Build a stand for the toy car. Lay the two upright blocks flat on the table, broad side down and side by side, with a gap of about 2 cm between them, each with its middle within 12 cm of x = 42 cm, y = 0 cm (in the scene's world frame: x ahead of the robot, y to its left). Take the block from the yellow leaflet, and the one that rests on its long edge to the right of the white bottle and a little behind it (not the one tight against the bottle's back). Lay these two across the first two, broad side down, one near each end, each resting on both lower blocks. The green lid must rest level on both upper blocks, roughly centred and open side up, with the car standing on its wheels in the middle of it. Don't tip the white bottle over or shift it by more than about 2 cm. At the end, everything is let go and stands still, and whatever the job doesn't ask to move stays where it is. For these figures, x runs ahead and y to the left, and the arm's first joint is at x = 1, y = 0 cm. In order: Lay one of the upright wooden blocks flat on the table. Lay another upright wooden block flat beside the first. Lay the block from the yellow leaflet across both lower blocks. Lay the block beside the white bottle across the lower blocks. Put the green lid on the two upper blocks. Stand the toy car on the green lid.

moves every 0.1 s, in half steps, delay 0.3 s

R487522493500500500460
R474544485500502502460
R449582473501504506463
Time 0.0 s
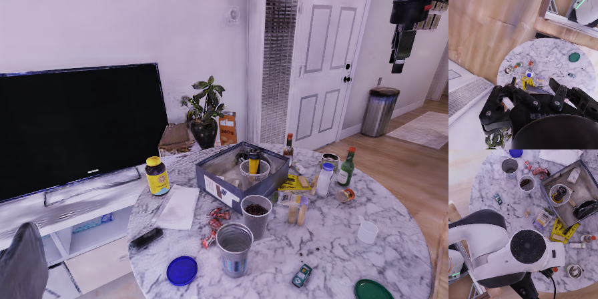C527 R619523411513598513454518413088e668453296

R428610464501508512473
R415630457502510518482
R410638454502512520492
R412638451502512522500
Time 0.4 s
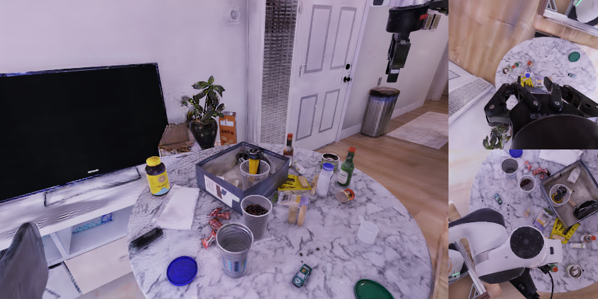C527 R616530409513598513453517413060e667453297

R414638451502514522500
R414636453502514522500
R414636453502514522500
R413638455502514522500
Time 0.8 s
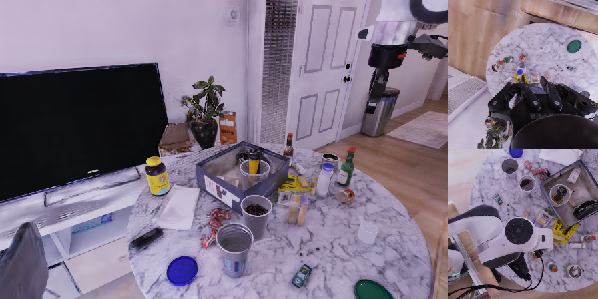C527 R603551403505599513448513416047e666452299

R413640455502514520500
R413640457502514520500
R413642459502512520500
R413644463502512520500
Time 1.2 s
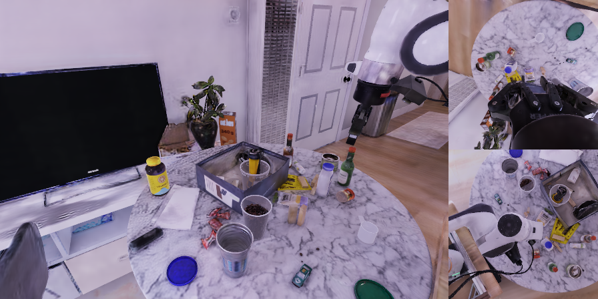C527 R591571396495599514442509419047e660451305

R416646465502512520500
R424638472502512516500
R431630479501510512500
R447606492501506506500
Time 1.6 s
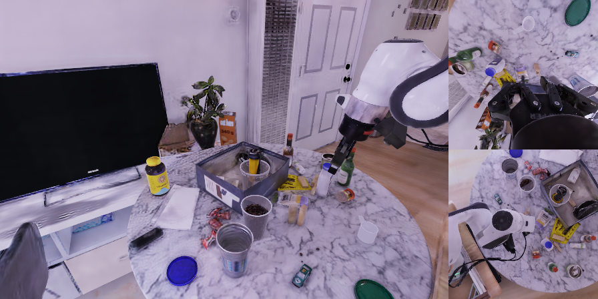C527 R578592389485597517438504422047e646452317

R456584505500504504500
R465550514
R473526515
R479508512
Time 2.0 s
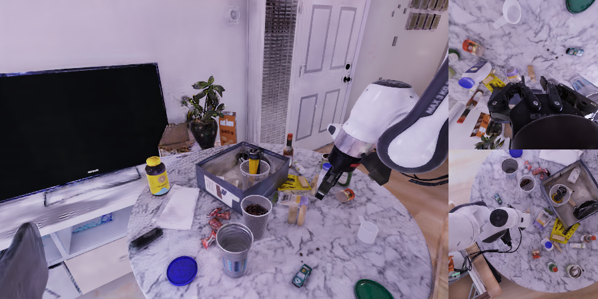C527 R571610384481597517435501424047e629457329

R483500510
R485496508
R487496506
R491498505
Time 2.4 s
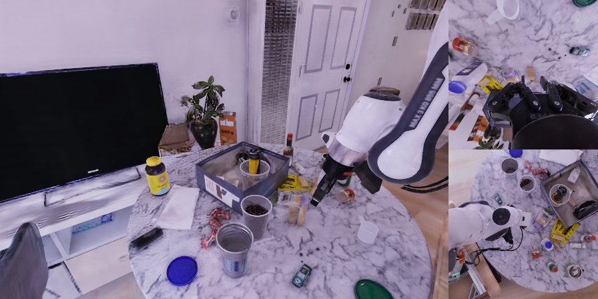C527 R569615385481597517435501424047e623461334

R494500503
hold
hold
hold
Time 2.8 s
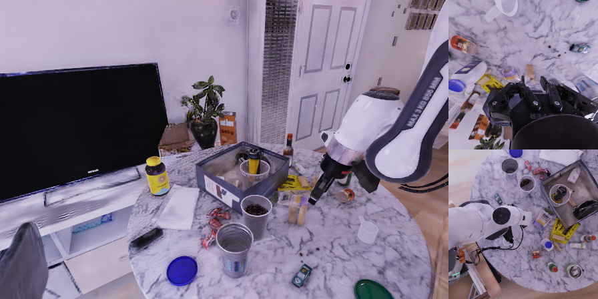C527 R567614386480596518434500425047e623461334

hold
hold
hold
R494518503
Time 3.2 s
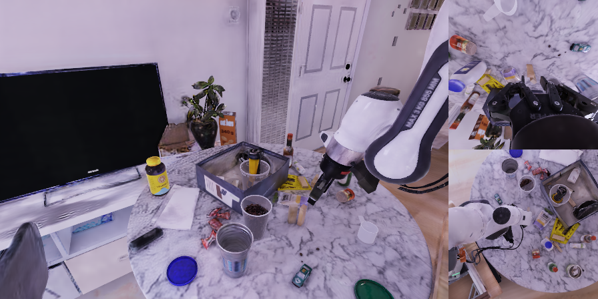C527 R567614386480596518434500425047e622461334

R489534505
R481558508
R477574513498502500500
R477578515
R480576516
R483560514
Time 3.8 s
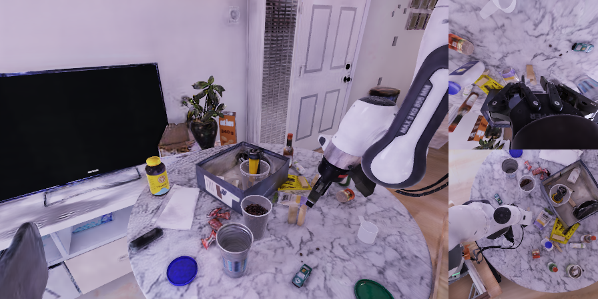C527 R566618386479596518434500425047e619464337

R487546511
R489528509
R493516507
R495506507
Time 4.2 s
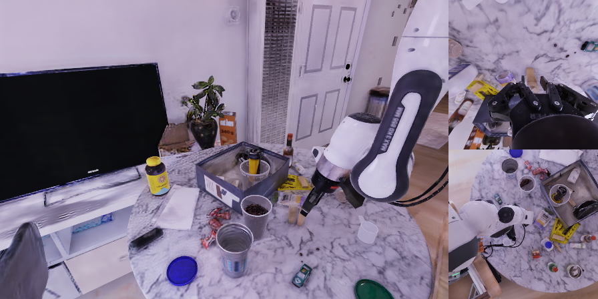C527 R563628388480596517433500425047e612471344

R496500504
hold
hold
R500498500502500500465
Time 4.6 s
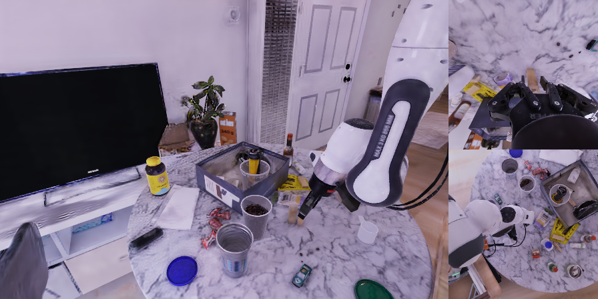C527 R562632388480596517433499426047e610474346

R502498500502500500465
R502500500500500500469
R502500498500498500479
R502500498500498500487
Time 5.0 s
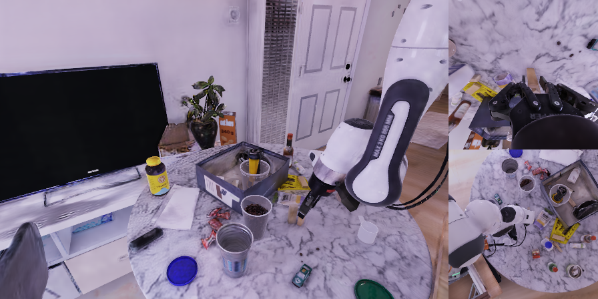C527 R562631389480596518433499426039e610474346

R502500498500498500487
R502500498500498500487
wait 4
R502484498
R502468498
R504448498498494496490
R508430497495490492490
R521430494486476479490
R533434490478462468490
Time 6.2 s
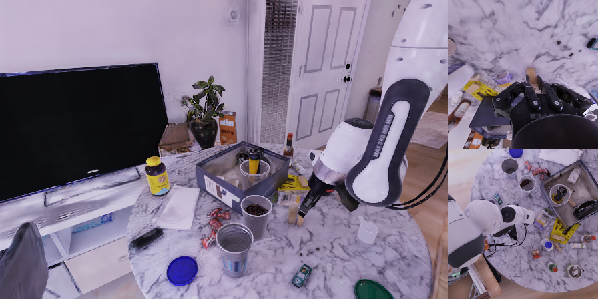C527 R562631389479596518434499425026e610473345

R542444493475454460490
R542454499475450458490
R540466500479448456490
R538474496481448454490
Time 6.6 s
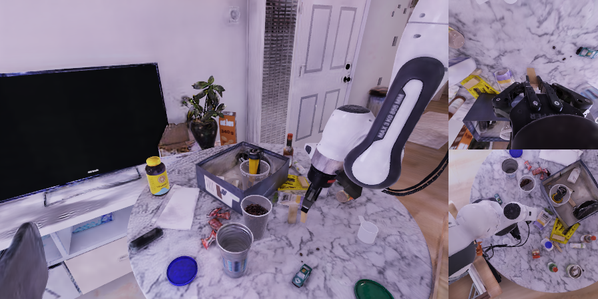C527 R563625387486599509444500417026e617468343

R538482496483448452490
R536484498487448451490
R534488500491448451490
R532494500492448449490
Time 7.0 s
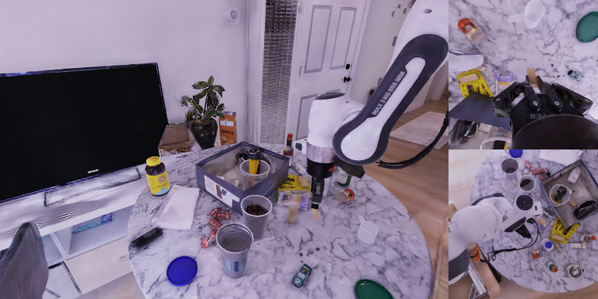C527 R570621387507600498468500405026e621465341

R532500502496450448490
R533502508500450448490
R533504510504450449490
R536504512508452449490
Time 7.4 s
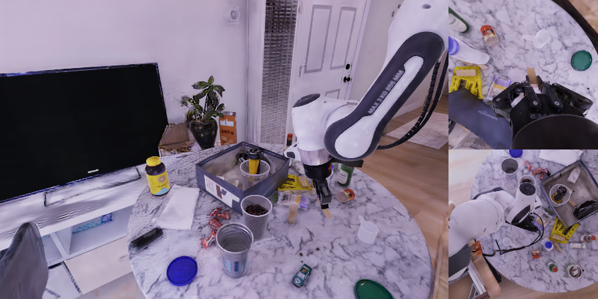C527 R576620385531595498495500400026e618466341

R534504514511452451490
R532504515515454452490
R528504517519456454490
R526506517523456455490
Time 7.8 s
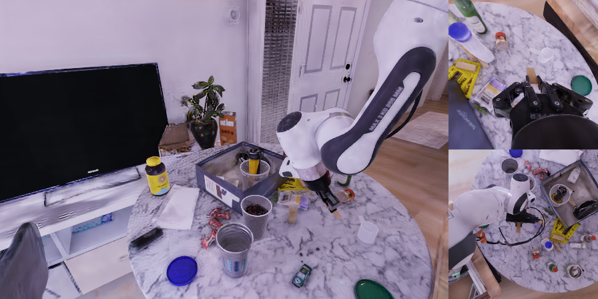C527 R582622384551585511522499402026e611470341

R522508518527458457490
R518510518530458458490
R512516521534458460490
R508520521536458464490
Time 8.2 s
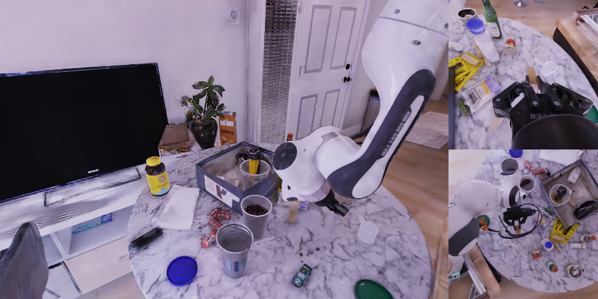C527 R587625383563572530546497411025e603475339

R502530522531470474490
R496538523524482483490
R493530525519492490490
R489520529515498494490
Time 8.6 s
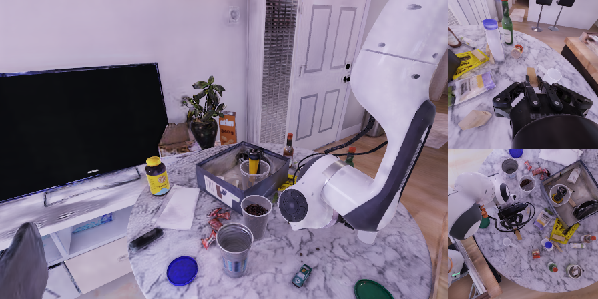C527 R590630383565556552565496424025e594482335

R489512529514500496490
R487508528514500498490
R486508522514500498490
R486510520514500498490
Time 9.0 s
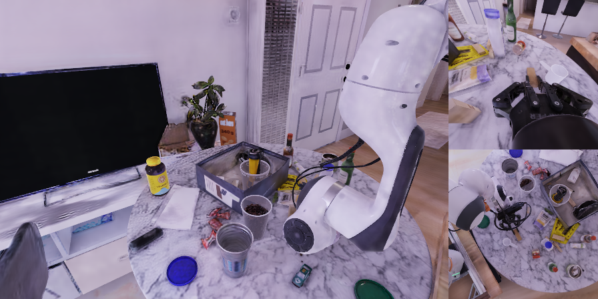C527 R591637383564551558569495428025e588490334

R486510516512500499490
R486514516512500499490
R488510515512500499490
R488508515510500501490
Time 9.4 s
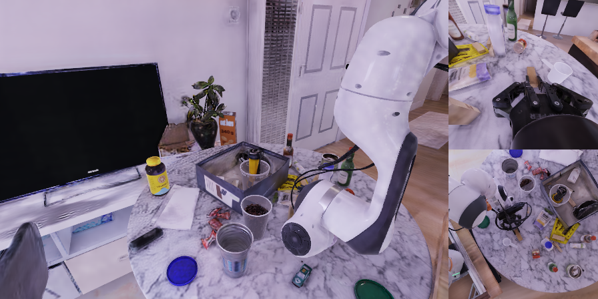C527 R591639384564550558569496428026e587493335

R490502515510500501490
R490498517510500501490
R490496517510500501490
R490496517510500501490
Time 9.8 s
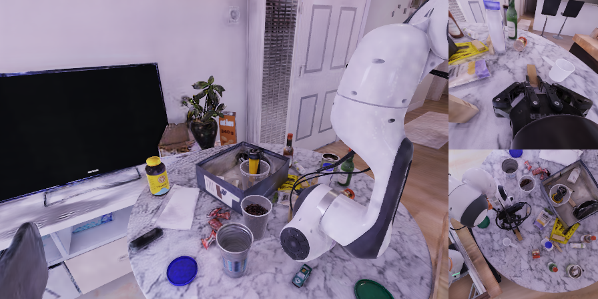C527 R590642383564549559569496428026e585495335

R490496517510500501490
R492496515510500499490
R491496513508500499490
R493496511506500499490
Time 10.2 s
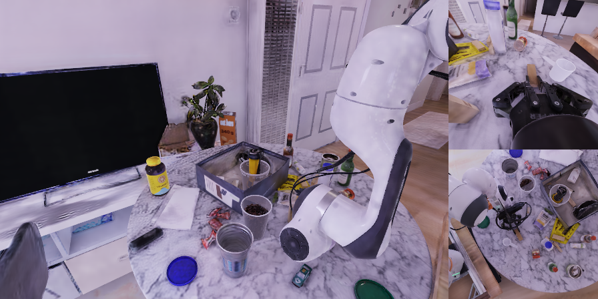C527 R590642384564549559569496428026e585495335

R497496506
R498496502
hold
R502496500
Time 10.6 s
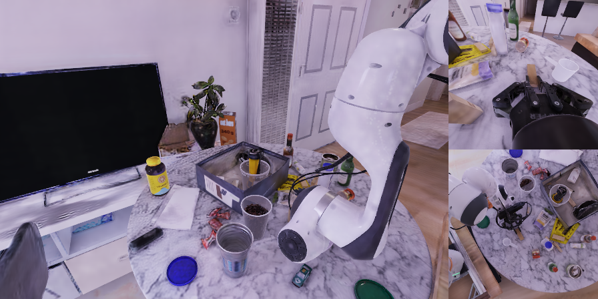C527 R589642385564547560569499428026e584496334

R502496500
R502496498
R502496498
R502496498
R502496498
R502496498
R502496498
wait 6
R502498498500500500514
R502498498500500500514
R502498498500500500513
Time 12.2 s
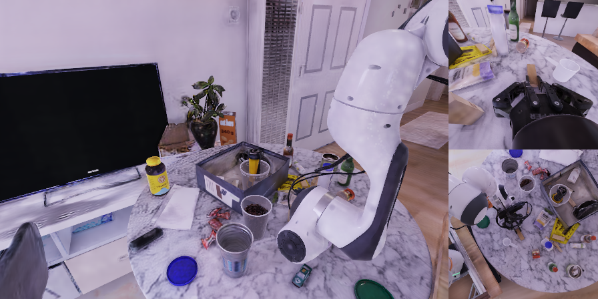C527 R589642386564547561569499428026e584497334

R502498498500500500505
hold
hold
hold
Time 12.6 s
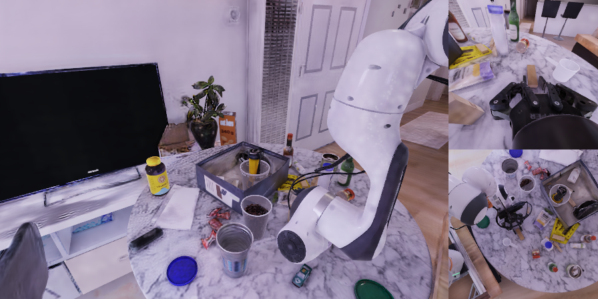C527 R589642386564546561569499428039e584497334

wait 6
R500482500
R500462500
R500434498496512504500
R500412496493524507500
R502408496487540511500
R502412498484550516500
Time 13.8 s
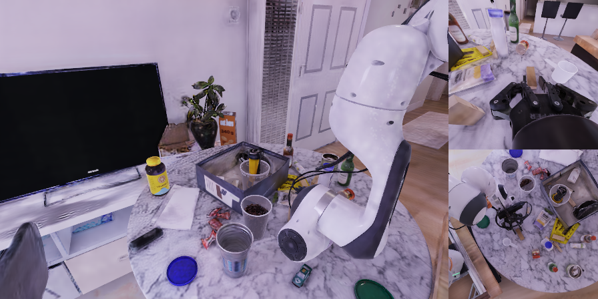C527 R589639386564546561569500427039e585494334

R506422501482556520508
R506428501482558522508
R504434502484560522506
R498434500487560524500
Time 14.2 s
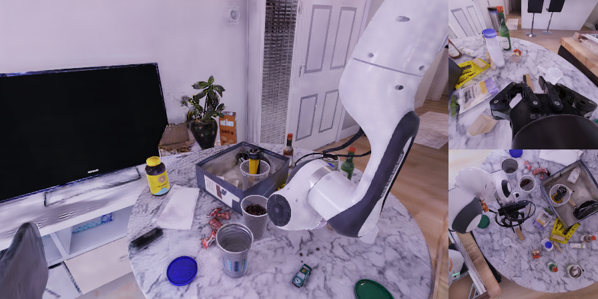C527 R589626384572552546553502415040e592484334

R492436501489560525500
R490436501491560527500
R488434503493562527500
R489432505495562527500
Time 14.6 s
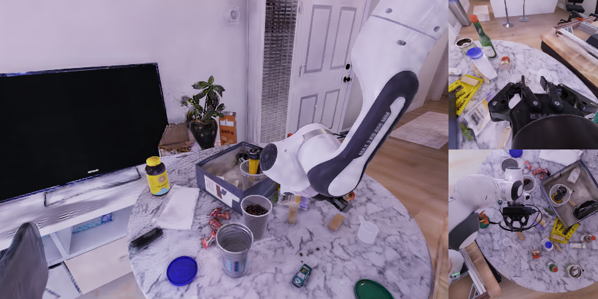C527 R591615383576563519523502403047e602475337

R475440513499564528500
R462448520503566528500
R447468530507568527500
R436484535509570525500
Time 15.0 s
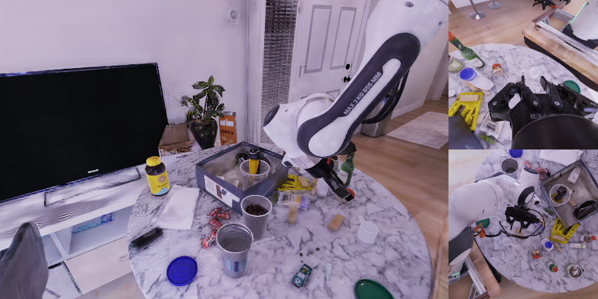C527 R590606382568573493490500400047e611469338

R430502540513570525500
R426514544515572525500
R423524551519574524500
R423530553523574522500
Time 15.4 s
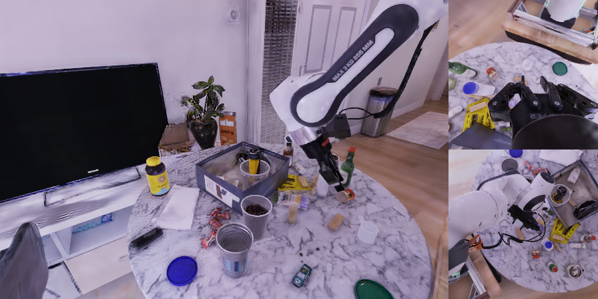C527 R585600383554581476461499408047e617466339

R426536555524576519500
R428540554526578519500
R431546552528578517500
R439548549530580513500
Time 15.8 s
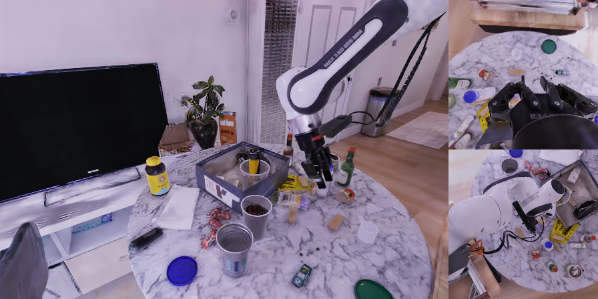C527 R573601386531589466427500432047e618466341

R439556549531578509500
R437562547531574507500
R450566538523554506500
R465570530516534502500
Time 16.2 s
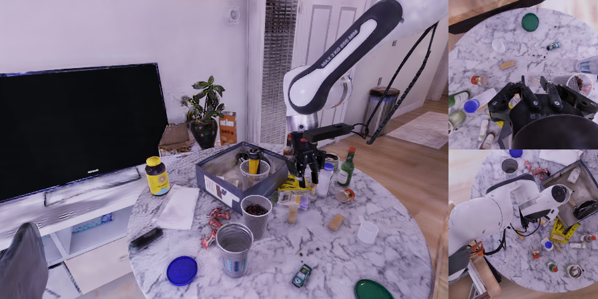C527 R564604390513594469408500461047e618466341

R481554528510518501500
R491538529508510501500
R493524531506506501500
R493516531506504501500
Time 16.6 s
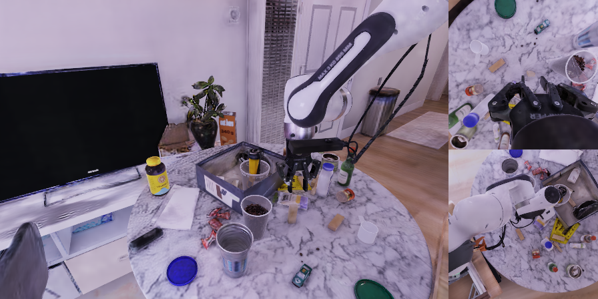C527 R556612392502597478400500491047e615468342

R493514531504502504500
R493514529504502504500
R495512525
R494512519
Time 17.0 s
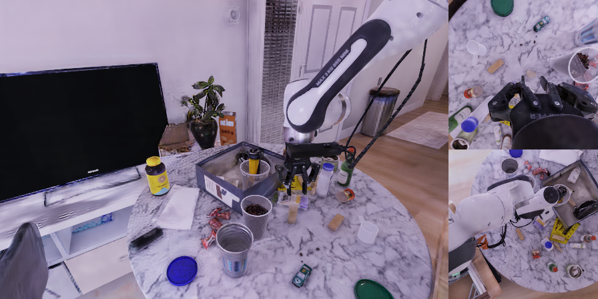C527 R556614392502598479400501494047e614469342

R493508511
R495504507
R496500502
hold
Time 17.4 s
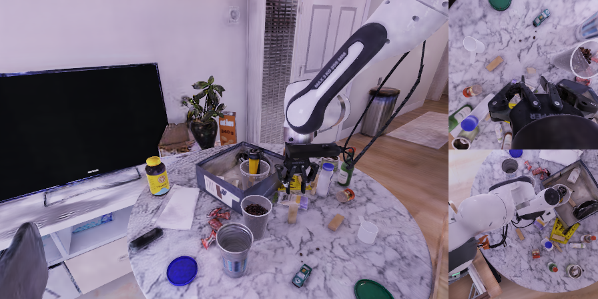C527 R555616395501598480400500495047e613470343

hold
R502498498
R504498498
R504498498
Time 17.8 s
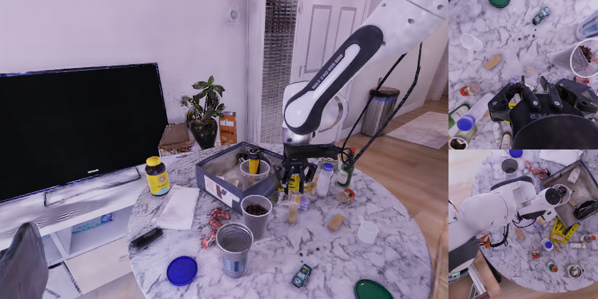C527 R554616396500598481400499494047e612471344

R504498498
R504498498
R502498496
R502498496
R502498496
R502498496
R502498496
R502498496
R502498496
R501514492
R499530488500498498500
R496550484
R494568485502496500500
R493574491
R493572493
R494558497
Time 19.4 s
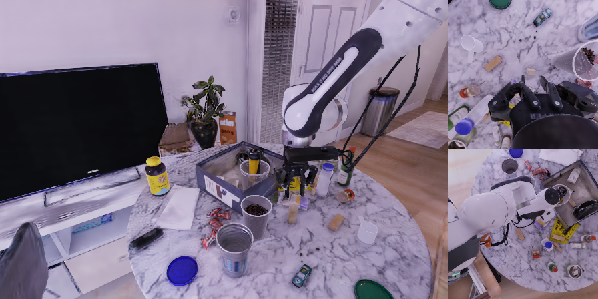C527 R555619394502598480400500494047e611472344

R492544499
R490530503
R489520505
R489514505
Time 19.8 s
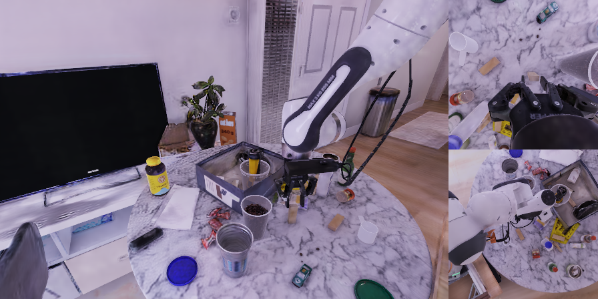C527 R556628392503598480400501493047e608476346

R487512506
R487510506
R489510507
R489510507502500504465
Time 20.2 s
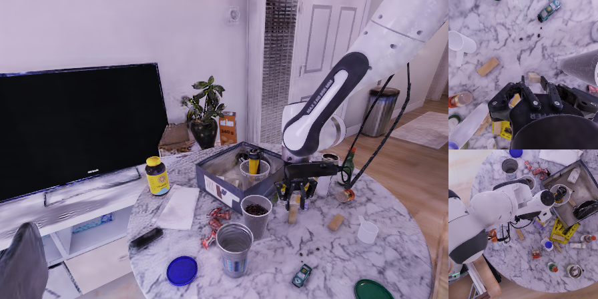C527 R556630391503598480400501493047e607477347

R491510505500500502465
R492508505500500502469
R494504505500500502479
R497502506500500500486
R498502504500500500487
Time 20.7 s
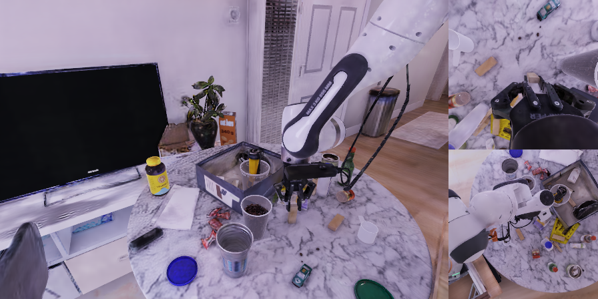C527 R555631391502598481400500492030e606478347

R500502502500500500487
hold
hold
hold
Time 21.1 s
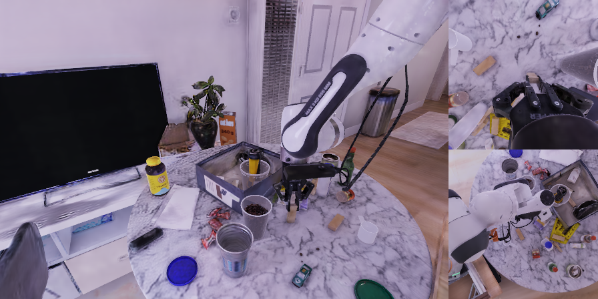C527 R554631392501598481400500492026e606478348

hold
R502482500
R502462500
R508440501503508492490
R514420500506516485490
R534418498517530470490
R547422493524538459490
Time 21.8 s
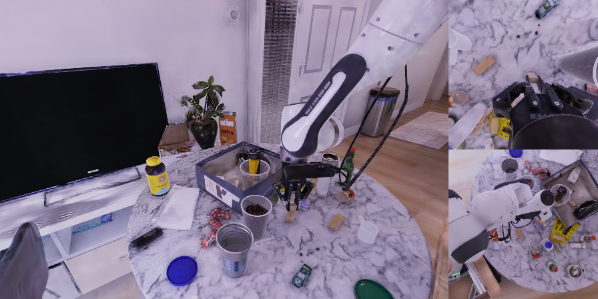C527 R553630393501598481400499493026e606478347

R561434487533542456490
R571446484539542455490
R579458485546540459490
R583462487550536462490
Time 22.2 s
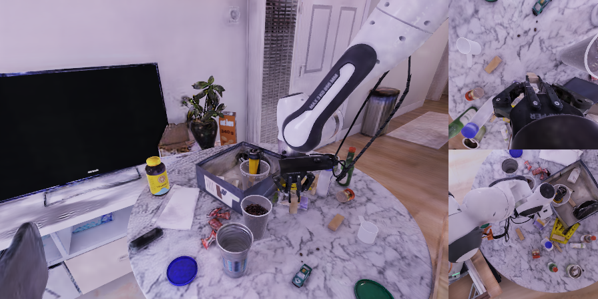C527 R555624395508599487400509503026e607475343

R585468489555534470490
R583470489557534474490
R581476491562532481490
R576484494565532485490
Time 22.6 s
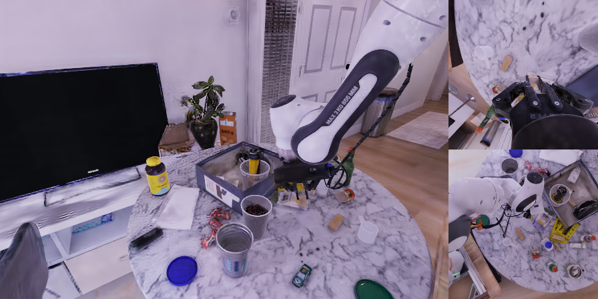C527 R564620396530595508408527528026e603473333

R570498494565532491490
R564510499568532494490
R555526502570532496490
R545538505570534496490
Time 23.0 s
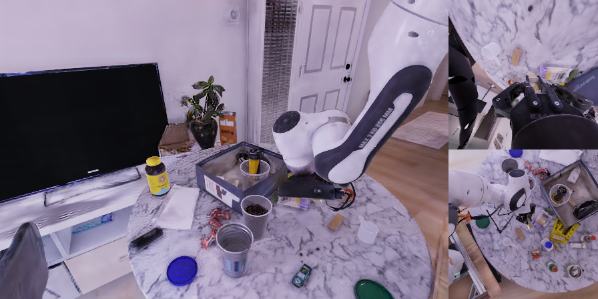C527 R574619395544585530417525550026e599473323

R529548509554524498490
R516550514538516498490
R504538522524508499490
R498530518514504502490
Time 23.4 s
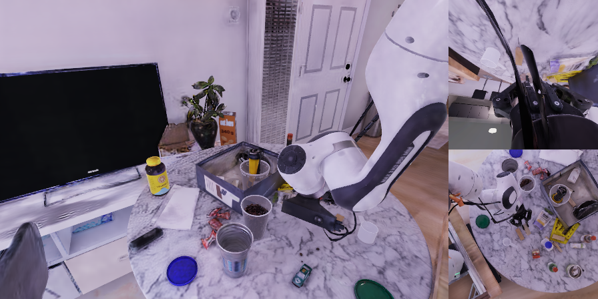C527 R582624393553571546428509568026e590480313

R493524511508504503490
R492522505504504504490
R490520497504504504490
R487522493503504506490
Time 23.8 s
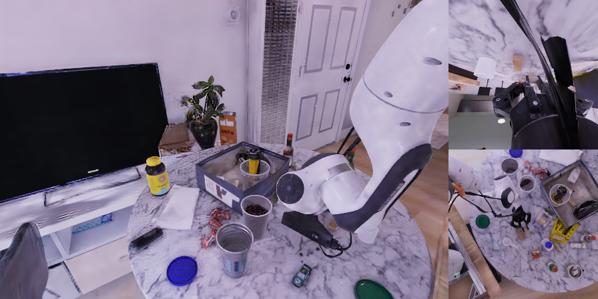C527 R584632395556564553430503571026e583491308

R487522491503504506490
R485524490503504506490
R487526491502504504490
R487526491500504504490
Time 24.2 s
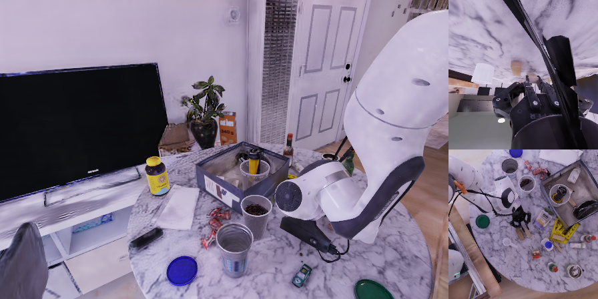C527 R583636395556564553429502571026e580495308

R489522495500506504490
R494516497501506506490e494514497
R496510498501506506490e496508496
R496504498
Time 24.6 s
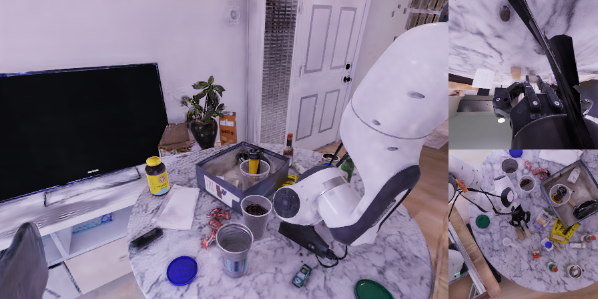C527 R582639394556563554429502571026e579497307

hold
R496498498
R496496498
R498496498
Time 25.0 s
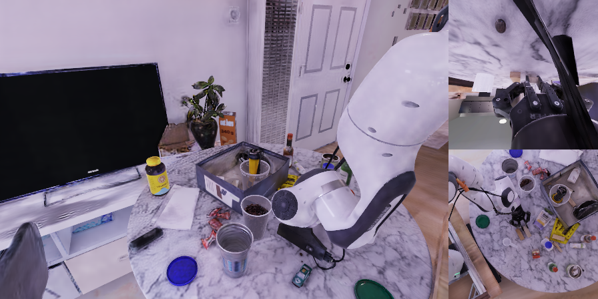C527 R582641394556564553431501572026e578499307

R498494500
R498494500
R498494500
R500494500
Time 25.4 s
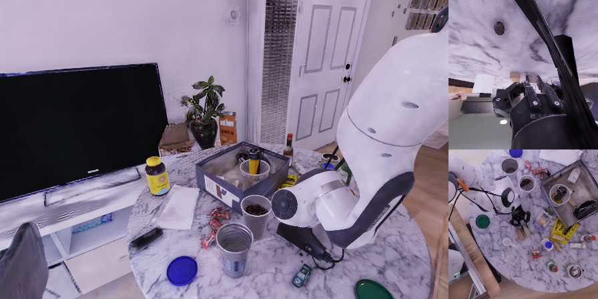C527 R582642394556564552431501573026e578499307

R500494498
R502494498
R502494498
R504494498
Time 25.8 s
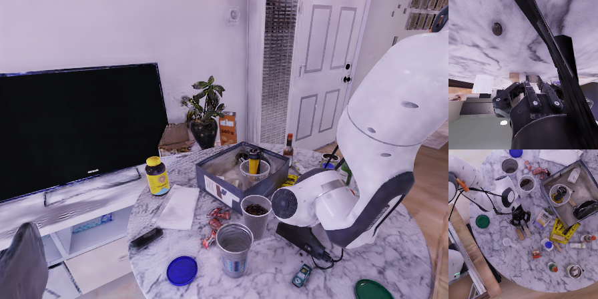C527 R581642394555565552431500573026e578499307

R506494499
R506496499
R506496497
R504496498
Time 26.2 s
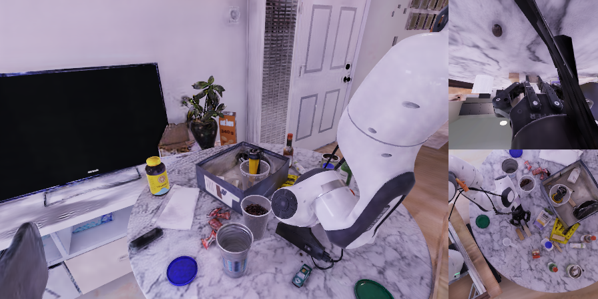C527 R581642394555565553431500572026e578499307

R502496498
hold
hold
hold
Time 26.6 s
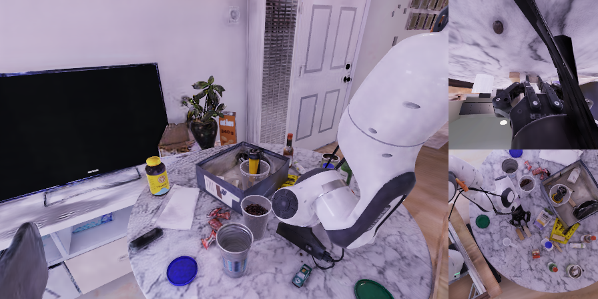C527 R581641394555565553431500572026e578499307

hold
hold
hold
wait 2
R500500500502500498514
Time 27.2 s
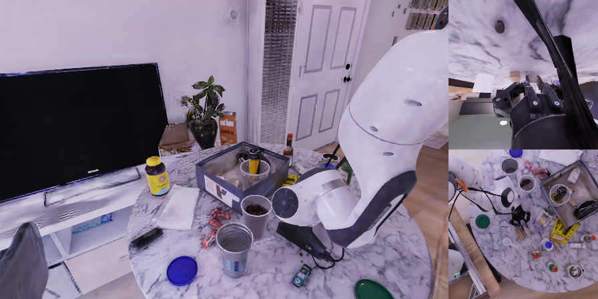C527 R581641393555565552431500572026e578499307

R500500500502500498514
R500500500502500498513
R500500500502500498505
hold
hold
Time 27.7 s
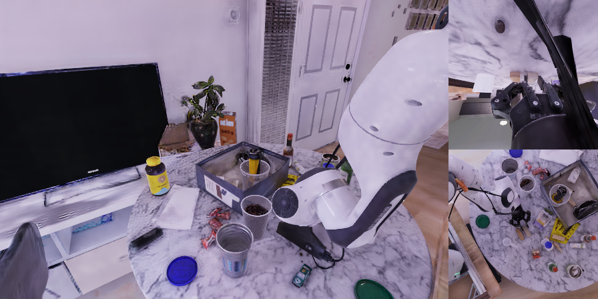C527 R581641393555565552431500573037e578499307

hold
hold
R498502502
R498502502
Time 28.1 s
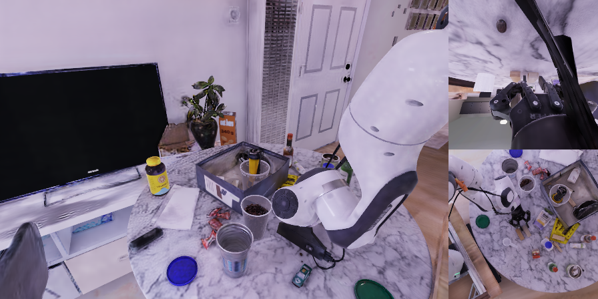C527 R582641393556564553431500573039e578499306

R498502502
R498502502
R498502502
R498484502
R498466502
R498426502
R498388500
R501354494493504507500
R508334485483510514500
R514332478475522525540
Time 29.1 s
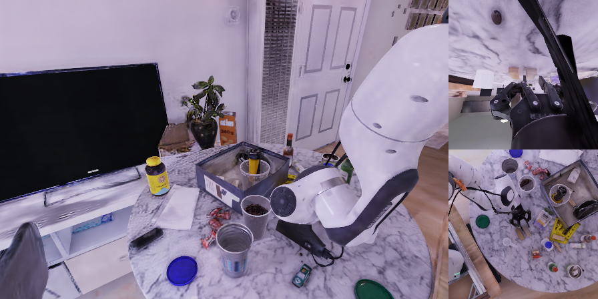C527 R581636395557562554431499573039e580496306

R519336474466530534540
R520358484464534538540
R519378492464534540537
R517418526467534544527
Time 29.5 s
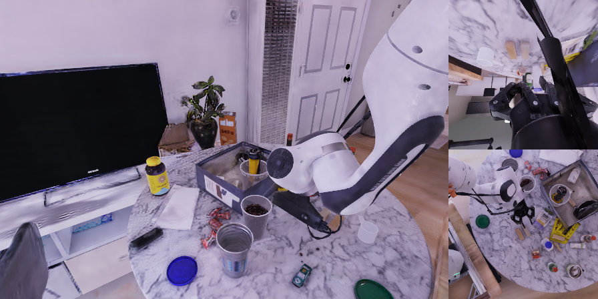C527 R579614397557566549436497577047e591480307

R515448559469534546518
R512488591473538547509
R503514618477538549500
R494542631483538550500
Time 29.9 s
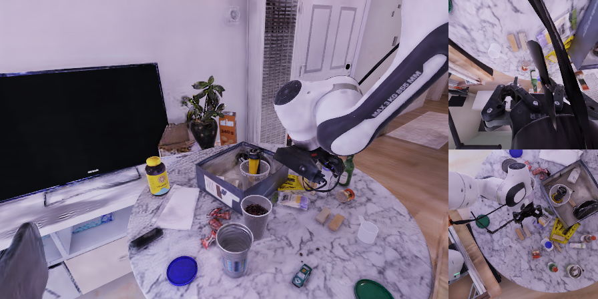C527 R580595400550582529452498588084e609464316

R489564640489540549500
R489586640495540549500
R489600638497540547500
R491616634500534540500
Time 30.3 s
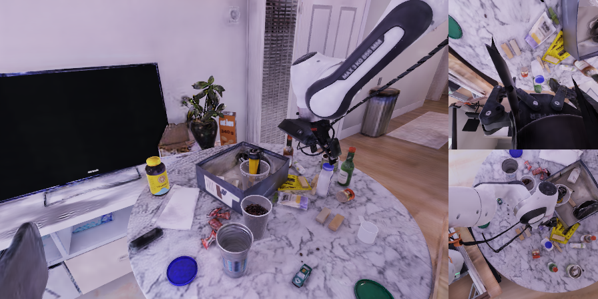C527 R583595414531595507473502596088e613464327

R492626632502530534500
R492630614504520522500
R492630595505510511500
R492610569507504505500
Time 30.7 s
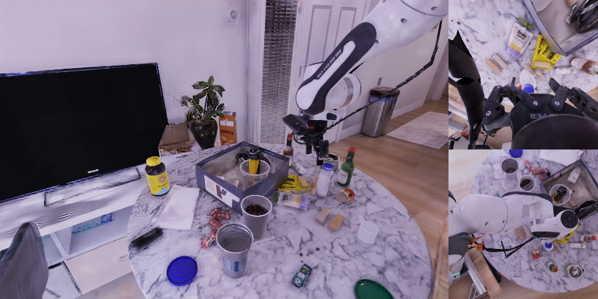C527 R582608431507600498494502600088e608473341

R489592549506502503500
R492558537506502503500
R496530533506502503500
R499512530508502503500
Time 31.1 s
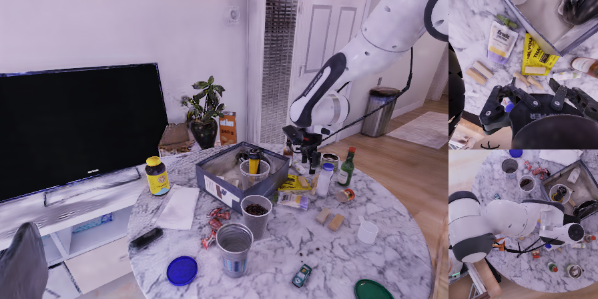C527 R582623441501600497500503600088e604485353

R501504528508502503500
R503502526506502503500
R505504524506502503500
R506506519
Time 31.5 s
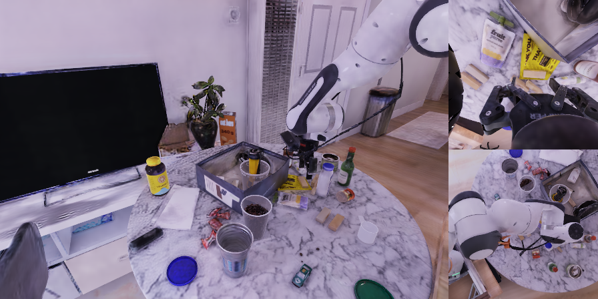C527 R581630442501600497499503600088e602490356

R506506513
R503506506
hold
hold
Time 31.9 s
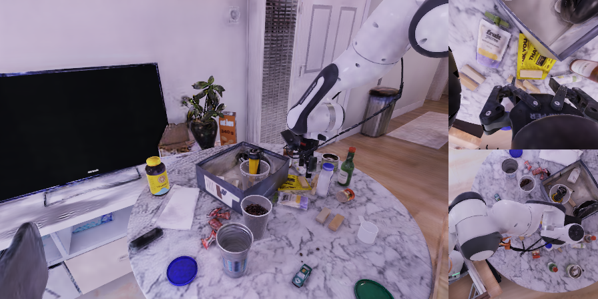C527 R581630445500600500500500600088e602490356

hold
hold
hold
hold
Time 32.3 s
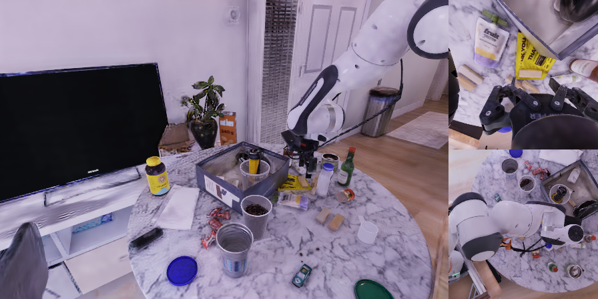C527 R581631445500600500500500600088e602491357

R502510500
R504524500500502500500
R504538500
R504546500500504500500
R502538502
R500534504
R498530504
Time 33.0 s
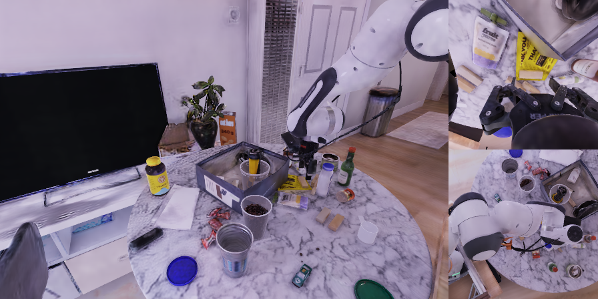C527 R582634445500600500501500600088e602492358

R498526504
R498522504
R498520504
R498518504
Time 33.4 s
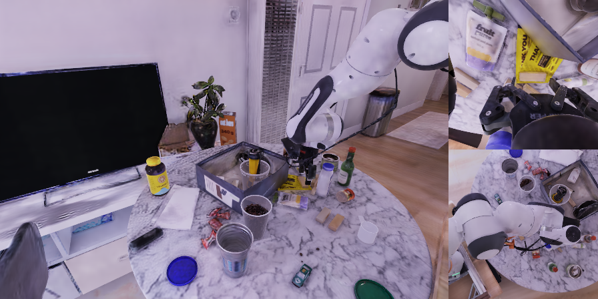C527 R582638445500600500502500600088e601495359

R498520504
R498520504
R498518504
R498512504
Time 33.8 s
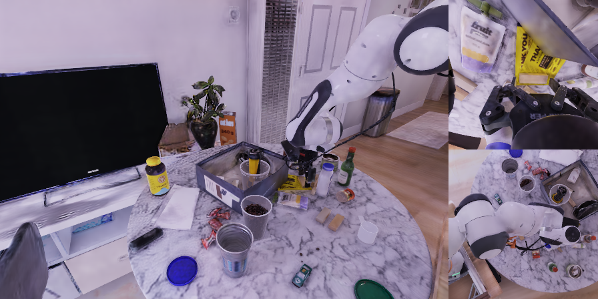C527 R582642445500600500502500600088e600498360

R498506504
R498502504
hold
hold
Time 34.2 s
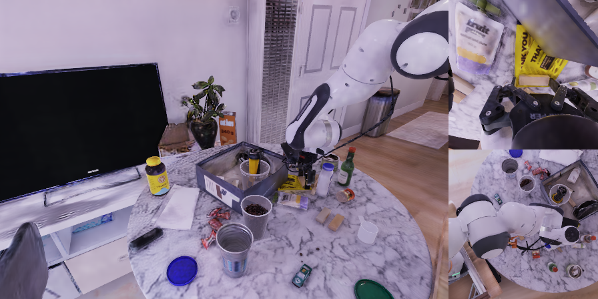C527 R582644445500600500502500600088e600499361

hold
hold
hold
hold
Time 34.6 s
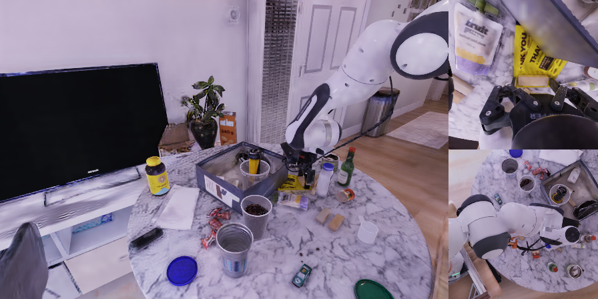C527 R582644445500600500502500600088e600500362

R500502500500500498478
R500500500500500498478
R500500500500500498482
R500500498500500498491
R502500498500500498492
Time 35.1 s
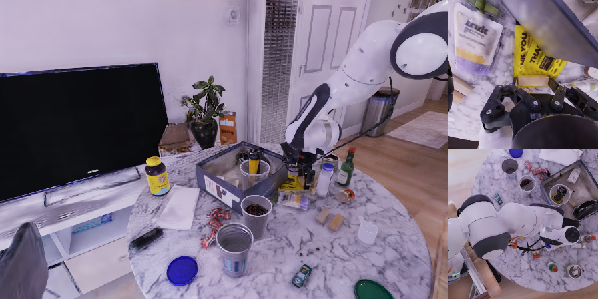C527 R582644445500600500502500600080e600500362

R502500498500500498492
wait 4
R502480498
R502460498
R504424498491494495490
R503392494485490492490
R503366490475482491490
R501354488469476489490
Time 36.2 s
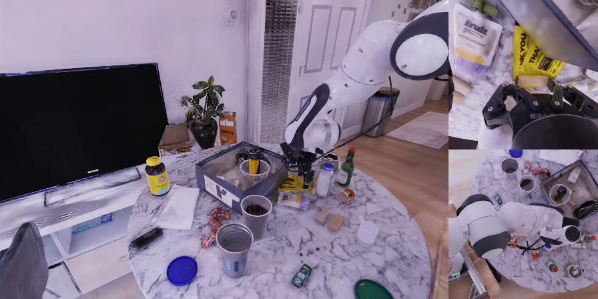C527 R582643446501600501501499600074e600499361

R504354483463470490490
R506358481461464490490
R509372473465452496490
R513382468468444502490
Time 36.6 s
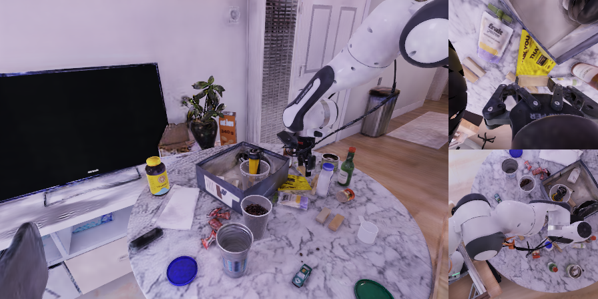C527 R581627446508599490491510599074e602493359

R517406452481444510490
R519424437492448517490
R521450415502454522490
R523472395511458525490
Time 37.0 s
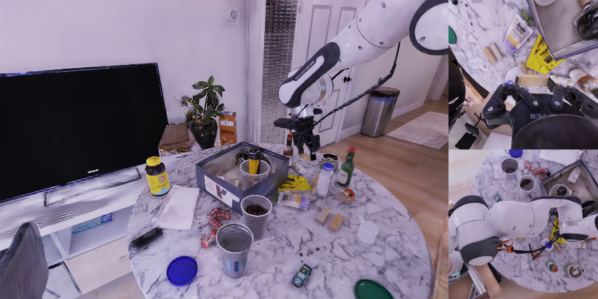C527 R582610443516596478469526592074e605488358

R523496381517460526490
R524510373519462526490
R528524368521466524490
R530532368521468522490
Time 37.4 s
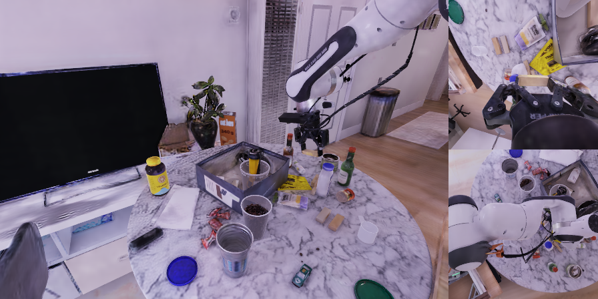C527 R584605437513598483448521583074e610479352

R531546366516476518490
R531556364512480515490
R528568368508488513490
R526576374503492510490
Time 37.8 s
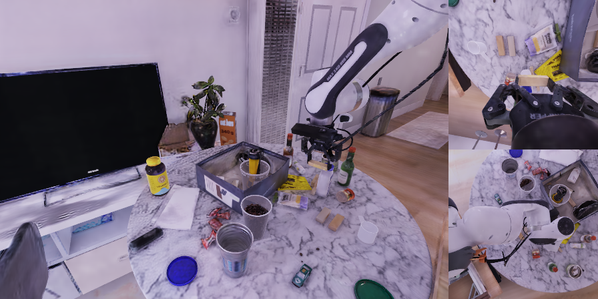C527 R587611423506600496434507575074e615469343

R522576393503496508490
R523578415501498506490
R521570449
R517562474
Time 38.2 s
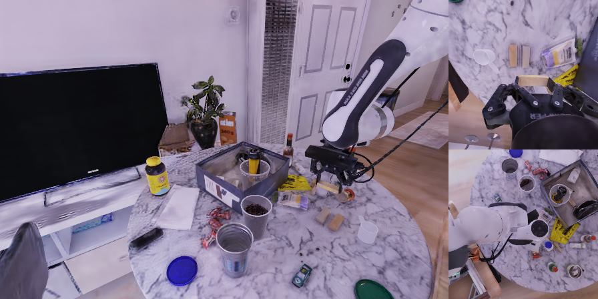C527 R590622407502600499430502571074e616467341

R513548492
R508538499
R502528504
R499522506
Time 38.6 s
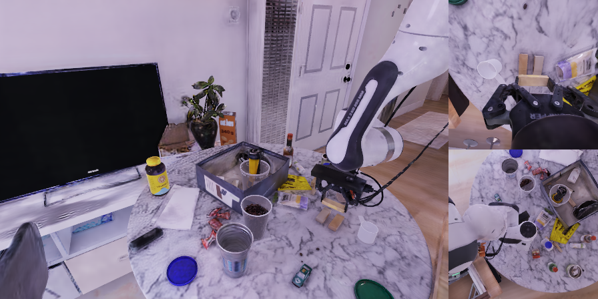C527 R592634396501600499429501571074e612472345

R499516506
R499512506
R498506504
R498502504
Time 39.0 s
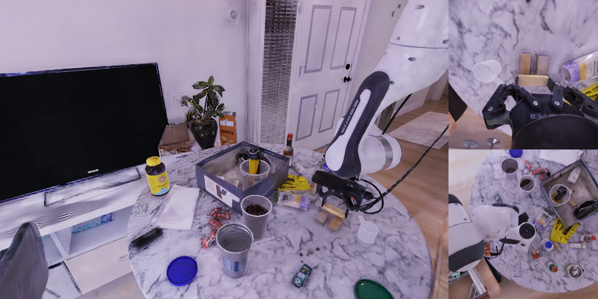C527 R593639395501600499429502571074e611475348

R498500504
R500498504
R500498504
hold
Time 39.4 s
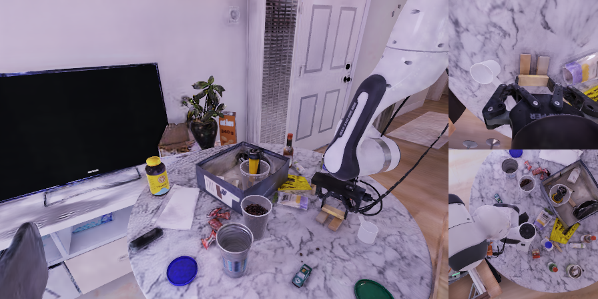C527 R592641396501600499429502571074e610476349

hold
hold
hold
hold
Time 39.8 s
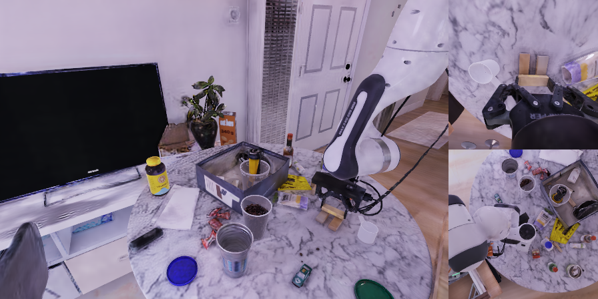C527 R592641396500600499429500571074e611476350

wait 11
R502500498
R500504498
R500504498
R498504498
R498504498
R498504500
R498504500500500500514
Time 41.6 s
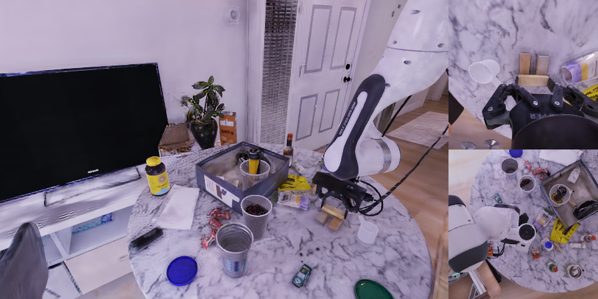C527 R593641396500600500429500571074e611476350

R498504500500500500512
R498504500500500500512
R500504500
R500504500
hold
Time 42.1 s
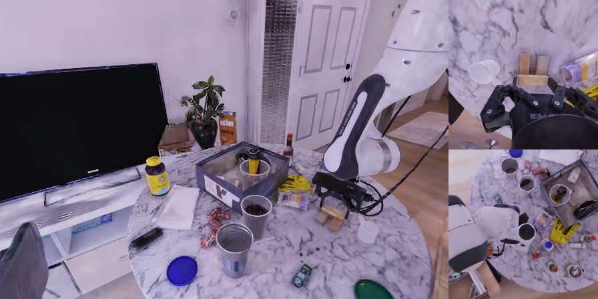C527 R592641396500600500429500570085e611476350

hold
hold
hold
hold
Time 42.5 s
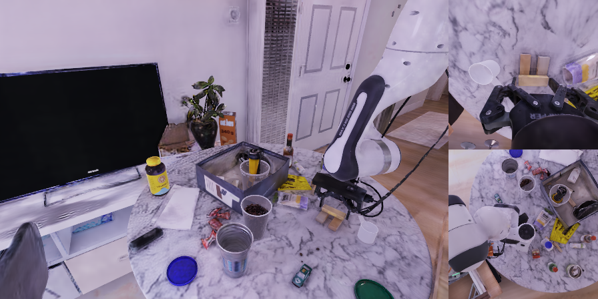C527 R592641396500600500429500570086e611476350

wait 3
R498480502
R498462502
R498418502
R500378500498498500500
R503348506494496503500
R507330509492494503500
R518338534491494505460
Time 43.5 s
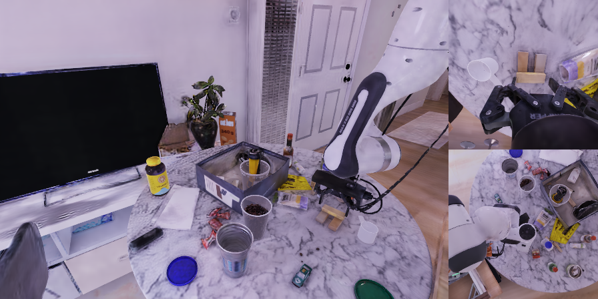C527 R592638398500600501429499570086e612474348

R528354557489494505460
R534384585488494503460
R532408611488492503462
R533440631488490501472
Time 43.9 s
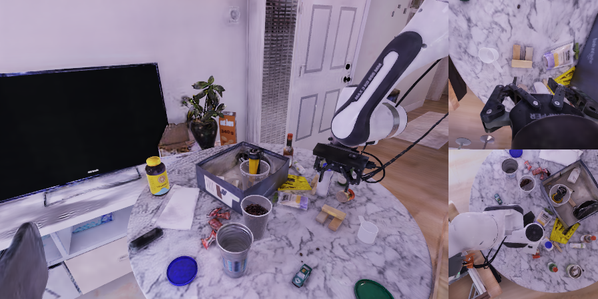C527 R592616406497600501426497567078e622463339

R532464643488490499482
R529502650488490499492
R523534652488490499500
R515576635488490497500
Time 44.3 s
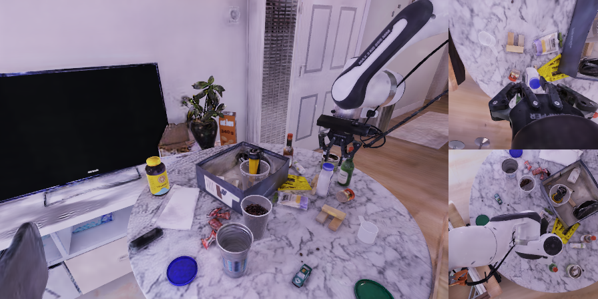C527 R596602423493600498425496566039e629461340

R505606618488488497500
R495624583490490499500
R490628555490492499500
R487604530492494499500
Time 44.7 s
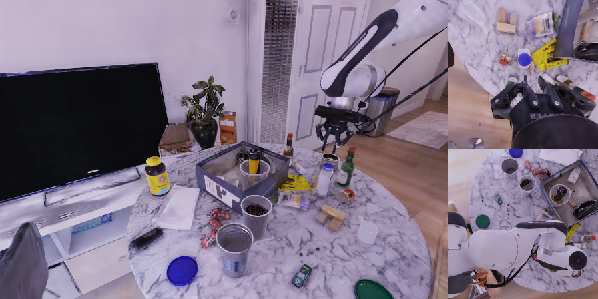C527 R601604444492600495422497563035e624470352

R486578518494496501500
R488542515
R489514513
R493498513
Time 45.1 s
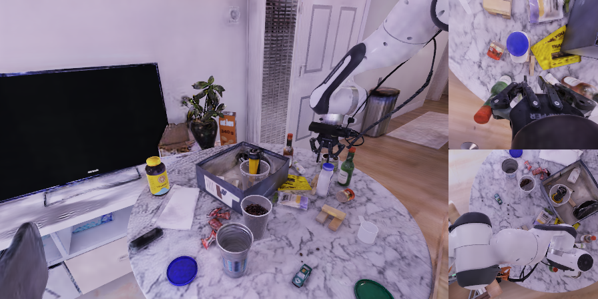C527 R601622451493599491420500560035e619483364

R495492511
R497494508
R497494506
R498496502
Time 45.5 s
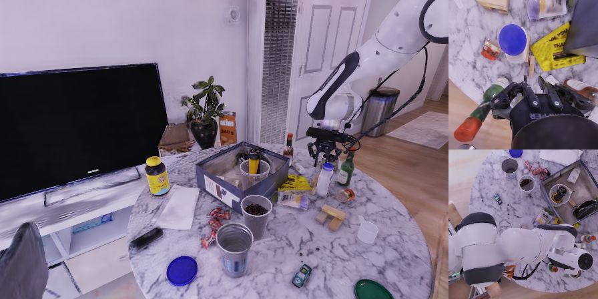C527 R600627452492599490420500560035e618487367

hold
hold
hold
hold
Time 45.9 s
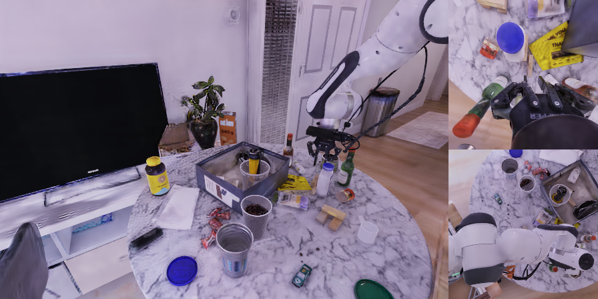C527 R600626453492599491420499560035e618487367

R500512496
R500526496
R500540498
R500548498
R500538504
R499534506
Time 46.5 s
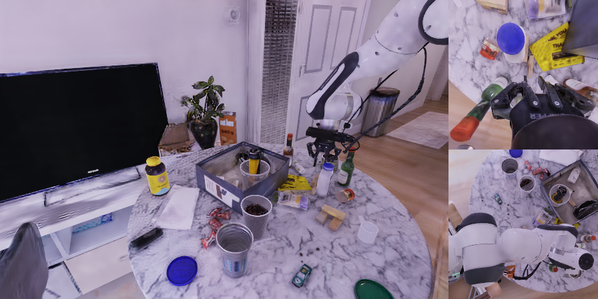C527 R600628452492599490420500560035e618488367

R497530510
R497528510506502499500
R497524510506502499500
R499522510506500499500
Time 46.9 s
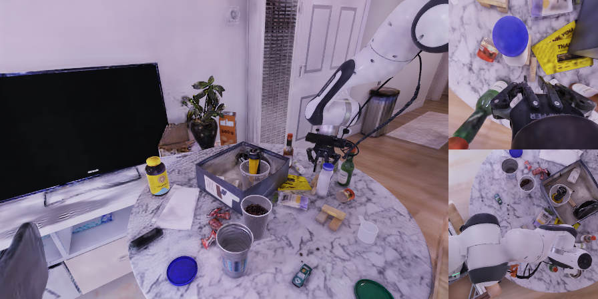C527 R600633450492599487420501560035e617491369

R499520510506500499500
R499522510506500499500
R499522510506500499500
R501520510506500499500
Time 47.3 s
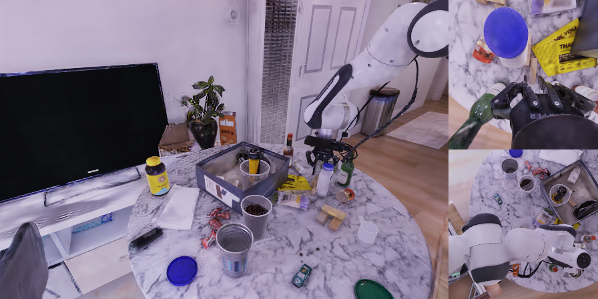C527 R599636450492599487420501560035e616493370

R501514510506502499500
R501508510506502499500
R501504510506500499500
R499502510506500499500
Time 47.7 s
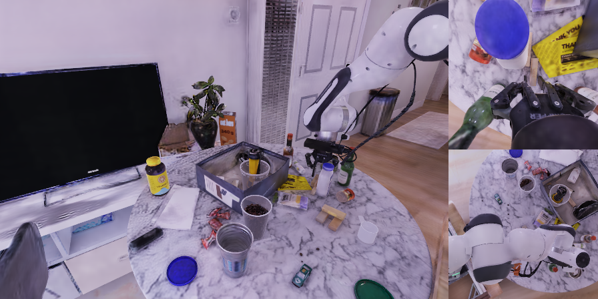C527 R599639450492599487420501559035e616495371

R501502510506500499500
R501504508
R502504504
hold
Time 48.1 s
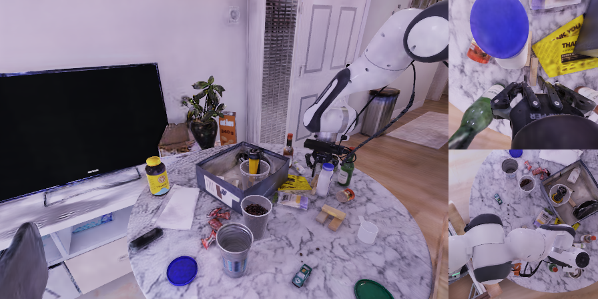C527 R599639451492599488420501560035e616496371

hold
hold
hold
hold
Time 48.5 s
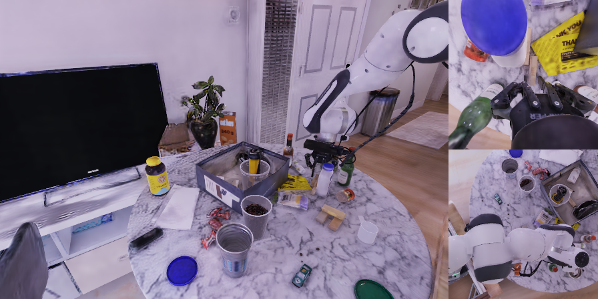C527 R599640452492599490420500560035e616496371

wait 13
R500498498500500500467
R500498498500500500467
R500496500500500500470
R500496500500500500480
R500496500500500500487
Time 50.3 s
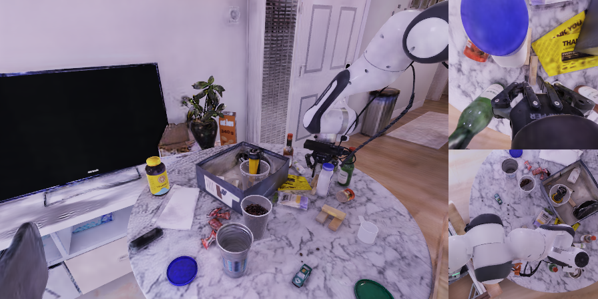C527 R599640451492599490420500560027e616496371

R500496500500500500488
R500496500500500500488
hold
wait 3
R500486498
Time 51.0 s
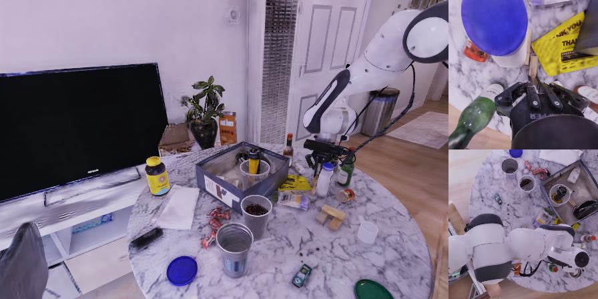C527 R599640452492599490420500560015e616496371

R500470498
R500450498
R502436496
R505408493
R509386489
R509364487495502494490
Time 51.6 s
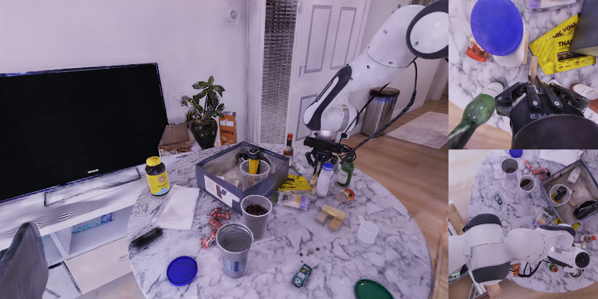C527 R599636453491599491420498560015e617493370

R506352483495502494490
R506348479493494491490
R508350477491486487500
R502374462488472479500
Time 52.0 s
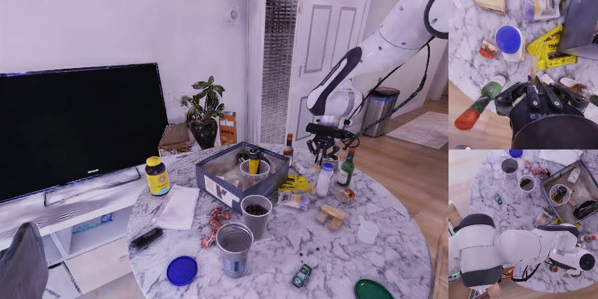C527 R599620454490599492419497559010e620484365

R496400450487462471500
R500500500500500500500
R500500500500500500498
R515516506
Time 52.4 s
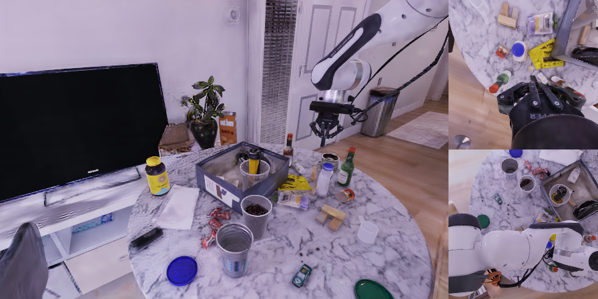C527 R599599451495599488413502550003e623474357

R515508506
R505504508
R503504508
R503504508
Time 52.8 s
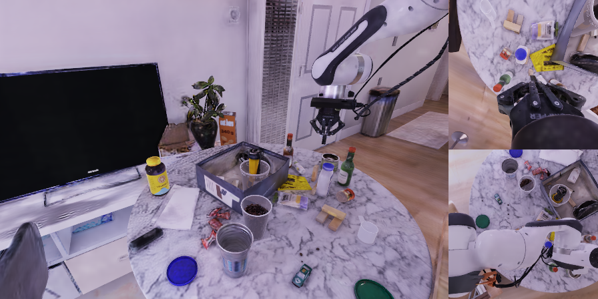C527 R598596448496599487412503548003e624472355

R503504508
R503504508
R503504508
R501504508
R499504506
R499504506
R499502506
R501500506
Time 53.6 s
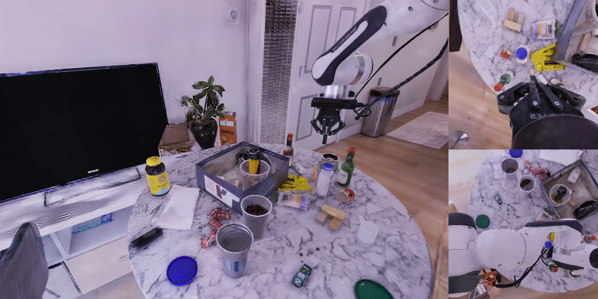C527 R599596449496599487412503548003e624472355

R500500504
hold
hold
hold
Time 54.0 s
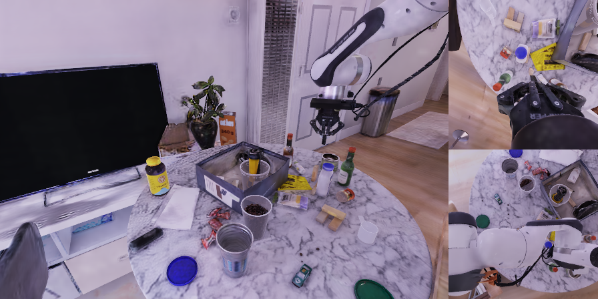C527 R598597449497599487412503548003e623473355

hold
R494510505496480502540
R489522511492460503540
R484532516489438505540
R480538520487424506532
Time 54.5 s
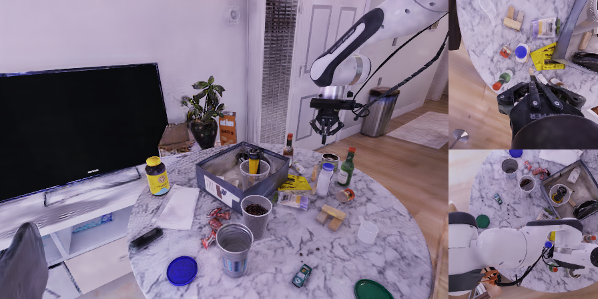C527 R598597450497599487412504547004e622474356

R481542524485416506523
R481540526482412504514
R479538527482412502500
R479538528482412502500
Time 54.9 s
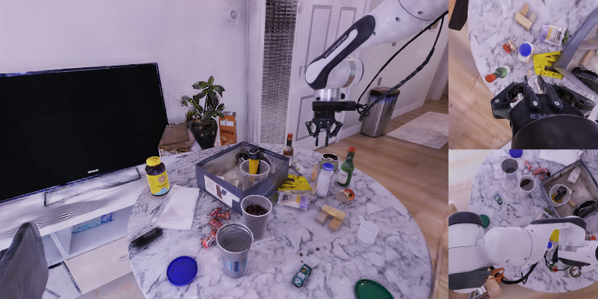C527 R597600451501598482402504517038e621478360

R477538529482414502500
R479540528482414500500
R481540528484414498500
R481542528484414498500
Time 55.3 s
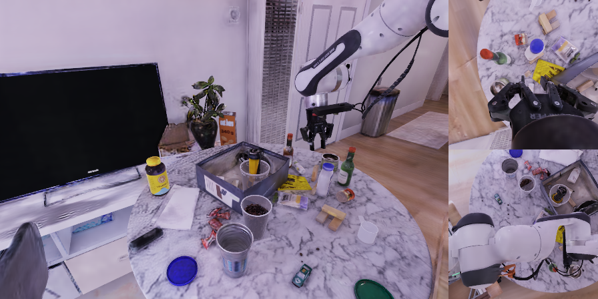C527 R595605453510597477403505477047e619485366

R484542522488436499500
R490542515490456501500
R495530511494476503500
R495514507496488502500
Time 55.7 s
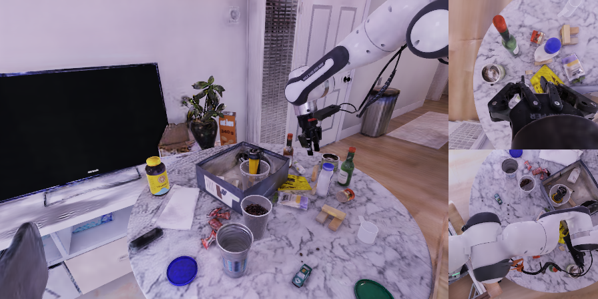C527 R593612456525594477426504433047e615495370

R493504507496494504500
R491498507499496506500
R491496505499498506500
R492498503
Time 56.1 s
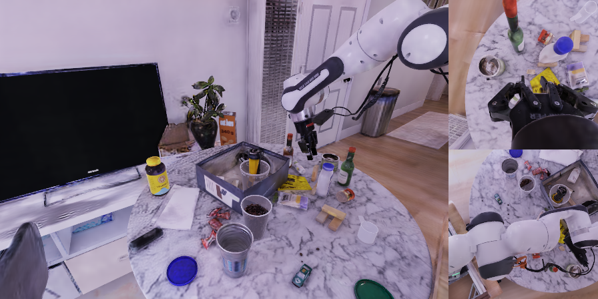C527 R593617457530593478435502424047e614500372

R494498501
R496498500
hold
hold
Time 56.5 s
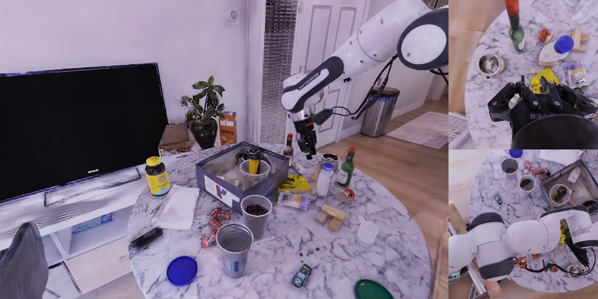C527 R593617458528593478436501423047e614500372

hold
hold
hold
hold
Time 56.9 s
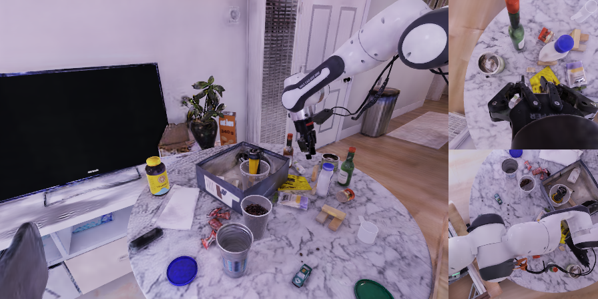C527 R592617458527594478436500423047e615500373

hold
R505514493500504498500
R509528489500508498500
R516550484500512498500
R520566480500516500500
R518570482502514500500
R514568484504510502500
R507556489504508504500
R501544490504506504500
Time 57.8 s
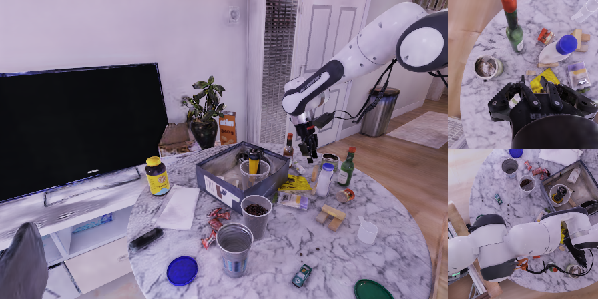C527 R595622456528593475434500425047e615502374

R497530494505506506500
R496522496505506506500
R496516498505506506500
R496514498504506504500
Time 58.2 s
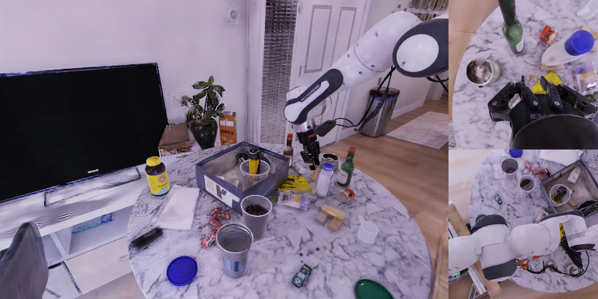C527 R597629454529592475433500425047e615504375

R494514499504506504500
R494514497504506504500
R494514497504506504465
R496512496502506504465
R498506496502504502468
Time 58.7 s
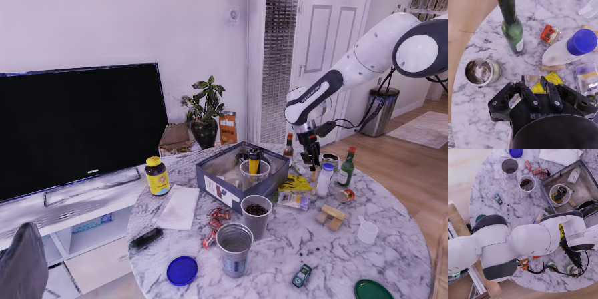C527 R597629454528593475433500426047e615504375

R500502498502502502479
R500498500500502502487
R500498500500500502487
R500498500500500500487
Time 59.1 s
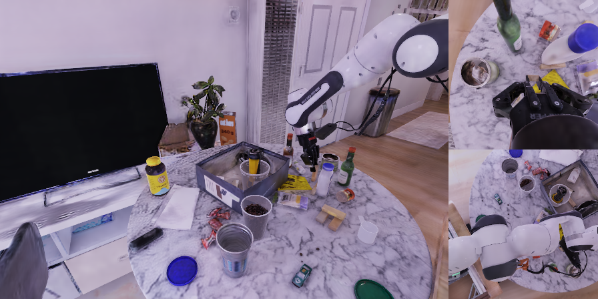C527 R596631454527593476432500427025e615504375

R502498498
R502498498
hold
hold
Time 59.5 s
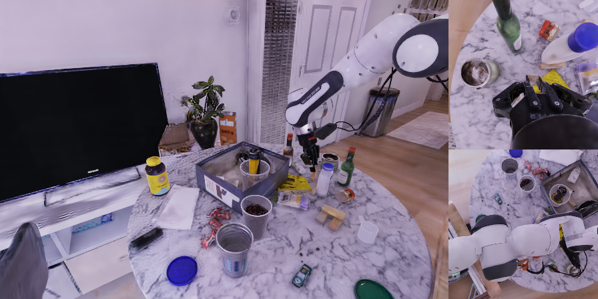C527 R596631454526593476431500428025e615504375

R500478498
R500456498
R500410498498506498490
R500368496494512497490
R503340492489534489490
R503328492486554481490
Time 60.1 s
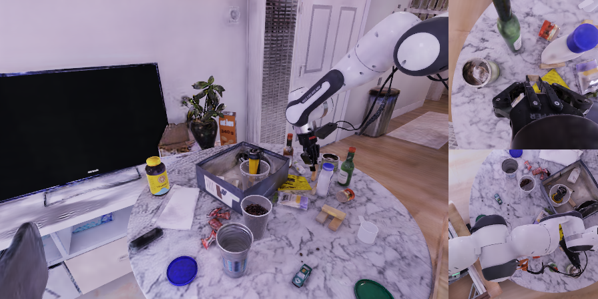C527 R596629454526594476431501428025e615502374

R496342482495564474490
R487364475505566469490
R472396443521564468490
R458416412532560466490
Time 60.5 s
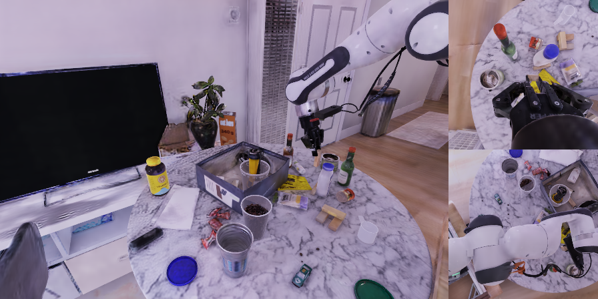C527 R596608453524592469419501441025e617495371

R448440379543552469490
R451456363551544474490
R459474352558536479490
R469486348561530485490
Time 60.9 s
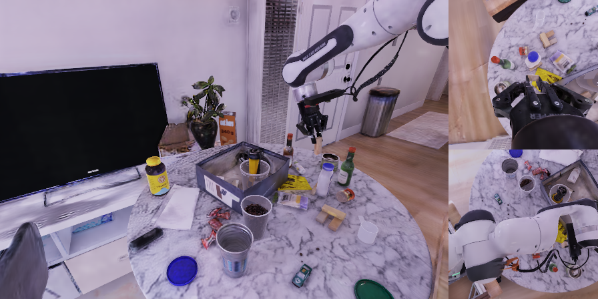C527 R590594447526592470406518472025e615487364

R473500350561528489490
R474508354562526493490
R473518362562526497490
R470526371562524499490
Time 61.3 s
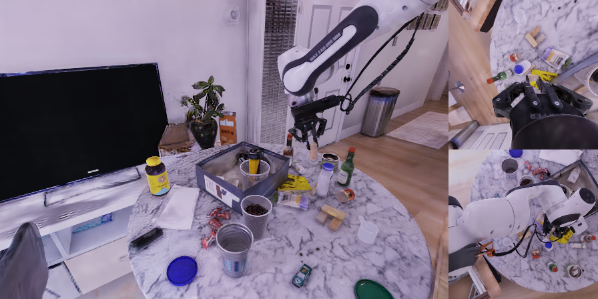C527 R580591431532594489405532495025e613472347

R467534381563524501490
R464542391563524503490
R461552406565526505490
R460562416567528505490
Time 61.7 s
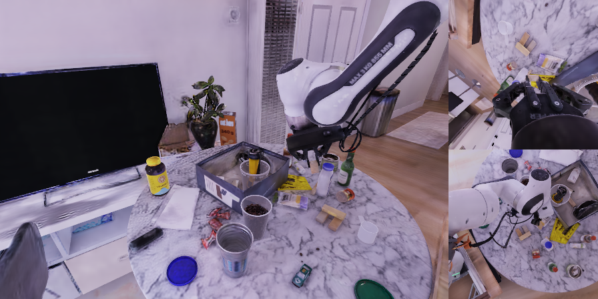C527 R572597406536592518408532521025e616463330

R460580434567530505490
R458598448567530505490
R465610476559526502490
R466614500548518501490
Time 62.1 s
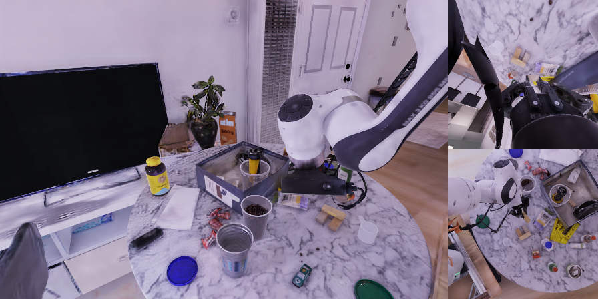C527 R568605388537585537411522540025e613462323

R467596526536510498490e390606474
R464580540524504497490
R465558544516500498490
R464542540512498499490
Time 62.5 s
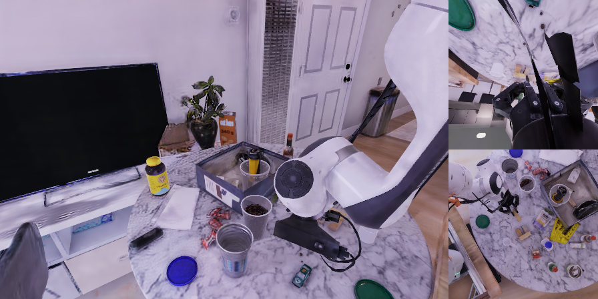C527 R566623374542574552419506558025e597474314

R468532534510496499490
R469530530508496499490e466546488
R469530526506496499490e468544483
R468530522508496499490
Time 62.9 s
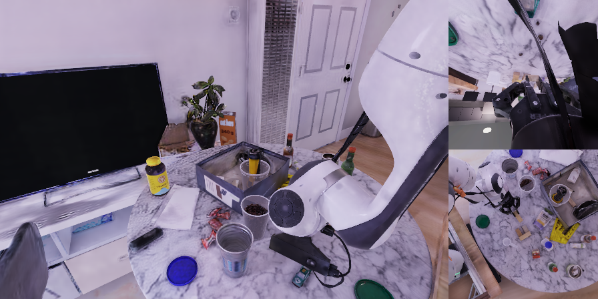C527 R566632376544571555420503560025e588483312

R468528518508496499490
R468528516508496497490
R467530514506498499490
R470532515506498499490e469550473
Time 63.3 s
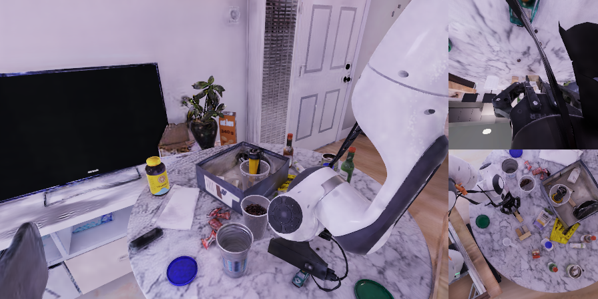C527 R565636376544571556420503560025e585486312

R470530515506498499490e471548471
R472526517506496497490
R474522519506494497490
R474518521504494498490
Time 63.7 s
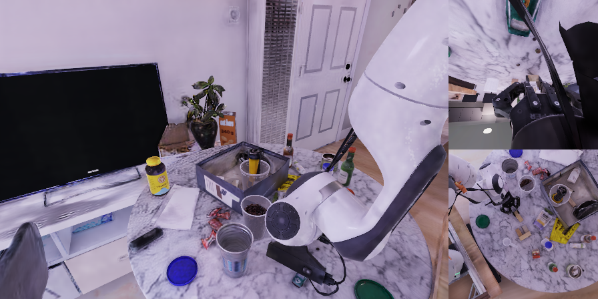C527 R564638375544571556420502560025e584488310

R476512523504494498490
R476510523504496498490
R476508521504496498490
R478506519504496498490
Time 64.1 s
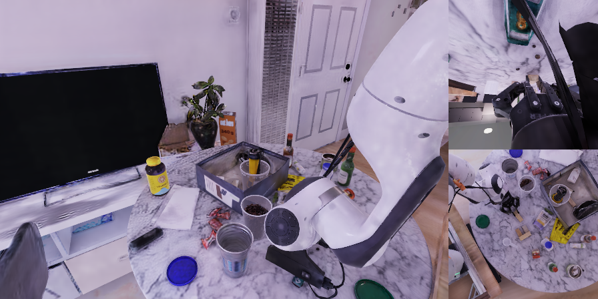C527 R564641375544570556420501560025e582491308

R483504512
R491502507
R498498500
hold
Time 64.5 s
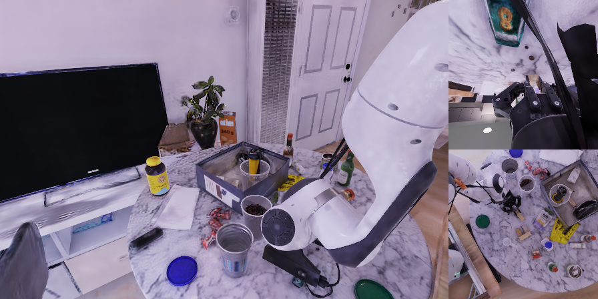C527 R562642377543570557420501559025e581493307

R504496498
R504496498
R504496498
R504496498
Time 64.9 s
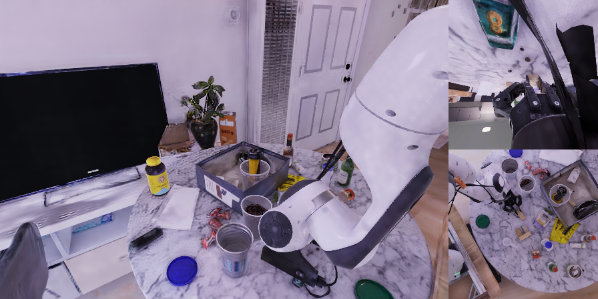C527 R560642378543569559419501558025e580494307

R504496498
R504496498
R504496498
R504496498
R504496498
R504496498
R502498498
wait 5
R500498500498500500514
R500498500498500500514
R500498500498500500514
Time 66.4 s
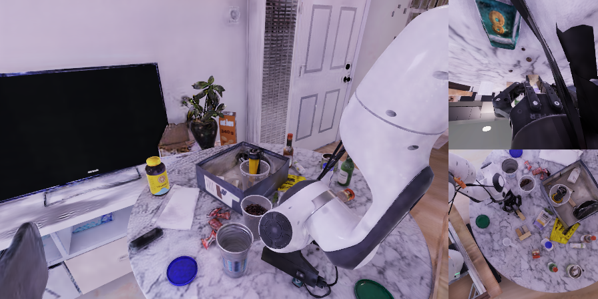C527 R561642378543568559419501559025e580494307

R500498500498500500506
hold
hold
hold
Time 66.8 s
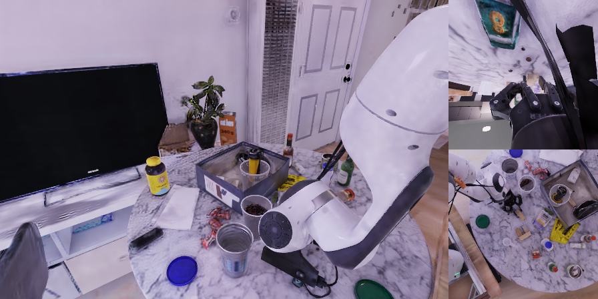C527 R560642378543569559419501558039e581494307

hold
hold
hold
hold
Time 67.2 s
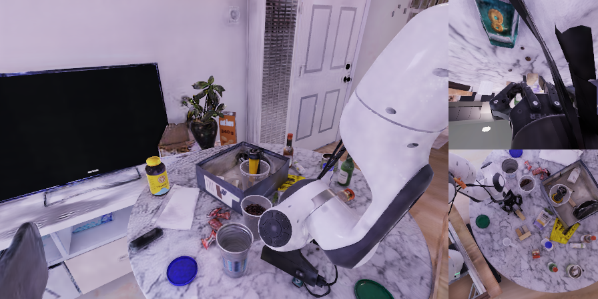C527 R560642378543569558419501558039e581494307

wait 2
R502490500498500502500
R500478500496500504500
R500478500481500514500
R498482500468498524500
R498488500457498533500
R502490498452500536500
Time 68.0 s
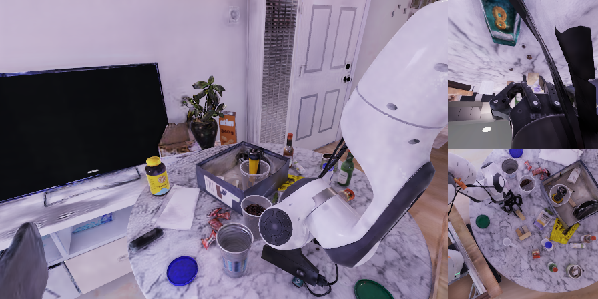C527 R561641377543570557419502559039e582492308

R501490494450500538500
R499490488450500538500
R496490486454500537500
R496492486456500537500
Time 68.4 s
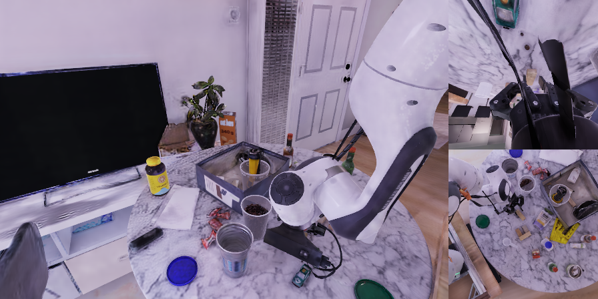C527 R560639378534582545419502558039e587485316

R496492486460498535500
R497494488461498532500
R497496490463500530500
R495496491465500530500
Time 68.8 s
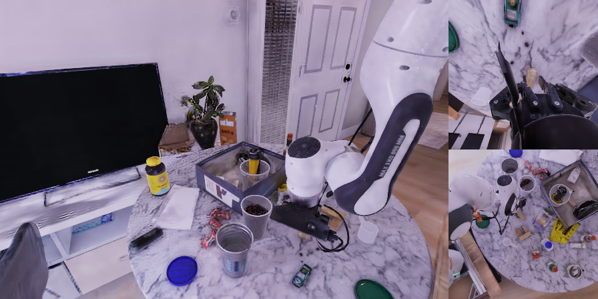C527 R560638378517597520419503558039e598477333

R495498492467500530500
R495500492469500528500
R495500494469502528500
R495502494469502528500
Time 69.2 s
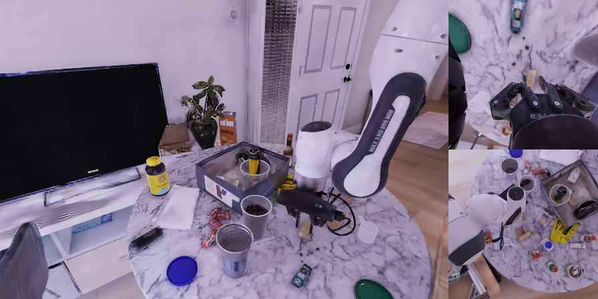C527 R560636376503600500418503557039e610475347

R502494502476502519500
R507484511483502510500
R514474521491504505500
R517464528494504501500e529480489
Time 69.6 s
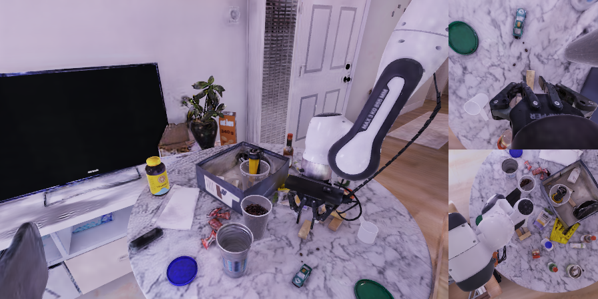C527 R560633377490598485417500556039e623475358

R515478525496504500507e515486490
R512494519498502498507
R505504506498502498505
R502510500
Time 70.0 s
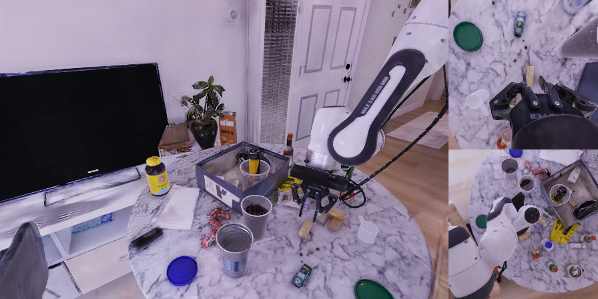C527 R563629381486597481417499556040e631474361

R502512500
R502512500
R502512500
R500510500
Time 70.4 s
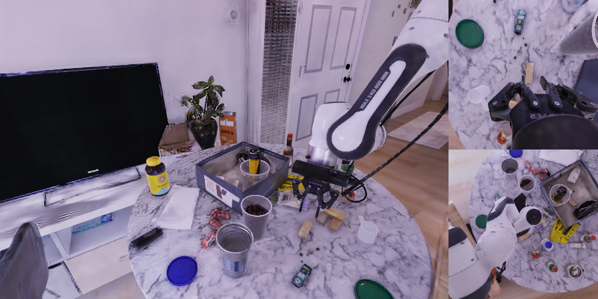C527 R564627383486597481417499556046e632472359

R498510500
R496510500
R494508501
R492506501
R492504503
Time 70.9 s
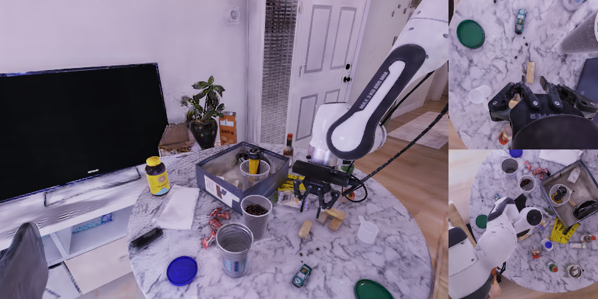C527 R565628382486597480418500557046e632472359

R494502505
R496500504
hold
hold
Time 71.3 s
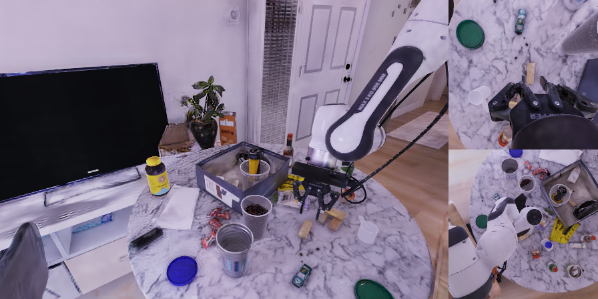C527 R564629382486597480418501557046e631473360

hold
hold
R500514496
R499528494
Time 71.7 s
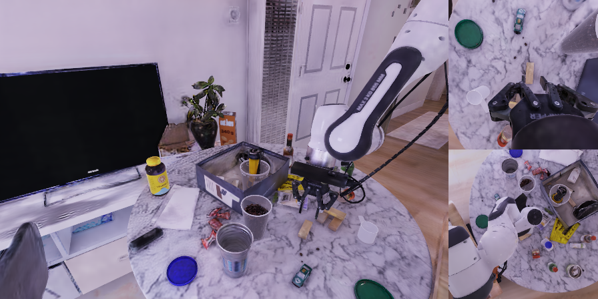C527 R564629383486597480418500557046e631473360

R495546491
R491560491502502502500
R487560493
R487558495
R488546499
R488534503
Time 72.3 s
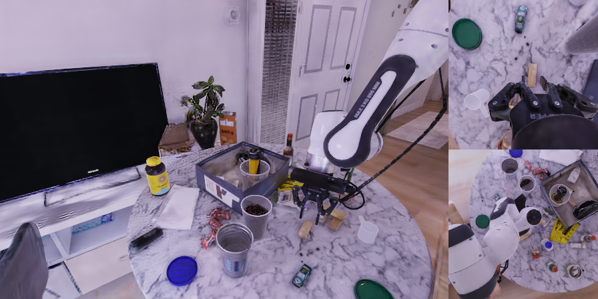C527 R564634381487597479418502558046e628476363

R491522505
R491514505
R493508507
R495504507
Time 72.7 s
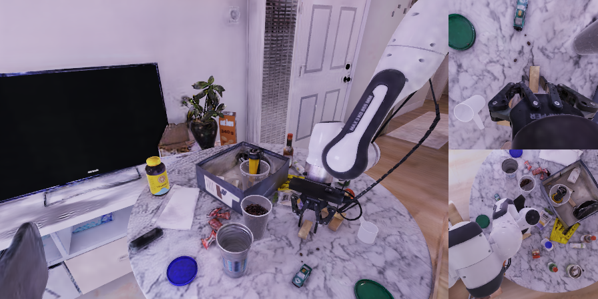C527 R564641379487597478419502558046e625481366

R495502507
R494502505
R494502505504500502466
R496502502502500502466
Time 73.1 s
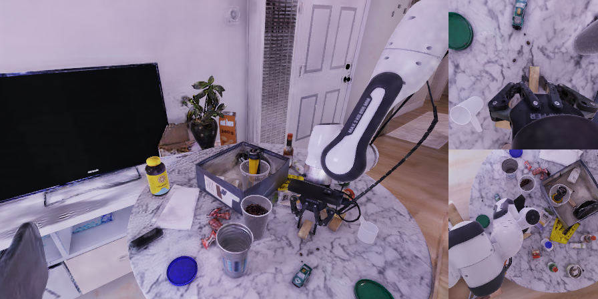C527 R563642379487597478419502558046e625483366

R500502500502500502470
R500500500500500500480
R502500500500500500488
R502500500500500500488
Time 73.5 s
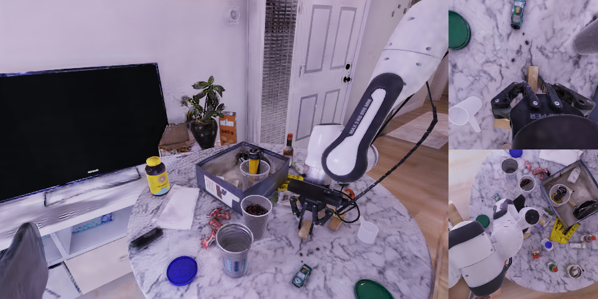C527 R562642380486597480419501558029e625483367

R502500500500500500488
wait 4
R502480500
R502460500
R510440501500480500490
R518422502500458500490
R539418504498434498490
R553420506498418496490
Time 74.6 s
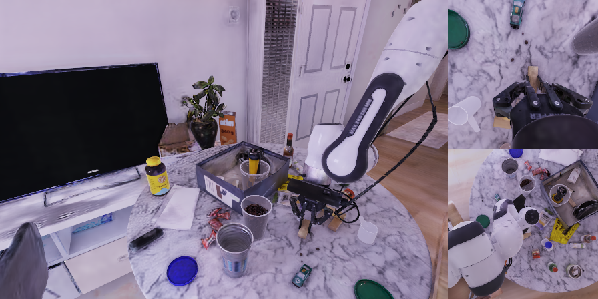C527 R562642381486597480418500558025e625482366

R561428509498410496490
R564436511498406498490
R564444513498404498490e526460465
R564448515498402498490e520462466
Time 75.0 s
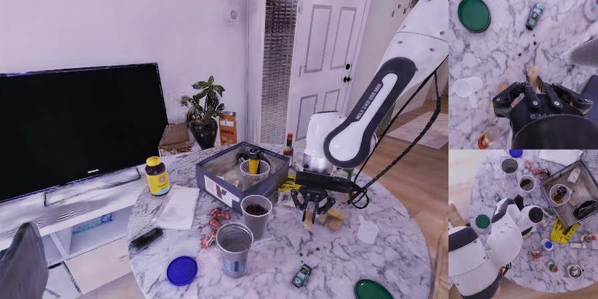C527 R565633382492597477405499531025e630477364

R564458515498402498490
R566464517500402498490
R560488515498402496490
R556508512498404496490
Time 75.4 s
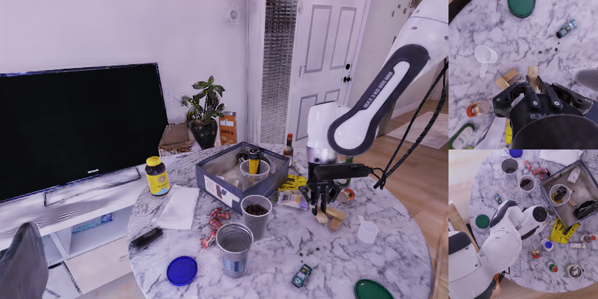C527 R574628385503597476401499484025e634473362

R541528506498430496490
R526544499496456496490
R516546496494476499490
R502540498496486500490
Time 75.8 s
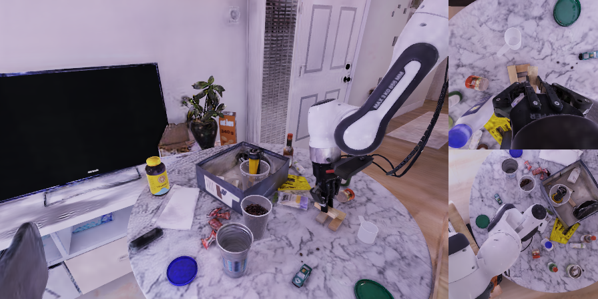C527 R582628388514597482420500440025e636473361

R492530505498490500490
R491524507498492500490
R489516509
R489510509
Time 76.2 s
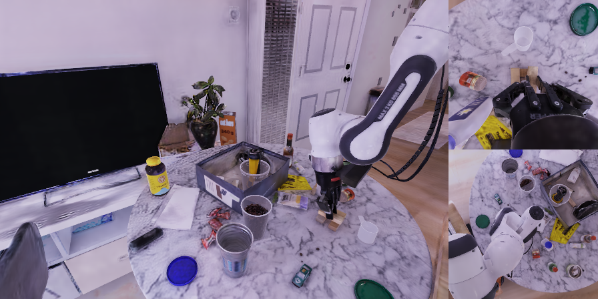C527 R586635386517597482428500431025e635476365

R491506509
R491502509
R493500509
R493498509
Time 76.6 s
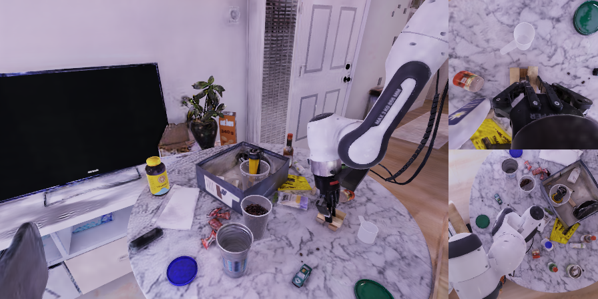C527 R585637386518597481429500430025e634478367

R493498509
R493498507
R496498504
hold
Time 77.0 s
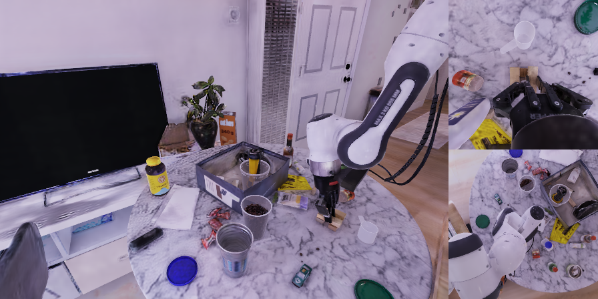C527 R585638387518597481429500430025e634479367

hold
hold
hold
hold
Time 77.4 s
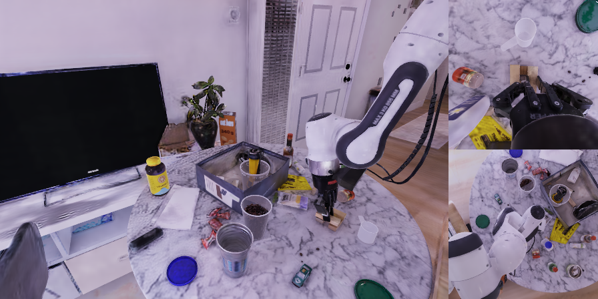C527 R584637388518597482430500429025e633479367

hold
R500502498
R500506498
R500506498
R500506498
R498504500
hold
R498500500502500502515
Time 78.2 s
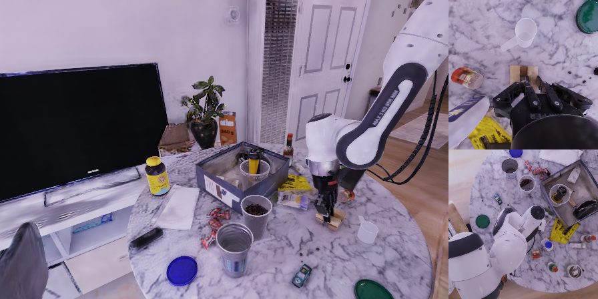C527 R585638388518597482430499429025e633479367

R498500500502500500515
R498500500502500500514
R500500500502502500506
hold
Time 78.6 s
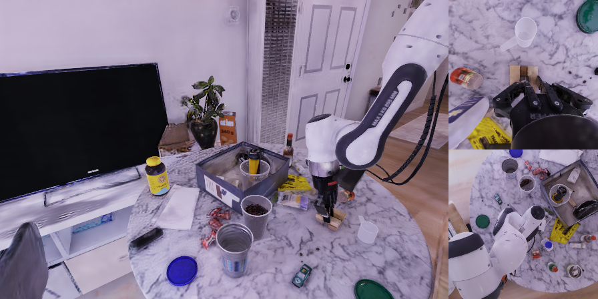C527 R584638388518597481430499429029e633480367

hold
hold
hold
hold
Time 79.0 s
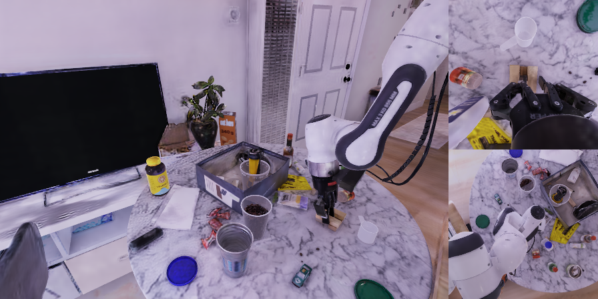C527 R584639387518597482430499428039e633480367

hold
hold
hold
hold
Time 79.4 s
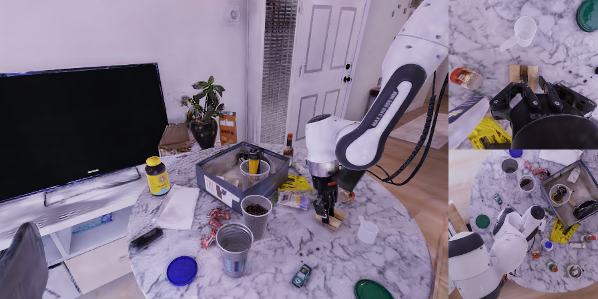C527 R584639388518597482429500429039e633480367

R502478500
R502458498
R500434484500502502500
R500416464500506502500
R503412415505518506500
R504418377507528507500
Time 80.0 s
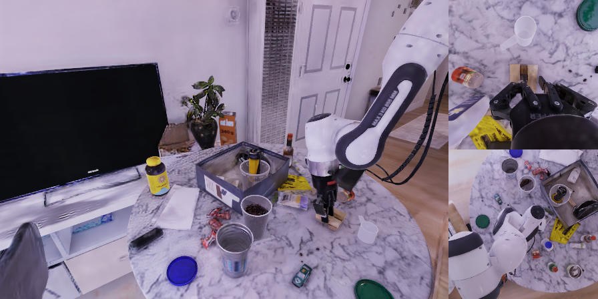C527 R583637388517597483429500429039e633478366

R507436342513538507486
R509452328515542506486
R514468333517542506489
R513478348517540504500
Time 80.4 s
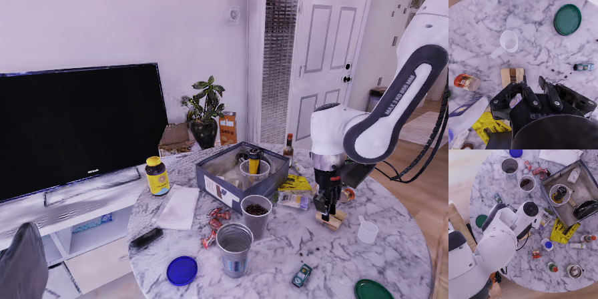C527 R579628378511598483423498437038e634470357

R512486372516536502500
R508492390516532502500
R506498409516528502500
R505502417516526502500
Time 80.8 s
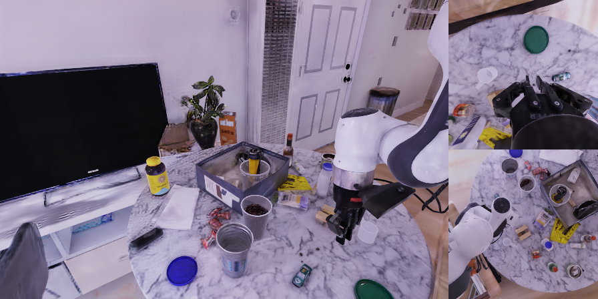C527 R578625352504599488411498454025e631462344

R502508429512522503500
R501512439510518501500
R501516452508516501500
R499520456506514501500
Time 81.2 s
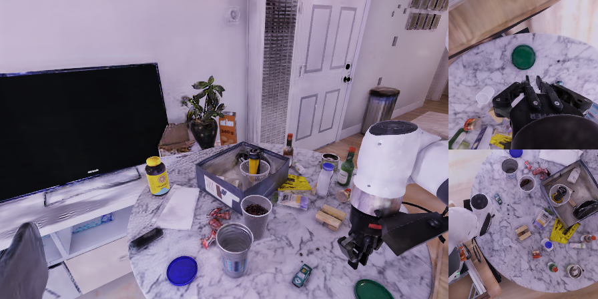C527 R578626336501600494406499466025e625461335

R500530468504510500500
R500540478502506498500
R497536492
R494530503
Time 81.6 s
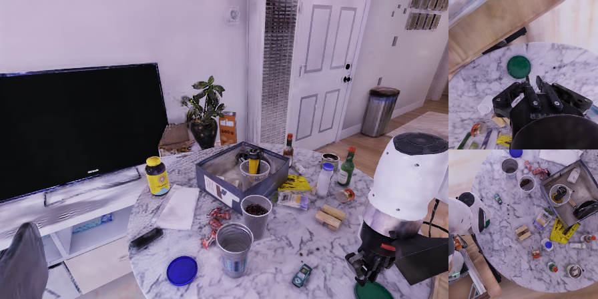C527 R577627327499600499404499474025e619461329

R493522507
R495516507
R496510504
R498506500
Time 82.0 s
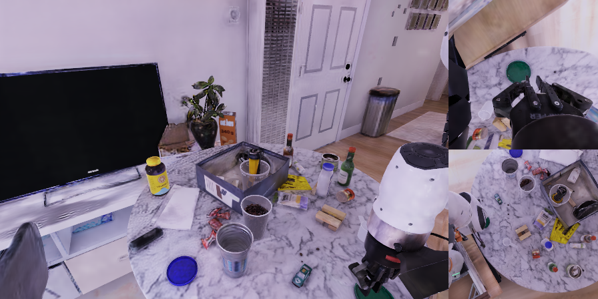C527 R578630324500600499403500476025e614463327

hold
hold
hold
hold
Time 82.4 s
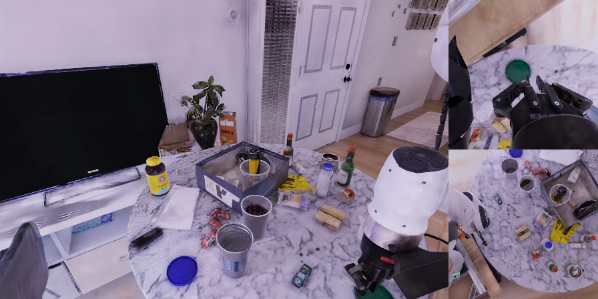C527 R577632325501600499403500476025e611465328

hold
R500510498
R500522496
R500534498
R500542500
R500544502
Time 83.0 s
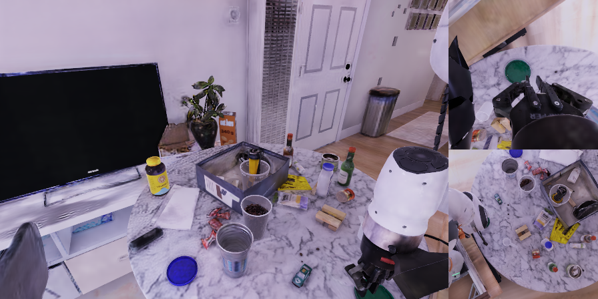C527 R577632325500600499403500475025e610466327

R498538504
R499532506
R497528506
R499526506
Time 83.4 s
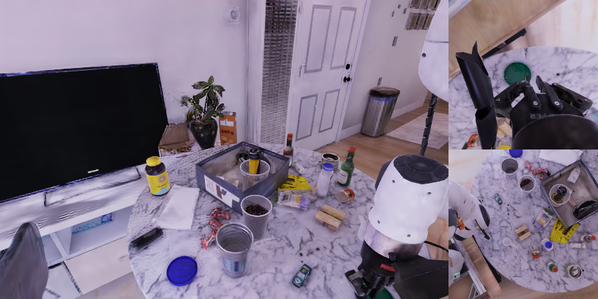C527 R578636324500600499403500476025e603469323

R499526506
R499524506
R497518506
R497512506
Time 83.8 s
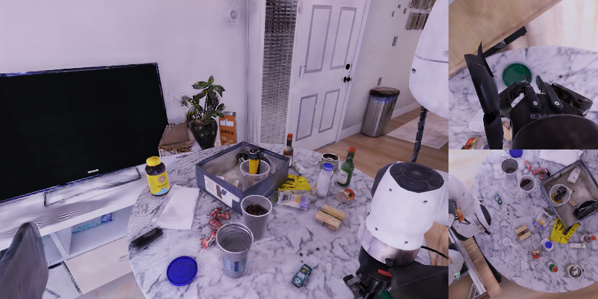C527 R578640324500600499403500475025e597473319

R497506506
R497504506
R497502506
R498502504
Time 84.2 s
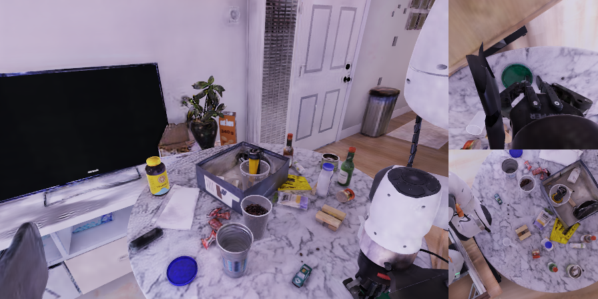C527 R578642324501600499403501474025e594476317

hold
hold
hold
hold
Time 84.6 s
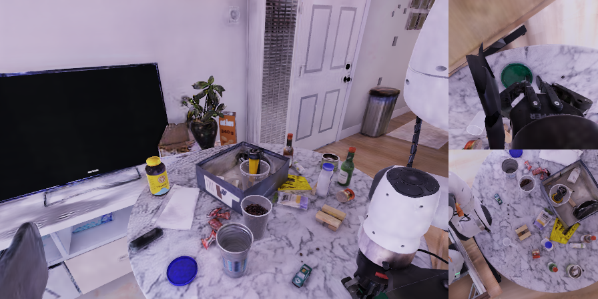C527 R577642324500600499403500476025e594476317

hold
R500500500500498500475
R500500500500500500475
R500500500500500500479
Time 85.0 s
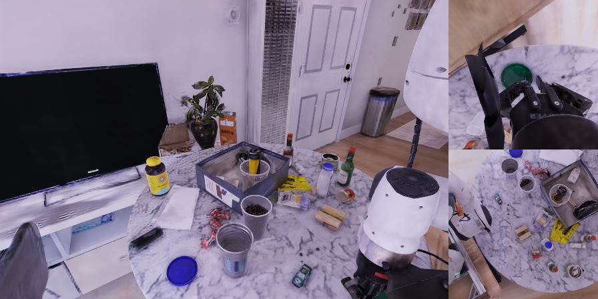C527 R577643325501600500403500476025e594477317

R500500500500500500488
hold
hold
hold
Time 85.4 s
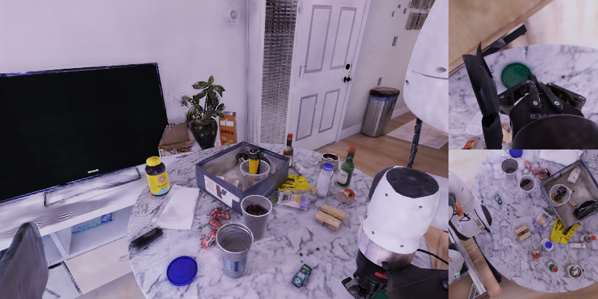C527 R577643325500600500403500476003e594476317

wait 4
R500484500
R500466500
R501452506
R502436518
R506424534
R511420545
R517424563
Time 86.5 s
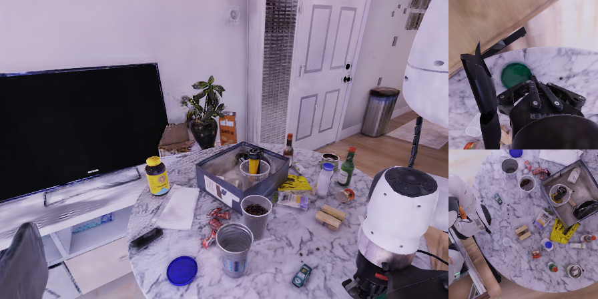C527 R576641323501600498403500476003e597474322

R520428574506500497498
R524436592506498497498
R526442604506498497498
R529448618506498495498
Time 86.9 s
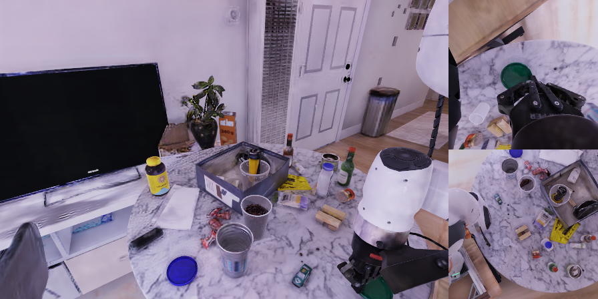C527 R574634329499600497403498477003e610467332

R528454626506498495498
R527460636505498493498
R522466644505498493498
R517474649505498493498
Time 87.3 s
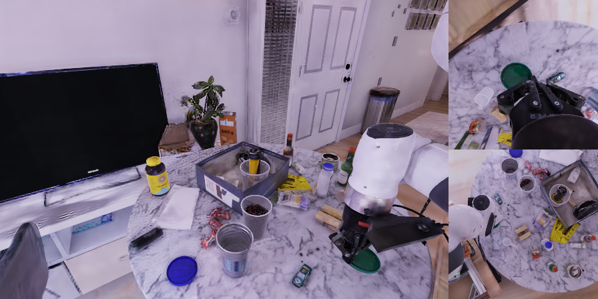C527 R575627344497600497403497477003e622463337

R513482650503496494498
R509494640501498494498
R504506630499498494498
R502522604497498494498
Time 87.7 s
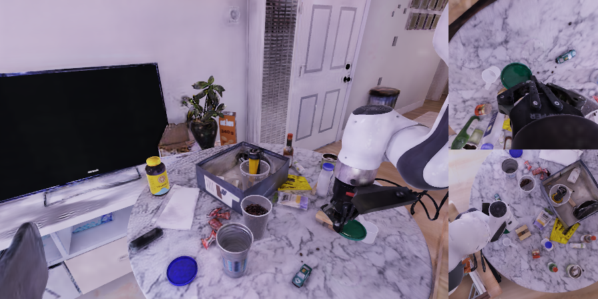C527 R577623365497600499403497477003e629462341

R502532586495498494498
R502544556495498494498
R504550536497498494498
R506546521499498494498
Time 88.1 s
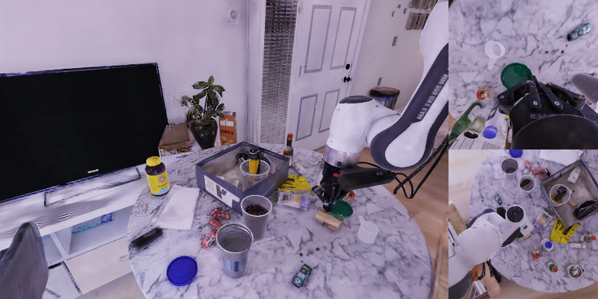C527 R578622382498600501403498476003e632464347

R504540514
R497528510
R495522511
R495514513
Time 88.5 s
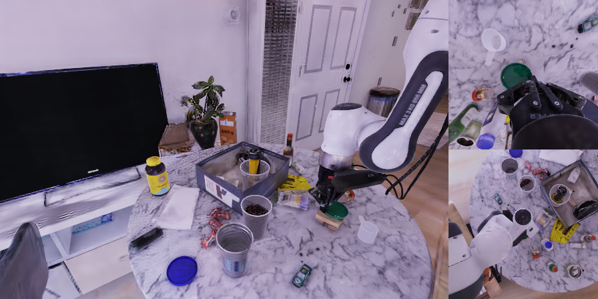C527 R579630388499600498403498475003e630469355

R497508512
R498502514
R497500512
R497498512
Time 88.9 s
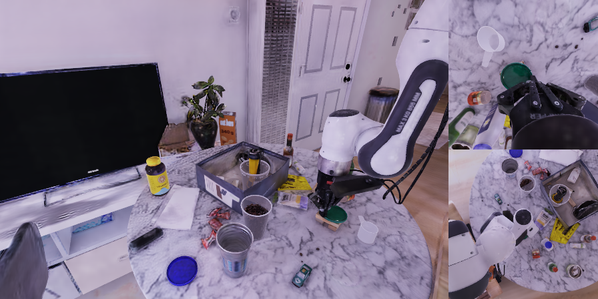C527 R578634388499600498403499475003e628472358

R497496512
R499498510
R501498506
hold
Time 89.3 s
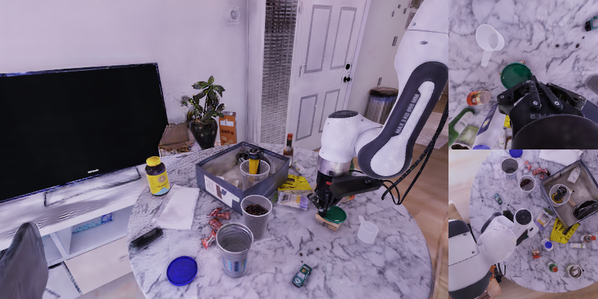C527 R578634388499600498403499475003e628473358

hold
hold
R502504500
R502508500
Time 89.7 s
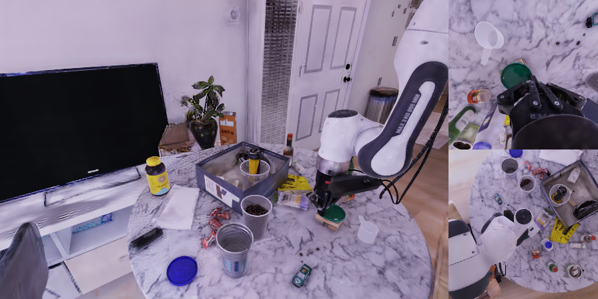C527 R578634389499600499403499476003e628473358

R502508500
R502508500
R500506500
hold
R498502500500500500514
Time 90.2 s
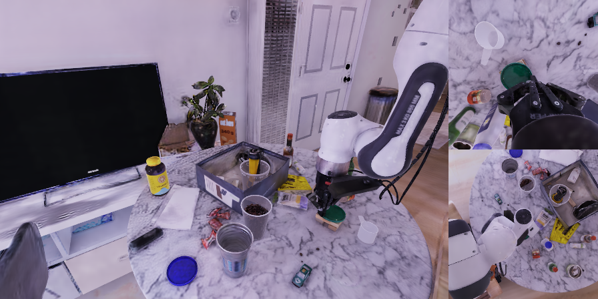C527 R578635389500600499403500476003e627473358

R500500500500500500513
R500500500500500500511
hold
hold
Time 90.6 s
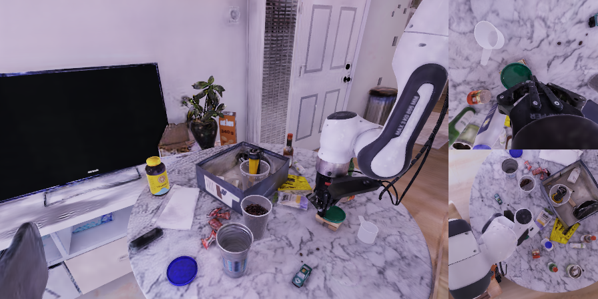C527 R578635389500600499403500476009e627473358

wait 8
R500480500
R500460500
R495428492500480500500
R494398485498460498500
R494392464500436498500
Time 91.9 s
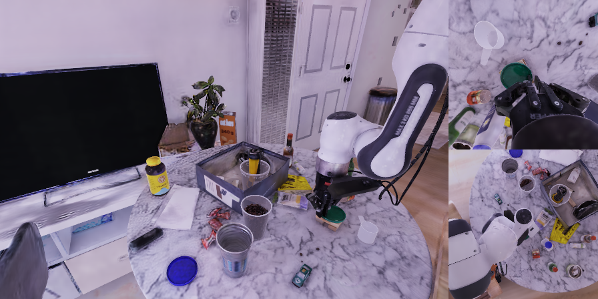C527 R578635390500600500403500476016e627473358

R496398446500420496500
R494422426500412496533
R491442417499408494533
R488462413499406494529
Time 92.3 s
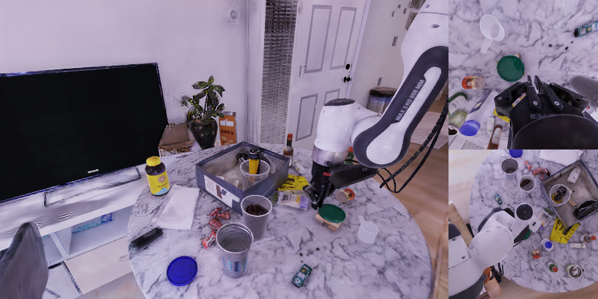C527 R572624389498600499410498456016e632468354

R486474413501406494520
R483486415502404496510
R481492420502404496500
R481500424502404496500
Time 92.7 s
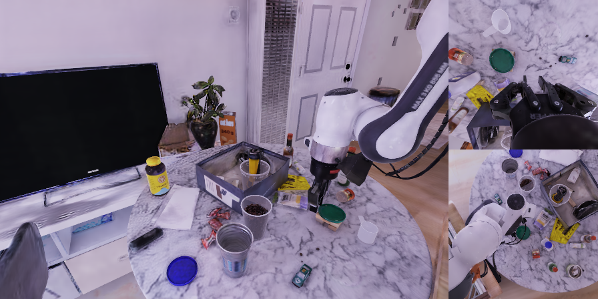C527 R566617377498600499439498420042e634463347

R477506424502404496500e481502492
R471516423502402496500e474510503
R467522419500402496500
R463530422500402496500
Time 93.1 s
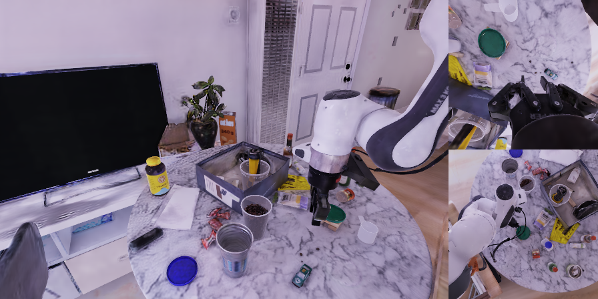C527 R560616365499600499483499401048e632463345

R462534428500404496500
R458544434498412496500
R457552438498418496500
R467556457498442496500
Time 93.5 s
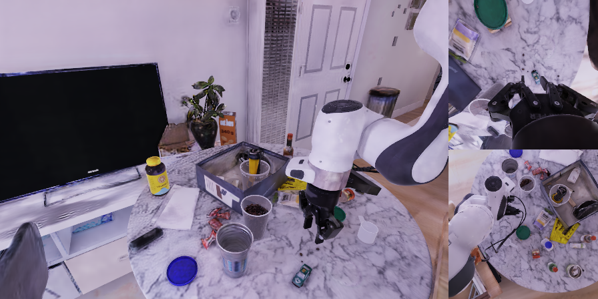C527 R554618352499600500532500405048e627465346

R477558474498464496500
R487542491498482498500
R492526501498490498500
R494512503
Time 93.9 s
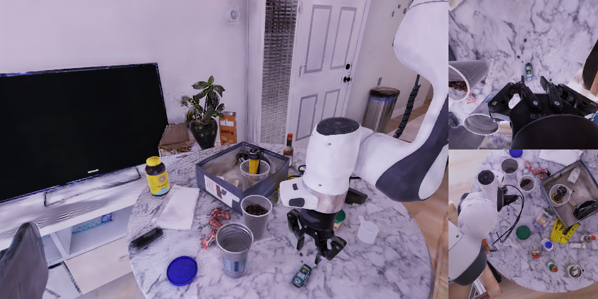C527 R549625343500600500564500423048e621470351

R494504505
R496500502
R496500502e495498492
hold
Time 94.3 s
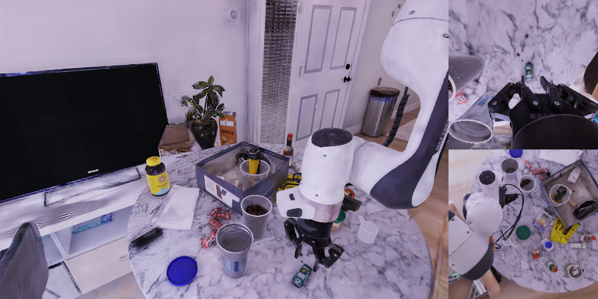C527 R548629342501600499567499426048e618474354

hold
hold
hold
hold
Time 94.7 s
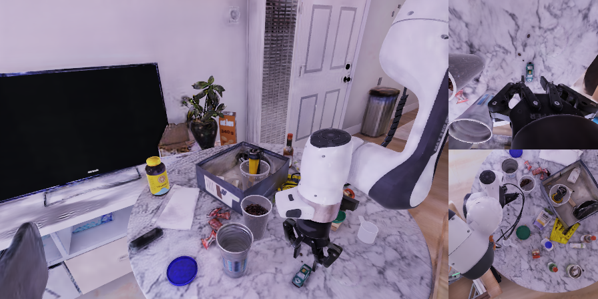C527 R547629342501600499568499427048e618474354

hold
hold
hold
hold
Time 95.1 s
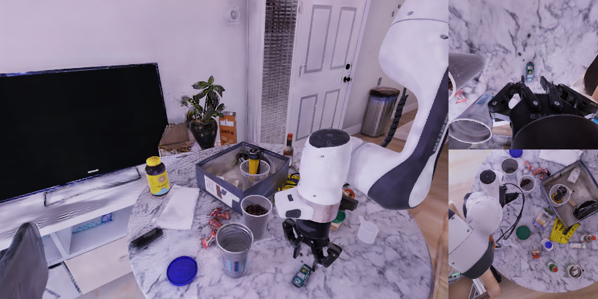C527 R547629342501600499569499427048e617474353

hold
hold
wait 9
R502514498
R502528498500498500500
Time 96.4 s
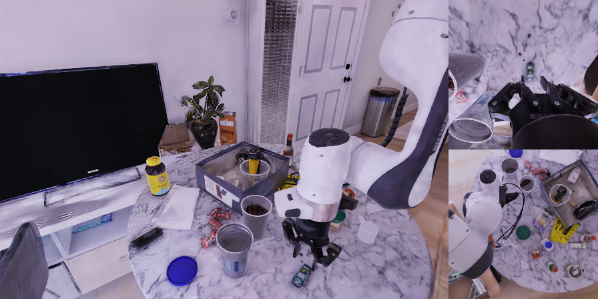C527 R547629342501600499569499427048e617474353

R500546498500496500500
R495562494
R491568493
R487570491
R485562492
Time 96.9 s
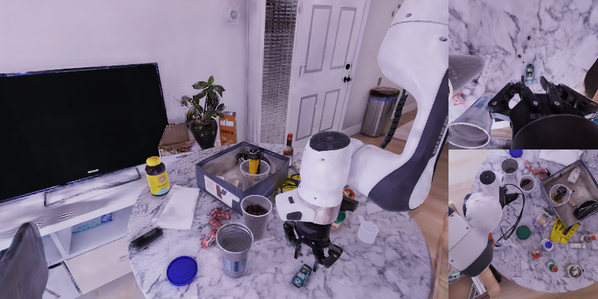C527 R549632343502600501570499428048e616475353

R483552494
R483542494
R485532494
R487526493
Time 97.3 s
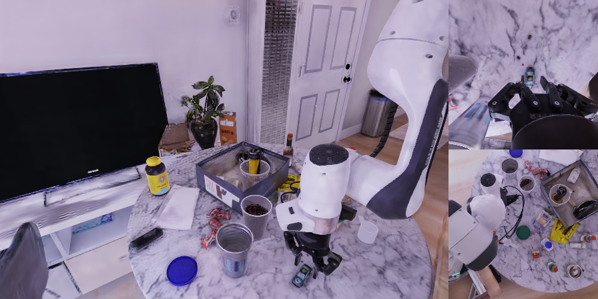C527 R549638343502600501571499429048e612479354

R487522493
R487520495
R489518495
R489518493498500502464
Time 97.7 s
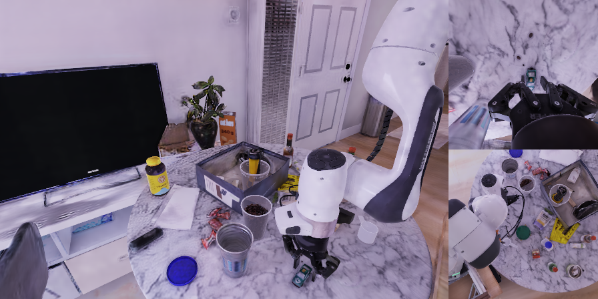C527 R549641343502600500570499429048e610481356

R491518493496500502464
R493514495496500502468
R496508498498500502478
R498504500500500500486
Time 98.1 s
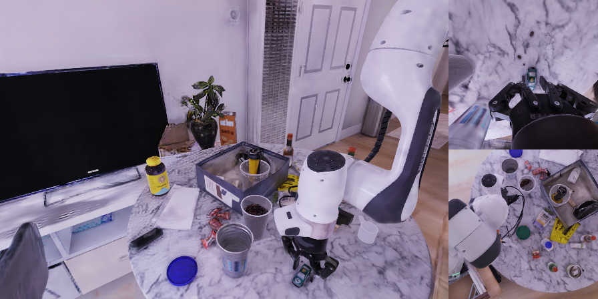C527 R548642342502600500571499429039e610482356

R500504500500500500486
R500504500498500500486
hold
hold
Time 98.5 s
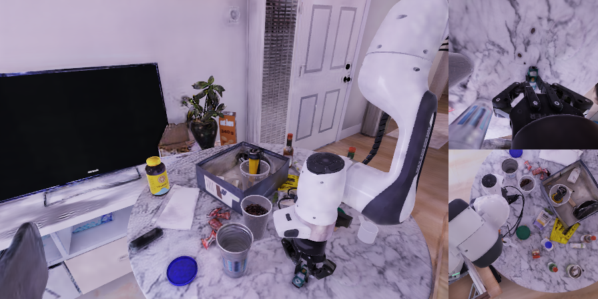C527 R547643342501600500571499429026e609484357

R502504500
R502504500
R502484500
R502464500
R509438509
R518416520
R554404552
R589402581505498493490
R620414603507498491490
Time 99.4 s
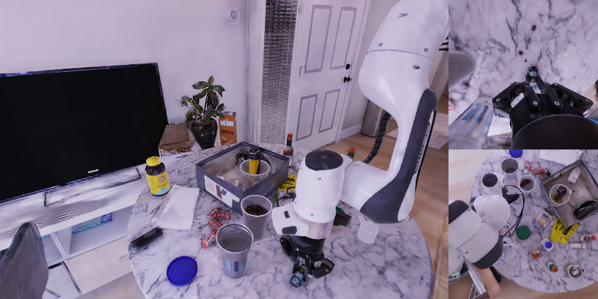C527 R545640342499600498570499428026e611483358

R635426614507498491490
R642440615505496491490
R639450611505496491490
R634462606503496492490e574448458
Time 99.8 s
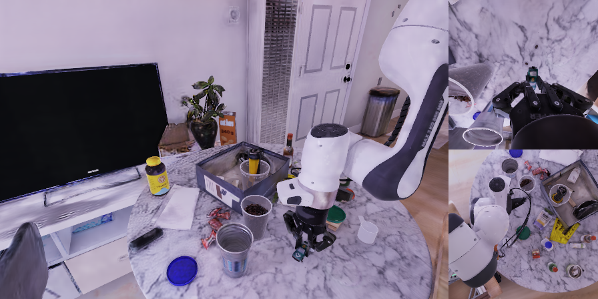C527 R551629354497600497569500427026e623475358

R630470602503496494490e564458463
R621478595501496494490
R615488594502496496490
R599502576
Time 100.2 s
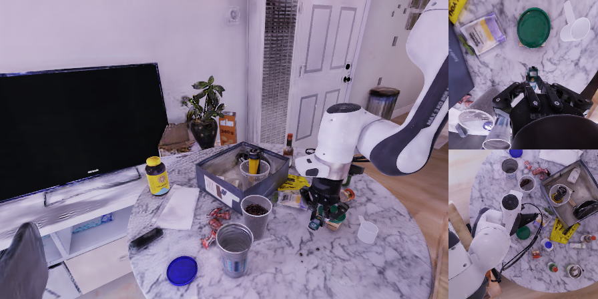C527 R568625374499600498568500427026e636469357

R581512559
R548524533
R524536513
R508540499
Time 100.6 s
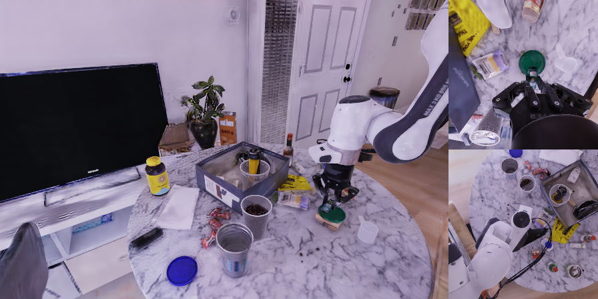C527 R583625389500600499568499427026e644468358

R501538494
R497530494
R498524498
R500516500
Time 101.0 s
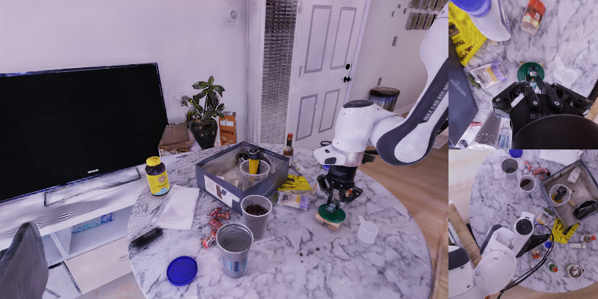C527 R588629393500600499569499428026e645471361

R500510500
hold
hold
R502496500
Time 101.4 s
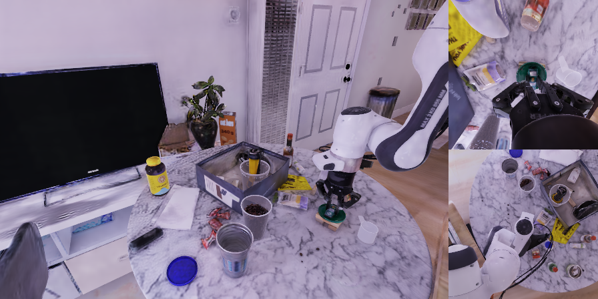C527 R588634392500600499569499428026e643474364

R502494500
R502494500
R502494500
R504494500
R504494500
R504494500
R504494500
R504496500
R504496500
R504498498
R504498496
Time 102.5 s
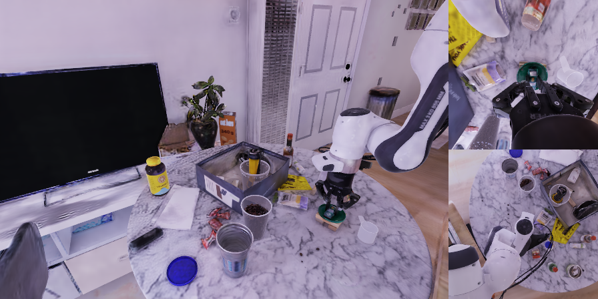C527 R587634392500600499569499428026e643474365

R504500496
R504500496
hold
hold
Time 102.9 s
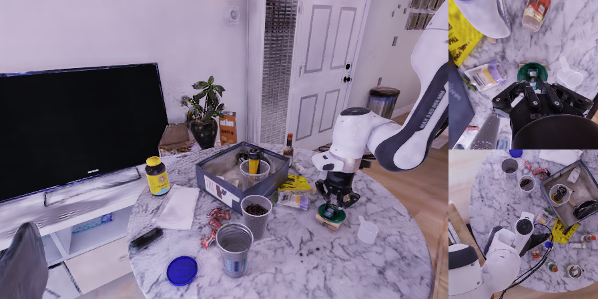C527 R588634393500600499569499428026e643474364

hold
hold
hold
R500504500
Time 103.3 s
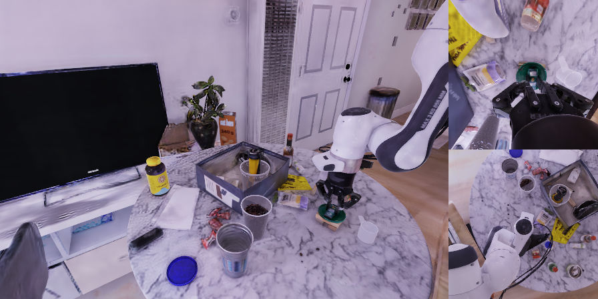C527 R588634392501600499569499428026e643474364

R498506500
R498508500
R498508500
R496506502
R496506502
R494506503500500502530
R494506503500500502530
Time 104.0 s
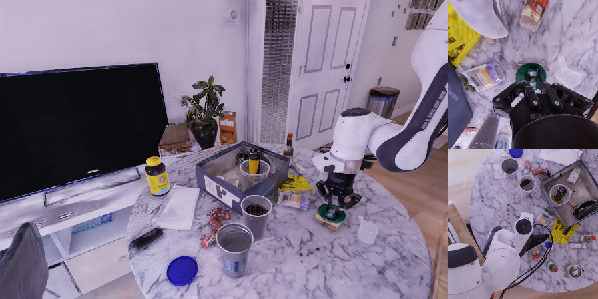C527 R588634392501600499569498428026e642474364

R494506503500500502529
R494504501498500500520
R496504500498500500511
R496504500
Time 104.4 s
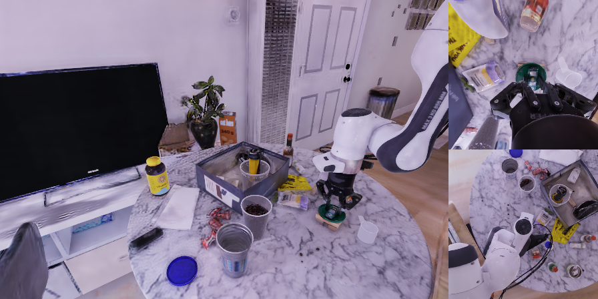C527 R588634392501600500569499428041e642474364

R496504500
R496504500
R496504500
R496504500
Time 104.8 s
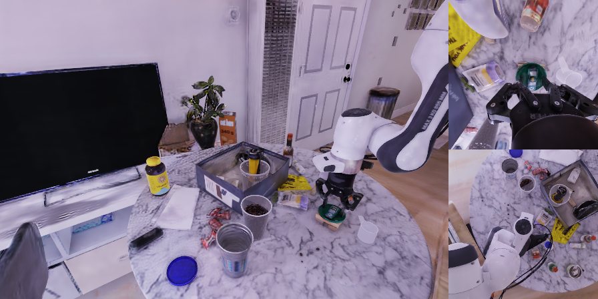C527 R588634392501600500569499428056e642474364

hold
hold
hold
hold
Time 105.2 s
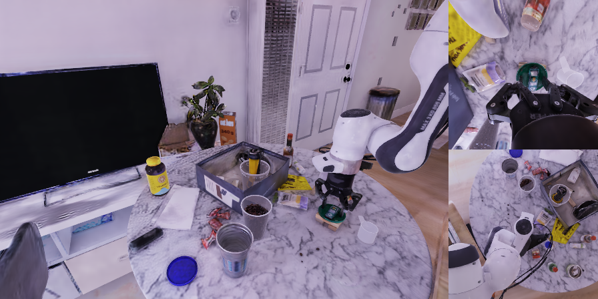C527 R588635392501600499569499428056e642475365

R504498500
R506480501
R506460501
R506418501
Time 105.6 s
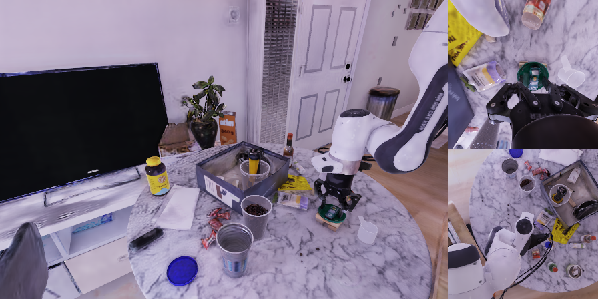C527 R587635392500600499569499428056e642475365

R512382503
R522366498506498495514
R534366494507498493514
R541392489509498491511
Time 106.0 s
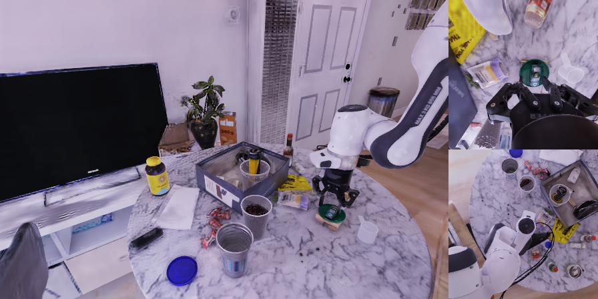C527 R584630393498600496569498427056e645472363

R545418489509498489500
R545454491507498489500
R542478493507498489500
R536494496505498491500
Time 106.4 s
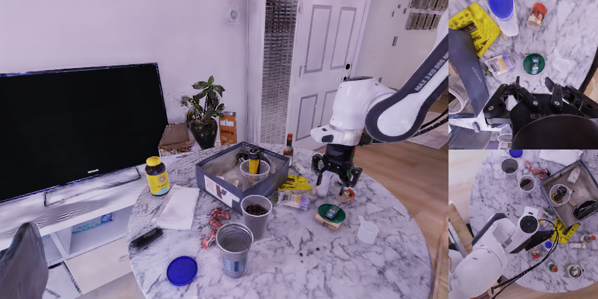C527 R582611393496600496569500427070e649462349

R530500497505500493500
R526500497503500494500
R524498499504500496500
R520498502504500496500
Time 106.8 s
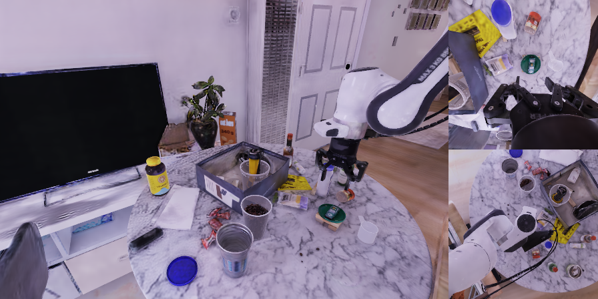C527 R584607393498600498570500428070e647458342

R512496503
R506498501
hold
hold
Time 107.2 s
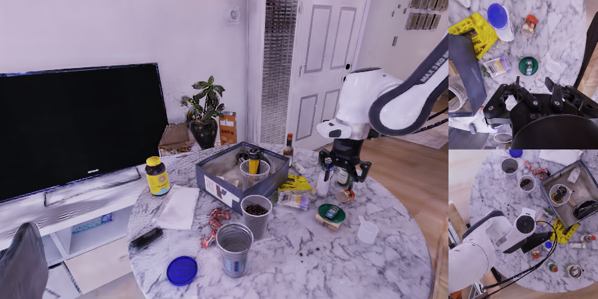C527 R587607392500600498570499428070e647457340

R496500500
R494500499
R494500499
R494500501
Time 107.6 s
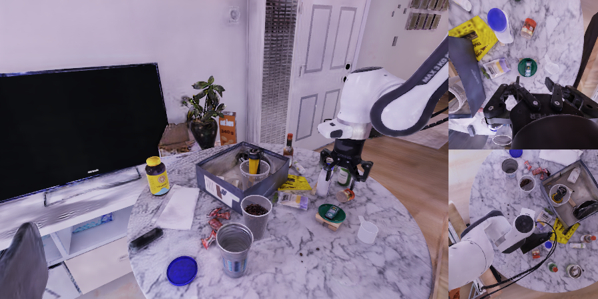C527 R588607392502600499570498428070e646457338

R496502500
hold
hold
hold
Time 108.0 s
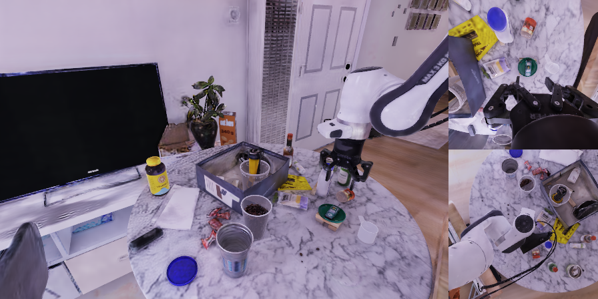C527 R588607392501600499570499428070e646457338

hold
hold
hold
hold
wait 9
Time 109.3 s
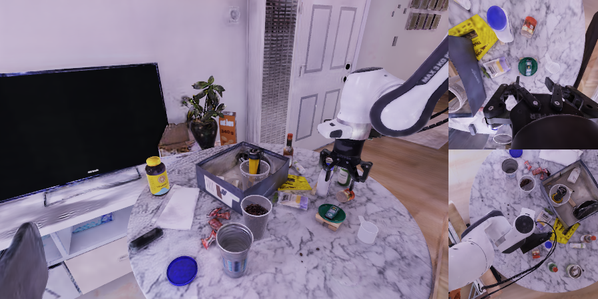C527 R588607392500600499569499428070e646457339

hold
hold
hold
hold
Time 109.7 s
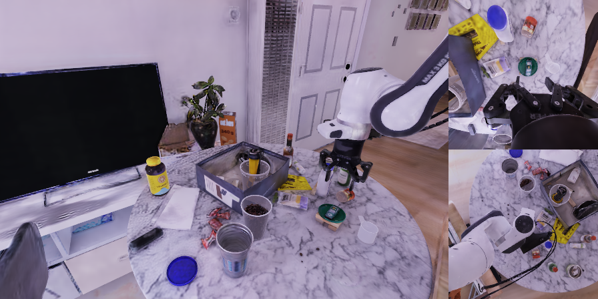C527 R588607392501600499570499428070e646457339

done
